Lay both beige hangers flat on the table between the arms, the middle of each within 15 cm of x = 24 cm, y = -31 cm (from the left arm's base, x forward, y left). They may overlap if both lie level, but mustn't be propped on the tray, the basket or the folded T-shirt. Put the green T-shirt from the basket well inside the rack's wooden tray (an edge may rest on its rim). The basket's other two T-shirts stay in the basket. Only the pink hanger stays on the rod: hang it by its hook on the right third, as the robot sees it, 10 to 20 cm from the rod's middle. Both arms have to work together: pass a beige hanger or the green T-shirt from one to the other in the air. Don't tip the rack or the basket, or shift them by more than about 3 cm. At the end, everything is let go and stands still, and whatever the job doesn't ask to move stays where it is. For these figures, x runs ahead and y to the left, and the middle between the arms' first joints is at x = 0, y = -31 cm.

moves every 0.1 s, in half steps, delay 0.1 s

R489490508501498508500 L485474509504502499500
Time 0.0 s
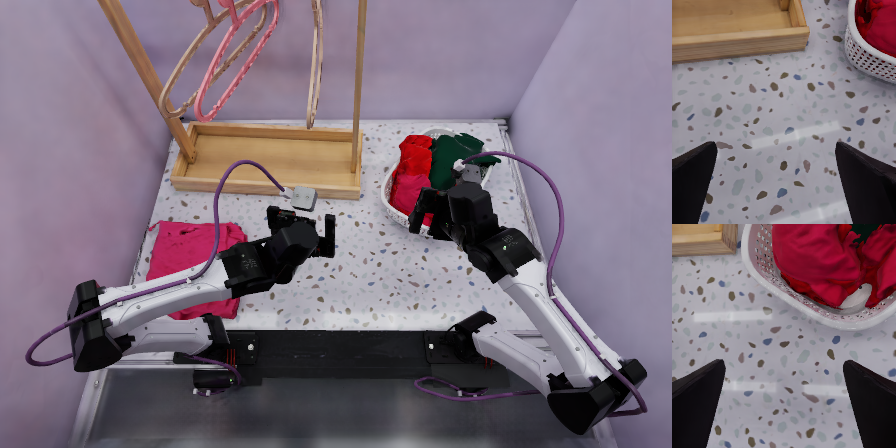C561 R554683351484560579597525500090 L486685348526545585596486477090

R476480514502496514500 L473450517506502497500
R469472520504496520500 L465430522509504496500
R460458527507496525500 L460410525513504494500
R455442534512496530500 L466396524515508493500
R450426539516496534500 L466390524517510493500
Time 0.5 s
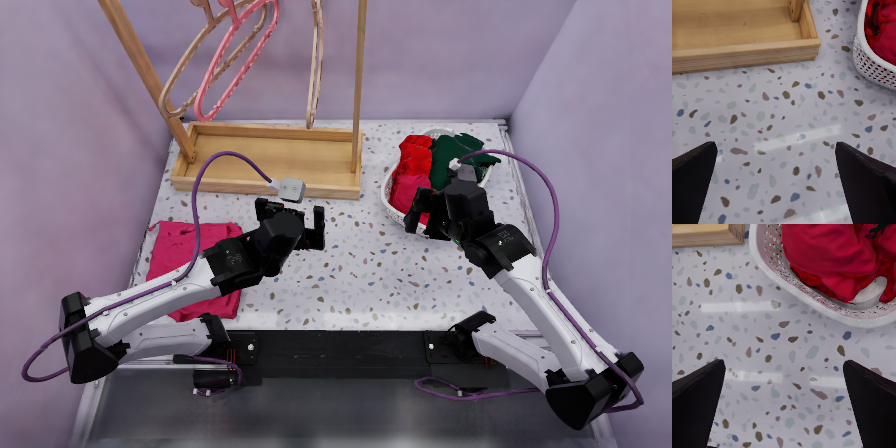C561 R550684352479562576595531501090 L479678352526543586596486478090

R460432536517496529500 L477412516513510494500
R459432534515496530500 L476414514513510496500
R457432534515496530500 L474414515513510496500
R452426539514494534500 L467400518517510495500
R459432534515496528500 L472412513517508495500
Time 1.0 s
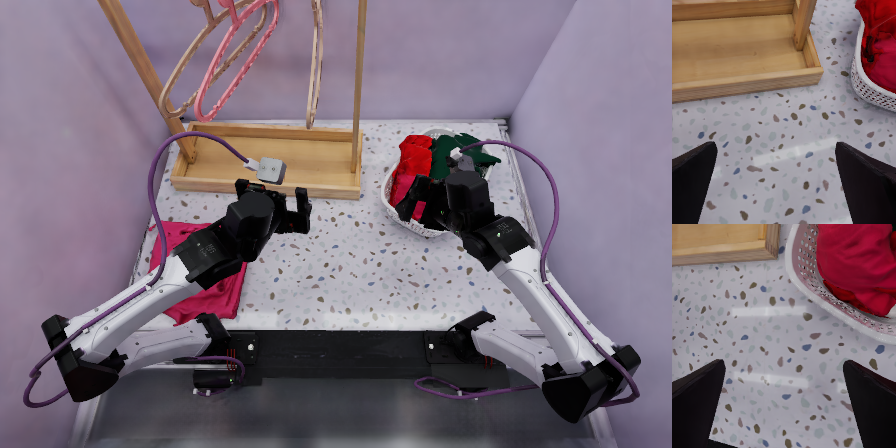C561 R545679356471557577591542503090 L473667356529538588596485475090

R461430533515496530500 L473406509517510495487
R459428532515494530500 L473406509517512495487
R454420537516494534500 L466396514519512495491
R461428533515494528500 L473412511519510495500
R461428531515494530493 L476410504519512495491
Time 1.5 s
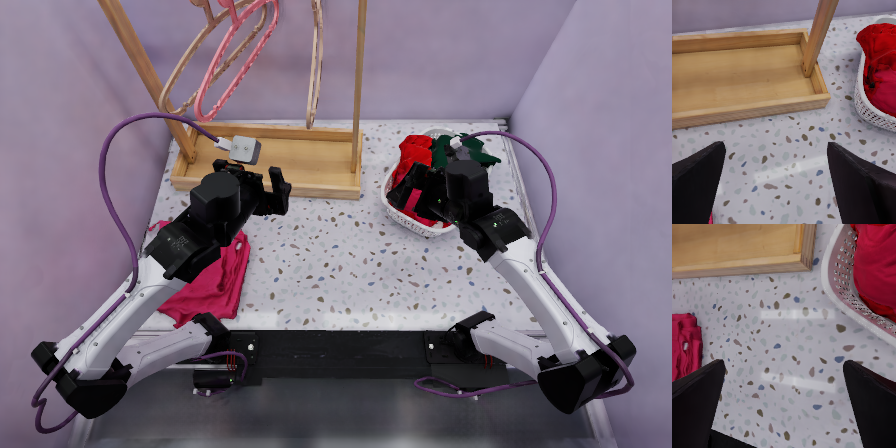C561 R538674361461551577584554506090 L463653361529530591596484475077

R461424531515494530493 L476406504522512496491
R458418536516494534495 L467390510523512494493
R463424531515494528500 L475406507521508494500
R463424531515494530493 L480408504522512496491
R463422529515494530493 L480408502522514498491
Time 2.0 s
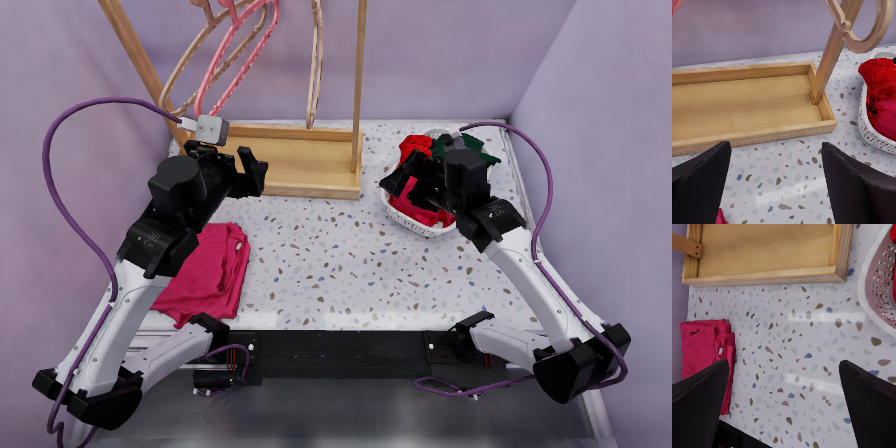C561 R533669364454545576576564508082 L456641363531521593595484472066

R459416534516492534495 L469394508526512497493
R466422528517494527500 L475408507524510498500
R465420529517494529493 L483412507522512498491
R463418529517492529493 L484412511522514500491
R459410532516492534495 L471396517526512499493
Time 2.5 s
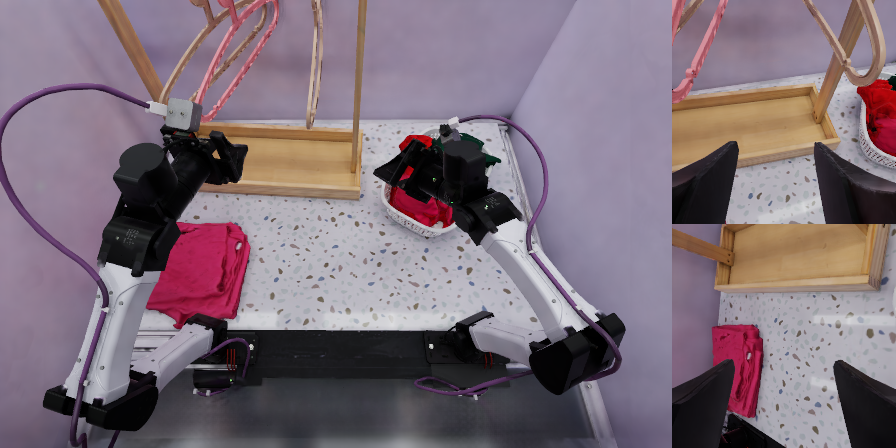C561 R528664368447538576568573511071 L449629365532513594594485470051

R466420528515492528500 L478412512524510500500
R466418526515492530494 L482414511524514500491
R466416526515492530494 L480410516527514501491
R461410529518492533495 L466394524531512503493
R470418524517492527500 L475408519529510503500
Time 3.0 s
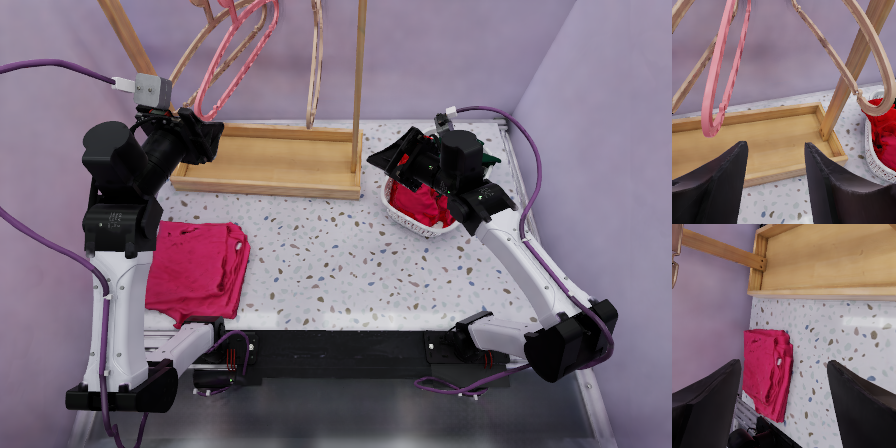C561 R523659373441530575558580513066 L440621370532507595594485470043

R470418524517492529493 L480414522529514503491
R467414522517490529493 L476420527527516503491
R462406527518490533495 L462410537531514503493
R469416522517492527500 L472414523529512503500
R469416522515492528493 L481422528527514503500
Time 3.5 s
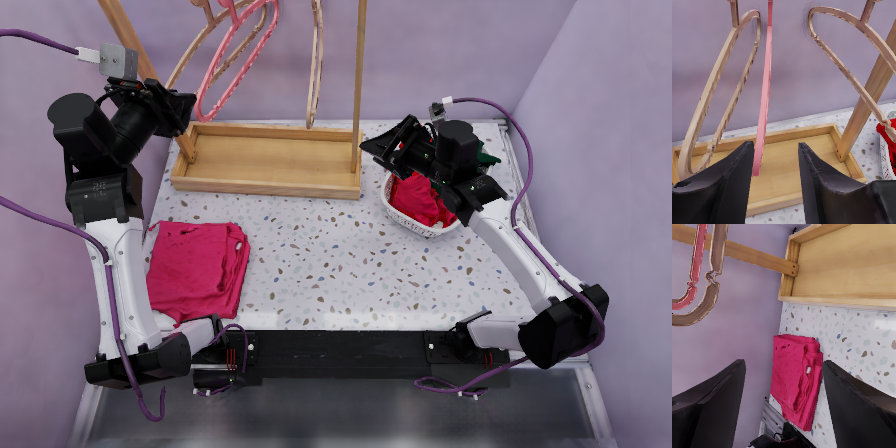C561 R518652378435520573545588516059 L428613381532500595594487469033

R467412520515490530493 L481424530527516505500
R464406525516490534495 L465420545529514505500
R471418517517492527500 L471434534525510506500
R470420515517490527500 L481446542521510504500
R468414516517490529500 L488446545521510506500
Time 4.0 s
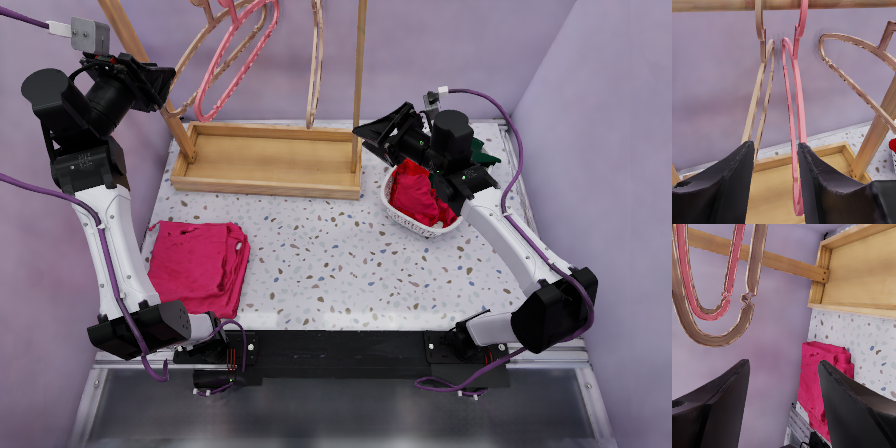C561 R514647382432512572534592517053 L421610391536495593593489464033

R461406521518488531500 L482438558525510506500
R468418516517490527500 L483448544521508506500
R463420511517488527500 L497464549519506505500
R459418507517488529500 L511468553517506505500
R451412511518486531500 L521462561519504505500
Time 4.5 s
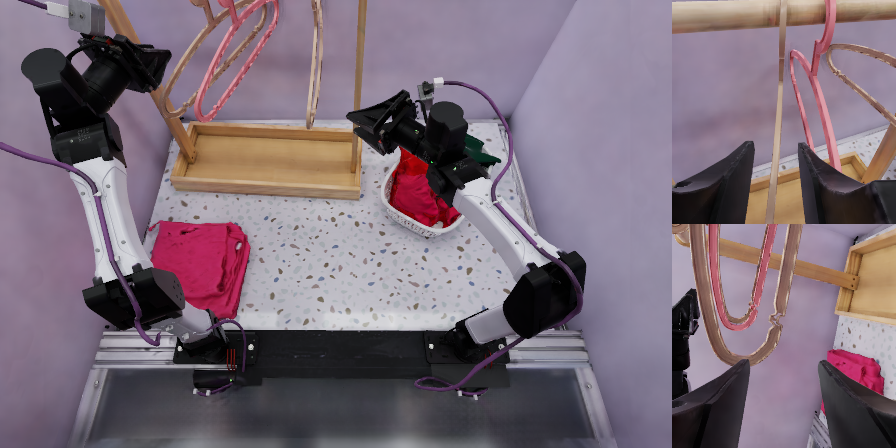C561 R509641387429502570522596520053 L418608403539491592591491460033

R458420505517488525500 L523462549517504505500
R464424502516490523500 L522470543515500503500
R471428497516490522500 L518468533515498503500
R471428497516490522500 L520460531517496505500
R473434497516490520500 L519462529517496505500
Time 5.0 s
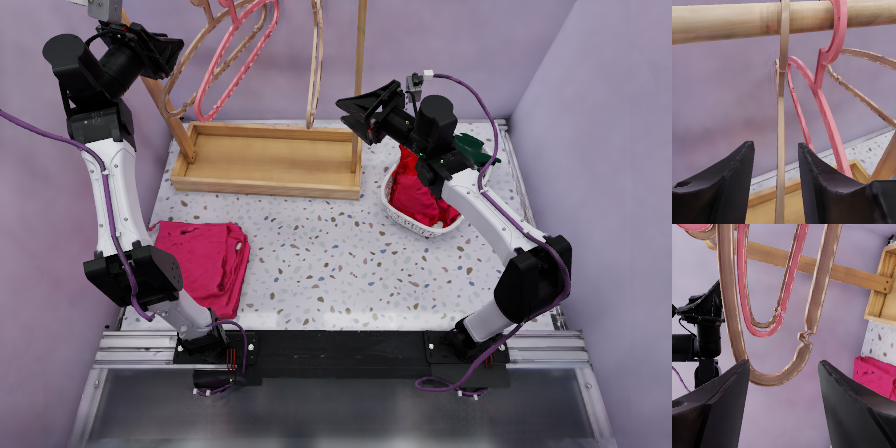C561 R504637391427494568512597522053 L422610412543491590590491456033

R475440496513492518500 L512464524517496505500
R477442494515492516500 L510466521515496505500
R480442491515492516500 L507464517515496505500
R482444491515494514500 L509462515515496505500
R482444493515494514500 L510464512515496505500
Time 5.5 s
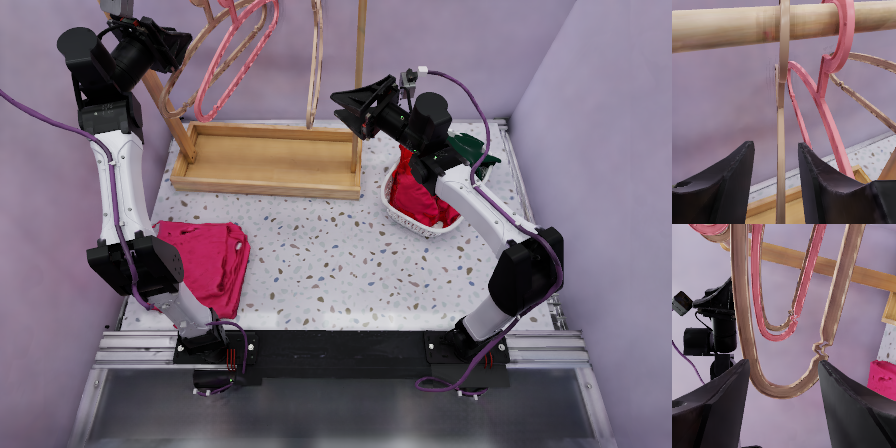C561 R501635392426489566505597523053 L424611418543490590590491456033

R481446493515494514500 L511464514515496503500
R484448493514494512500 L508464511515496503500
R486452490514494510500 L505462505515496503500
R490454488514496508500 L502462500515496505500
R492452487514496508500 L504458497515496505500
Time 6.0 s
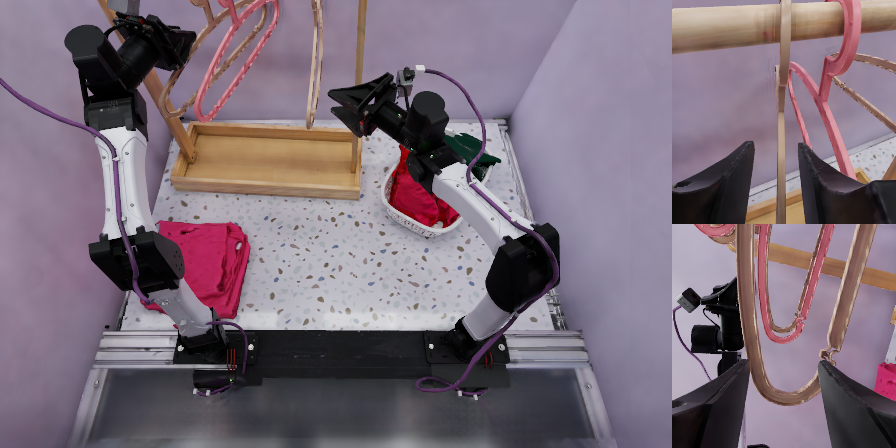C561 R500634393426487566503597523053 L425612420543490590590491457033

R492454487514496508500 L504458497515496505500
R492454487514496508500 L503458495515496505500
R492458487511496506500 L503464495513498504500
R494474491507496505500 L502478498509498503500
R497492496 L500490500
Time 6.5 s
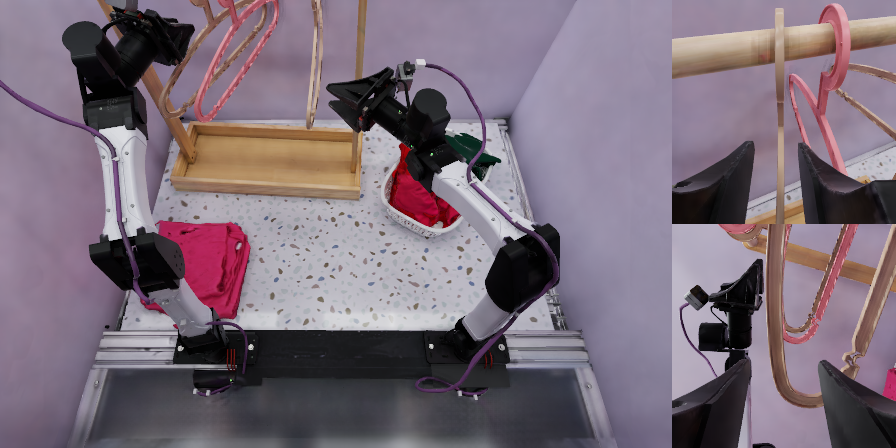C561 R499627391425480563499596529053 L425607419542486590590496457033

R498504500
R498510502
R501510504
R500508502
R500506502
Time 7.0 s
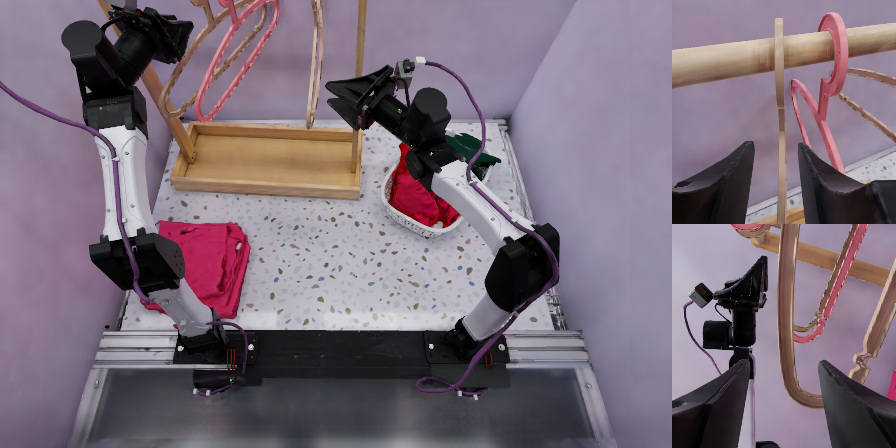C561 R498627391425480563498596529053 L425606419541485590591496458033

R500506502
R500506502
R500506502
R500506502
R500506502
R483496521498502498491 L514510524
R465486541496502499491 L527518550
R452480551496502499490 L537528573502500498500
R449484546496502499495 L534536577
R467494530496504499500 L518526558
R479494520 L510504545504494501493
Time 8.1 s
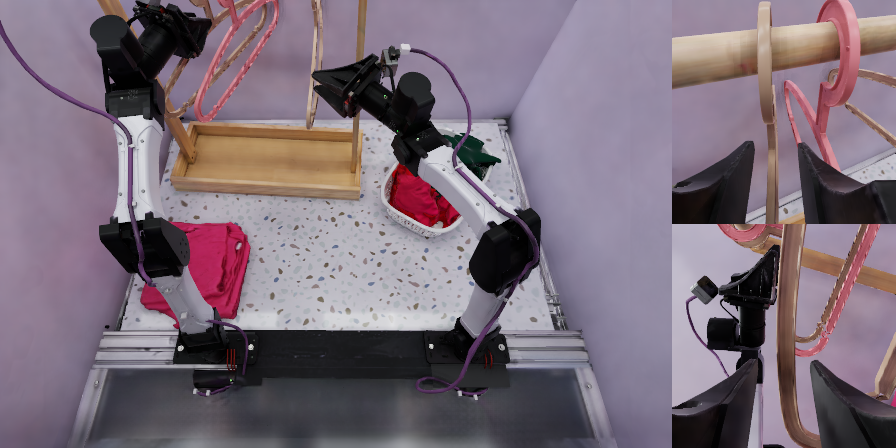C561 R490625399424481562498596528040 L433614431543487589590494456033

R489492516 L508482533509494503493
R492486514 L509476529509496503495
R494488509 L511492528
R497492505 L507510527
R498494502 L504518522494496499500
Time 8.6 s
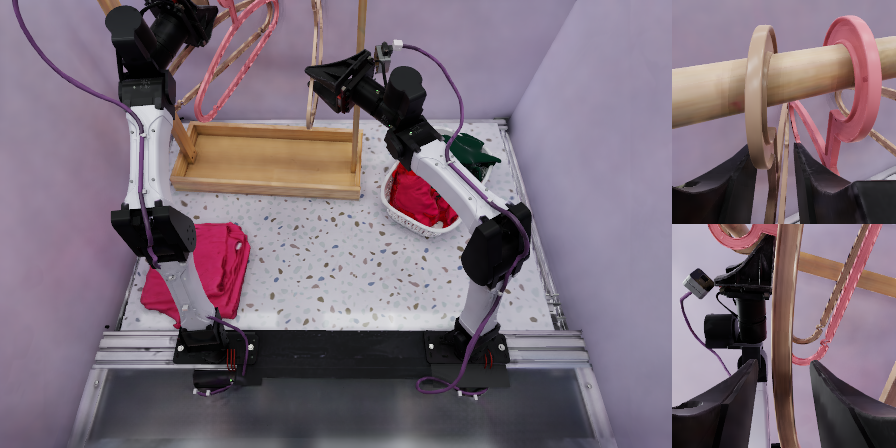C561 R488625401424482562499596527040 L435609437542482589590498457027

R500492502500502500492 L500518512494498499495
R500492502502502500492 L499510504496498499495
R500492502502502500494 L498504500
R500492502 L496502501
R500496502 L498502500
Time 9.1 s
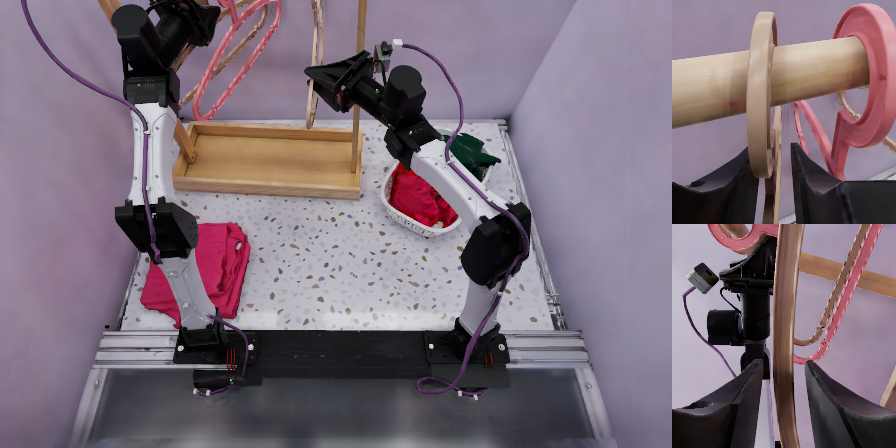C561 R488624401424481563499596527033 L435611439541483590591496458022

hold
R500502500500502498467 L498504500498500500478
R498502500500502498467 L498504500498500500478
R500502500500500498480 L498502500498500500487
R500500498500500500487 L500502500498500500495
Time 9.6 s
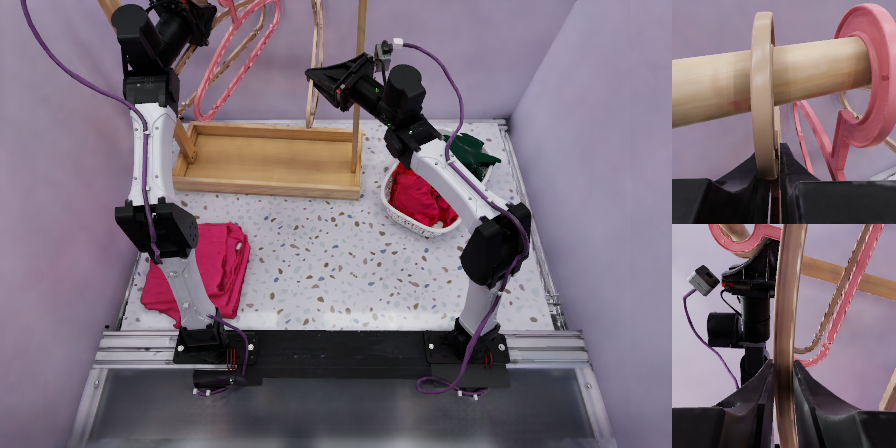C561 R488624401425482564499596527014 L435611439541484590591496458006

R500500500500500500487 L500502500500500500495
R500500500500500500487 L500502500500500500495
R500488500 L498488500
R500476500 L500474500
R500476500 L500474500
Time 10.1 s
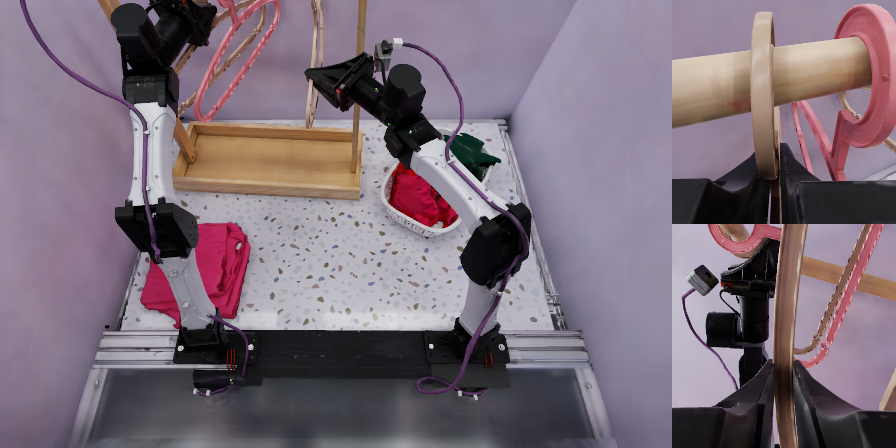C561 R488624401425482564500596526014 L435611439541484590591496458006

R502480498 L500484498
R502488498 L499498496
R502492498
R501488496 L500496498
R501488496 L499494496
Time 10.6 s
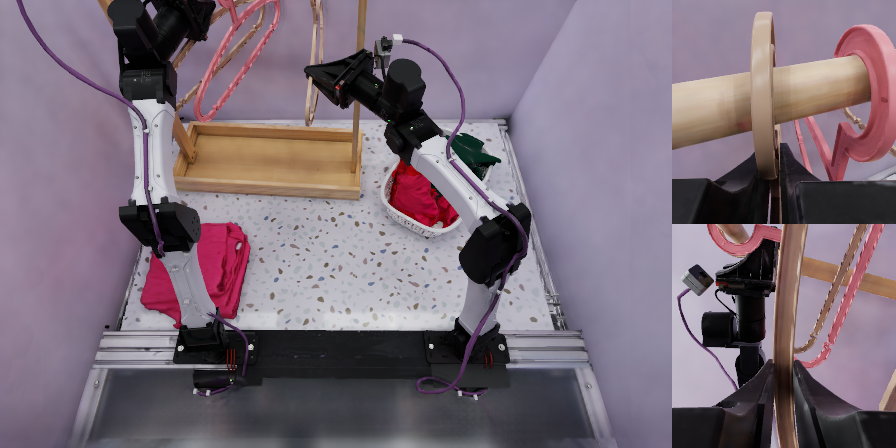C561 R488623402425484564501597525014 L435609439541485590591495458006

R502488498 L499492496
R502488498 L499492496
R502488498 L500492498
R502488498 L499492496
R501488496 L499492496
R502488498 L500494498
R502490498 L500494498
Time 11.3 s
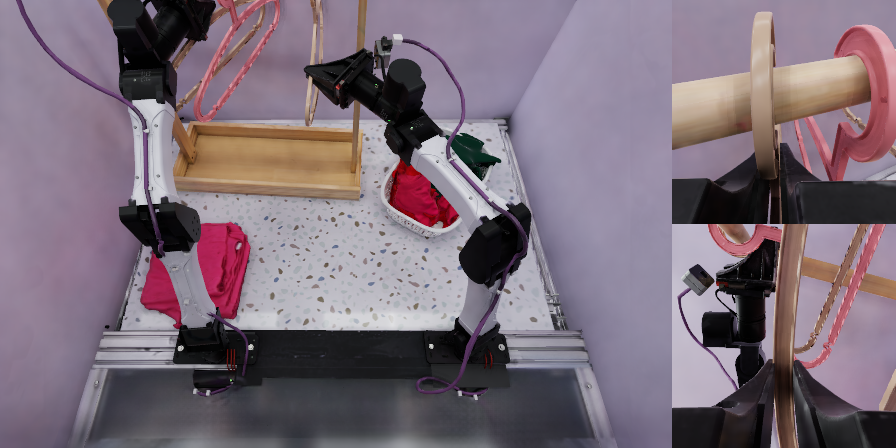C561 R488622401425483564500597526014 L435609439541485590591495458006

R502492498 L500494498
R502494498 L500494498
R502496498 L500494498
L500494498
L500494498
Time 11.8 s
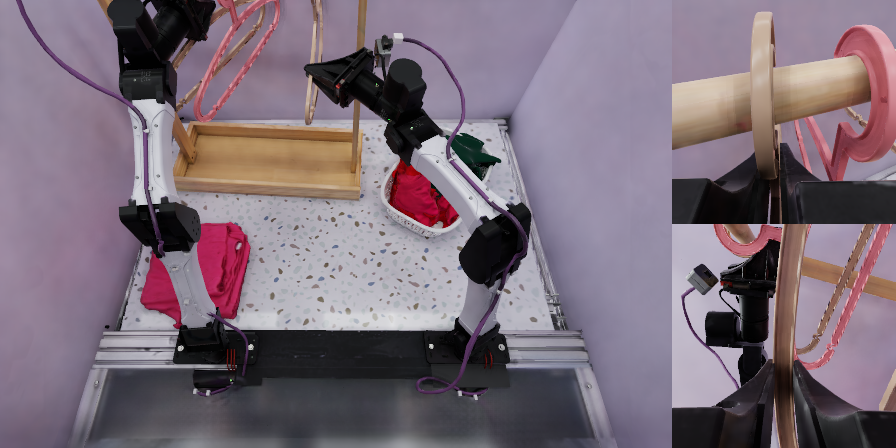C561 R488622401425482564500596527014 L435609439541485590591495458006

L500496498
L502496498
hold
hold
hold
hold
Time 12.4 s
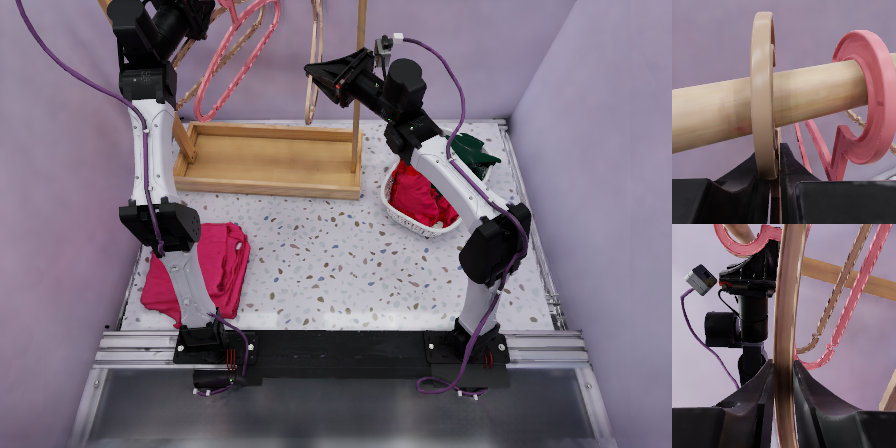C561 R488622401425482564500596527014 L435608439541484590591496458006

R501494492 L497498494
R499490486 L494496489
R500486476 L490492479
R500480465 L490488469
R504474455 L486480458
R507474450 L485468450
R507484446 L484464442
R507488450 L486470444
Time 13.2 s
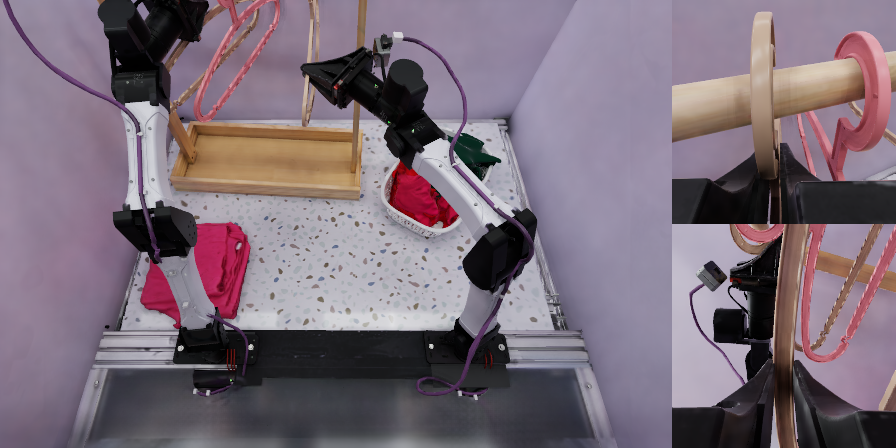C561 R487615394425479562497596529014 L432605434539484590591497460006

R504502457495502495490 L489484449
R502518475493502493490 L496492466
R499532484490502492490 L497504474
R498542488488502492490 L498508480496504499494
R498544488488502492490 L496514480494504499495
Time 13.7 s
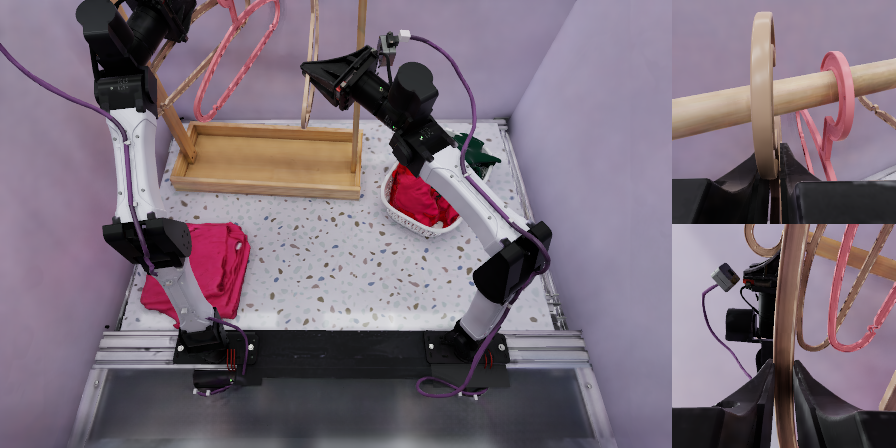C561 R488611387425477562496595531014 L430602427540483590591498459006

R499536482490500492490 L494506477
R500526480493500493490 L495500472
R502522479493502493490 L495498470
R503524481493502493490 L497498472
R500530490493502493490 L500500480
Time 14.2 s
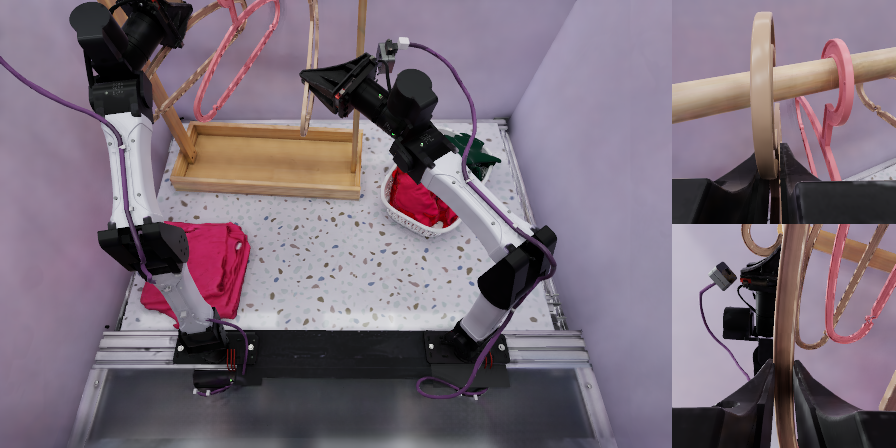C561 R487611384425477562496595530014 L428602424540484590591498459006

R501534496493502493490 L502504487
R498536502492502491490 L503508493
R499536504492500491490 L503512495495502497495
R498530502493500493490 L503510495495502497495
R498530500493500493490 L501510496495502497495
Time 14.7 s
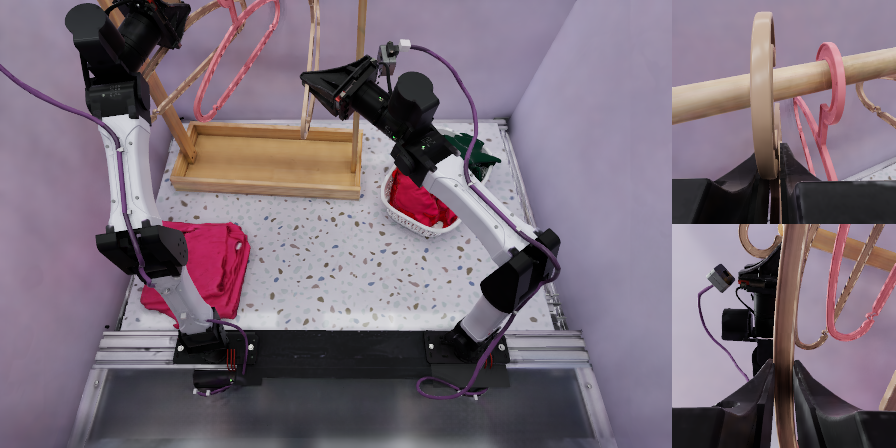C561 R488611383425478563497595530014 L428602423541483590591498459006

R498530502493500493490 L503504495
R500522500493500495490 L503502495
R500510500 L501500496
hold
R502494498
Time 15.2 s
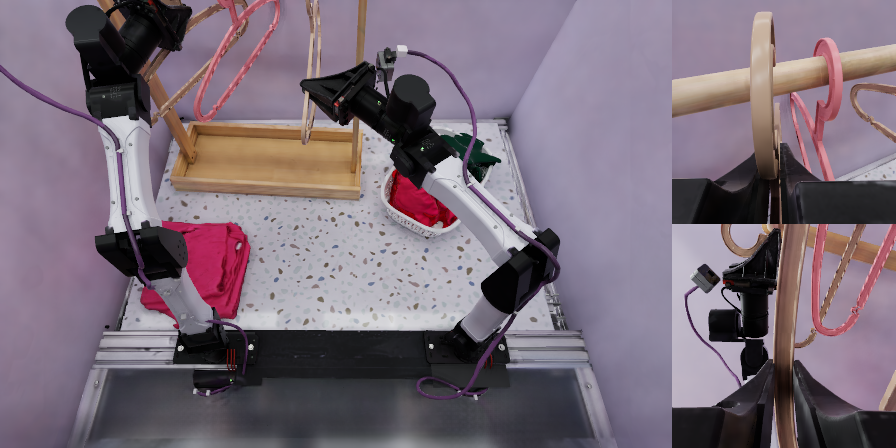C561 R487616383425483564500597526014 L429602422541484590591497458006

R502494498 L498504502
R502496498 L498504502
L498504502
L498504502
L500504502
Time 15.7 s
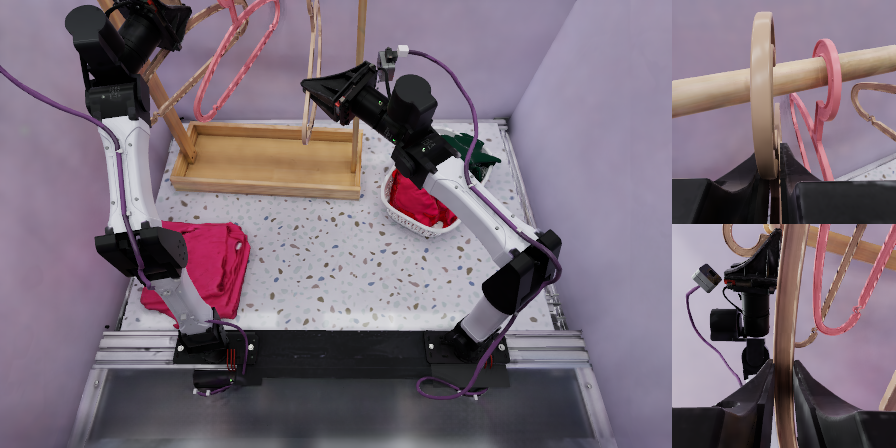C561 R488615383425483564500596526014 L428602422541484590591497458006

L500504502
R502520479506496487490 L486512490496498499495
R505542459510492474490 L472520481493494497495
R506542456510492474490 L470518479493494497495
R507548446512490467490 L468512469495494497495
R506556442514486465490 L473508464495496497495
R503564449512488463490 L476514468495496497495
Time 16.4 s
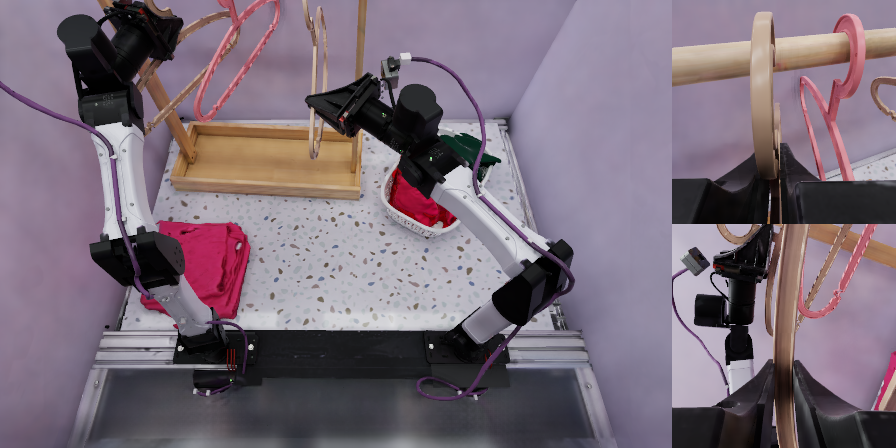C561 R490620377422488562510595531014 L423607419537488592592493462006

R505574446511486461490 L476516468495496495495
R504578444513484459490 L476524470493496495495
R505576448511486461490 L481524475495498495495
R509578446511484459490 L481526473495496495495
R510580443513484459490 L483526473495498493495
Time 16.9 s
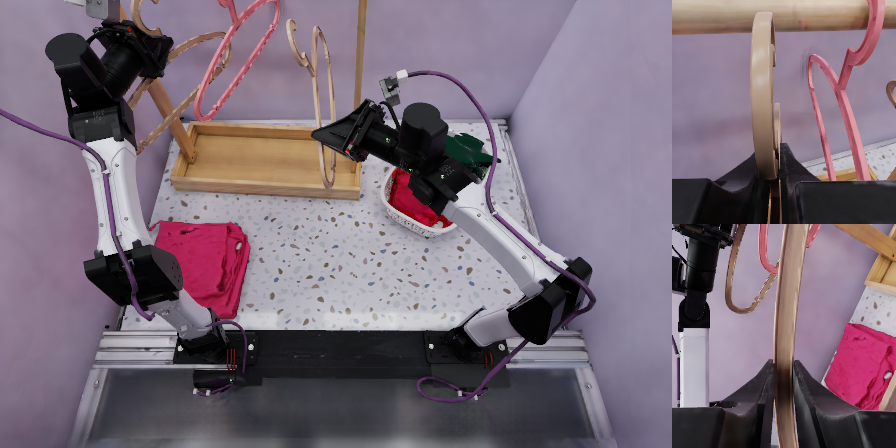C561 R492632366417502556529587539014 L417613413533494594593487467006

R511578449511484461490 L487524474495498495495
R513584447511484461490 L487524474495498493495
R512586445513484459490 L491528473495498493495
R513582449511484461490 L494530477495500493495
R515584449511484461490 L494534477493500493495
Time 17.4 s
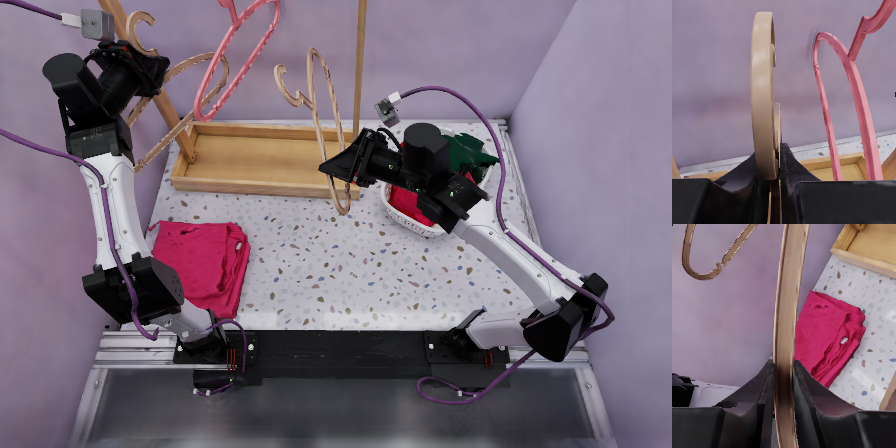C561 R495645355414517549543576549014 L414621407530499596593479471006

R520584452513484461490 L494534477492500491495
R519584456511486461490 L496534480493500493494
R520586454511484459490 L498536478492500491495
R524588455511484459490 L500538480492500491495
R526586461511486461490 L501538482492500491495
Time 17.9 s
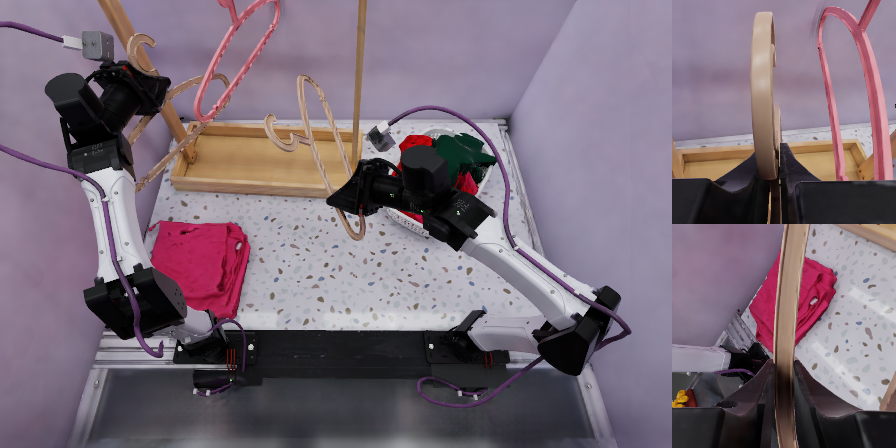C561 R499656345414530542551562560014 L412629402528504596593472474006

R527590459511486459490 L503538481492500491494
R529590458511486459490 L505538481494500489494
R527584461509486462490 L505538481494500491494
R532588462509486462490 L507538481494500489494
R532590462511486459490 L507536482494502491495
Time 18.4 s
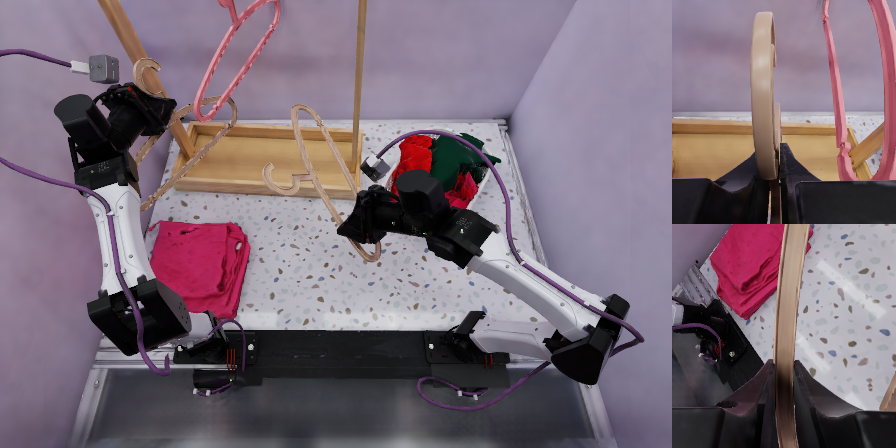C561 R503668336418542538556548568014 L413637397527509596591465478006

R530588464511486461490 L507534484494502491495
R532590464509484460490 L509536484492502491495
R535592467509486460490 L511538484492502489495
R535590469509486462490 L513538483492502489495
R537596467509486462490 L515540483492502489495
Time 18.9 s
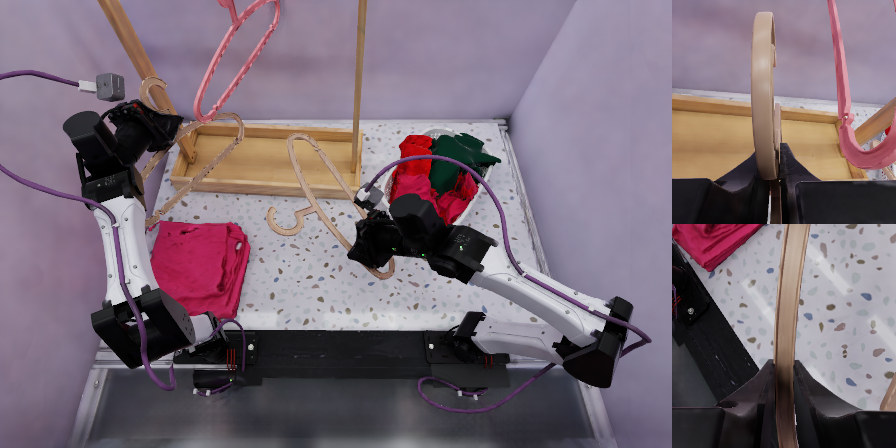C561 R509682328424556533556531576014 L414645393527513595589458481006

R537596469509486462490 L516540485492502489495
R537598471509486462490 L518540485492502489495
R527572483507490470490 L513528492495502493495
R526574485507490472490 L513526494495502493495
R524578488508492474490 L517526493494502491495
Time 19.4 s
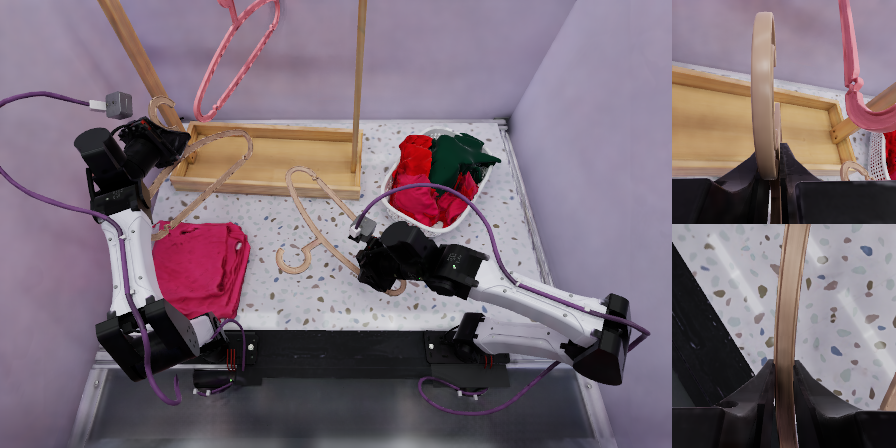C561 R515698322433568530553515583014 L417653388528517595586452484006

R525594483507490472490 L520536488492502489495
R518574489506492479490 L519528493494502491495
R510570498505494485490 L521526494495504493495
R503570504506496489490 L523526494495504493494
R502582502506496489490 L525530493495504493495
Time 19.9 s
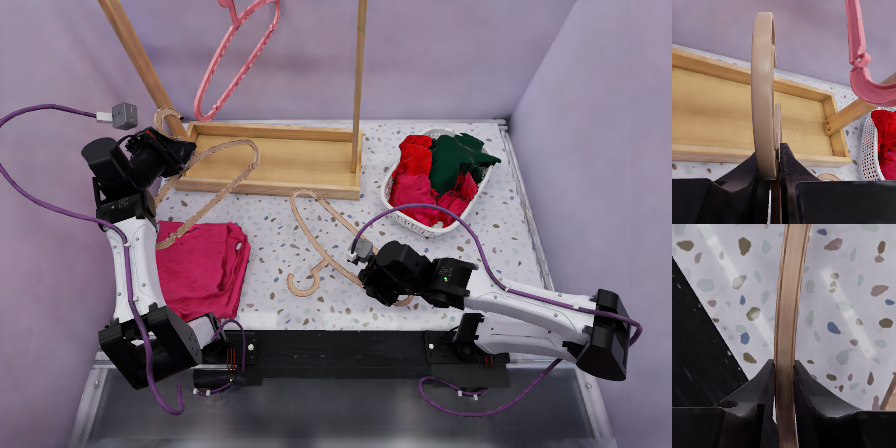C561 R519711318440575528549507587014 L419658385529520594583447486006

R502574500504496489490 L523526494495504493495
R496562503503498493490 L520518498497502494495
R492546510 L516514501
R490542510 L514514501497502496495
R491540508 L513512502
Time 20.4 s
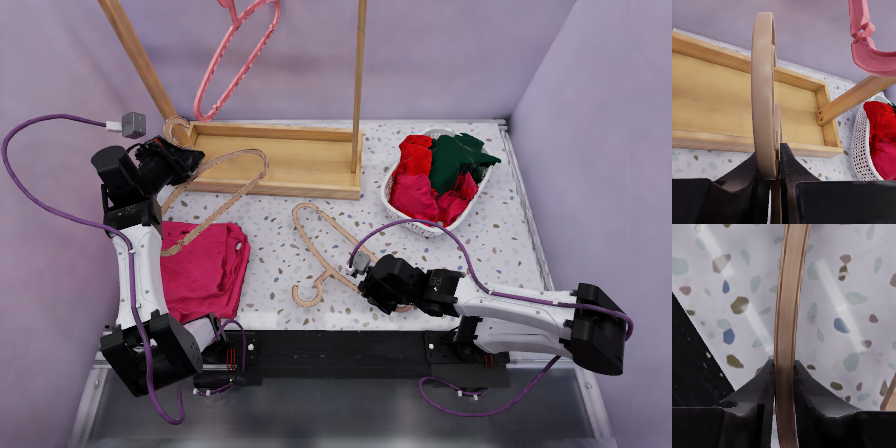C561 R521724317443577528548504588014 L423662383532522592581443486006

R493534507 L509510504
R493530507 L509512504497500496494
R495528505 L509510504
R497528505 L507508505
R499530504 L507510505
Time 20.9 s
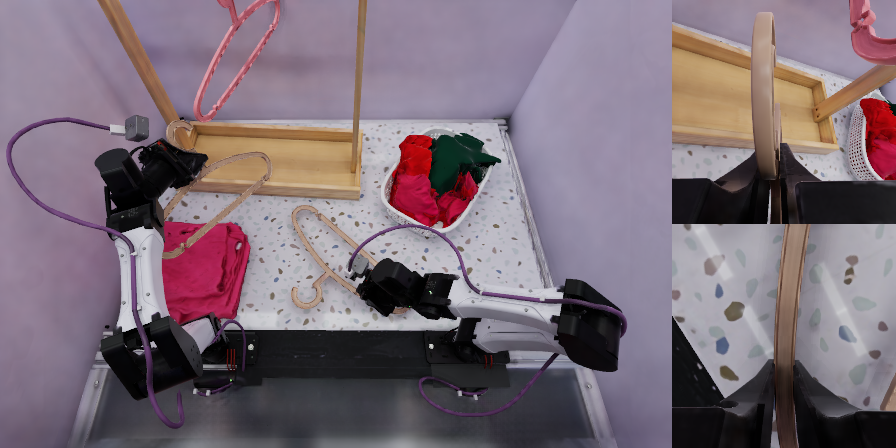C561 R520728317442577528548503588014 L424663382532522592580441487006

R498528502 L507510505
R498522502 L507508507
R500516502 L506504509
R500512502 L504502509
R502512502 L502502510
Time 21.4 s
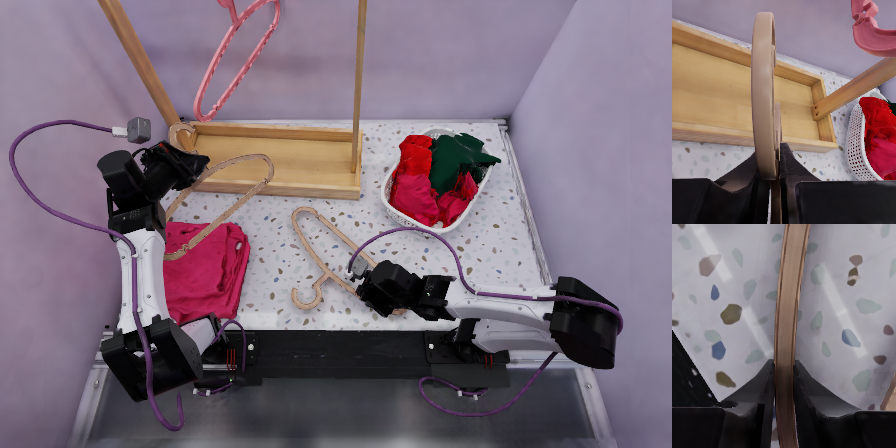C561 R520730318442576529547503588014 L425664381532523592579441487006

R502514502499500494490 L501502508
R504514501499500494490 L501502508
R504512501 L501504506
R502508502 L499506506
L499508504
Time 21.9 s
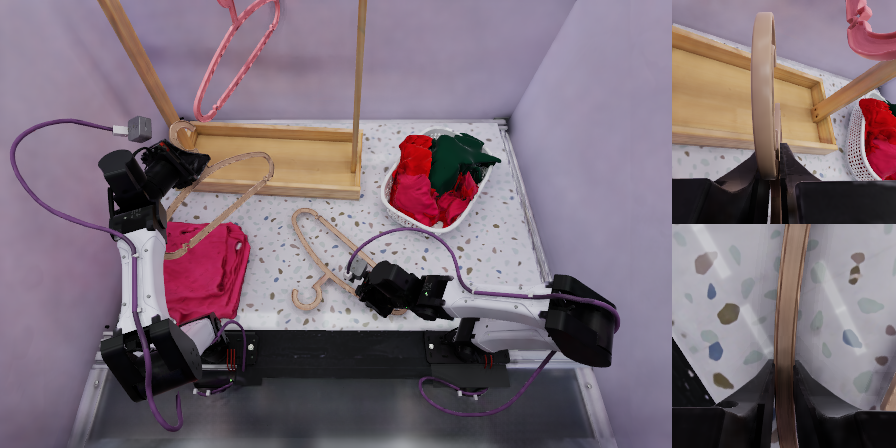C561 R520732318443577528547503588014 L425663382532522592580441486006

L498508502
L500504500
hold
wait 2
R500500500500500500523 L517514491495502495495
R500500500500500500523 L533528480492504489495
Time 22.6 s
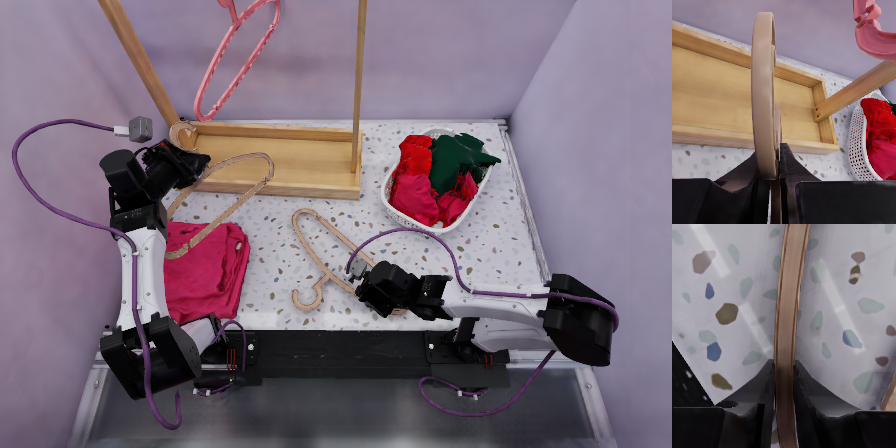C561 R520732318444578528547502588014 L425664383532523592579441487006

R506470497500500500525 L546538473490504488495
R511442494500500498507 L549532469490504488494
R517414491 L548518471494504487495
R511422494 L531508480496502491495
R520426496500496498500 L535516480494502489495
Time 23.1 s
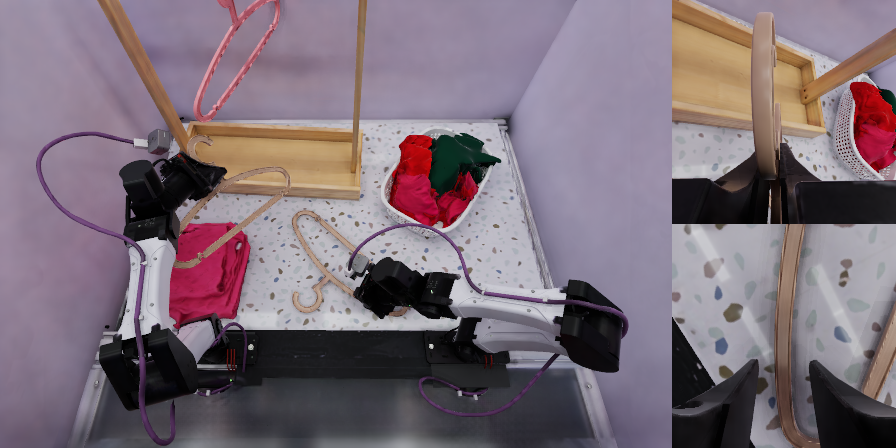C561 R519724318441575530548502588040 L434672378538526589575435488006

R532438498497492492500 L543518478492502489494
R537436502497488492500 L550520475492504489495
R530426519500480500505 L562520471492506487494
R527434526501470504505 L565522468491506485495
R523458514500472502500 L549516477494502487495
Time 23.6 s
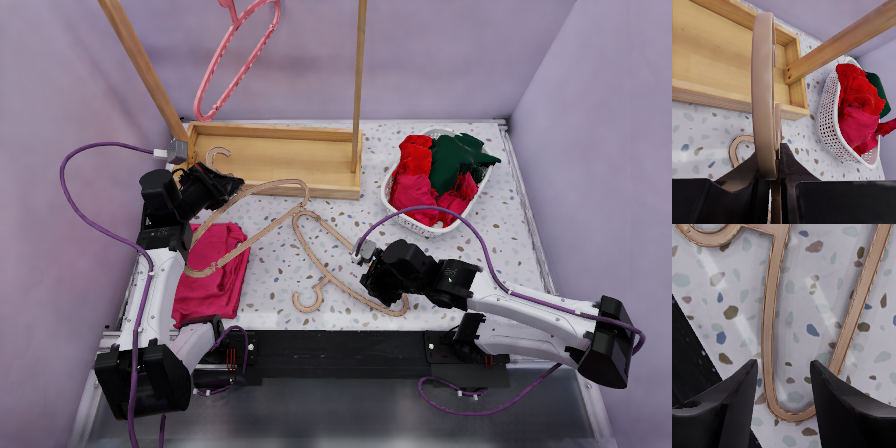C561 R523711323439573531545500589042 L444677373543529585570429489006

R517466517501462504500 L551514477493504485495
R512466520504454509500 L555510478493504485494
R505466517502460510500 L547508481496504487495
R503460530504456513500 L555510478494506487494
R499458529507446515500 L557508480495504485494
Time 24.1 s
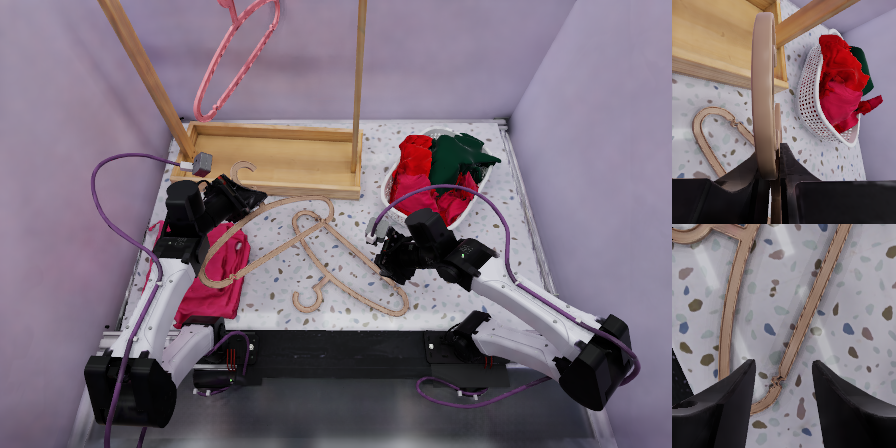C561 R528705333434570526532496595044 L457682367552531580562422490006

R498462521503452516500 L550502483498504486494
R501458530505452519500 L555504480495504485495
R498456525506446521500 L555502480495504483494
R495458515504452520500 L548498483497504484494
R501456526506452521500 L555502480495506483494
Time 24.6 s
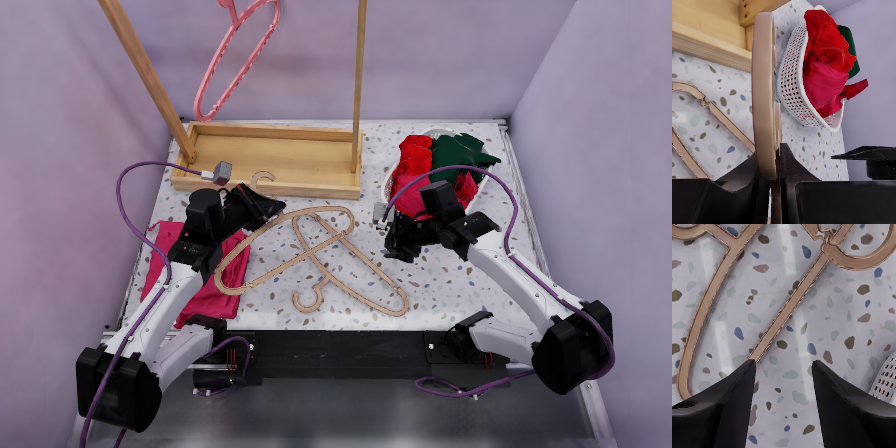C561 R531701346425565515513492599044 L471686362560531573555417490006

R500454522506446521500 L560500483495504481495
R496456513502454522500 L553498489497504484494
R501458516500456522500 L555500488495504483494
R498462500498458523500 L546498494497500484494
R496456503498458523500 L549496491497502484495
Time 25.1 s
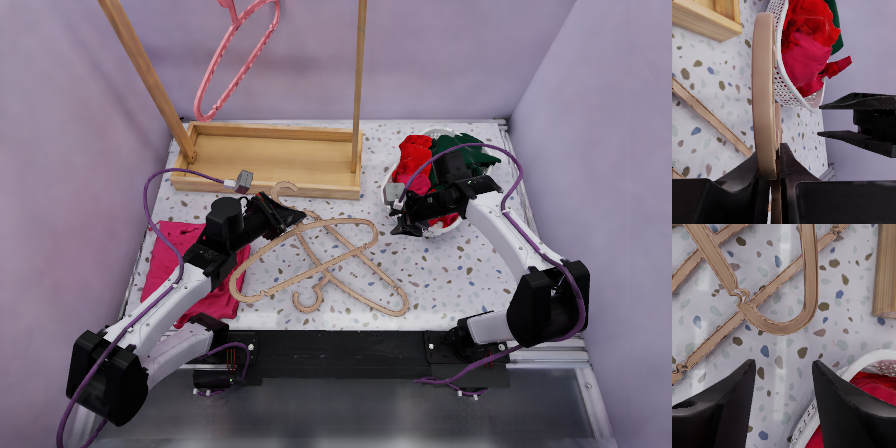C561 R533696357420560501490485598044 L481688357567530568547412492006

R495462495496468521500 L536494496499502486494
R496470476491478518500 L527492501500498488495
R489472463489486516500 L523490504500498490495
R489474463486492515500 L526490499500500490494
R488474470486494513500 L522492500501500492495
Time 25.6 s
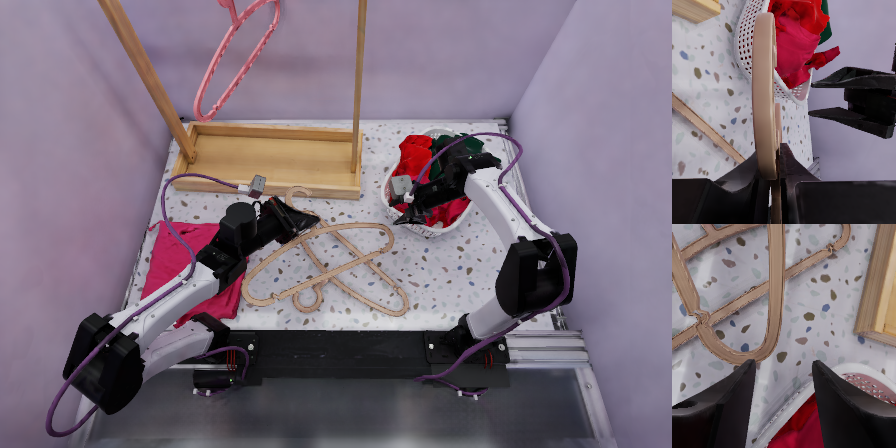C561 R534695360418557494479480596044 L489689355571528565542410493006

R489474472486496513500 L518492501501498492495
R489474473484498513500 L516492501503498491494
R490478475486498513500 L516494501501500492495
R492486479487500508500 L514496501501500494495
R495492483489500506500 L511494502
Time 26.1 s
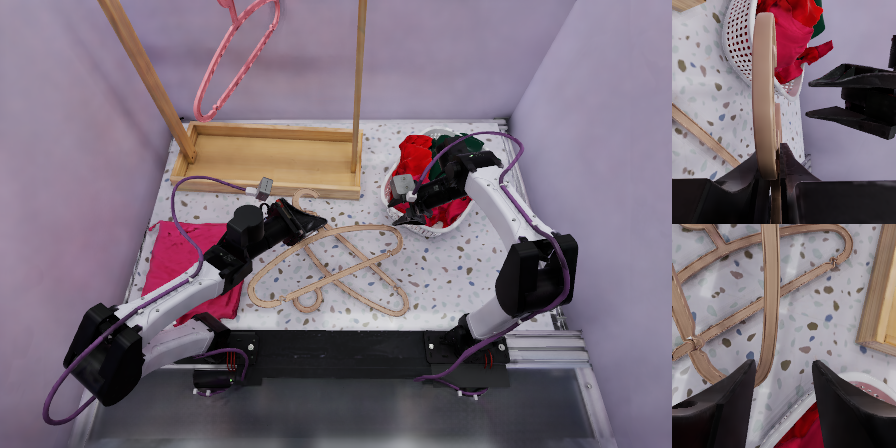C561 R533692358416553490478482596044 L492690354572526564539408494006

R498496490494500503500 L507492503
R501498496 L503492504
L499494504
L499494504
L498494502
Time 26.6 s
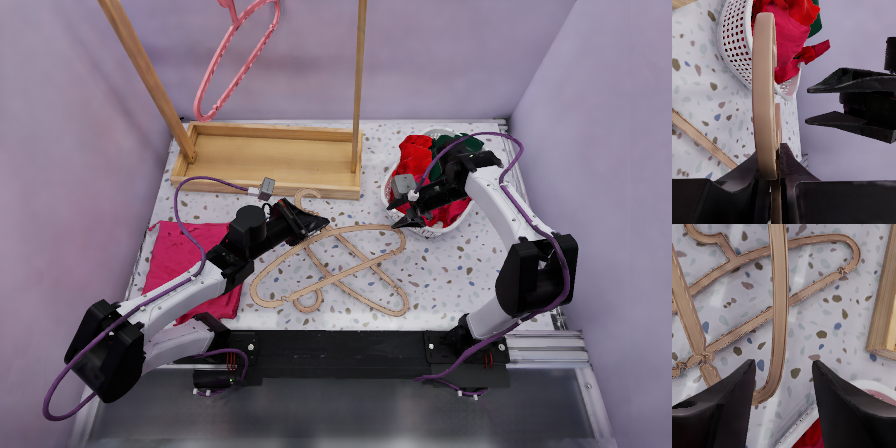C561 R533692356415551488478485596044 L493689354572525564538408494006

L500496502
L500496502
hold
hold
hold
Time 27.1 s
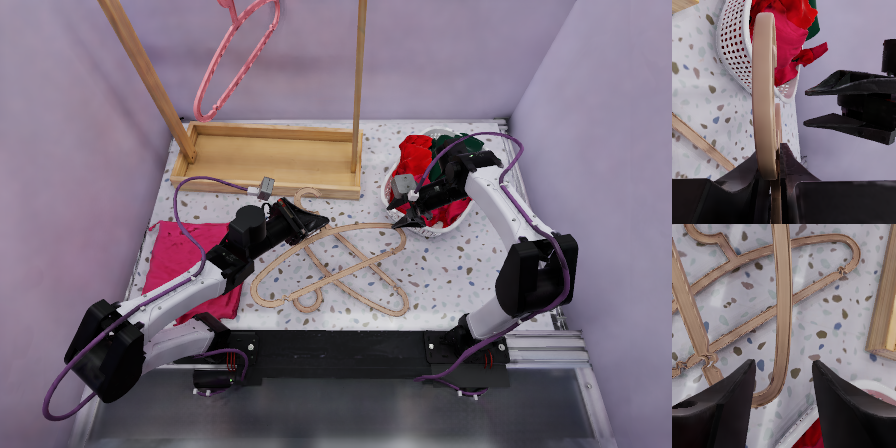C561 R533692356415551488478485596044 L493689355572524565537407493006

hold
R475510498502500502500
R454516494505500503500
R443522490505502505500
R447520485503502506500
R457516498503504506496
R467516506503504504500
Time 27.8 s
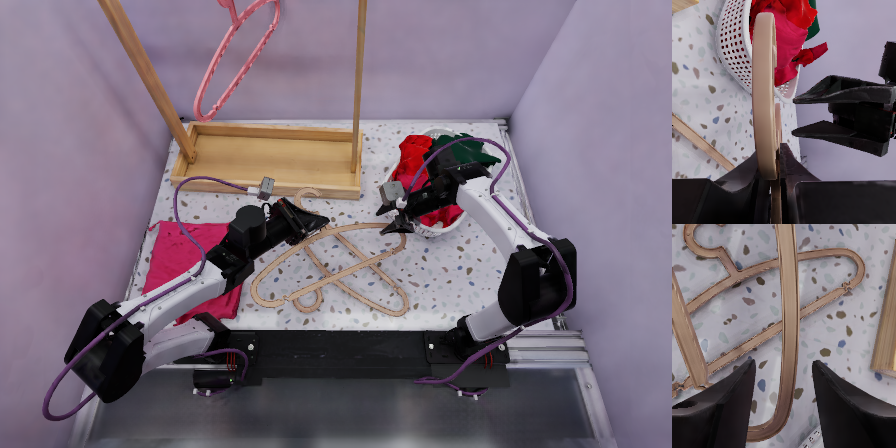C561 R525694354414549489478483596044 L493689355572524565537407493006

R470520503
R473520499
R477522498
R486520499
R487522498
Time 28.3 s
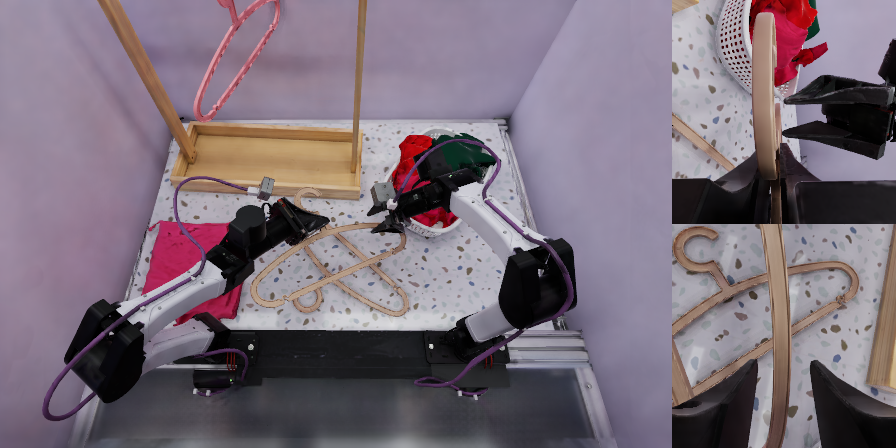C561 R520695355413547489478482596041 L493689355572524565537407493006

R487524498
R483526497
R487522496501502496489
R494520499501504494489
R500520500501504494492
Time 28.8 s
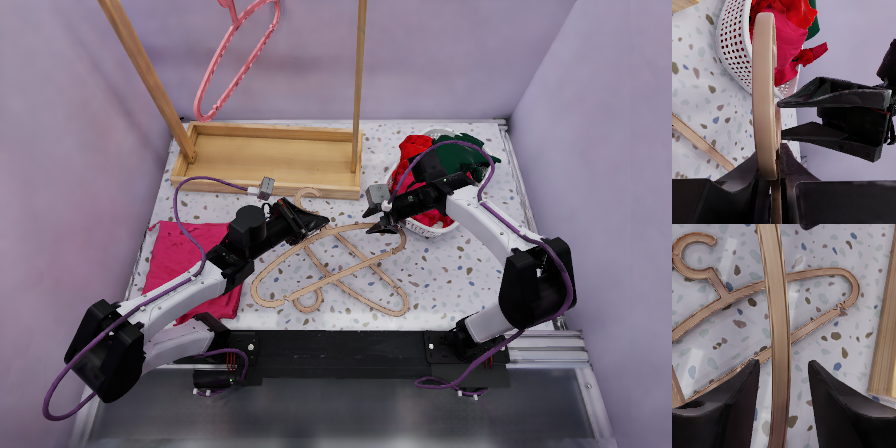C561 R518696355412547489479482596031 L493689355572524565537407493006

R502518500501504494500
R502518498
R501518496
R501514496499502496470
R500506500502500498470
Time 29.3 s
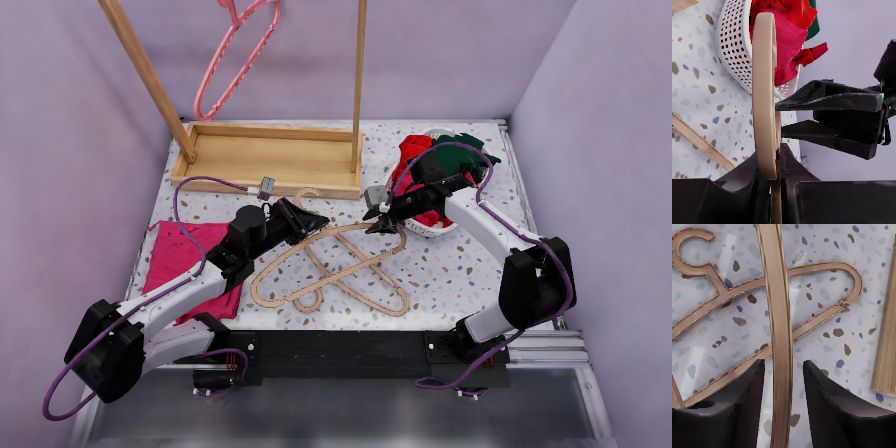C561 R518699354413549490479483596019 L493689355572524565537407493006

R500498502502500500481
R500498500502500500487
R500498500502500500487
R500498500502500500487
hold
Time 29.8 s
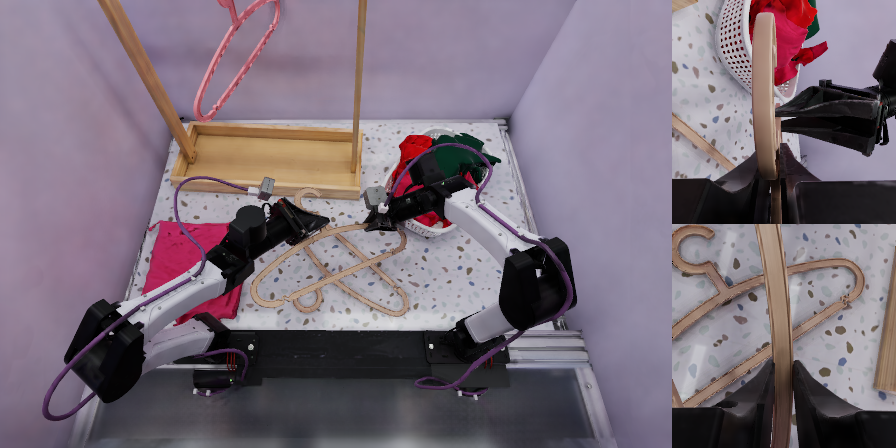C561 R518699354414549491480483597014 L493689355572524565537407493006

hold
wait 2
L498500500500500500524
L498500500500500500524
L498500500500500500522
hold
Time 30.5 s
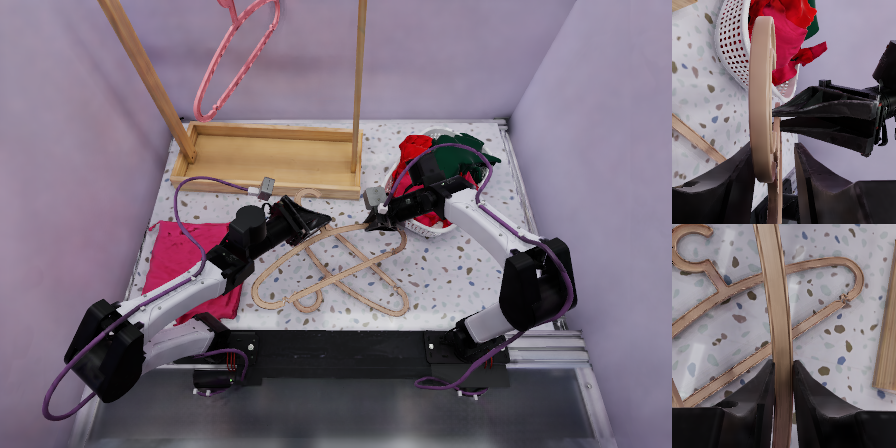C561 R518699354414550491480483596014 L493689355572524565537407493029

hold
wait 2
L475492484
L452482470
L434478459
R504502497498504498490 L426482462504500511505
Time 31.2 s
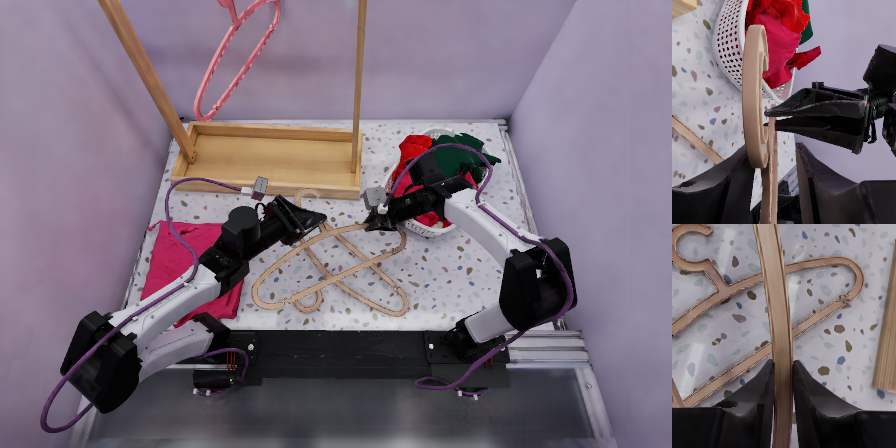C561 R518699354414549491480482596014 L487683353571520568534407491030

R509508494495512493490 L427494468506500521505
R515514493492518487490 L425496477510500531500
R513512496492516487490 L448504483505502528500
R516514497489522486490 L451486488512504530500
R520522496487528482490 L450472493516502532500
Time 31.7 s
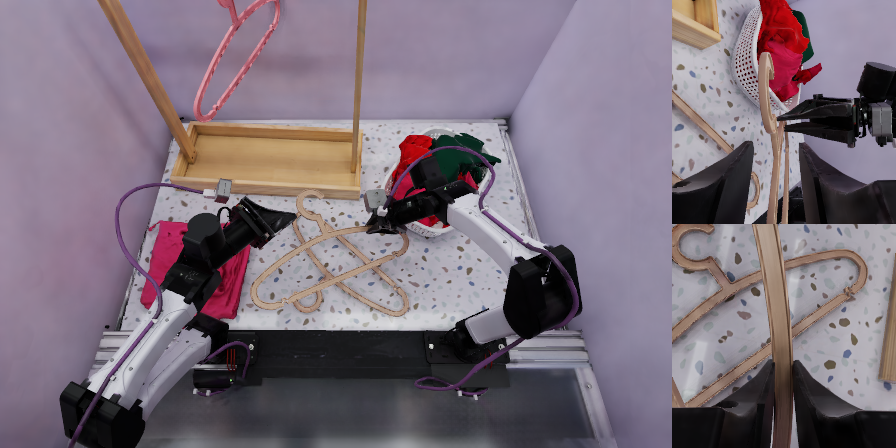C561 R519699353415552495484485598014 L473679351564520574544411486034

R521526494486530480490 L448464495518502531500
R523526492486534478490 L443448500524498534500
R524528496486538478490 L448444503525500538500
R524528498486534480490 L458458503520502535500
R524530498486538480490 L455452508522500535500
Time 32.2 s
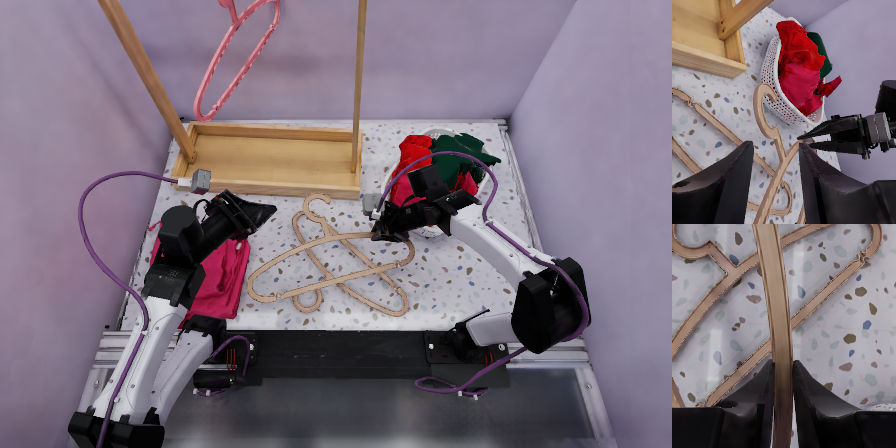C561 R523703349421562503499494600014 L460669353556520581560423478034

R524532500486540478490 L453452512523500537500
R522532498488536480490 L460456513518500533500
R524536500488538480490 L458448518520500535500
R527542501490540479490 L459448520521500537500
R525540502491538481490 L464454517518502533500
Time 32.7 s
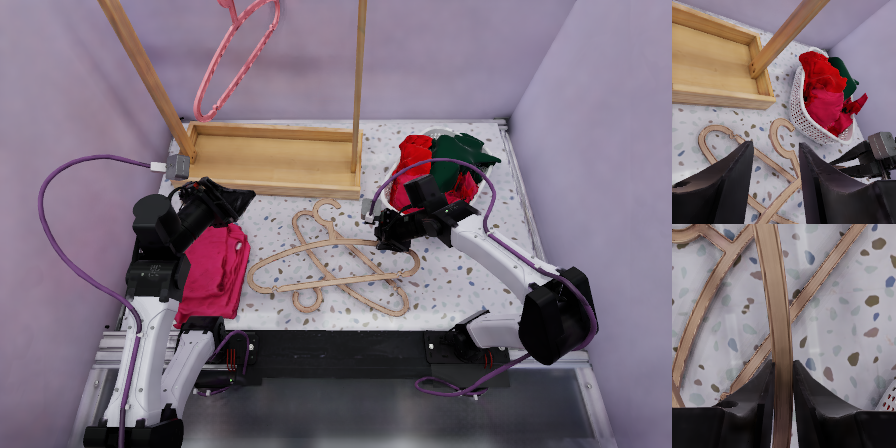C561 R526708346429570510514500599014 L451660356548518586573437472034

R523552502493538481490 L459446522520500535500
R521562504493540483490 L459444522521500537500
R519562507495538485490 L463448521520500535500
R514564512498532488490 L462442525521498537500
R508558521503526491490 L460442527521498537500
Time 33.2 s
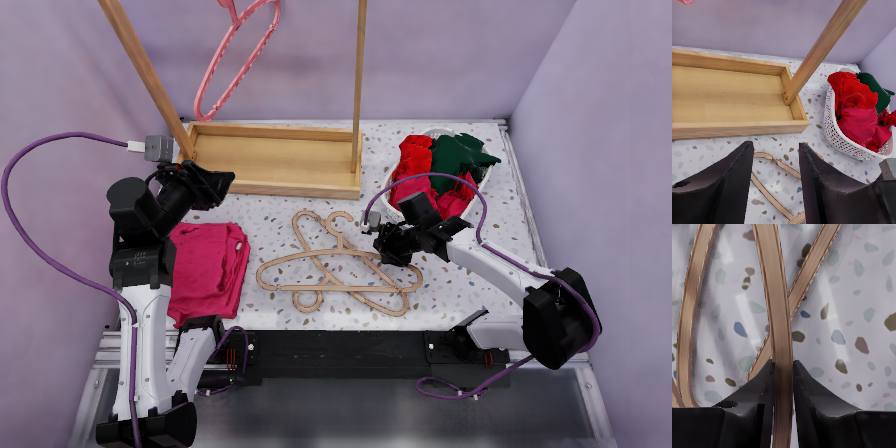C561 R530720341441579515532506594014 L441648361539514591586459470034

R503552526505520495490 L462442527520500535500
R500550524506514497490 L459440532520498535505
R498544525506510499490 L458440536521500537505
R496534523506508499490 L464438537522500535500
R496522523506508499490 L463436543522500535500
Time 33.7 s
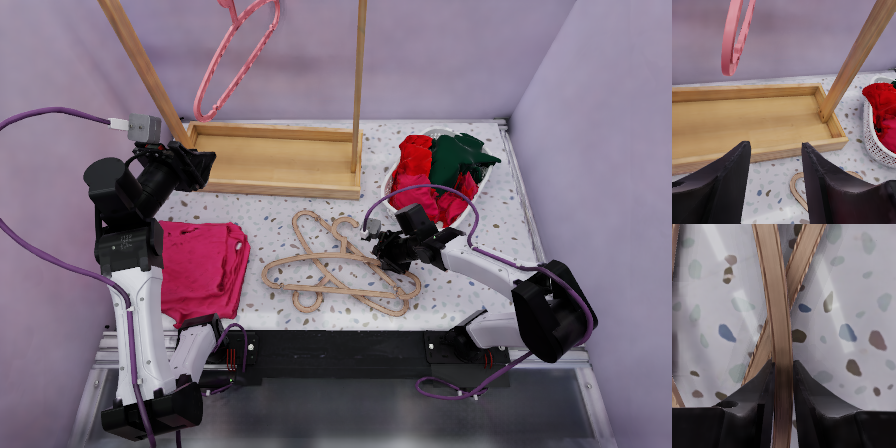C561 R531728341443580519537505593014 L433639367533510594593477470039

R498512521506508499490 L466434547525500536500
R497506519504506499523 L476444535519502529500
R501508514504506497523 L487458521516504520500
R500508512502506498521 L499476504510504512500
R502508512502506498500 L504482499507504507500
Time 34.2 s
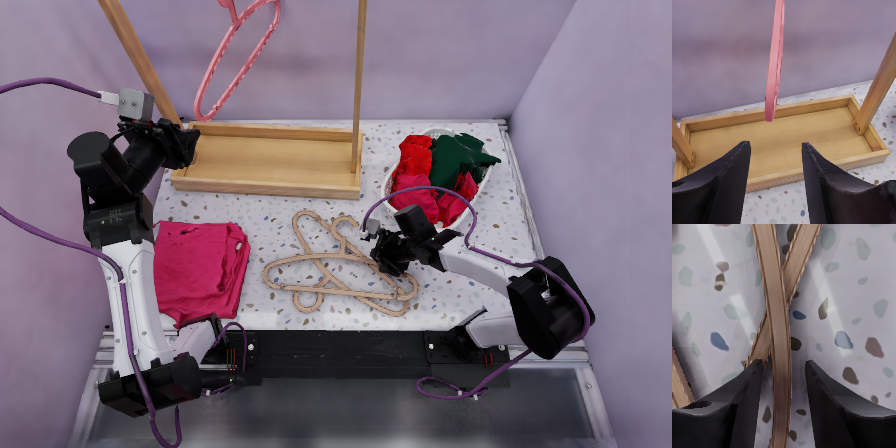C561 R530729343442579521538503592035 L427632375530508595595493471039

R503510508499504496500 L506480497507504507500
R503508506 L504482497507504505500
R503506504 L504484497505504505500
R506472501500502498505 L504486497
R512440498500500498505 L502488498
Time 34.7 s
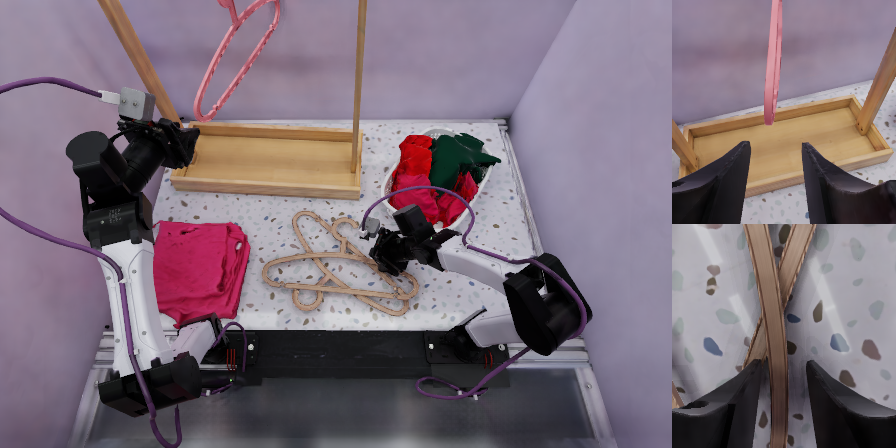C561 R530730344443579522540503592036 L428630375532506595595497469039

R515412493
R513418494 L498504502
R517414495502502500500 L498506502
R525418491498504498500 L498506502
R531408492495506497500 L498506502
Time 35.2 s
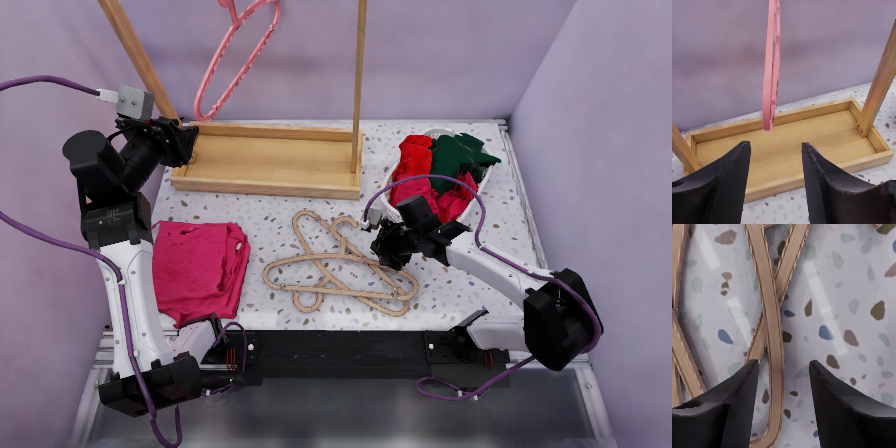C561 R531718343443579523540502591040 L428629374532505595595498468039

R528416497 L498506502
R535418504500510500500 L500504500
R543424504500516498500 L500504500
R553416513500522498500 L500504500
R541422513502518500500 L500504500
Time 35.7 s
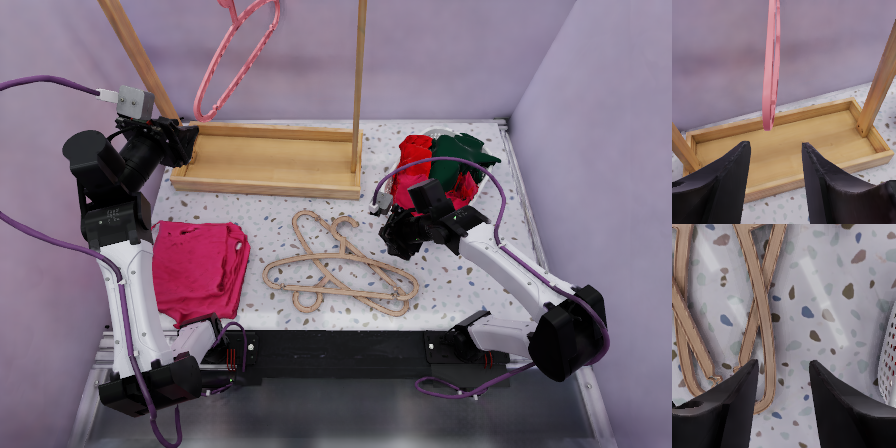C561 R536704347446579528548501588040 L428629374532505595595498468039

R546424518502524502500 L498504500
R552430519502528500500 L498504500
R560428526502534502500 L498504500
R563424535504540501506
R566428537505542503506
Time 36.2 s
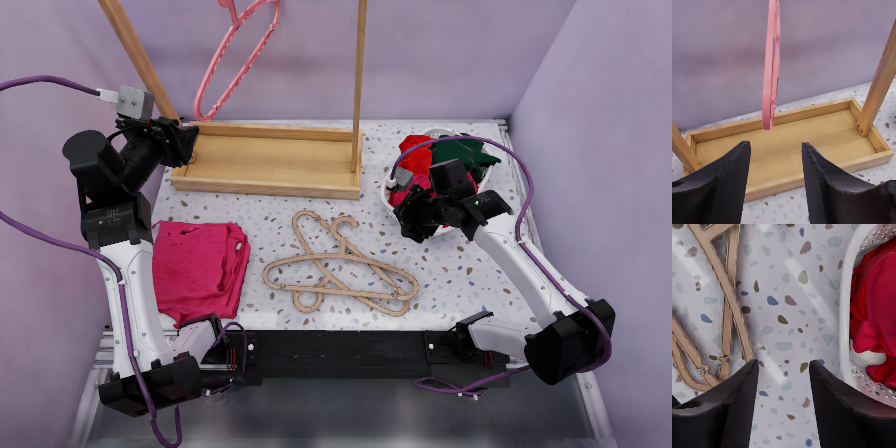C561 R545691354451577541563499578041 L428629374532505595595498468039

R559442532502538502505
R561450536502540502505
R564456541500540502505
R557462536500536502500
R565460543502540502500
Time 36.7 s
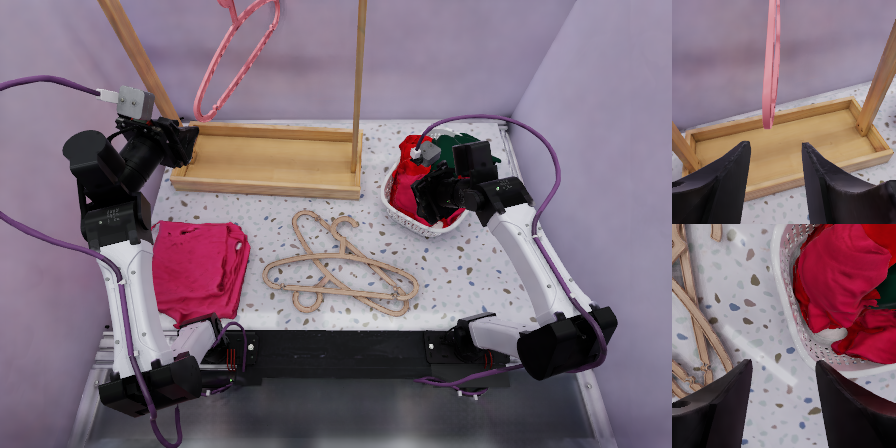C561 R555683362463576554580498559049 L428629374532506595595498468039

R565464545505542503500
R558466540505536503500
R565472547505540503508
R569472555507542503508
R561472554509538503505
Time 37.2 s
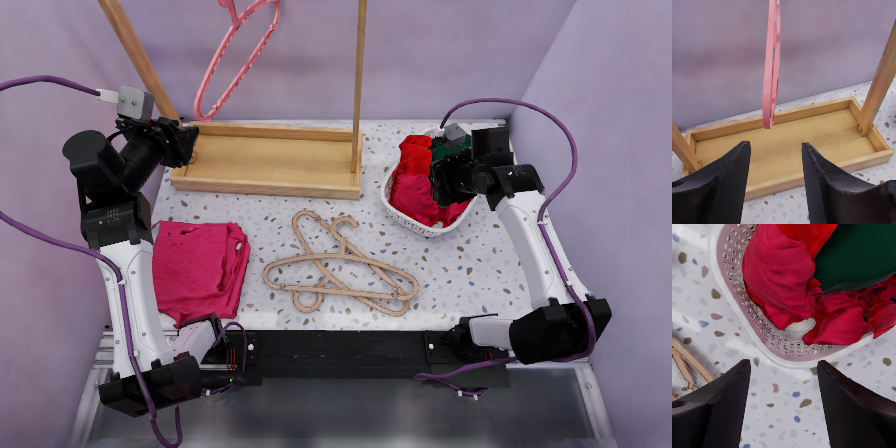C561 R566681370476576560592498539056 L428629374532506595595498468039

R565476559511540502500
R568480563511540504500
R566478561513538504500
R571484567513540504505
R569488565513540504505
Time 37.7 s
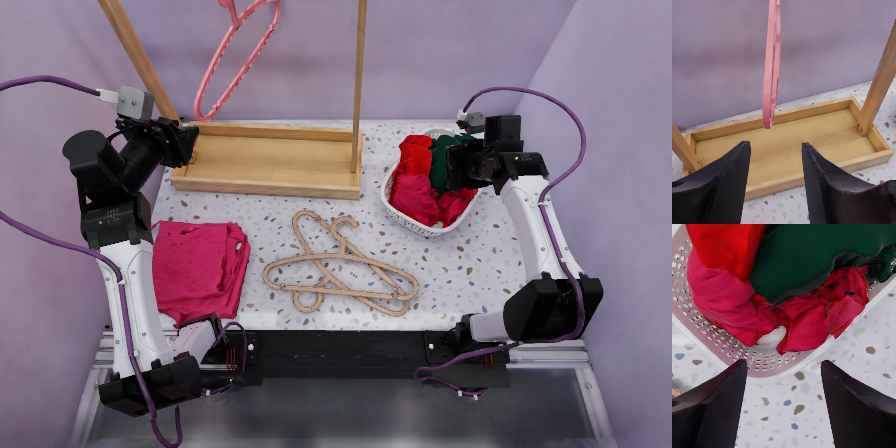C561 R577683379490576564599500516057 L428629374532506595595498468039

R567488565513538504500
R552482552513528502500
R547480544514524499500
R539476538514522499500
R540476540514522499500
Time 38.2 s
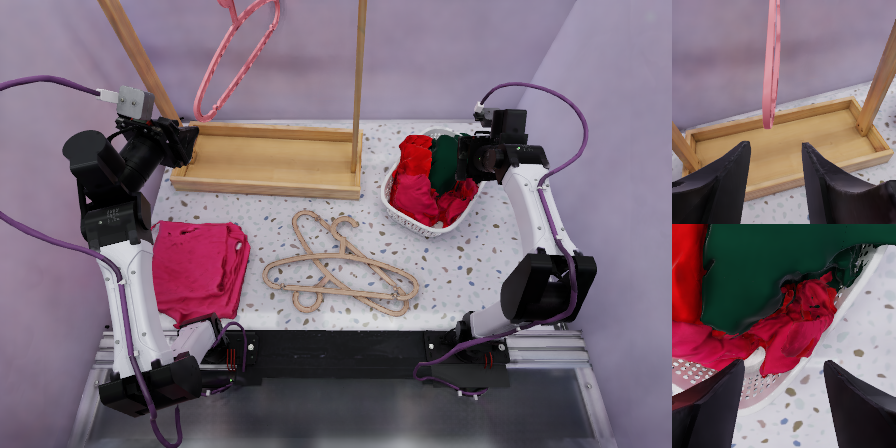C561 R584687386499576565600501500061 L428629374532506595595498468039

R539480538512520500500
R537480534512518500500
R534478529512514500500
R529476527512514500500
R529476525512512500500
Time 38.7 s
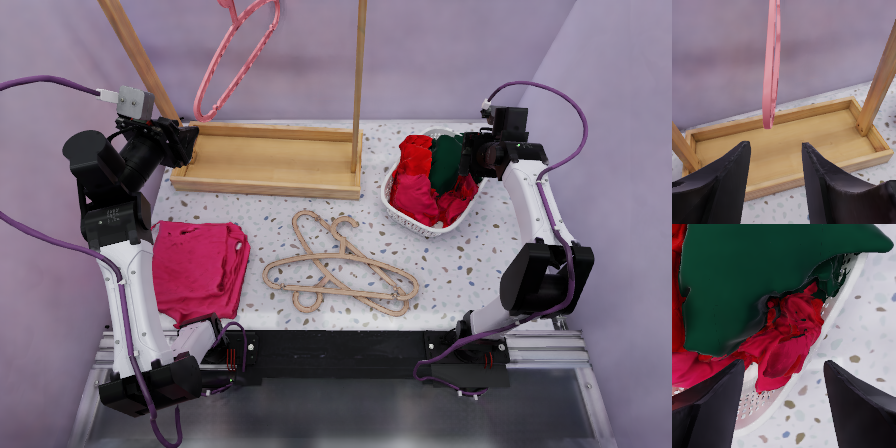C561 R589689390505575566600502491061 L428629374532506595595498468039

R529476525510512500500
R527476524510510498500
R524472520510508498500
R517472517510506498500
R517470515510506498500
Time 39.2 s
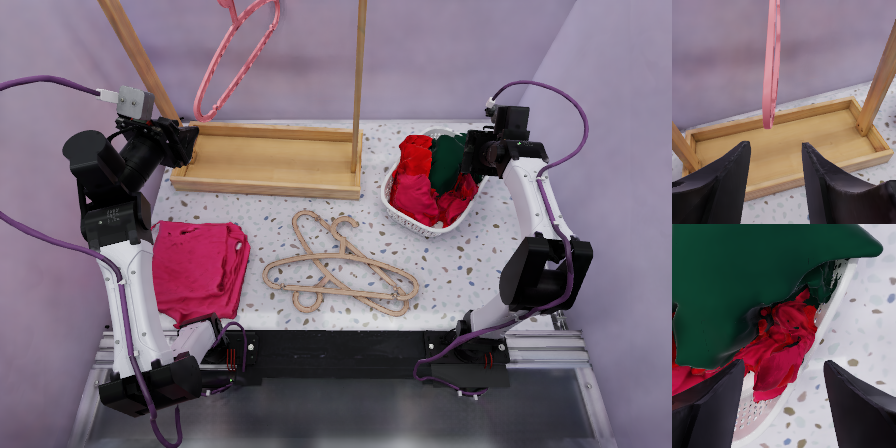C561 R590690392507575566599502487061 L428629374532506595595498468039

R517470515510506498500
R517470513510504498500
R515472514510504498500
R512474512510502498500
R507482507506502499500
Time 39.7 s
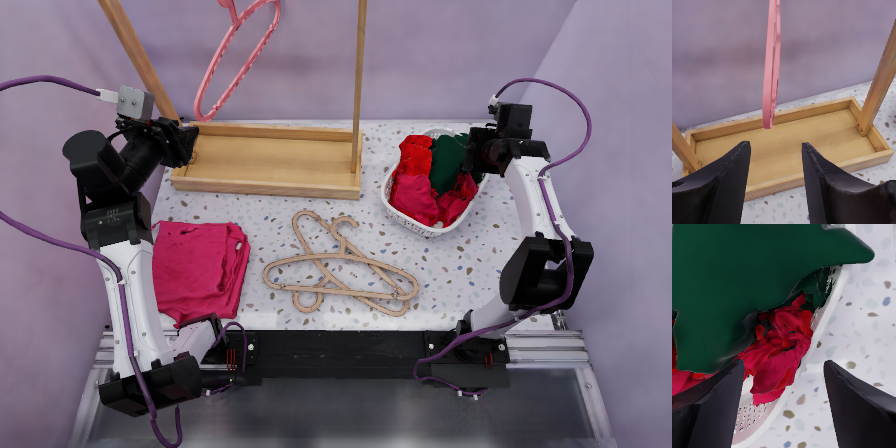C561 R592687393508573568599502485061 L428629374532506595595498468039

R503490504
R500496500
hold
R499502496
R499502496
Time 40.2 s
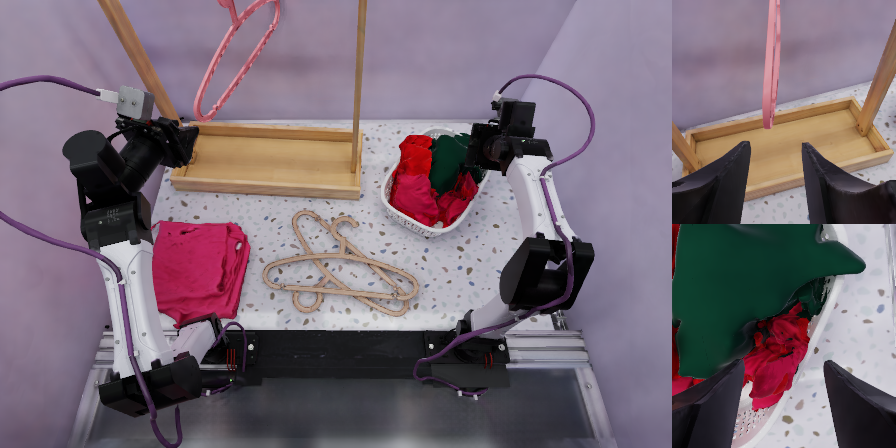C561 R592686394509572569599502485061 L428629374532506595595498468039

R499502496
R499502496
R499502496
R499502496
R499502496
R499502496
R501510518
R504516534
R505520548500498500500
R503518542
R503512538
R502502536
R503498540506498499500
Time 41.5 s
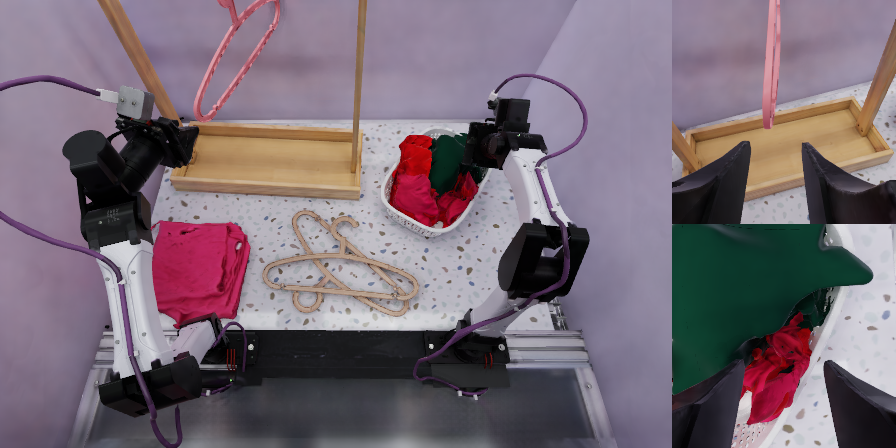C561 R593690398508574567599502485061 L428629374532506595595498468039

R503500538506498499500
R502506534
R500504533
R500502533
R500502533
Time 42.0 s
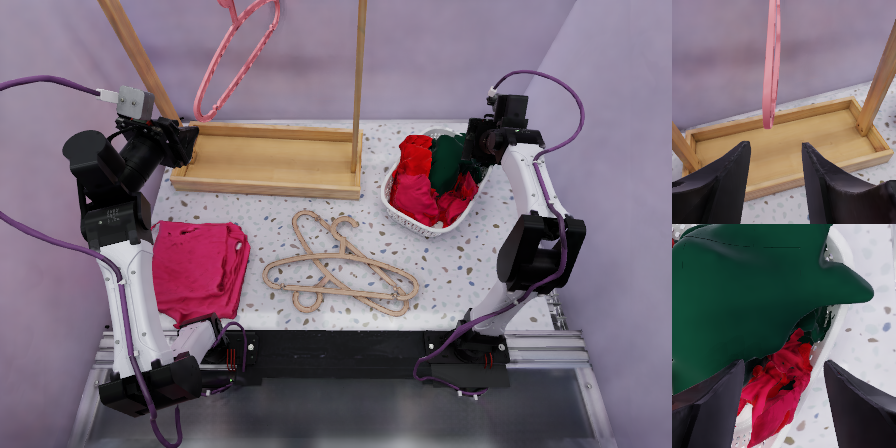C561 R594691403508573567599502485061 L428629374532506595595498468039

R501500526
R500500520
R499498516
R499496514
R501496514
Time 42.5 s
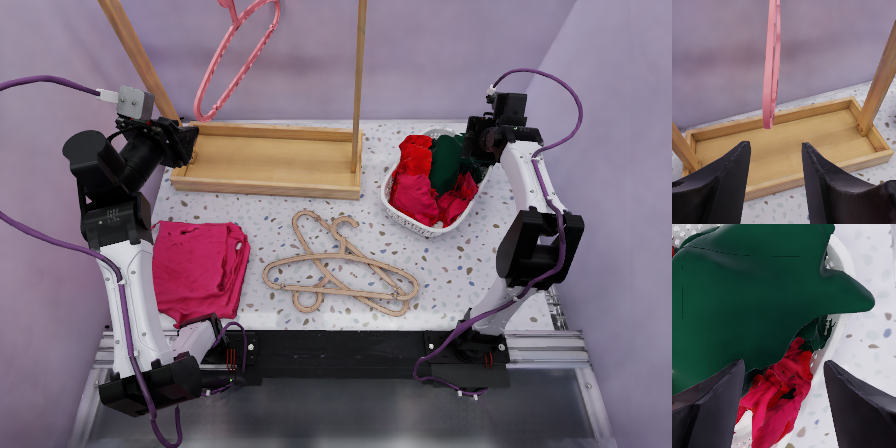C561 R594692405508573568599502485061 L428629374532506595595498468039

R501496514
R501498514
R498500511
R499500504
hold
hold
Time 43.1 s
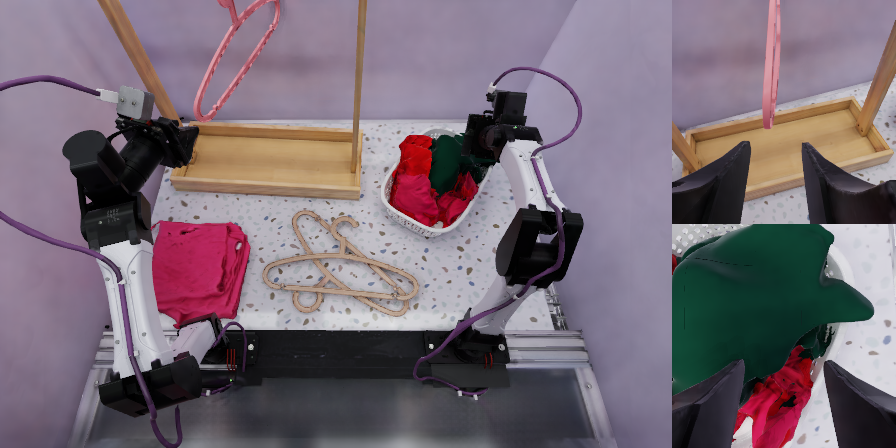C561 R594691406509572569599502485061 L428629374532506595595498468039

hold
R498504498
R498508500
R498528498
R498544498
R499552494
R498556490494498499500
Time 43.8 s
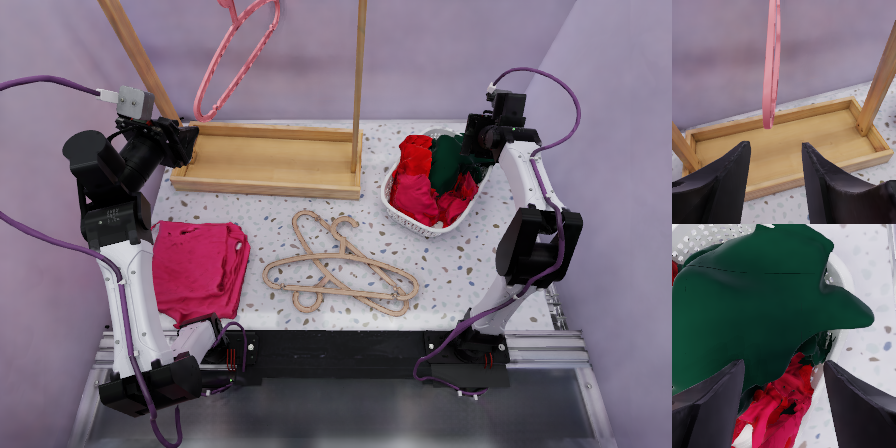C561 R594694407509571570599502485061 L428629374532506595595498468039

R497548492
R497546492
R496550489494500501500
R495556483490500502500
R492560479488498502500
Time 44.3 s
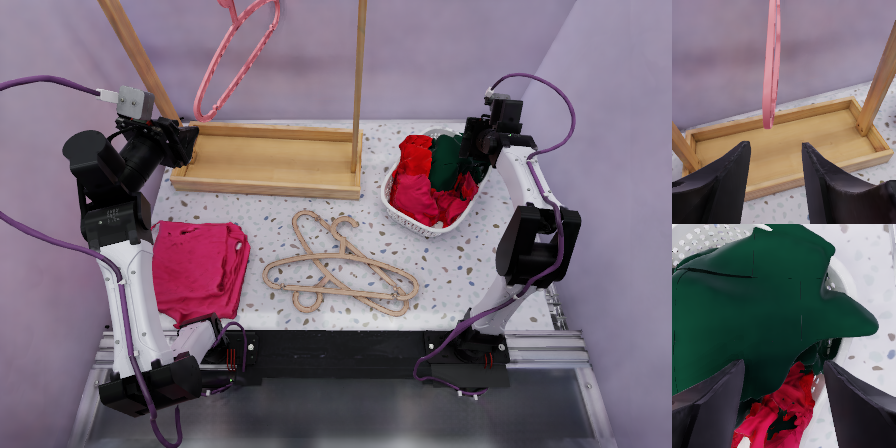C561 R595695410509567573599502485061 L428629374532506595595498468039

R491560475486498502500
R492550479488498502500
R493536483490500502500
R493530485490500502500
R493530483490500502500
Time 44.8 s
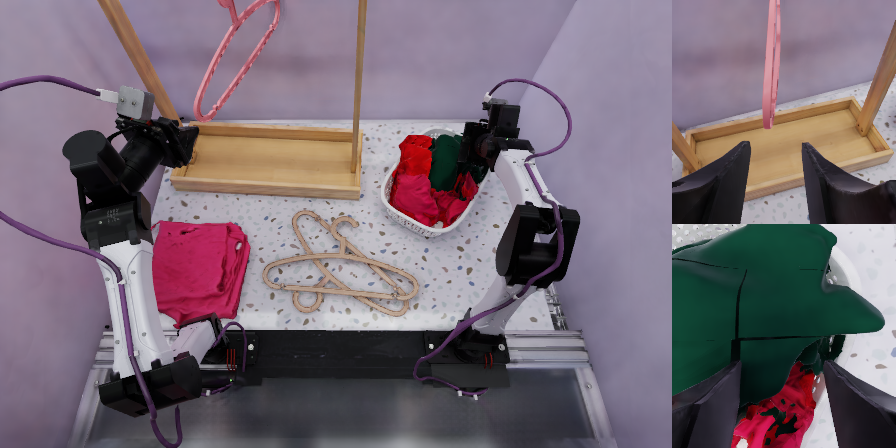C561 R594699408510569572599502485061 L428629374532506595595498468039

R491530483490498502500
R491530483490498502500
R491530483490498502500
R493530483490498502500
R493530485490500502500
R493526485492500501500
R494518489494500501500
R492514491
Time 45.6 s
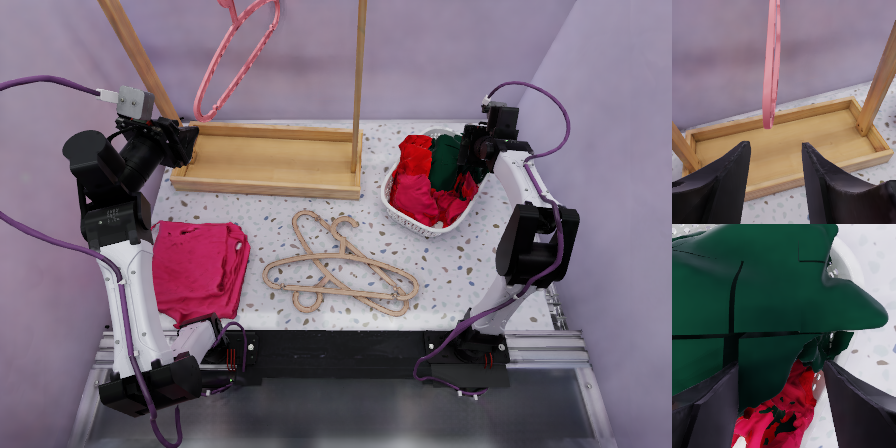C561 R595701407510571570599502485061 L428629374532506595595498468039

R493508495
R493506497
R493504497
R495504497
R495504497
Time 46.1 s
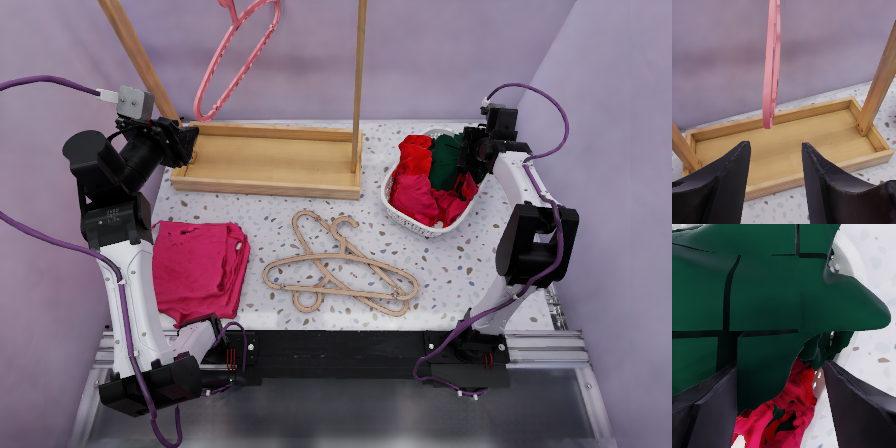C561 R594702407510571570599501485061 L428629374532506595595498468039

R495504497
R495504497
R498504498
hold
hold
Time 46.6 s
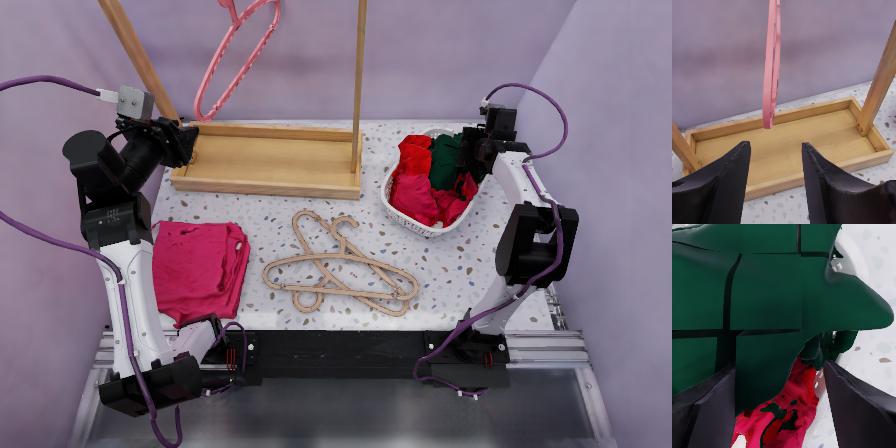C561 R594702407510571569599501485061 L428629374532506595595498468039

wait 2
R492502503498500500495
R484504511498498500495
R486504511498498500491
R492502510498500500491
R497498509500500500491
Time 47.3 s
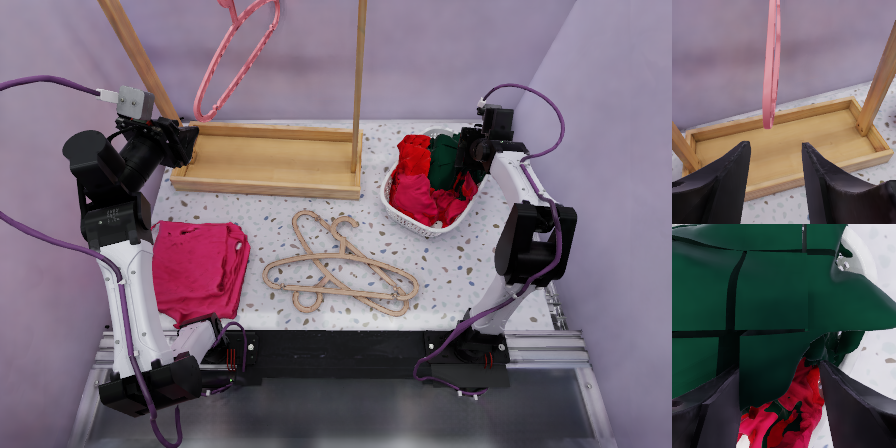C561 R592703407509572569599502485053 L428629374532506595595498468039

R499496508500500498491
R503494508500500498491
R503492508502500498491
R505492505502502498491
R507492505502502498491
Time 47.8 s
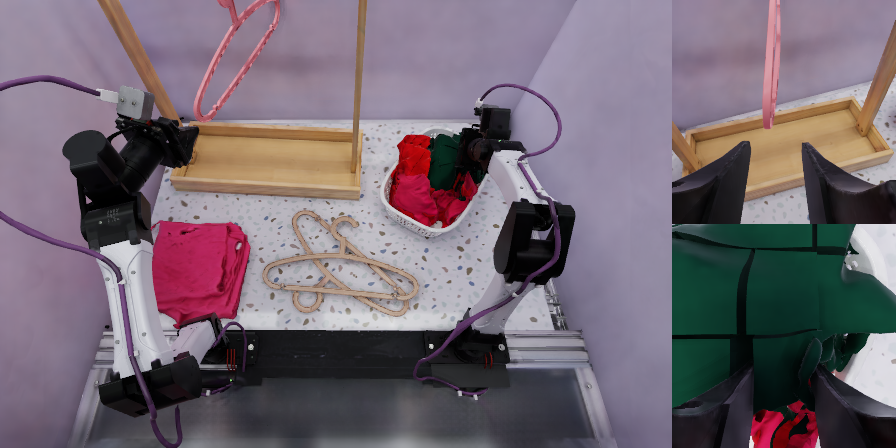C561 R591704407508573568599503486039 L428629374532506595595498468039

R507492505502502498491
R507492505502500498495
R507492503504500497495
R507466503504500497495
R507442503504500497506
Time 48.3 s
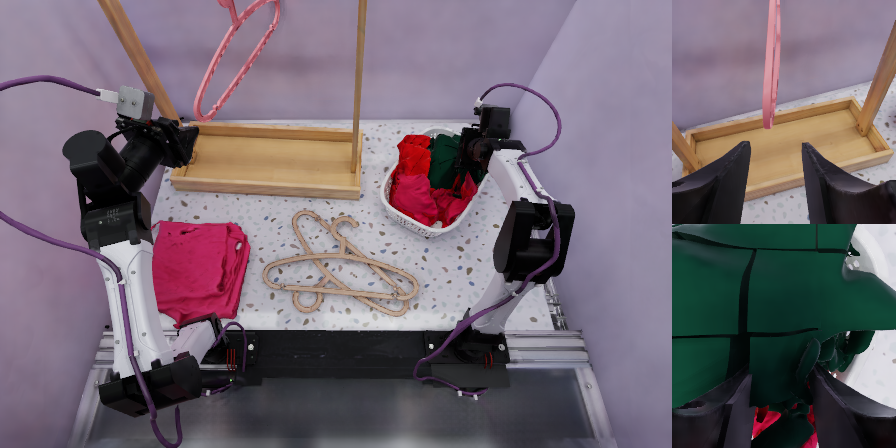C561 R591704407508573568599503486038 L428629374532506595595498468039

R507396503
R505356505508500499500
R503328495516500497500
R501322482522500496500
R497334460528500495500
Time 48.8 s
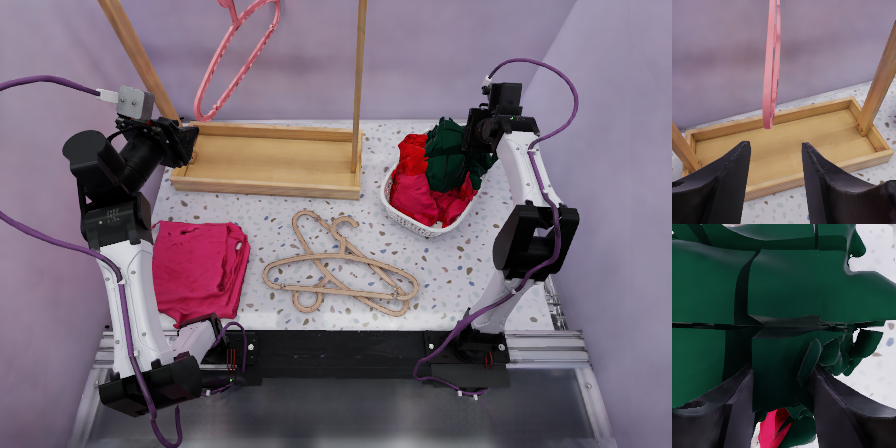C561 R591684409509572569599502485038 L428629374532506595595498468039

R494328444535500494500
R494350454536500496500
R494326454546500494500
R492316457552500493500
R494350469544498494500
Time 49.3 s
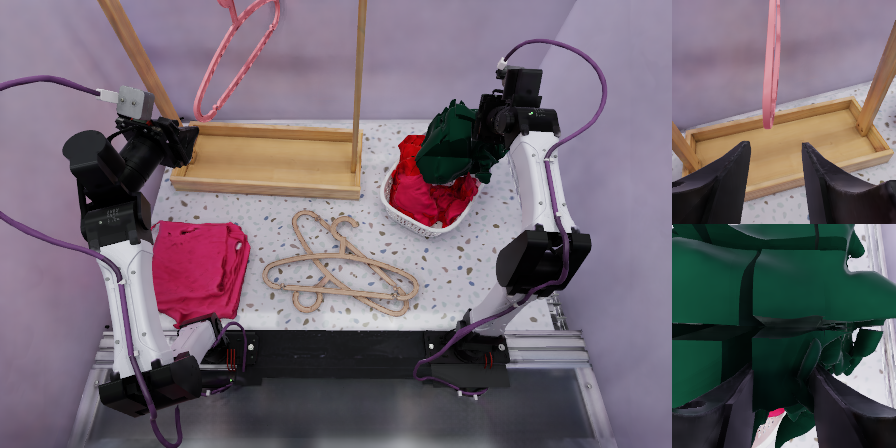C561 R591667400511565575599501485038 L428629374532506595595498468039

R494378479538498495500
R498406490530498497500
R500430498524498498500
R500438500522500498500
R500436502524500498500
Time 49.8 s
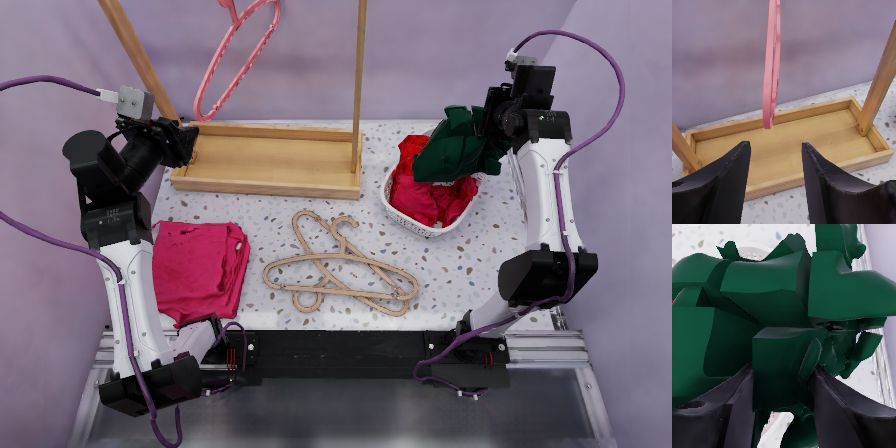C561 R590659397511561579599501486038 L428629374532506595595498468039

R499436504524500498500
R499438504524500498500
R499450506520500498500
R501474506512500500500
R501498508
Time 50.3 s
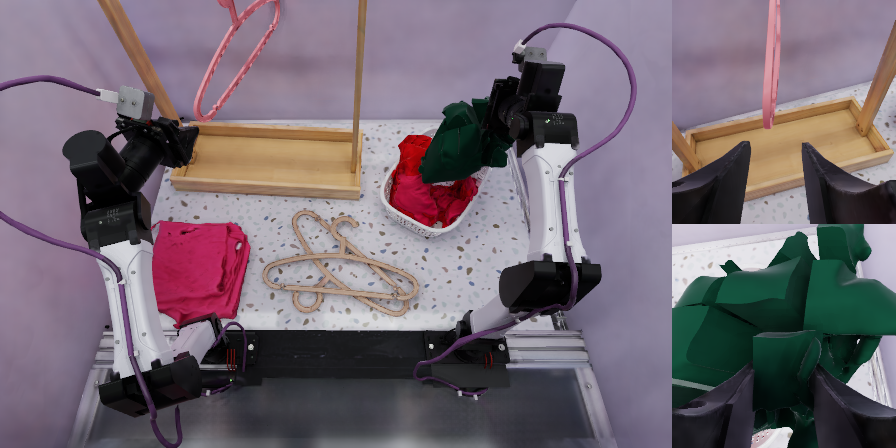C561 R590650397511551586599502486037 L428629374532506595595498468039

R501514508
R501518504
R501520504494500501500
R501520504494500501500
R501518504494500501500
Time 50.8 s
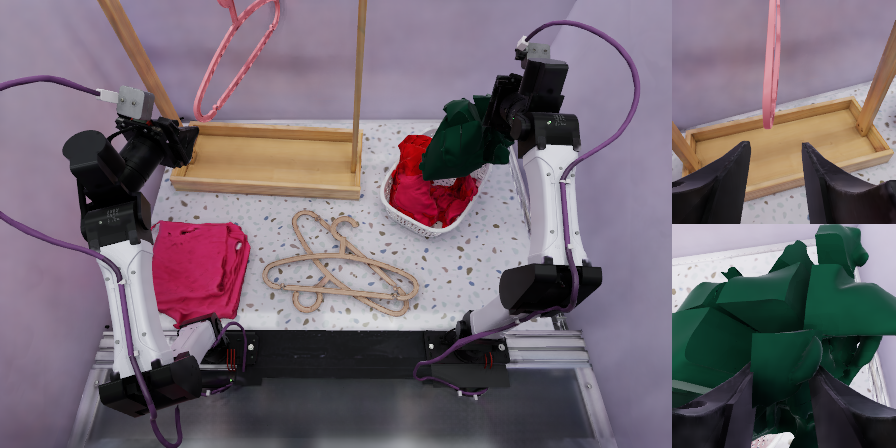C561 R590649397511549586599502486037 L428629374532506595595498468039

R501518504494500501500
R501516504
R502512500496500501506
R502506498
R501504496
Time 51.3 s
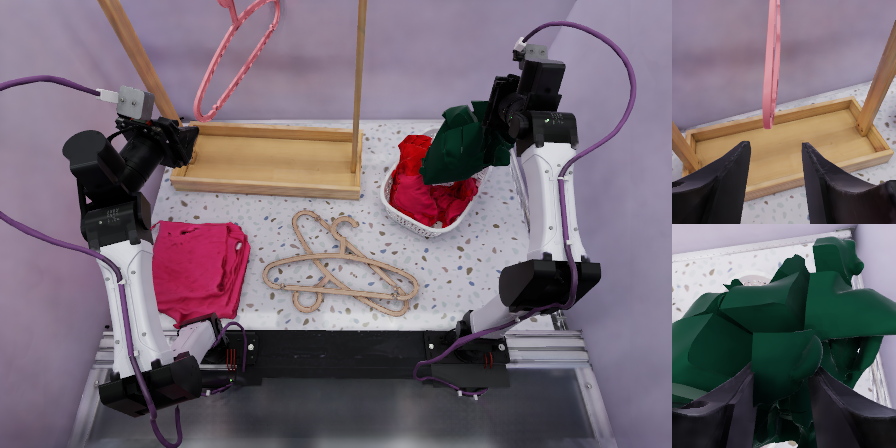C561 R590651398511551585599502486036 L428629374532506595595498468039

R501504496
R501504496
R501504496
R501504496
R501504496
R501502496
hold
R499498496
R499498496
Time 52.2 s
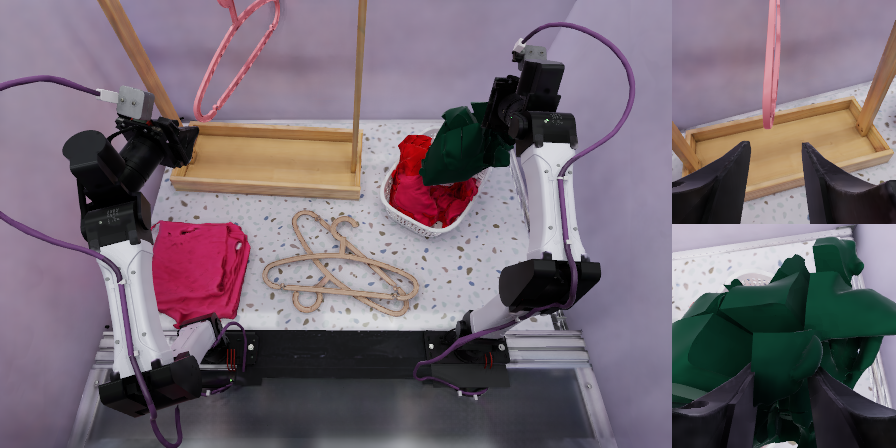C561 R590652398511552585599501486035 L428629374532506595595498468039

R473490485500498500500 L504504522
R446482473500496500500 L508506543502502502500
R427476464500492500500 L510506557505502503500
R413470457502492502500 L512510565505502505493
R418466452504494501500 L509504563505500507493
R424466451504498501500 L507498560508500509495
R444474459 L507484539512500508500
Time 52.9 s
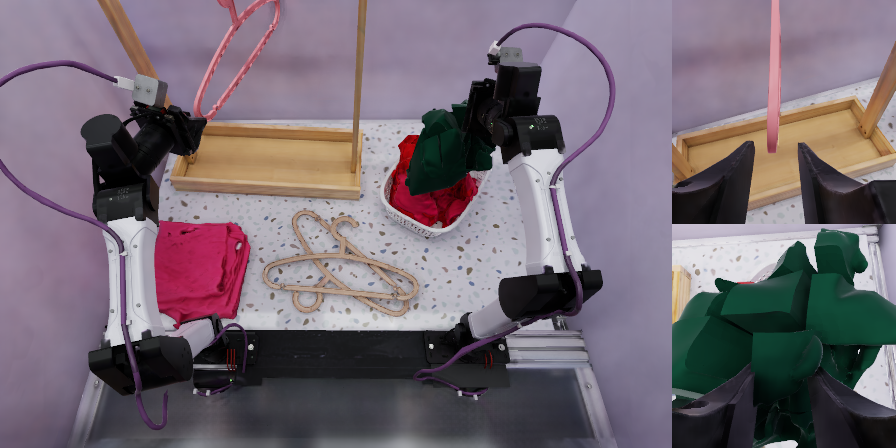C561 R573648392504551586600501495035 L429635387535509593594497466032

R444480461502500502500 L508474535514498508495
R442482462502502502500 L512466530513498506495
R429478458504500501500 L516462534513498506500
R443478464 L511462528511498504500
R445480463504500501500 L508458521513498504500
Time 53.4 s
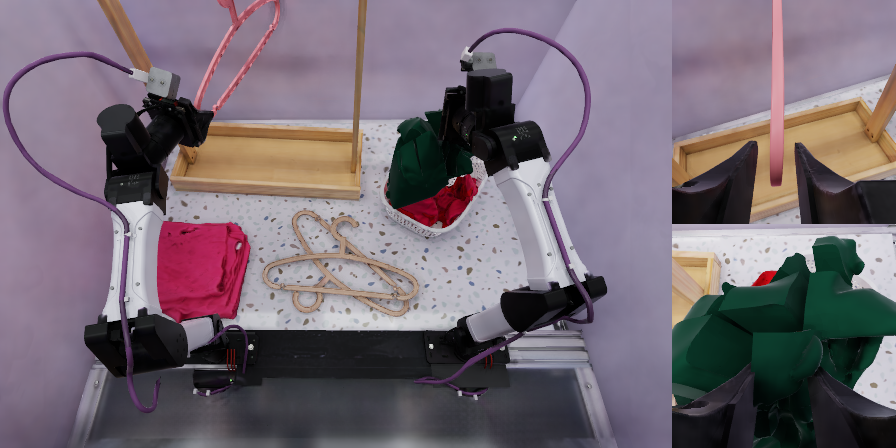C561 R558646385498551586600501501035 L431638394535510593594498465028

R447480465504502501500 L507456515513498504500
R432480461506500501500 L508456513513498504500
R443478466506500501500 L510456510513500504500
R446478469509502503500 L507460507513500504494
R448478473509504503500 L504460501511498504494
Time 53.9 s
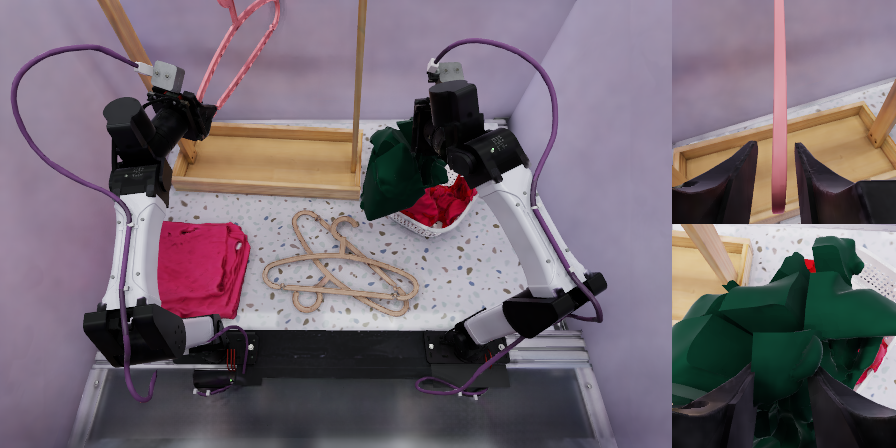C561 R545646379493551586600501507035 L432637397535509593594498466026

R434480471509504503500 L504460499511498504500
R445482477509504503500 L504460499511498504500
R443486486509506503500 L506462499511500504478
R438492497508506501500 L504468499509500503478
R423496500510506500500 L502480500507500503487
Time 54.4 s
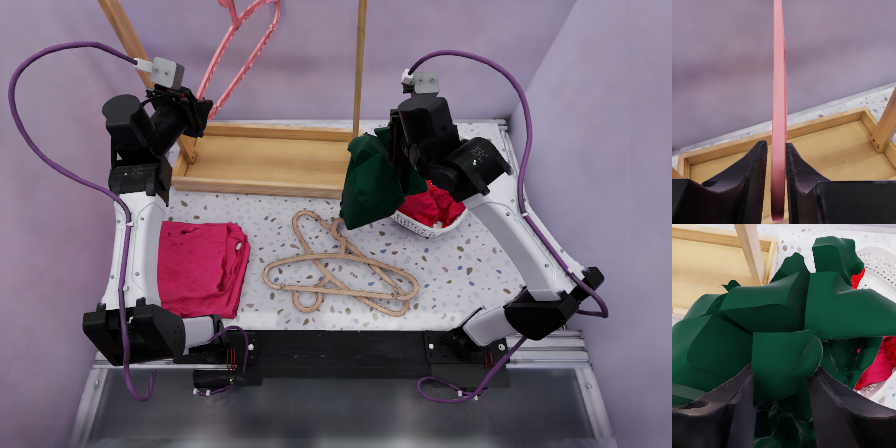C561 R532645374490548587599502511035 L432633397534506594594501466005

R434496504508504501500 L500494500502500502495
R433494512511506502500 L500490500502500500495
R431486521515508505500 L502486500502500500495
R417482525519508507500 L502480500
R427484521518506507500 L502484498
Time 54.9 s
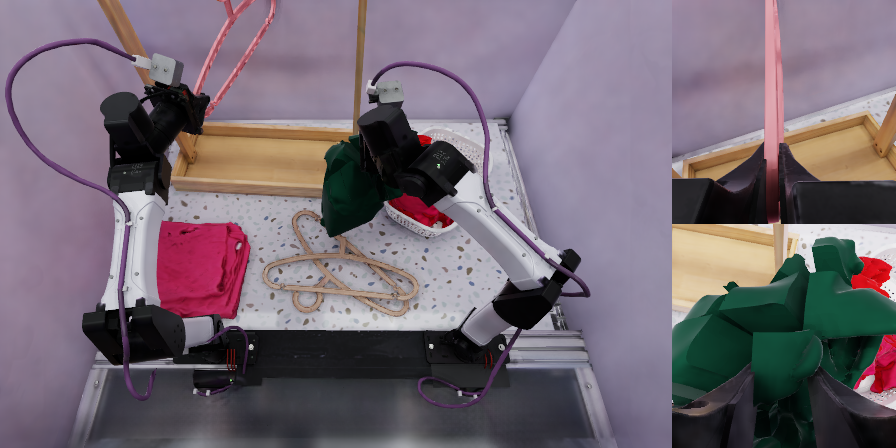C561 R518649373488547587599499514035 L432631397534504594594502466005

R426488530518508507500 L500494498
R429486535519510507500
R418484539521510506500
R429486533519508507500
R429490537519508507500
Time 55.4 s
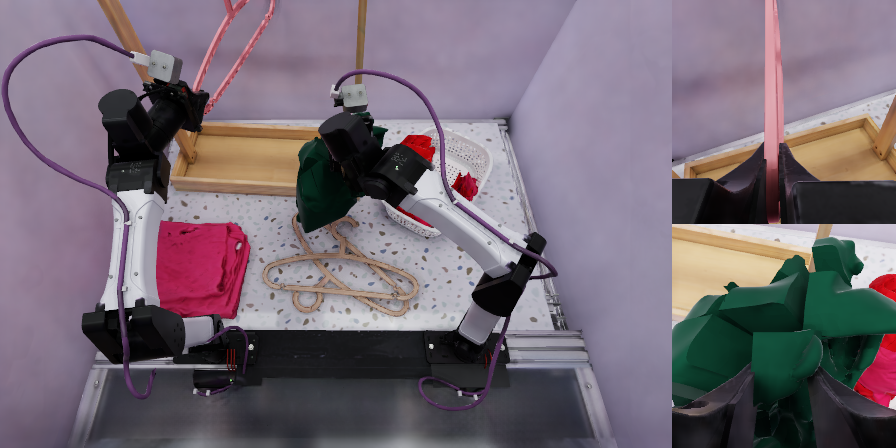C561 R502652377487542590599498515035 L433630397534504594594502466005

R433492545519510507500
R426488552523510506500
R435488544521508504500
R439498547519508503500
R445496555521508504500
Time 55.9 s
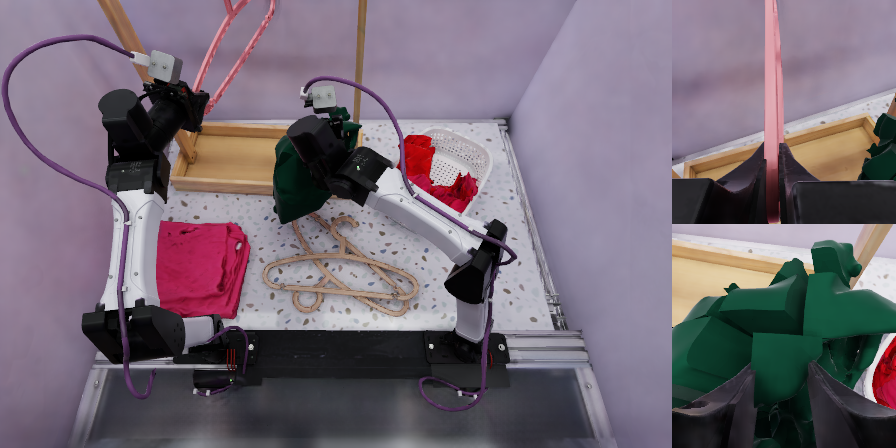C561 R491656384488537592599499514035 L433630397534505594594502466005

R441494567523510506500
R453492557521510504506
R461500566519510505500
R470502572519512505500
R472502584521512504500
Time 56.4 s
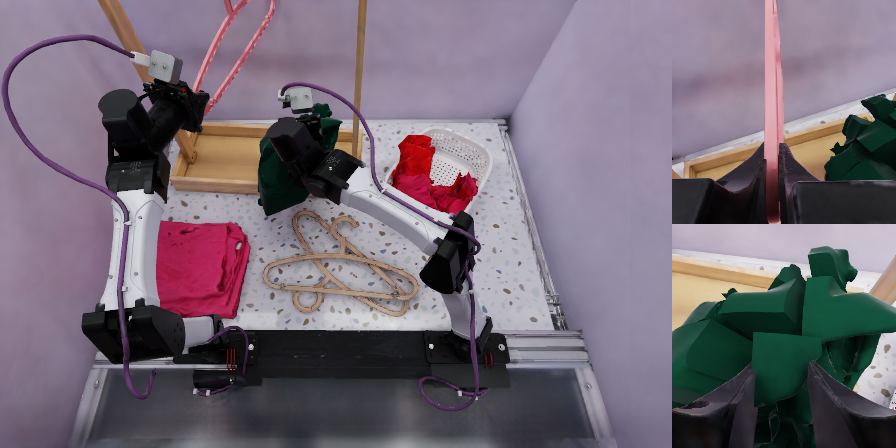C561 R480662393488530595599498514034 L433631397534505594594502466005

R479498573519512505500
R487510575517512503500
R491514577515510503500
R490514583517510505500
R492508570515508505500
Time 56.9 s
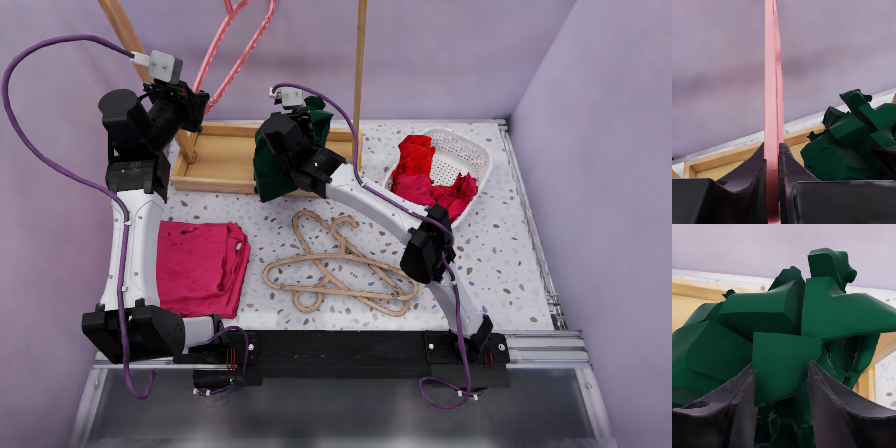C561 R476668407491524597600497509034 L433631397534505594594502466005

R496520568511506504500
R498526565509504504500
R497530572509502506500
R492524558509500506500
R494540548507500505500
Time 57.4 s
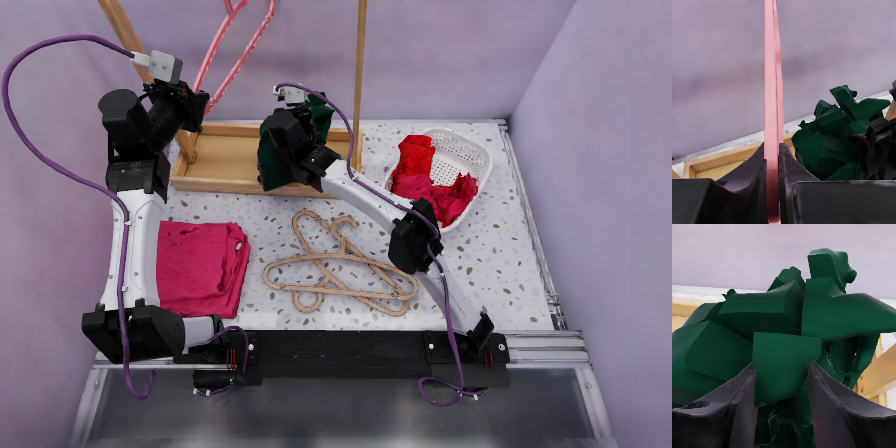C561 R477677417494522597600497506034 L433631397534505594594502466005

R494550534507500505500
R492558526509498506500
R491552518507498505500
R490548514507498503500
R490528514507500507500
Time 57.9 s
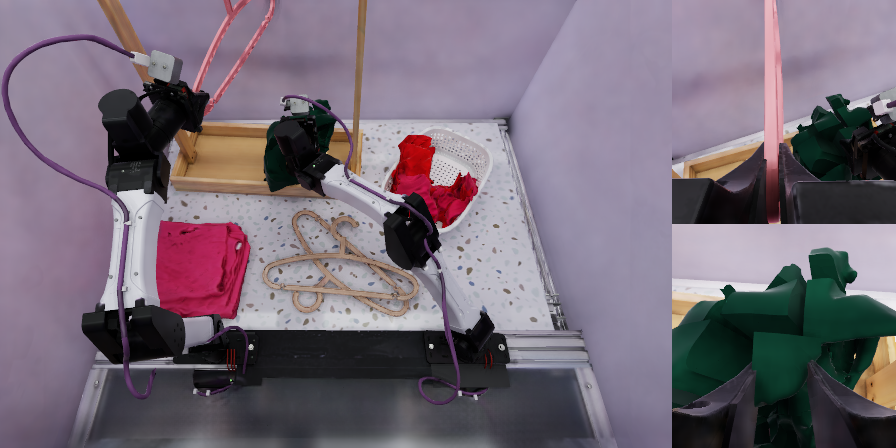C561 R478689423495522597600497506034 L433631397534505594594502466005

R492534512507500505500
R496544509
R495548507
R495544507
R495544507
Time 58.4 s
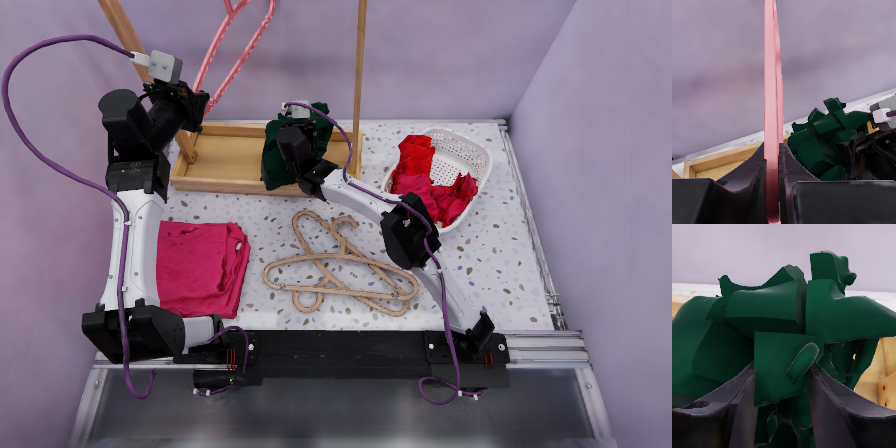C561 R477692423494519598600500506034 L433631397534505594594502466005

R497548507
R497550507
R497552507
R497550505
R497546505
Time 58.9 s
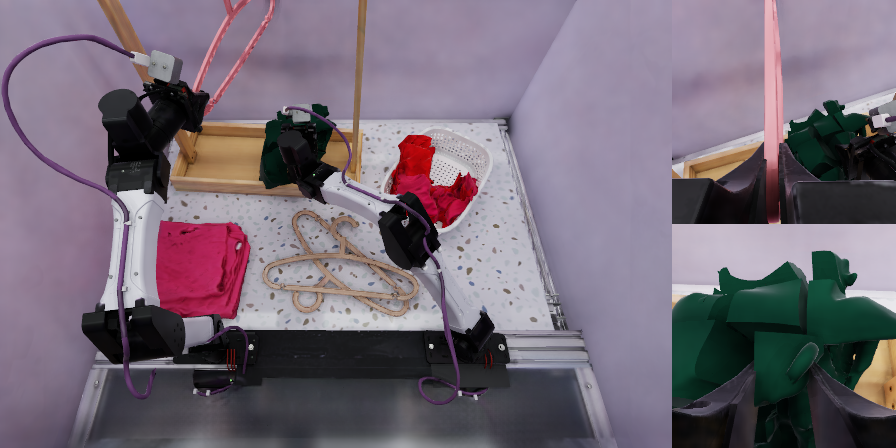C561 R477694424494517598600501506034 L433631397534505594594502466005

R496544503
R496542503497500494500
R498542502497500494500
R499540504497500494500
R499540504495500495500
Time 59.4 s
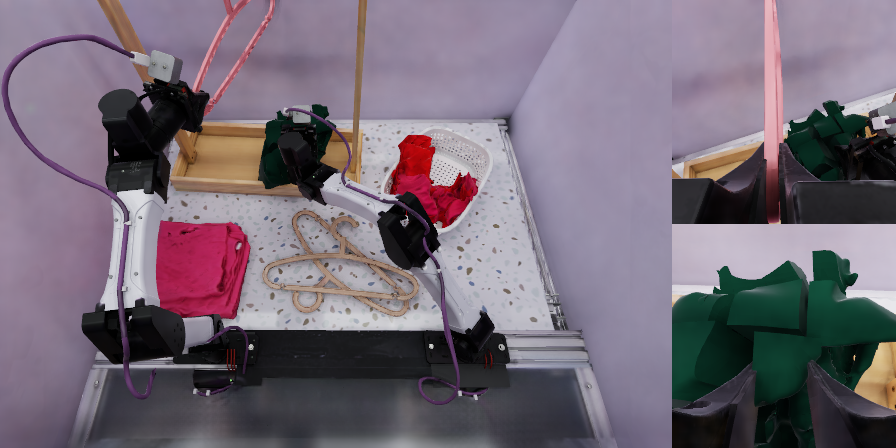C561 R477695424493517598600502506034 L433631397534505594594502466005

R498538502495500495500
R500534500495500493506
R502528498495500493500
R504524497495500493500
R504520497495500493500
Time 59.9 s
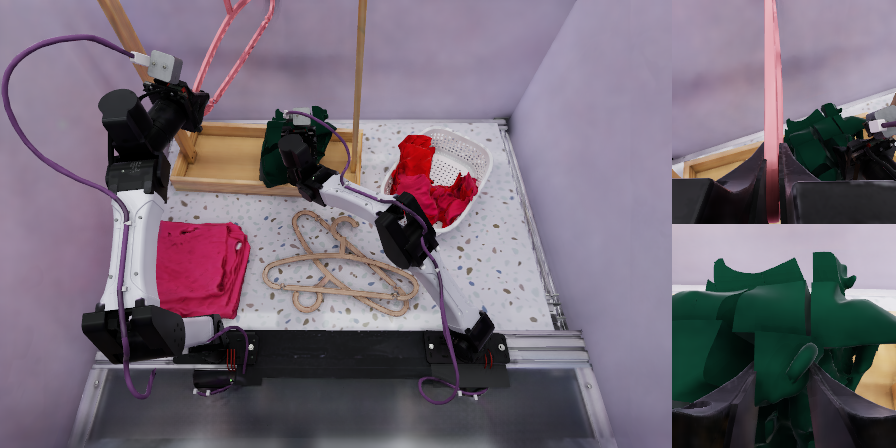C561 R476697425494516598600502506033 L433631397534505594594502466005

R504520497495500495500
R504518497495500495500
R504518497495500495500
R504516497495500495500
R502516498495500495500
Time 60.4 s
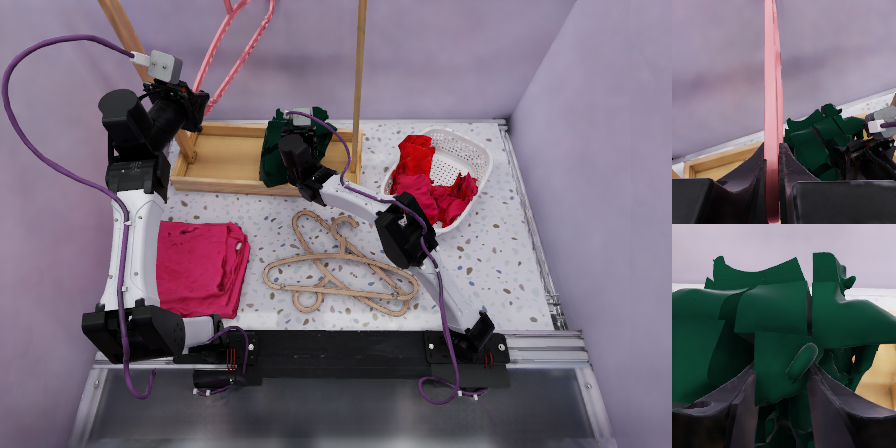C561 R477698425494517598600502506033 L433631397534505594594502466005

R502514498495500495500
R502512498
R502506498
R500506498
R500506498
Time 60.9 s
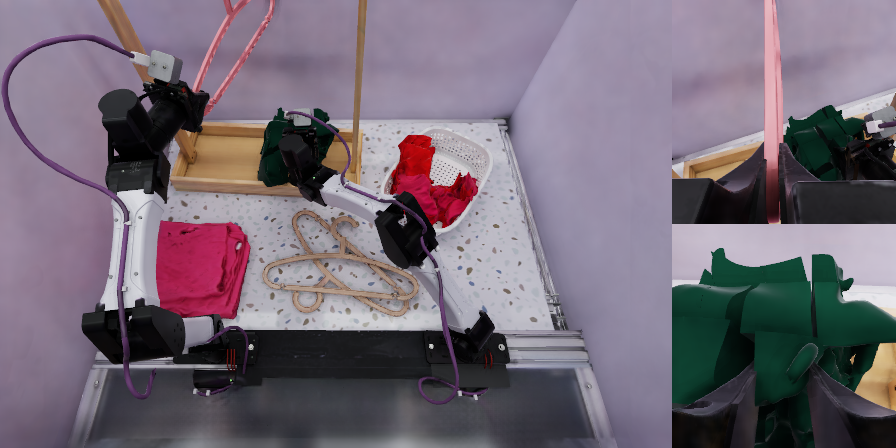C561 R477699425494518598600500506033 L433631397534505594594502466005

R500504498
R500504498
hold
hold
R498502500500500500523
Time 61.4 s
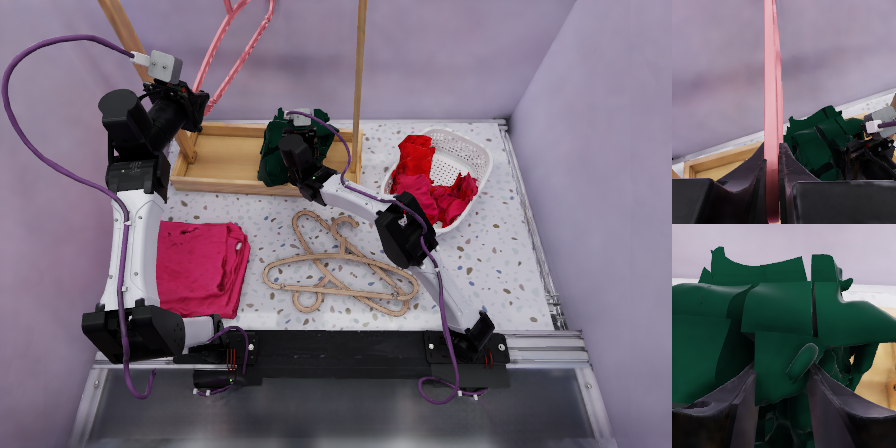C561 R477699425495518598600500506033 L433631397534505594594502466005

R498502500500500500523
R498502498500498500518
R493504497
R491504497
R491504497
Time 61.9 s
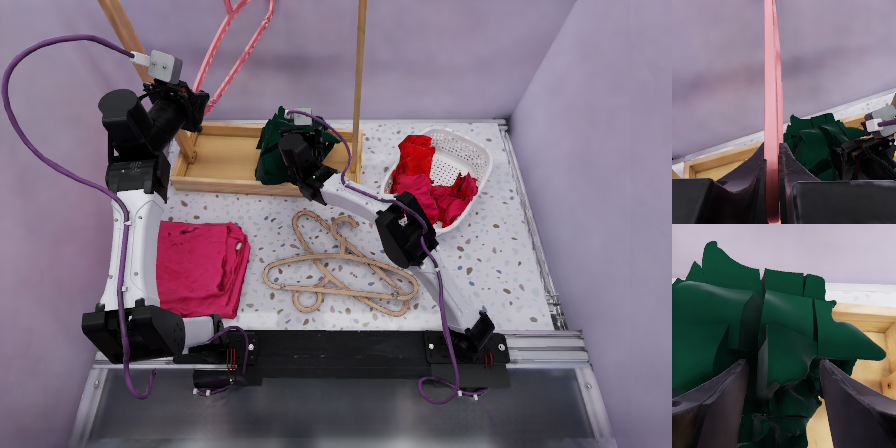C561 R478699425496519598600499504055 L433631397534505594594502466005

R493502497
R494494469500498502506 L520502498
R495486440500498502506 L540504497
R498484431 L544506498
R499470413498496498506 L562506495500496500496
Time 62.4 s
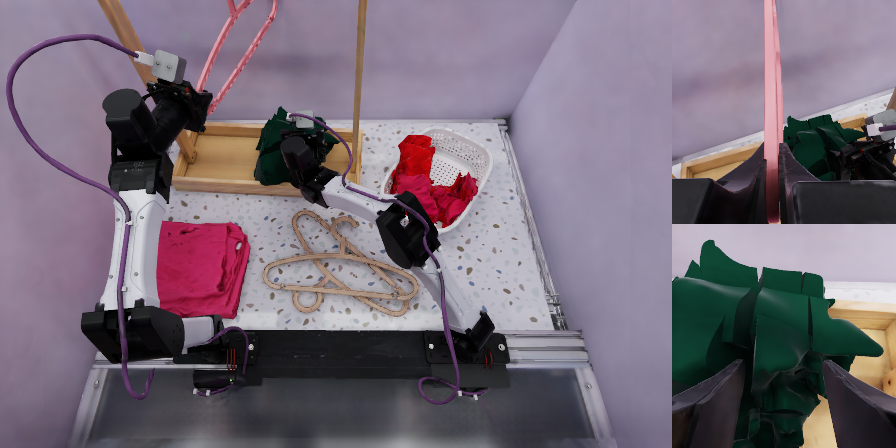C561 R479703420496522598600496505060 L437630397536505593593502464005

R501436413503496508505 L568506494500492500496
R513384435513502518500 L562508493500490500496
R529372436511500518507 L564510495500488500496
R537370436510498523507 L556512496500484500496
R545368445510500525505 L553514499500486500496
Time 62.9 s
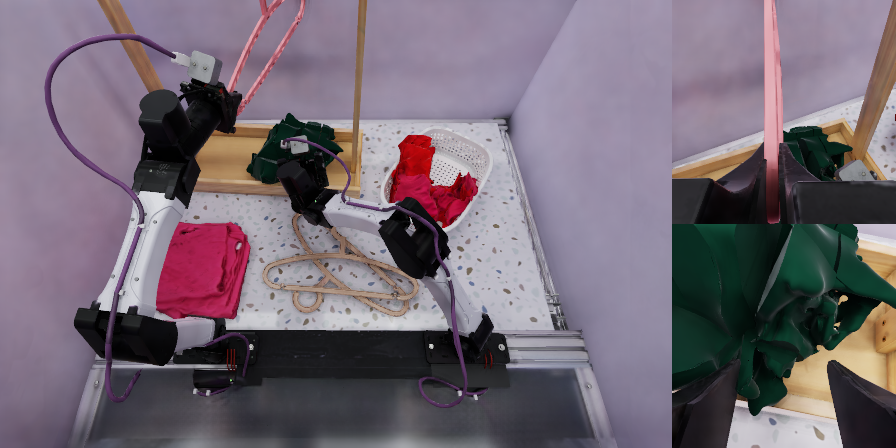C561 R481710404492532594598486513070 L453630395536504593593502464005

R530360472515502530507 L531514501500488500496
R508358497520506535507 L501514508500486500496
R518370487516502534505 L514514508500486500496
R541378468509498529500 L543516504500490500496
R557370453505494528500 L565516502500492500496
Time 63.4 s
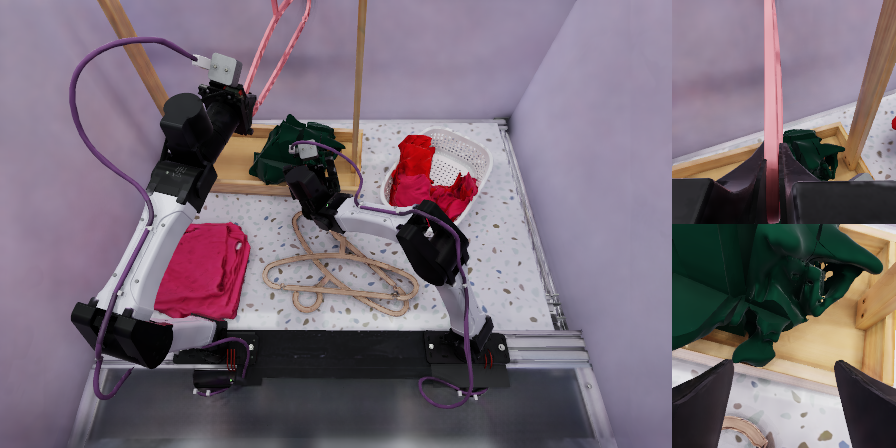C561 R488708396489538592597485518077 L459630394532504595595502468005

R540356473512498532507 L548516508500494500496
R518358499519502535507 L517514513500490502496
R525376491514500532505 L518508511502488502496
R546398475507498527500 L542504507502490500496
R566392460503496526500 L568504504502492500496
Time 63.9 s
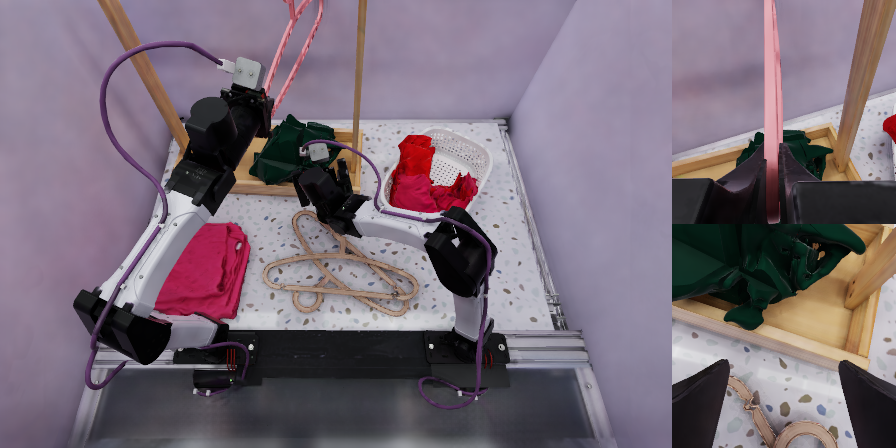C561 R493704387482544588596488526083 L468631393531504595595502469005

R572368459505494530506 L560508506502494502496
R547366479512498532506 L528502507504490499496
R546380475509498529505 L509498506504490499496
R546400471504496524500 L509496504506490499496
R540418476506498521500 L513508504504494499496
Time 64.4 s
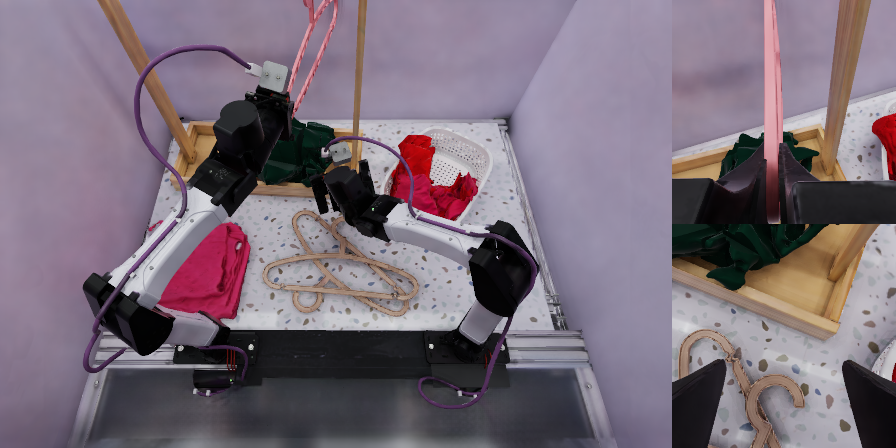C561 R503696380475549584594492532089 L476633393530505595595503470005

R527414493510502523500 L513518504
R510412508517506525500 L505522507502496502526
R503416516518508523500 L503528508501496504526
R503416518521508525500 L505532505497498505522
R504412520521510525500 L505538505495498507500
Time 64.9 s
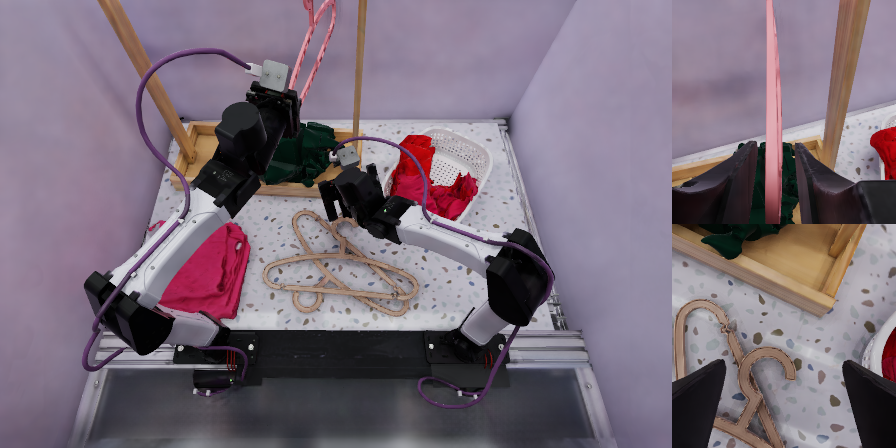C561 R507696375473554579593493536089 L477630393528500596596501472029

R502414520521510525500 L507542503493498507500
R500424520520508523500 L505542503493498507500
R495444517517506517500 L505540503491500508500
R495466515510504510500 L495526472495500507508
R496486509505502503500 L484514444497500505508
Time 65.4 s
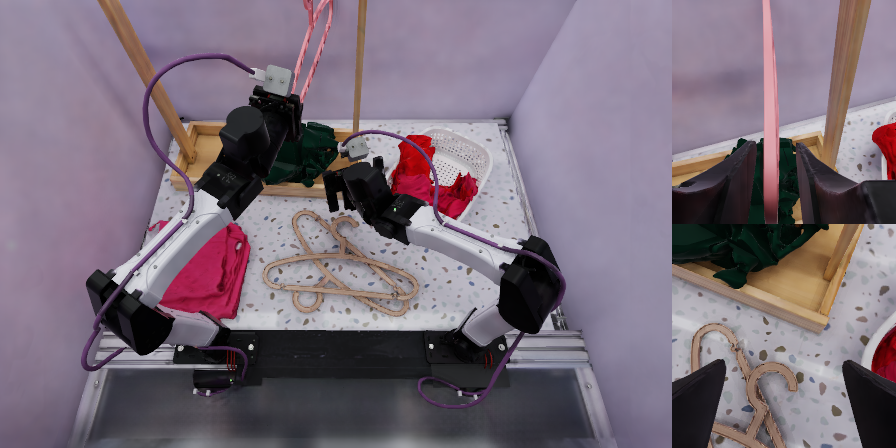C561 R508686377470544585595501533089 L478634393528502596596502472031

R497496505 L480510433498500502506
R499498504 L465490419502500500524
R496500503 L455484421502498500523
R498502502 L456498427498498502517
R498506500 L471508450497498505500
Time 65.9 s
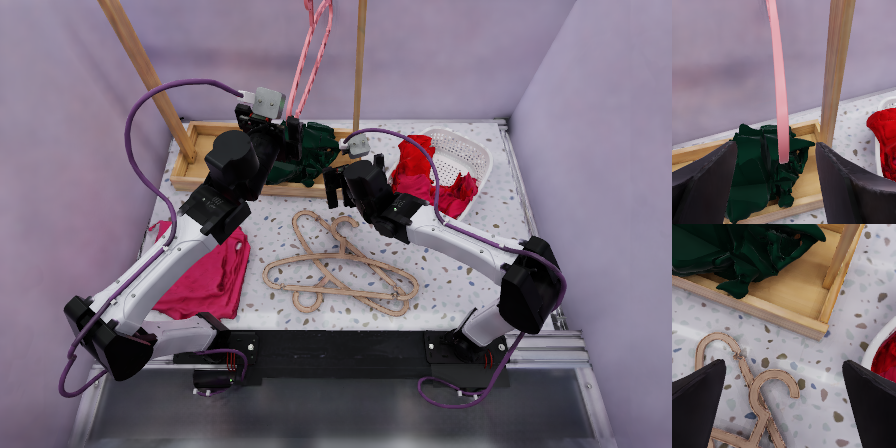C561 R507684378471543585595501532089 L473633379529500596596502471060

R498508500 L475516462495498505529
R500508500 L480522469493498505529
R500510500 L480526469491498508521
R500508500 L480516467493500505500
R500508500 L481510471495500505500
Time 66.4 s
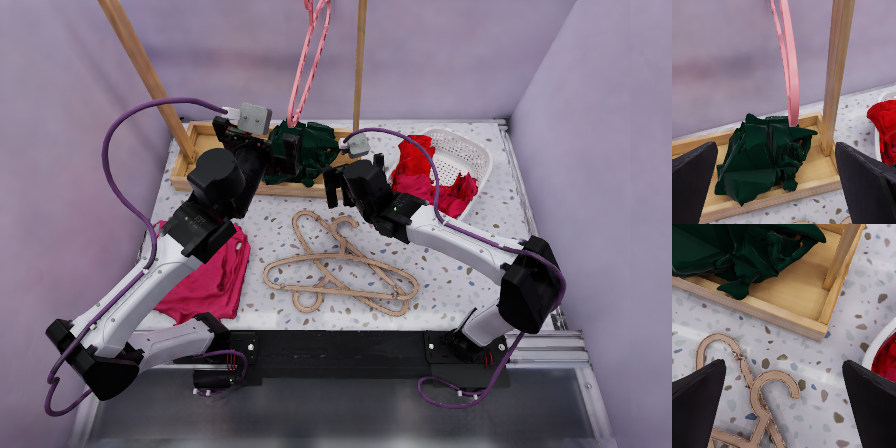C561 R507685378471543585595501532089 L469633372528500596596502472089

R500504500 L484512477495500505500
L486518480495500505500
L489520482495500505500
L489518482495500505500
L491514483495500505500
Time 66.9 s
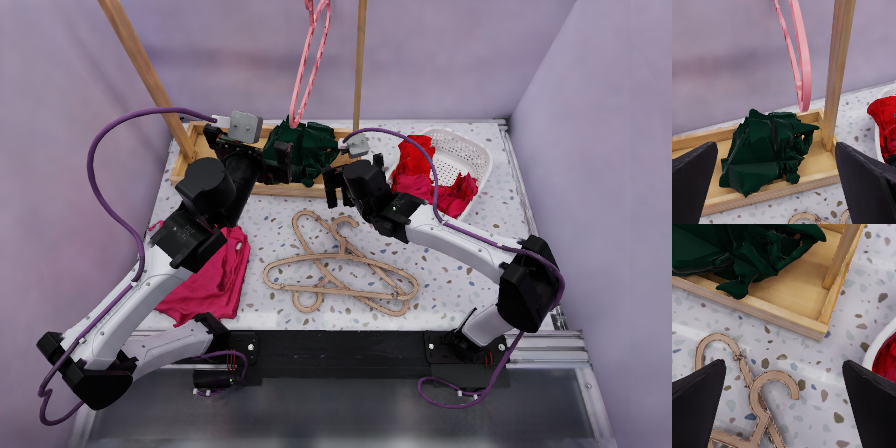C561 R507685378471543585595501532089 L466634369528500596596502472089

L494512487495500505500
L495514493495500505500
L497516496495500505500
R500504498 L497514496495500505500
L497514496495500505500
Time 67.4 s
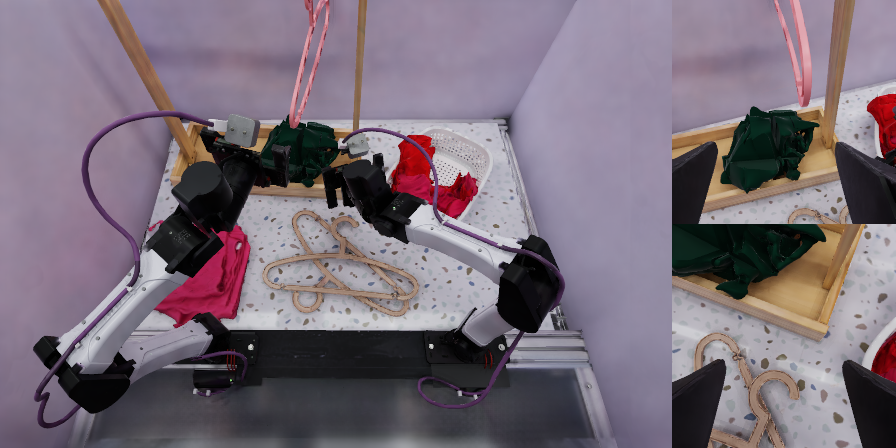C561 R507685378471543585595501532089 L466633367528501596596502472089

L497512496
L498510498
L498506498
hold
hold
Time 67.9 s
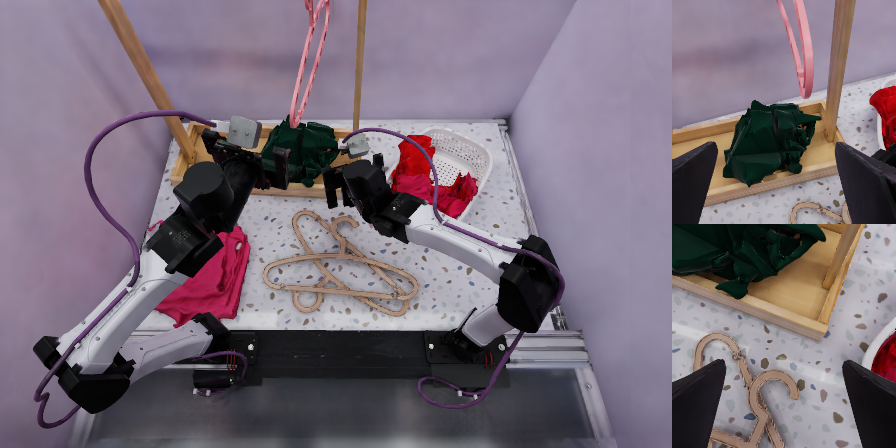C561 R507685378471543585595501532089 L465635367528504596596504472089

hold
hold
hold
hold
hold
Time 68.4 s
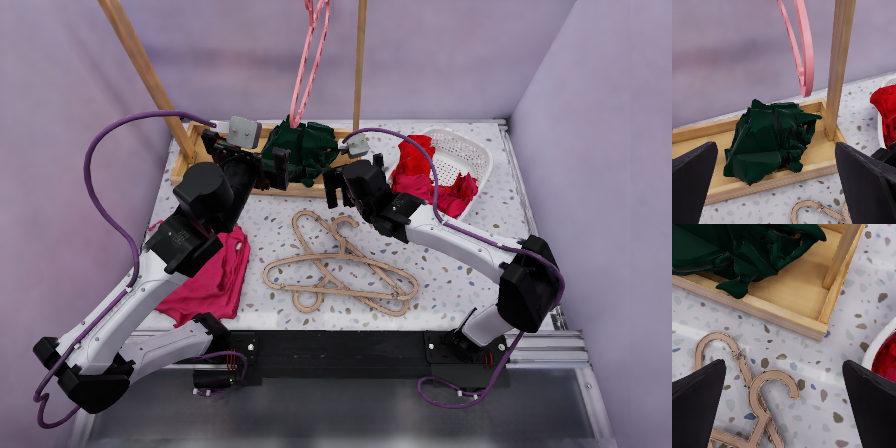C561 R507685378471544585595501532089 L465635367528504596596504472089

hold
hold
hold
hold
hold
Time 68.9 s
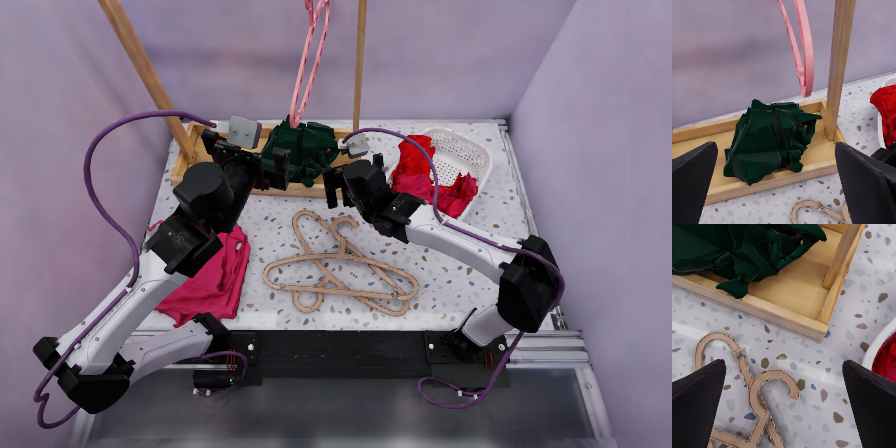C561 R507685378471544585595501532089 L465635367528504596596504472089

hold
hold
hold
hold
hold
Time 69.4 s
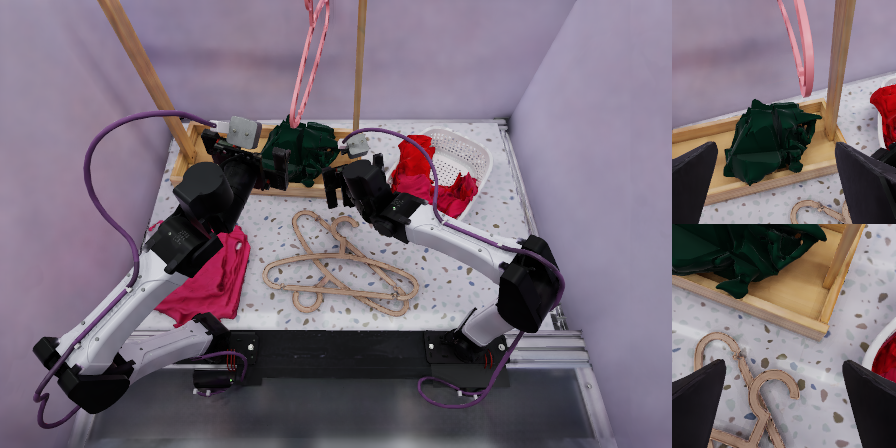C561 R507685378471544585595501532089 L465635367528504596596504472089

done
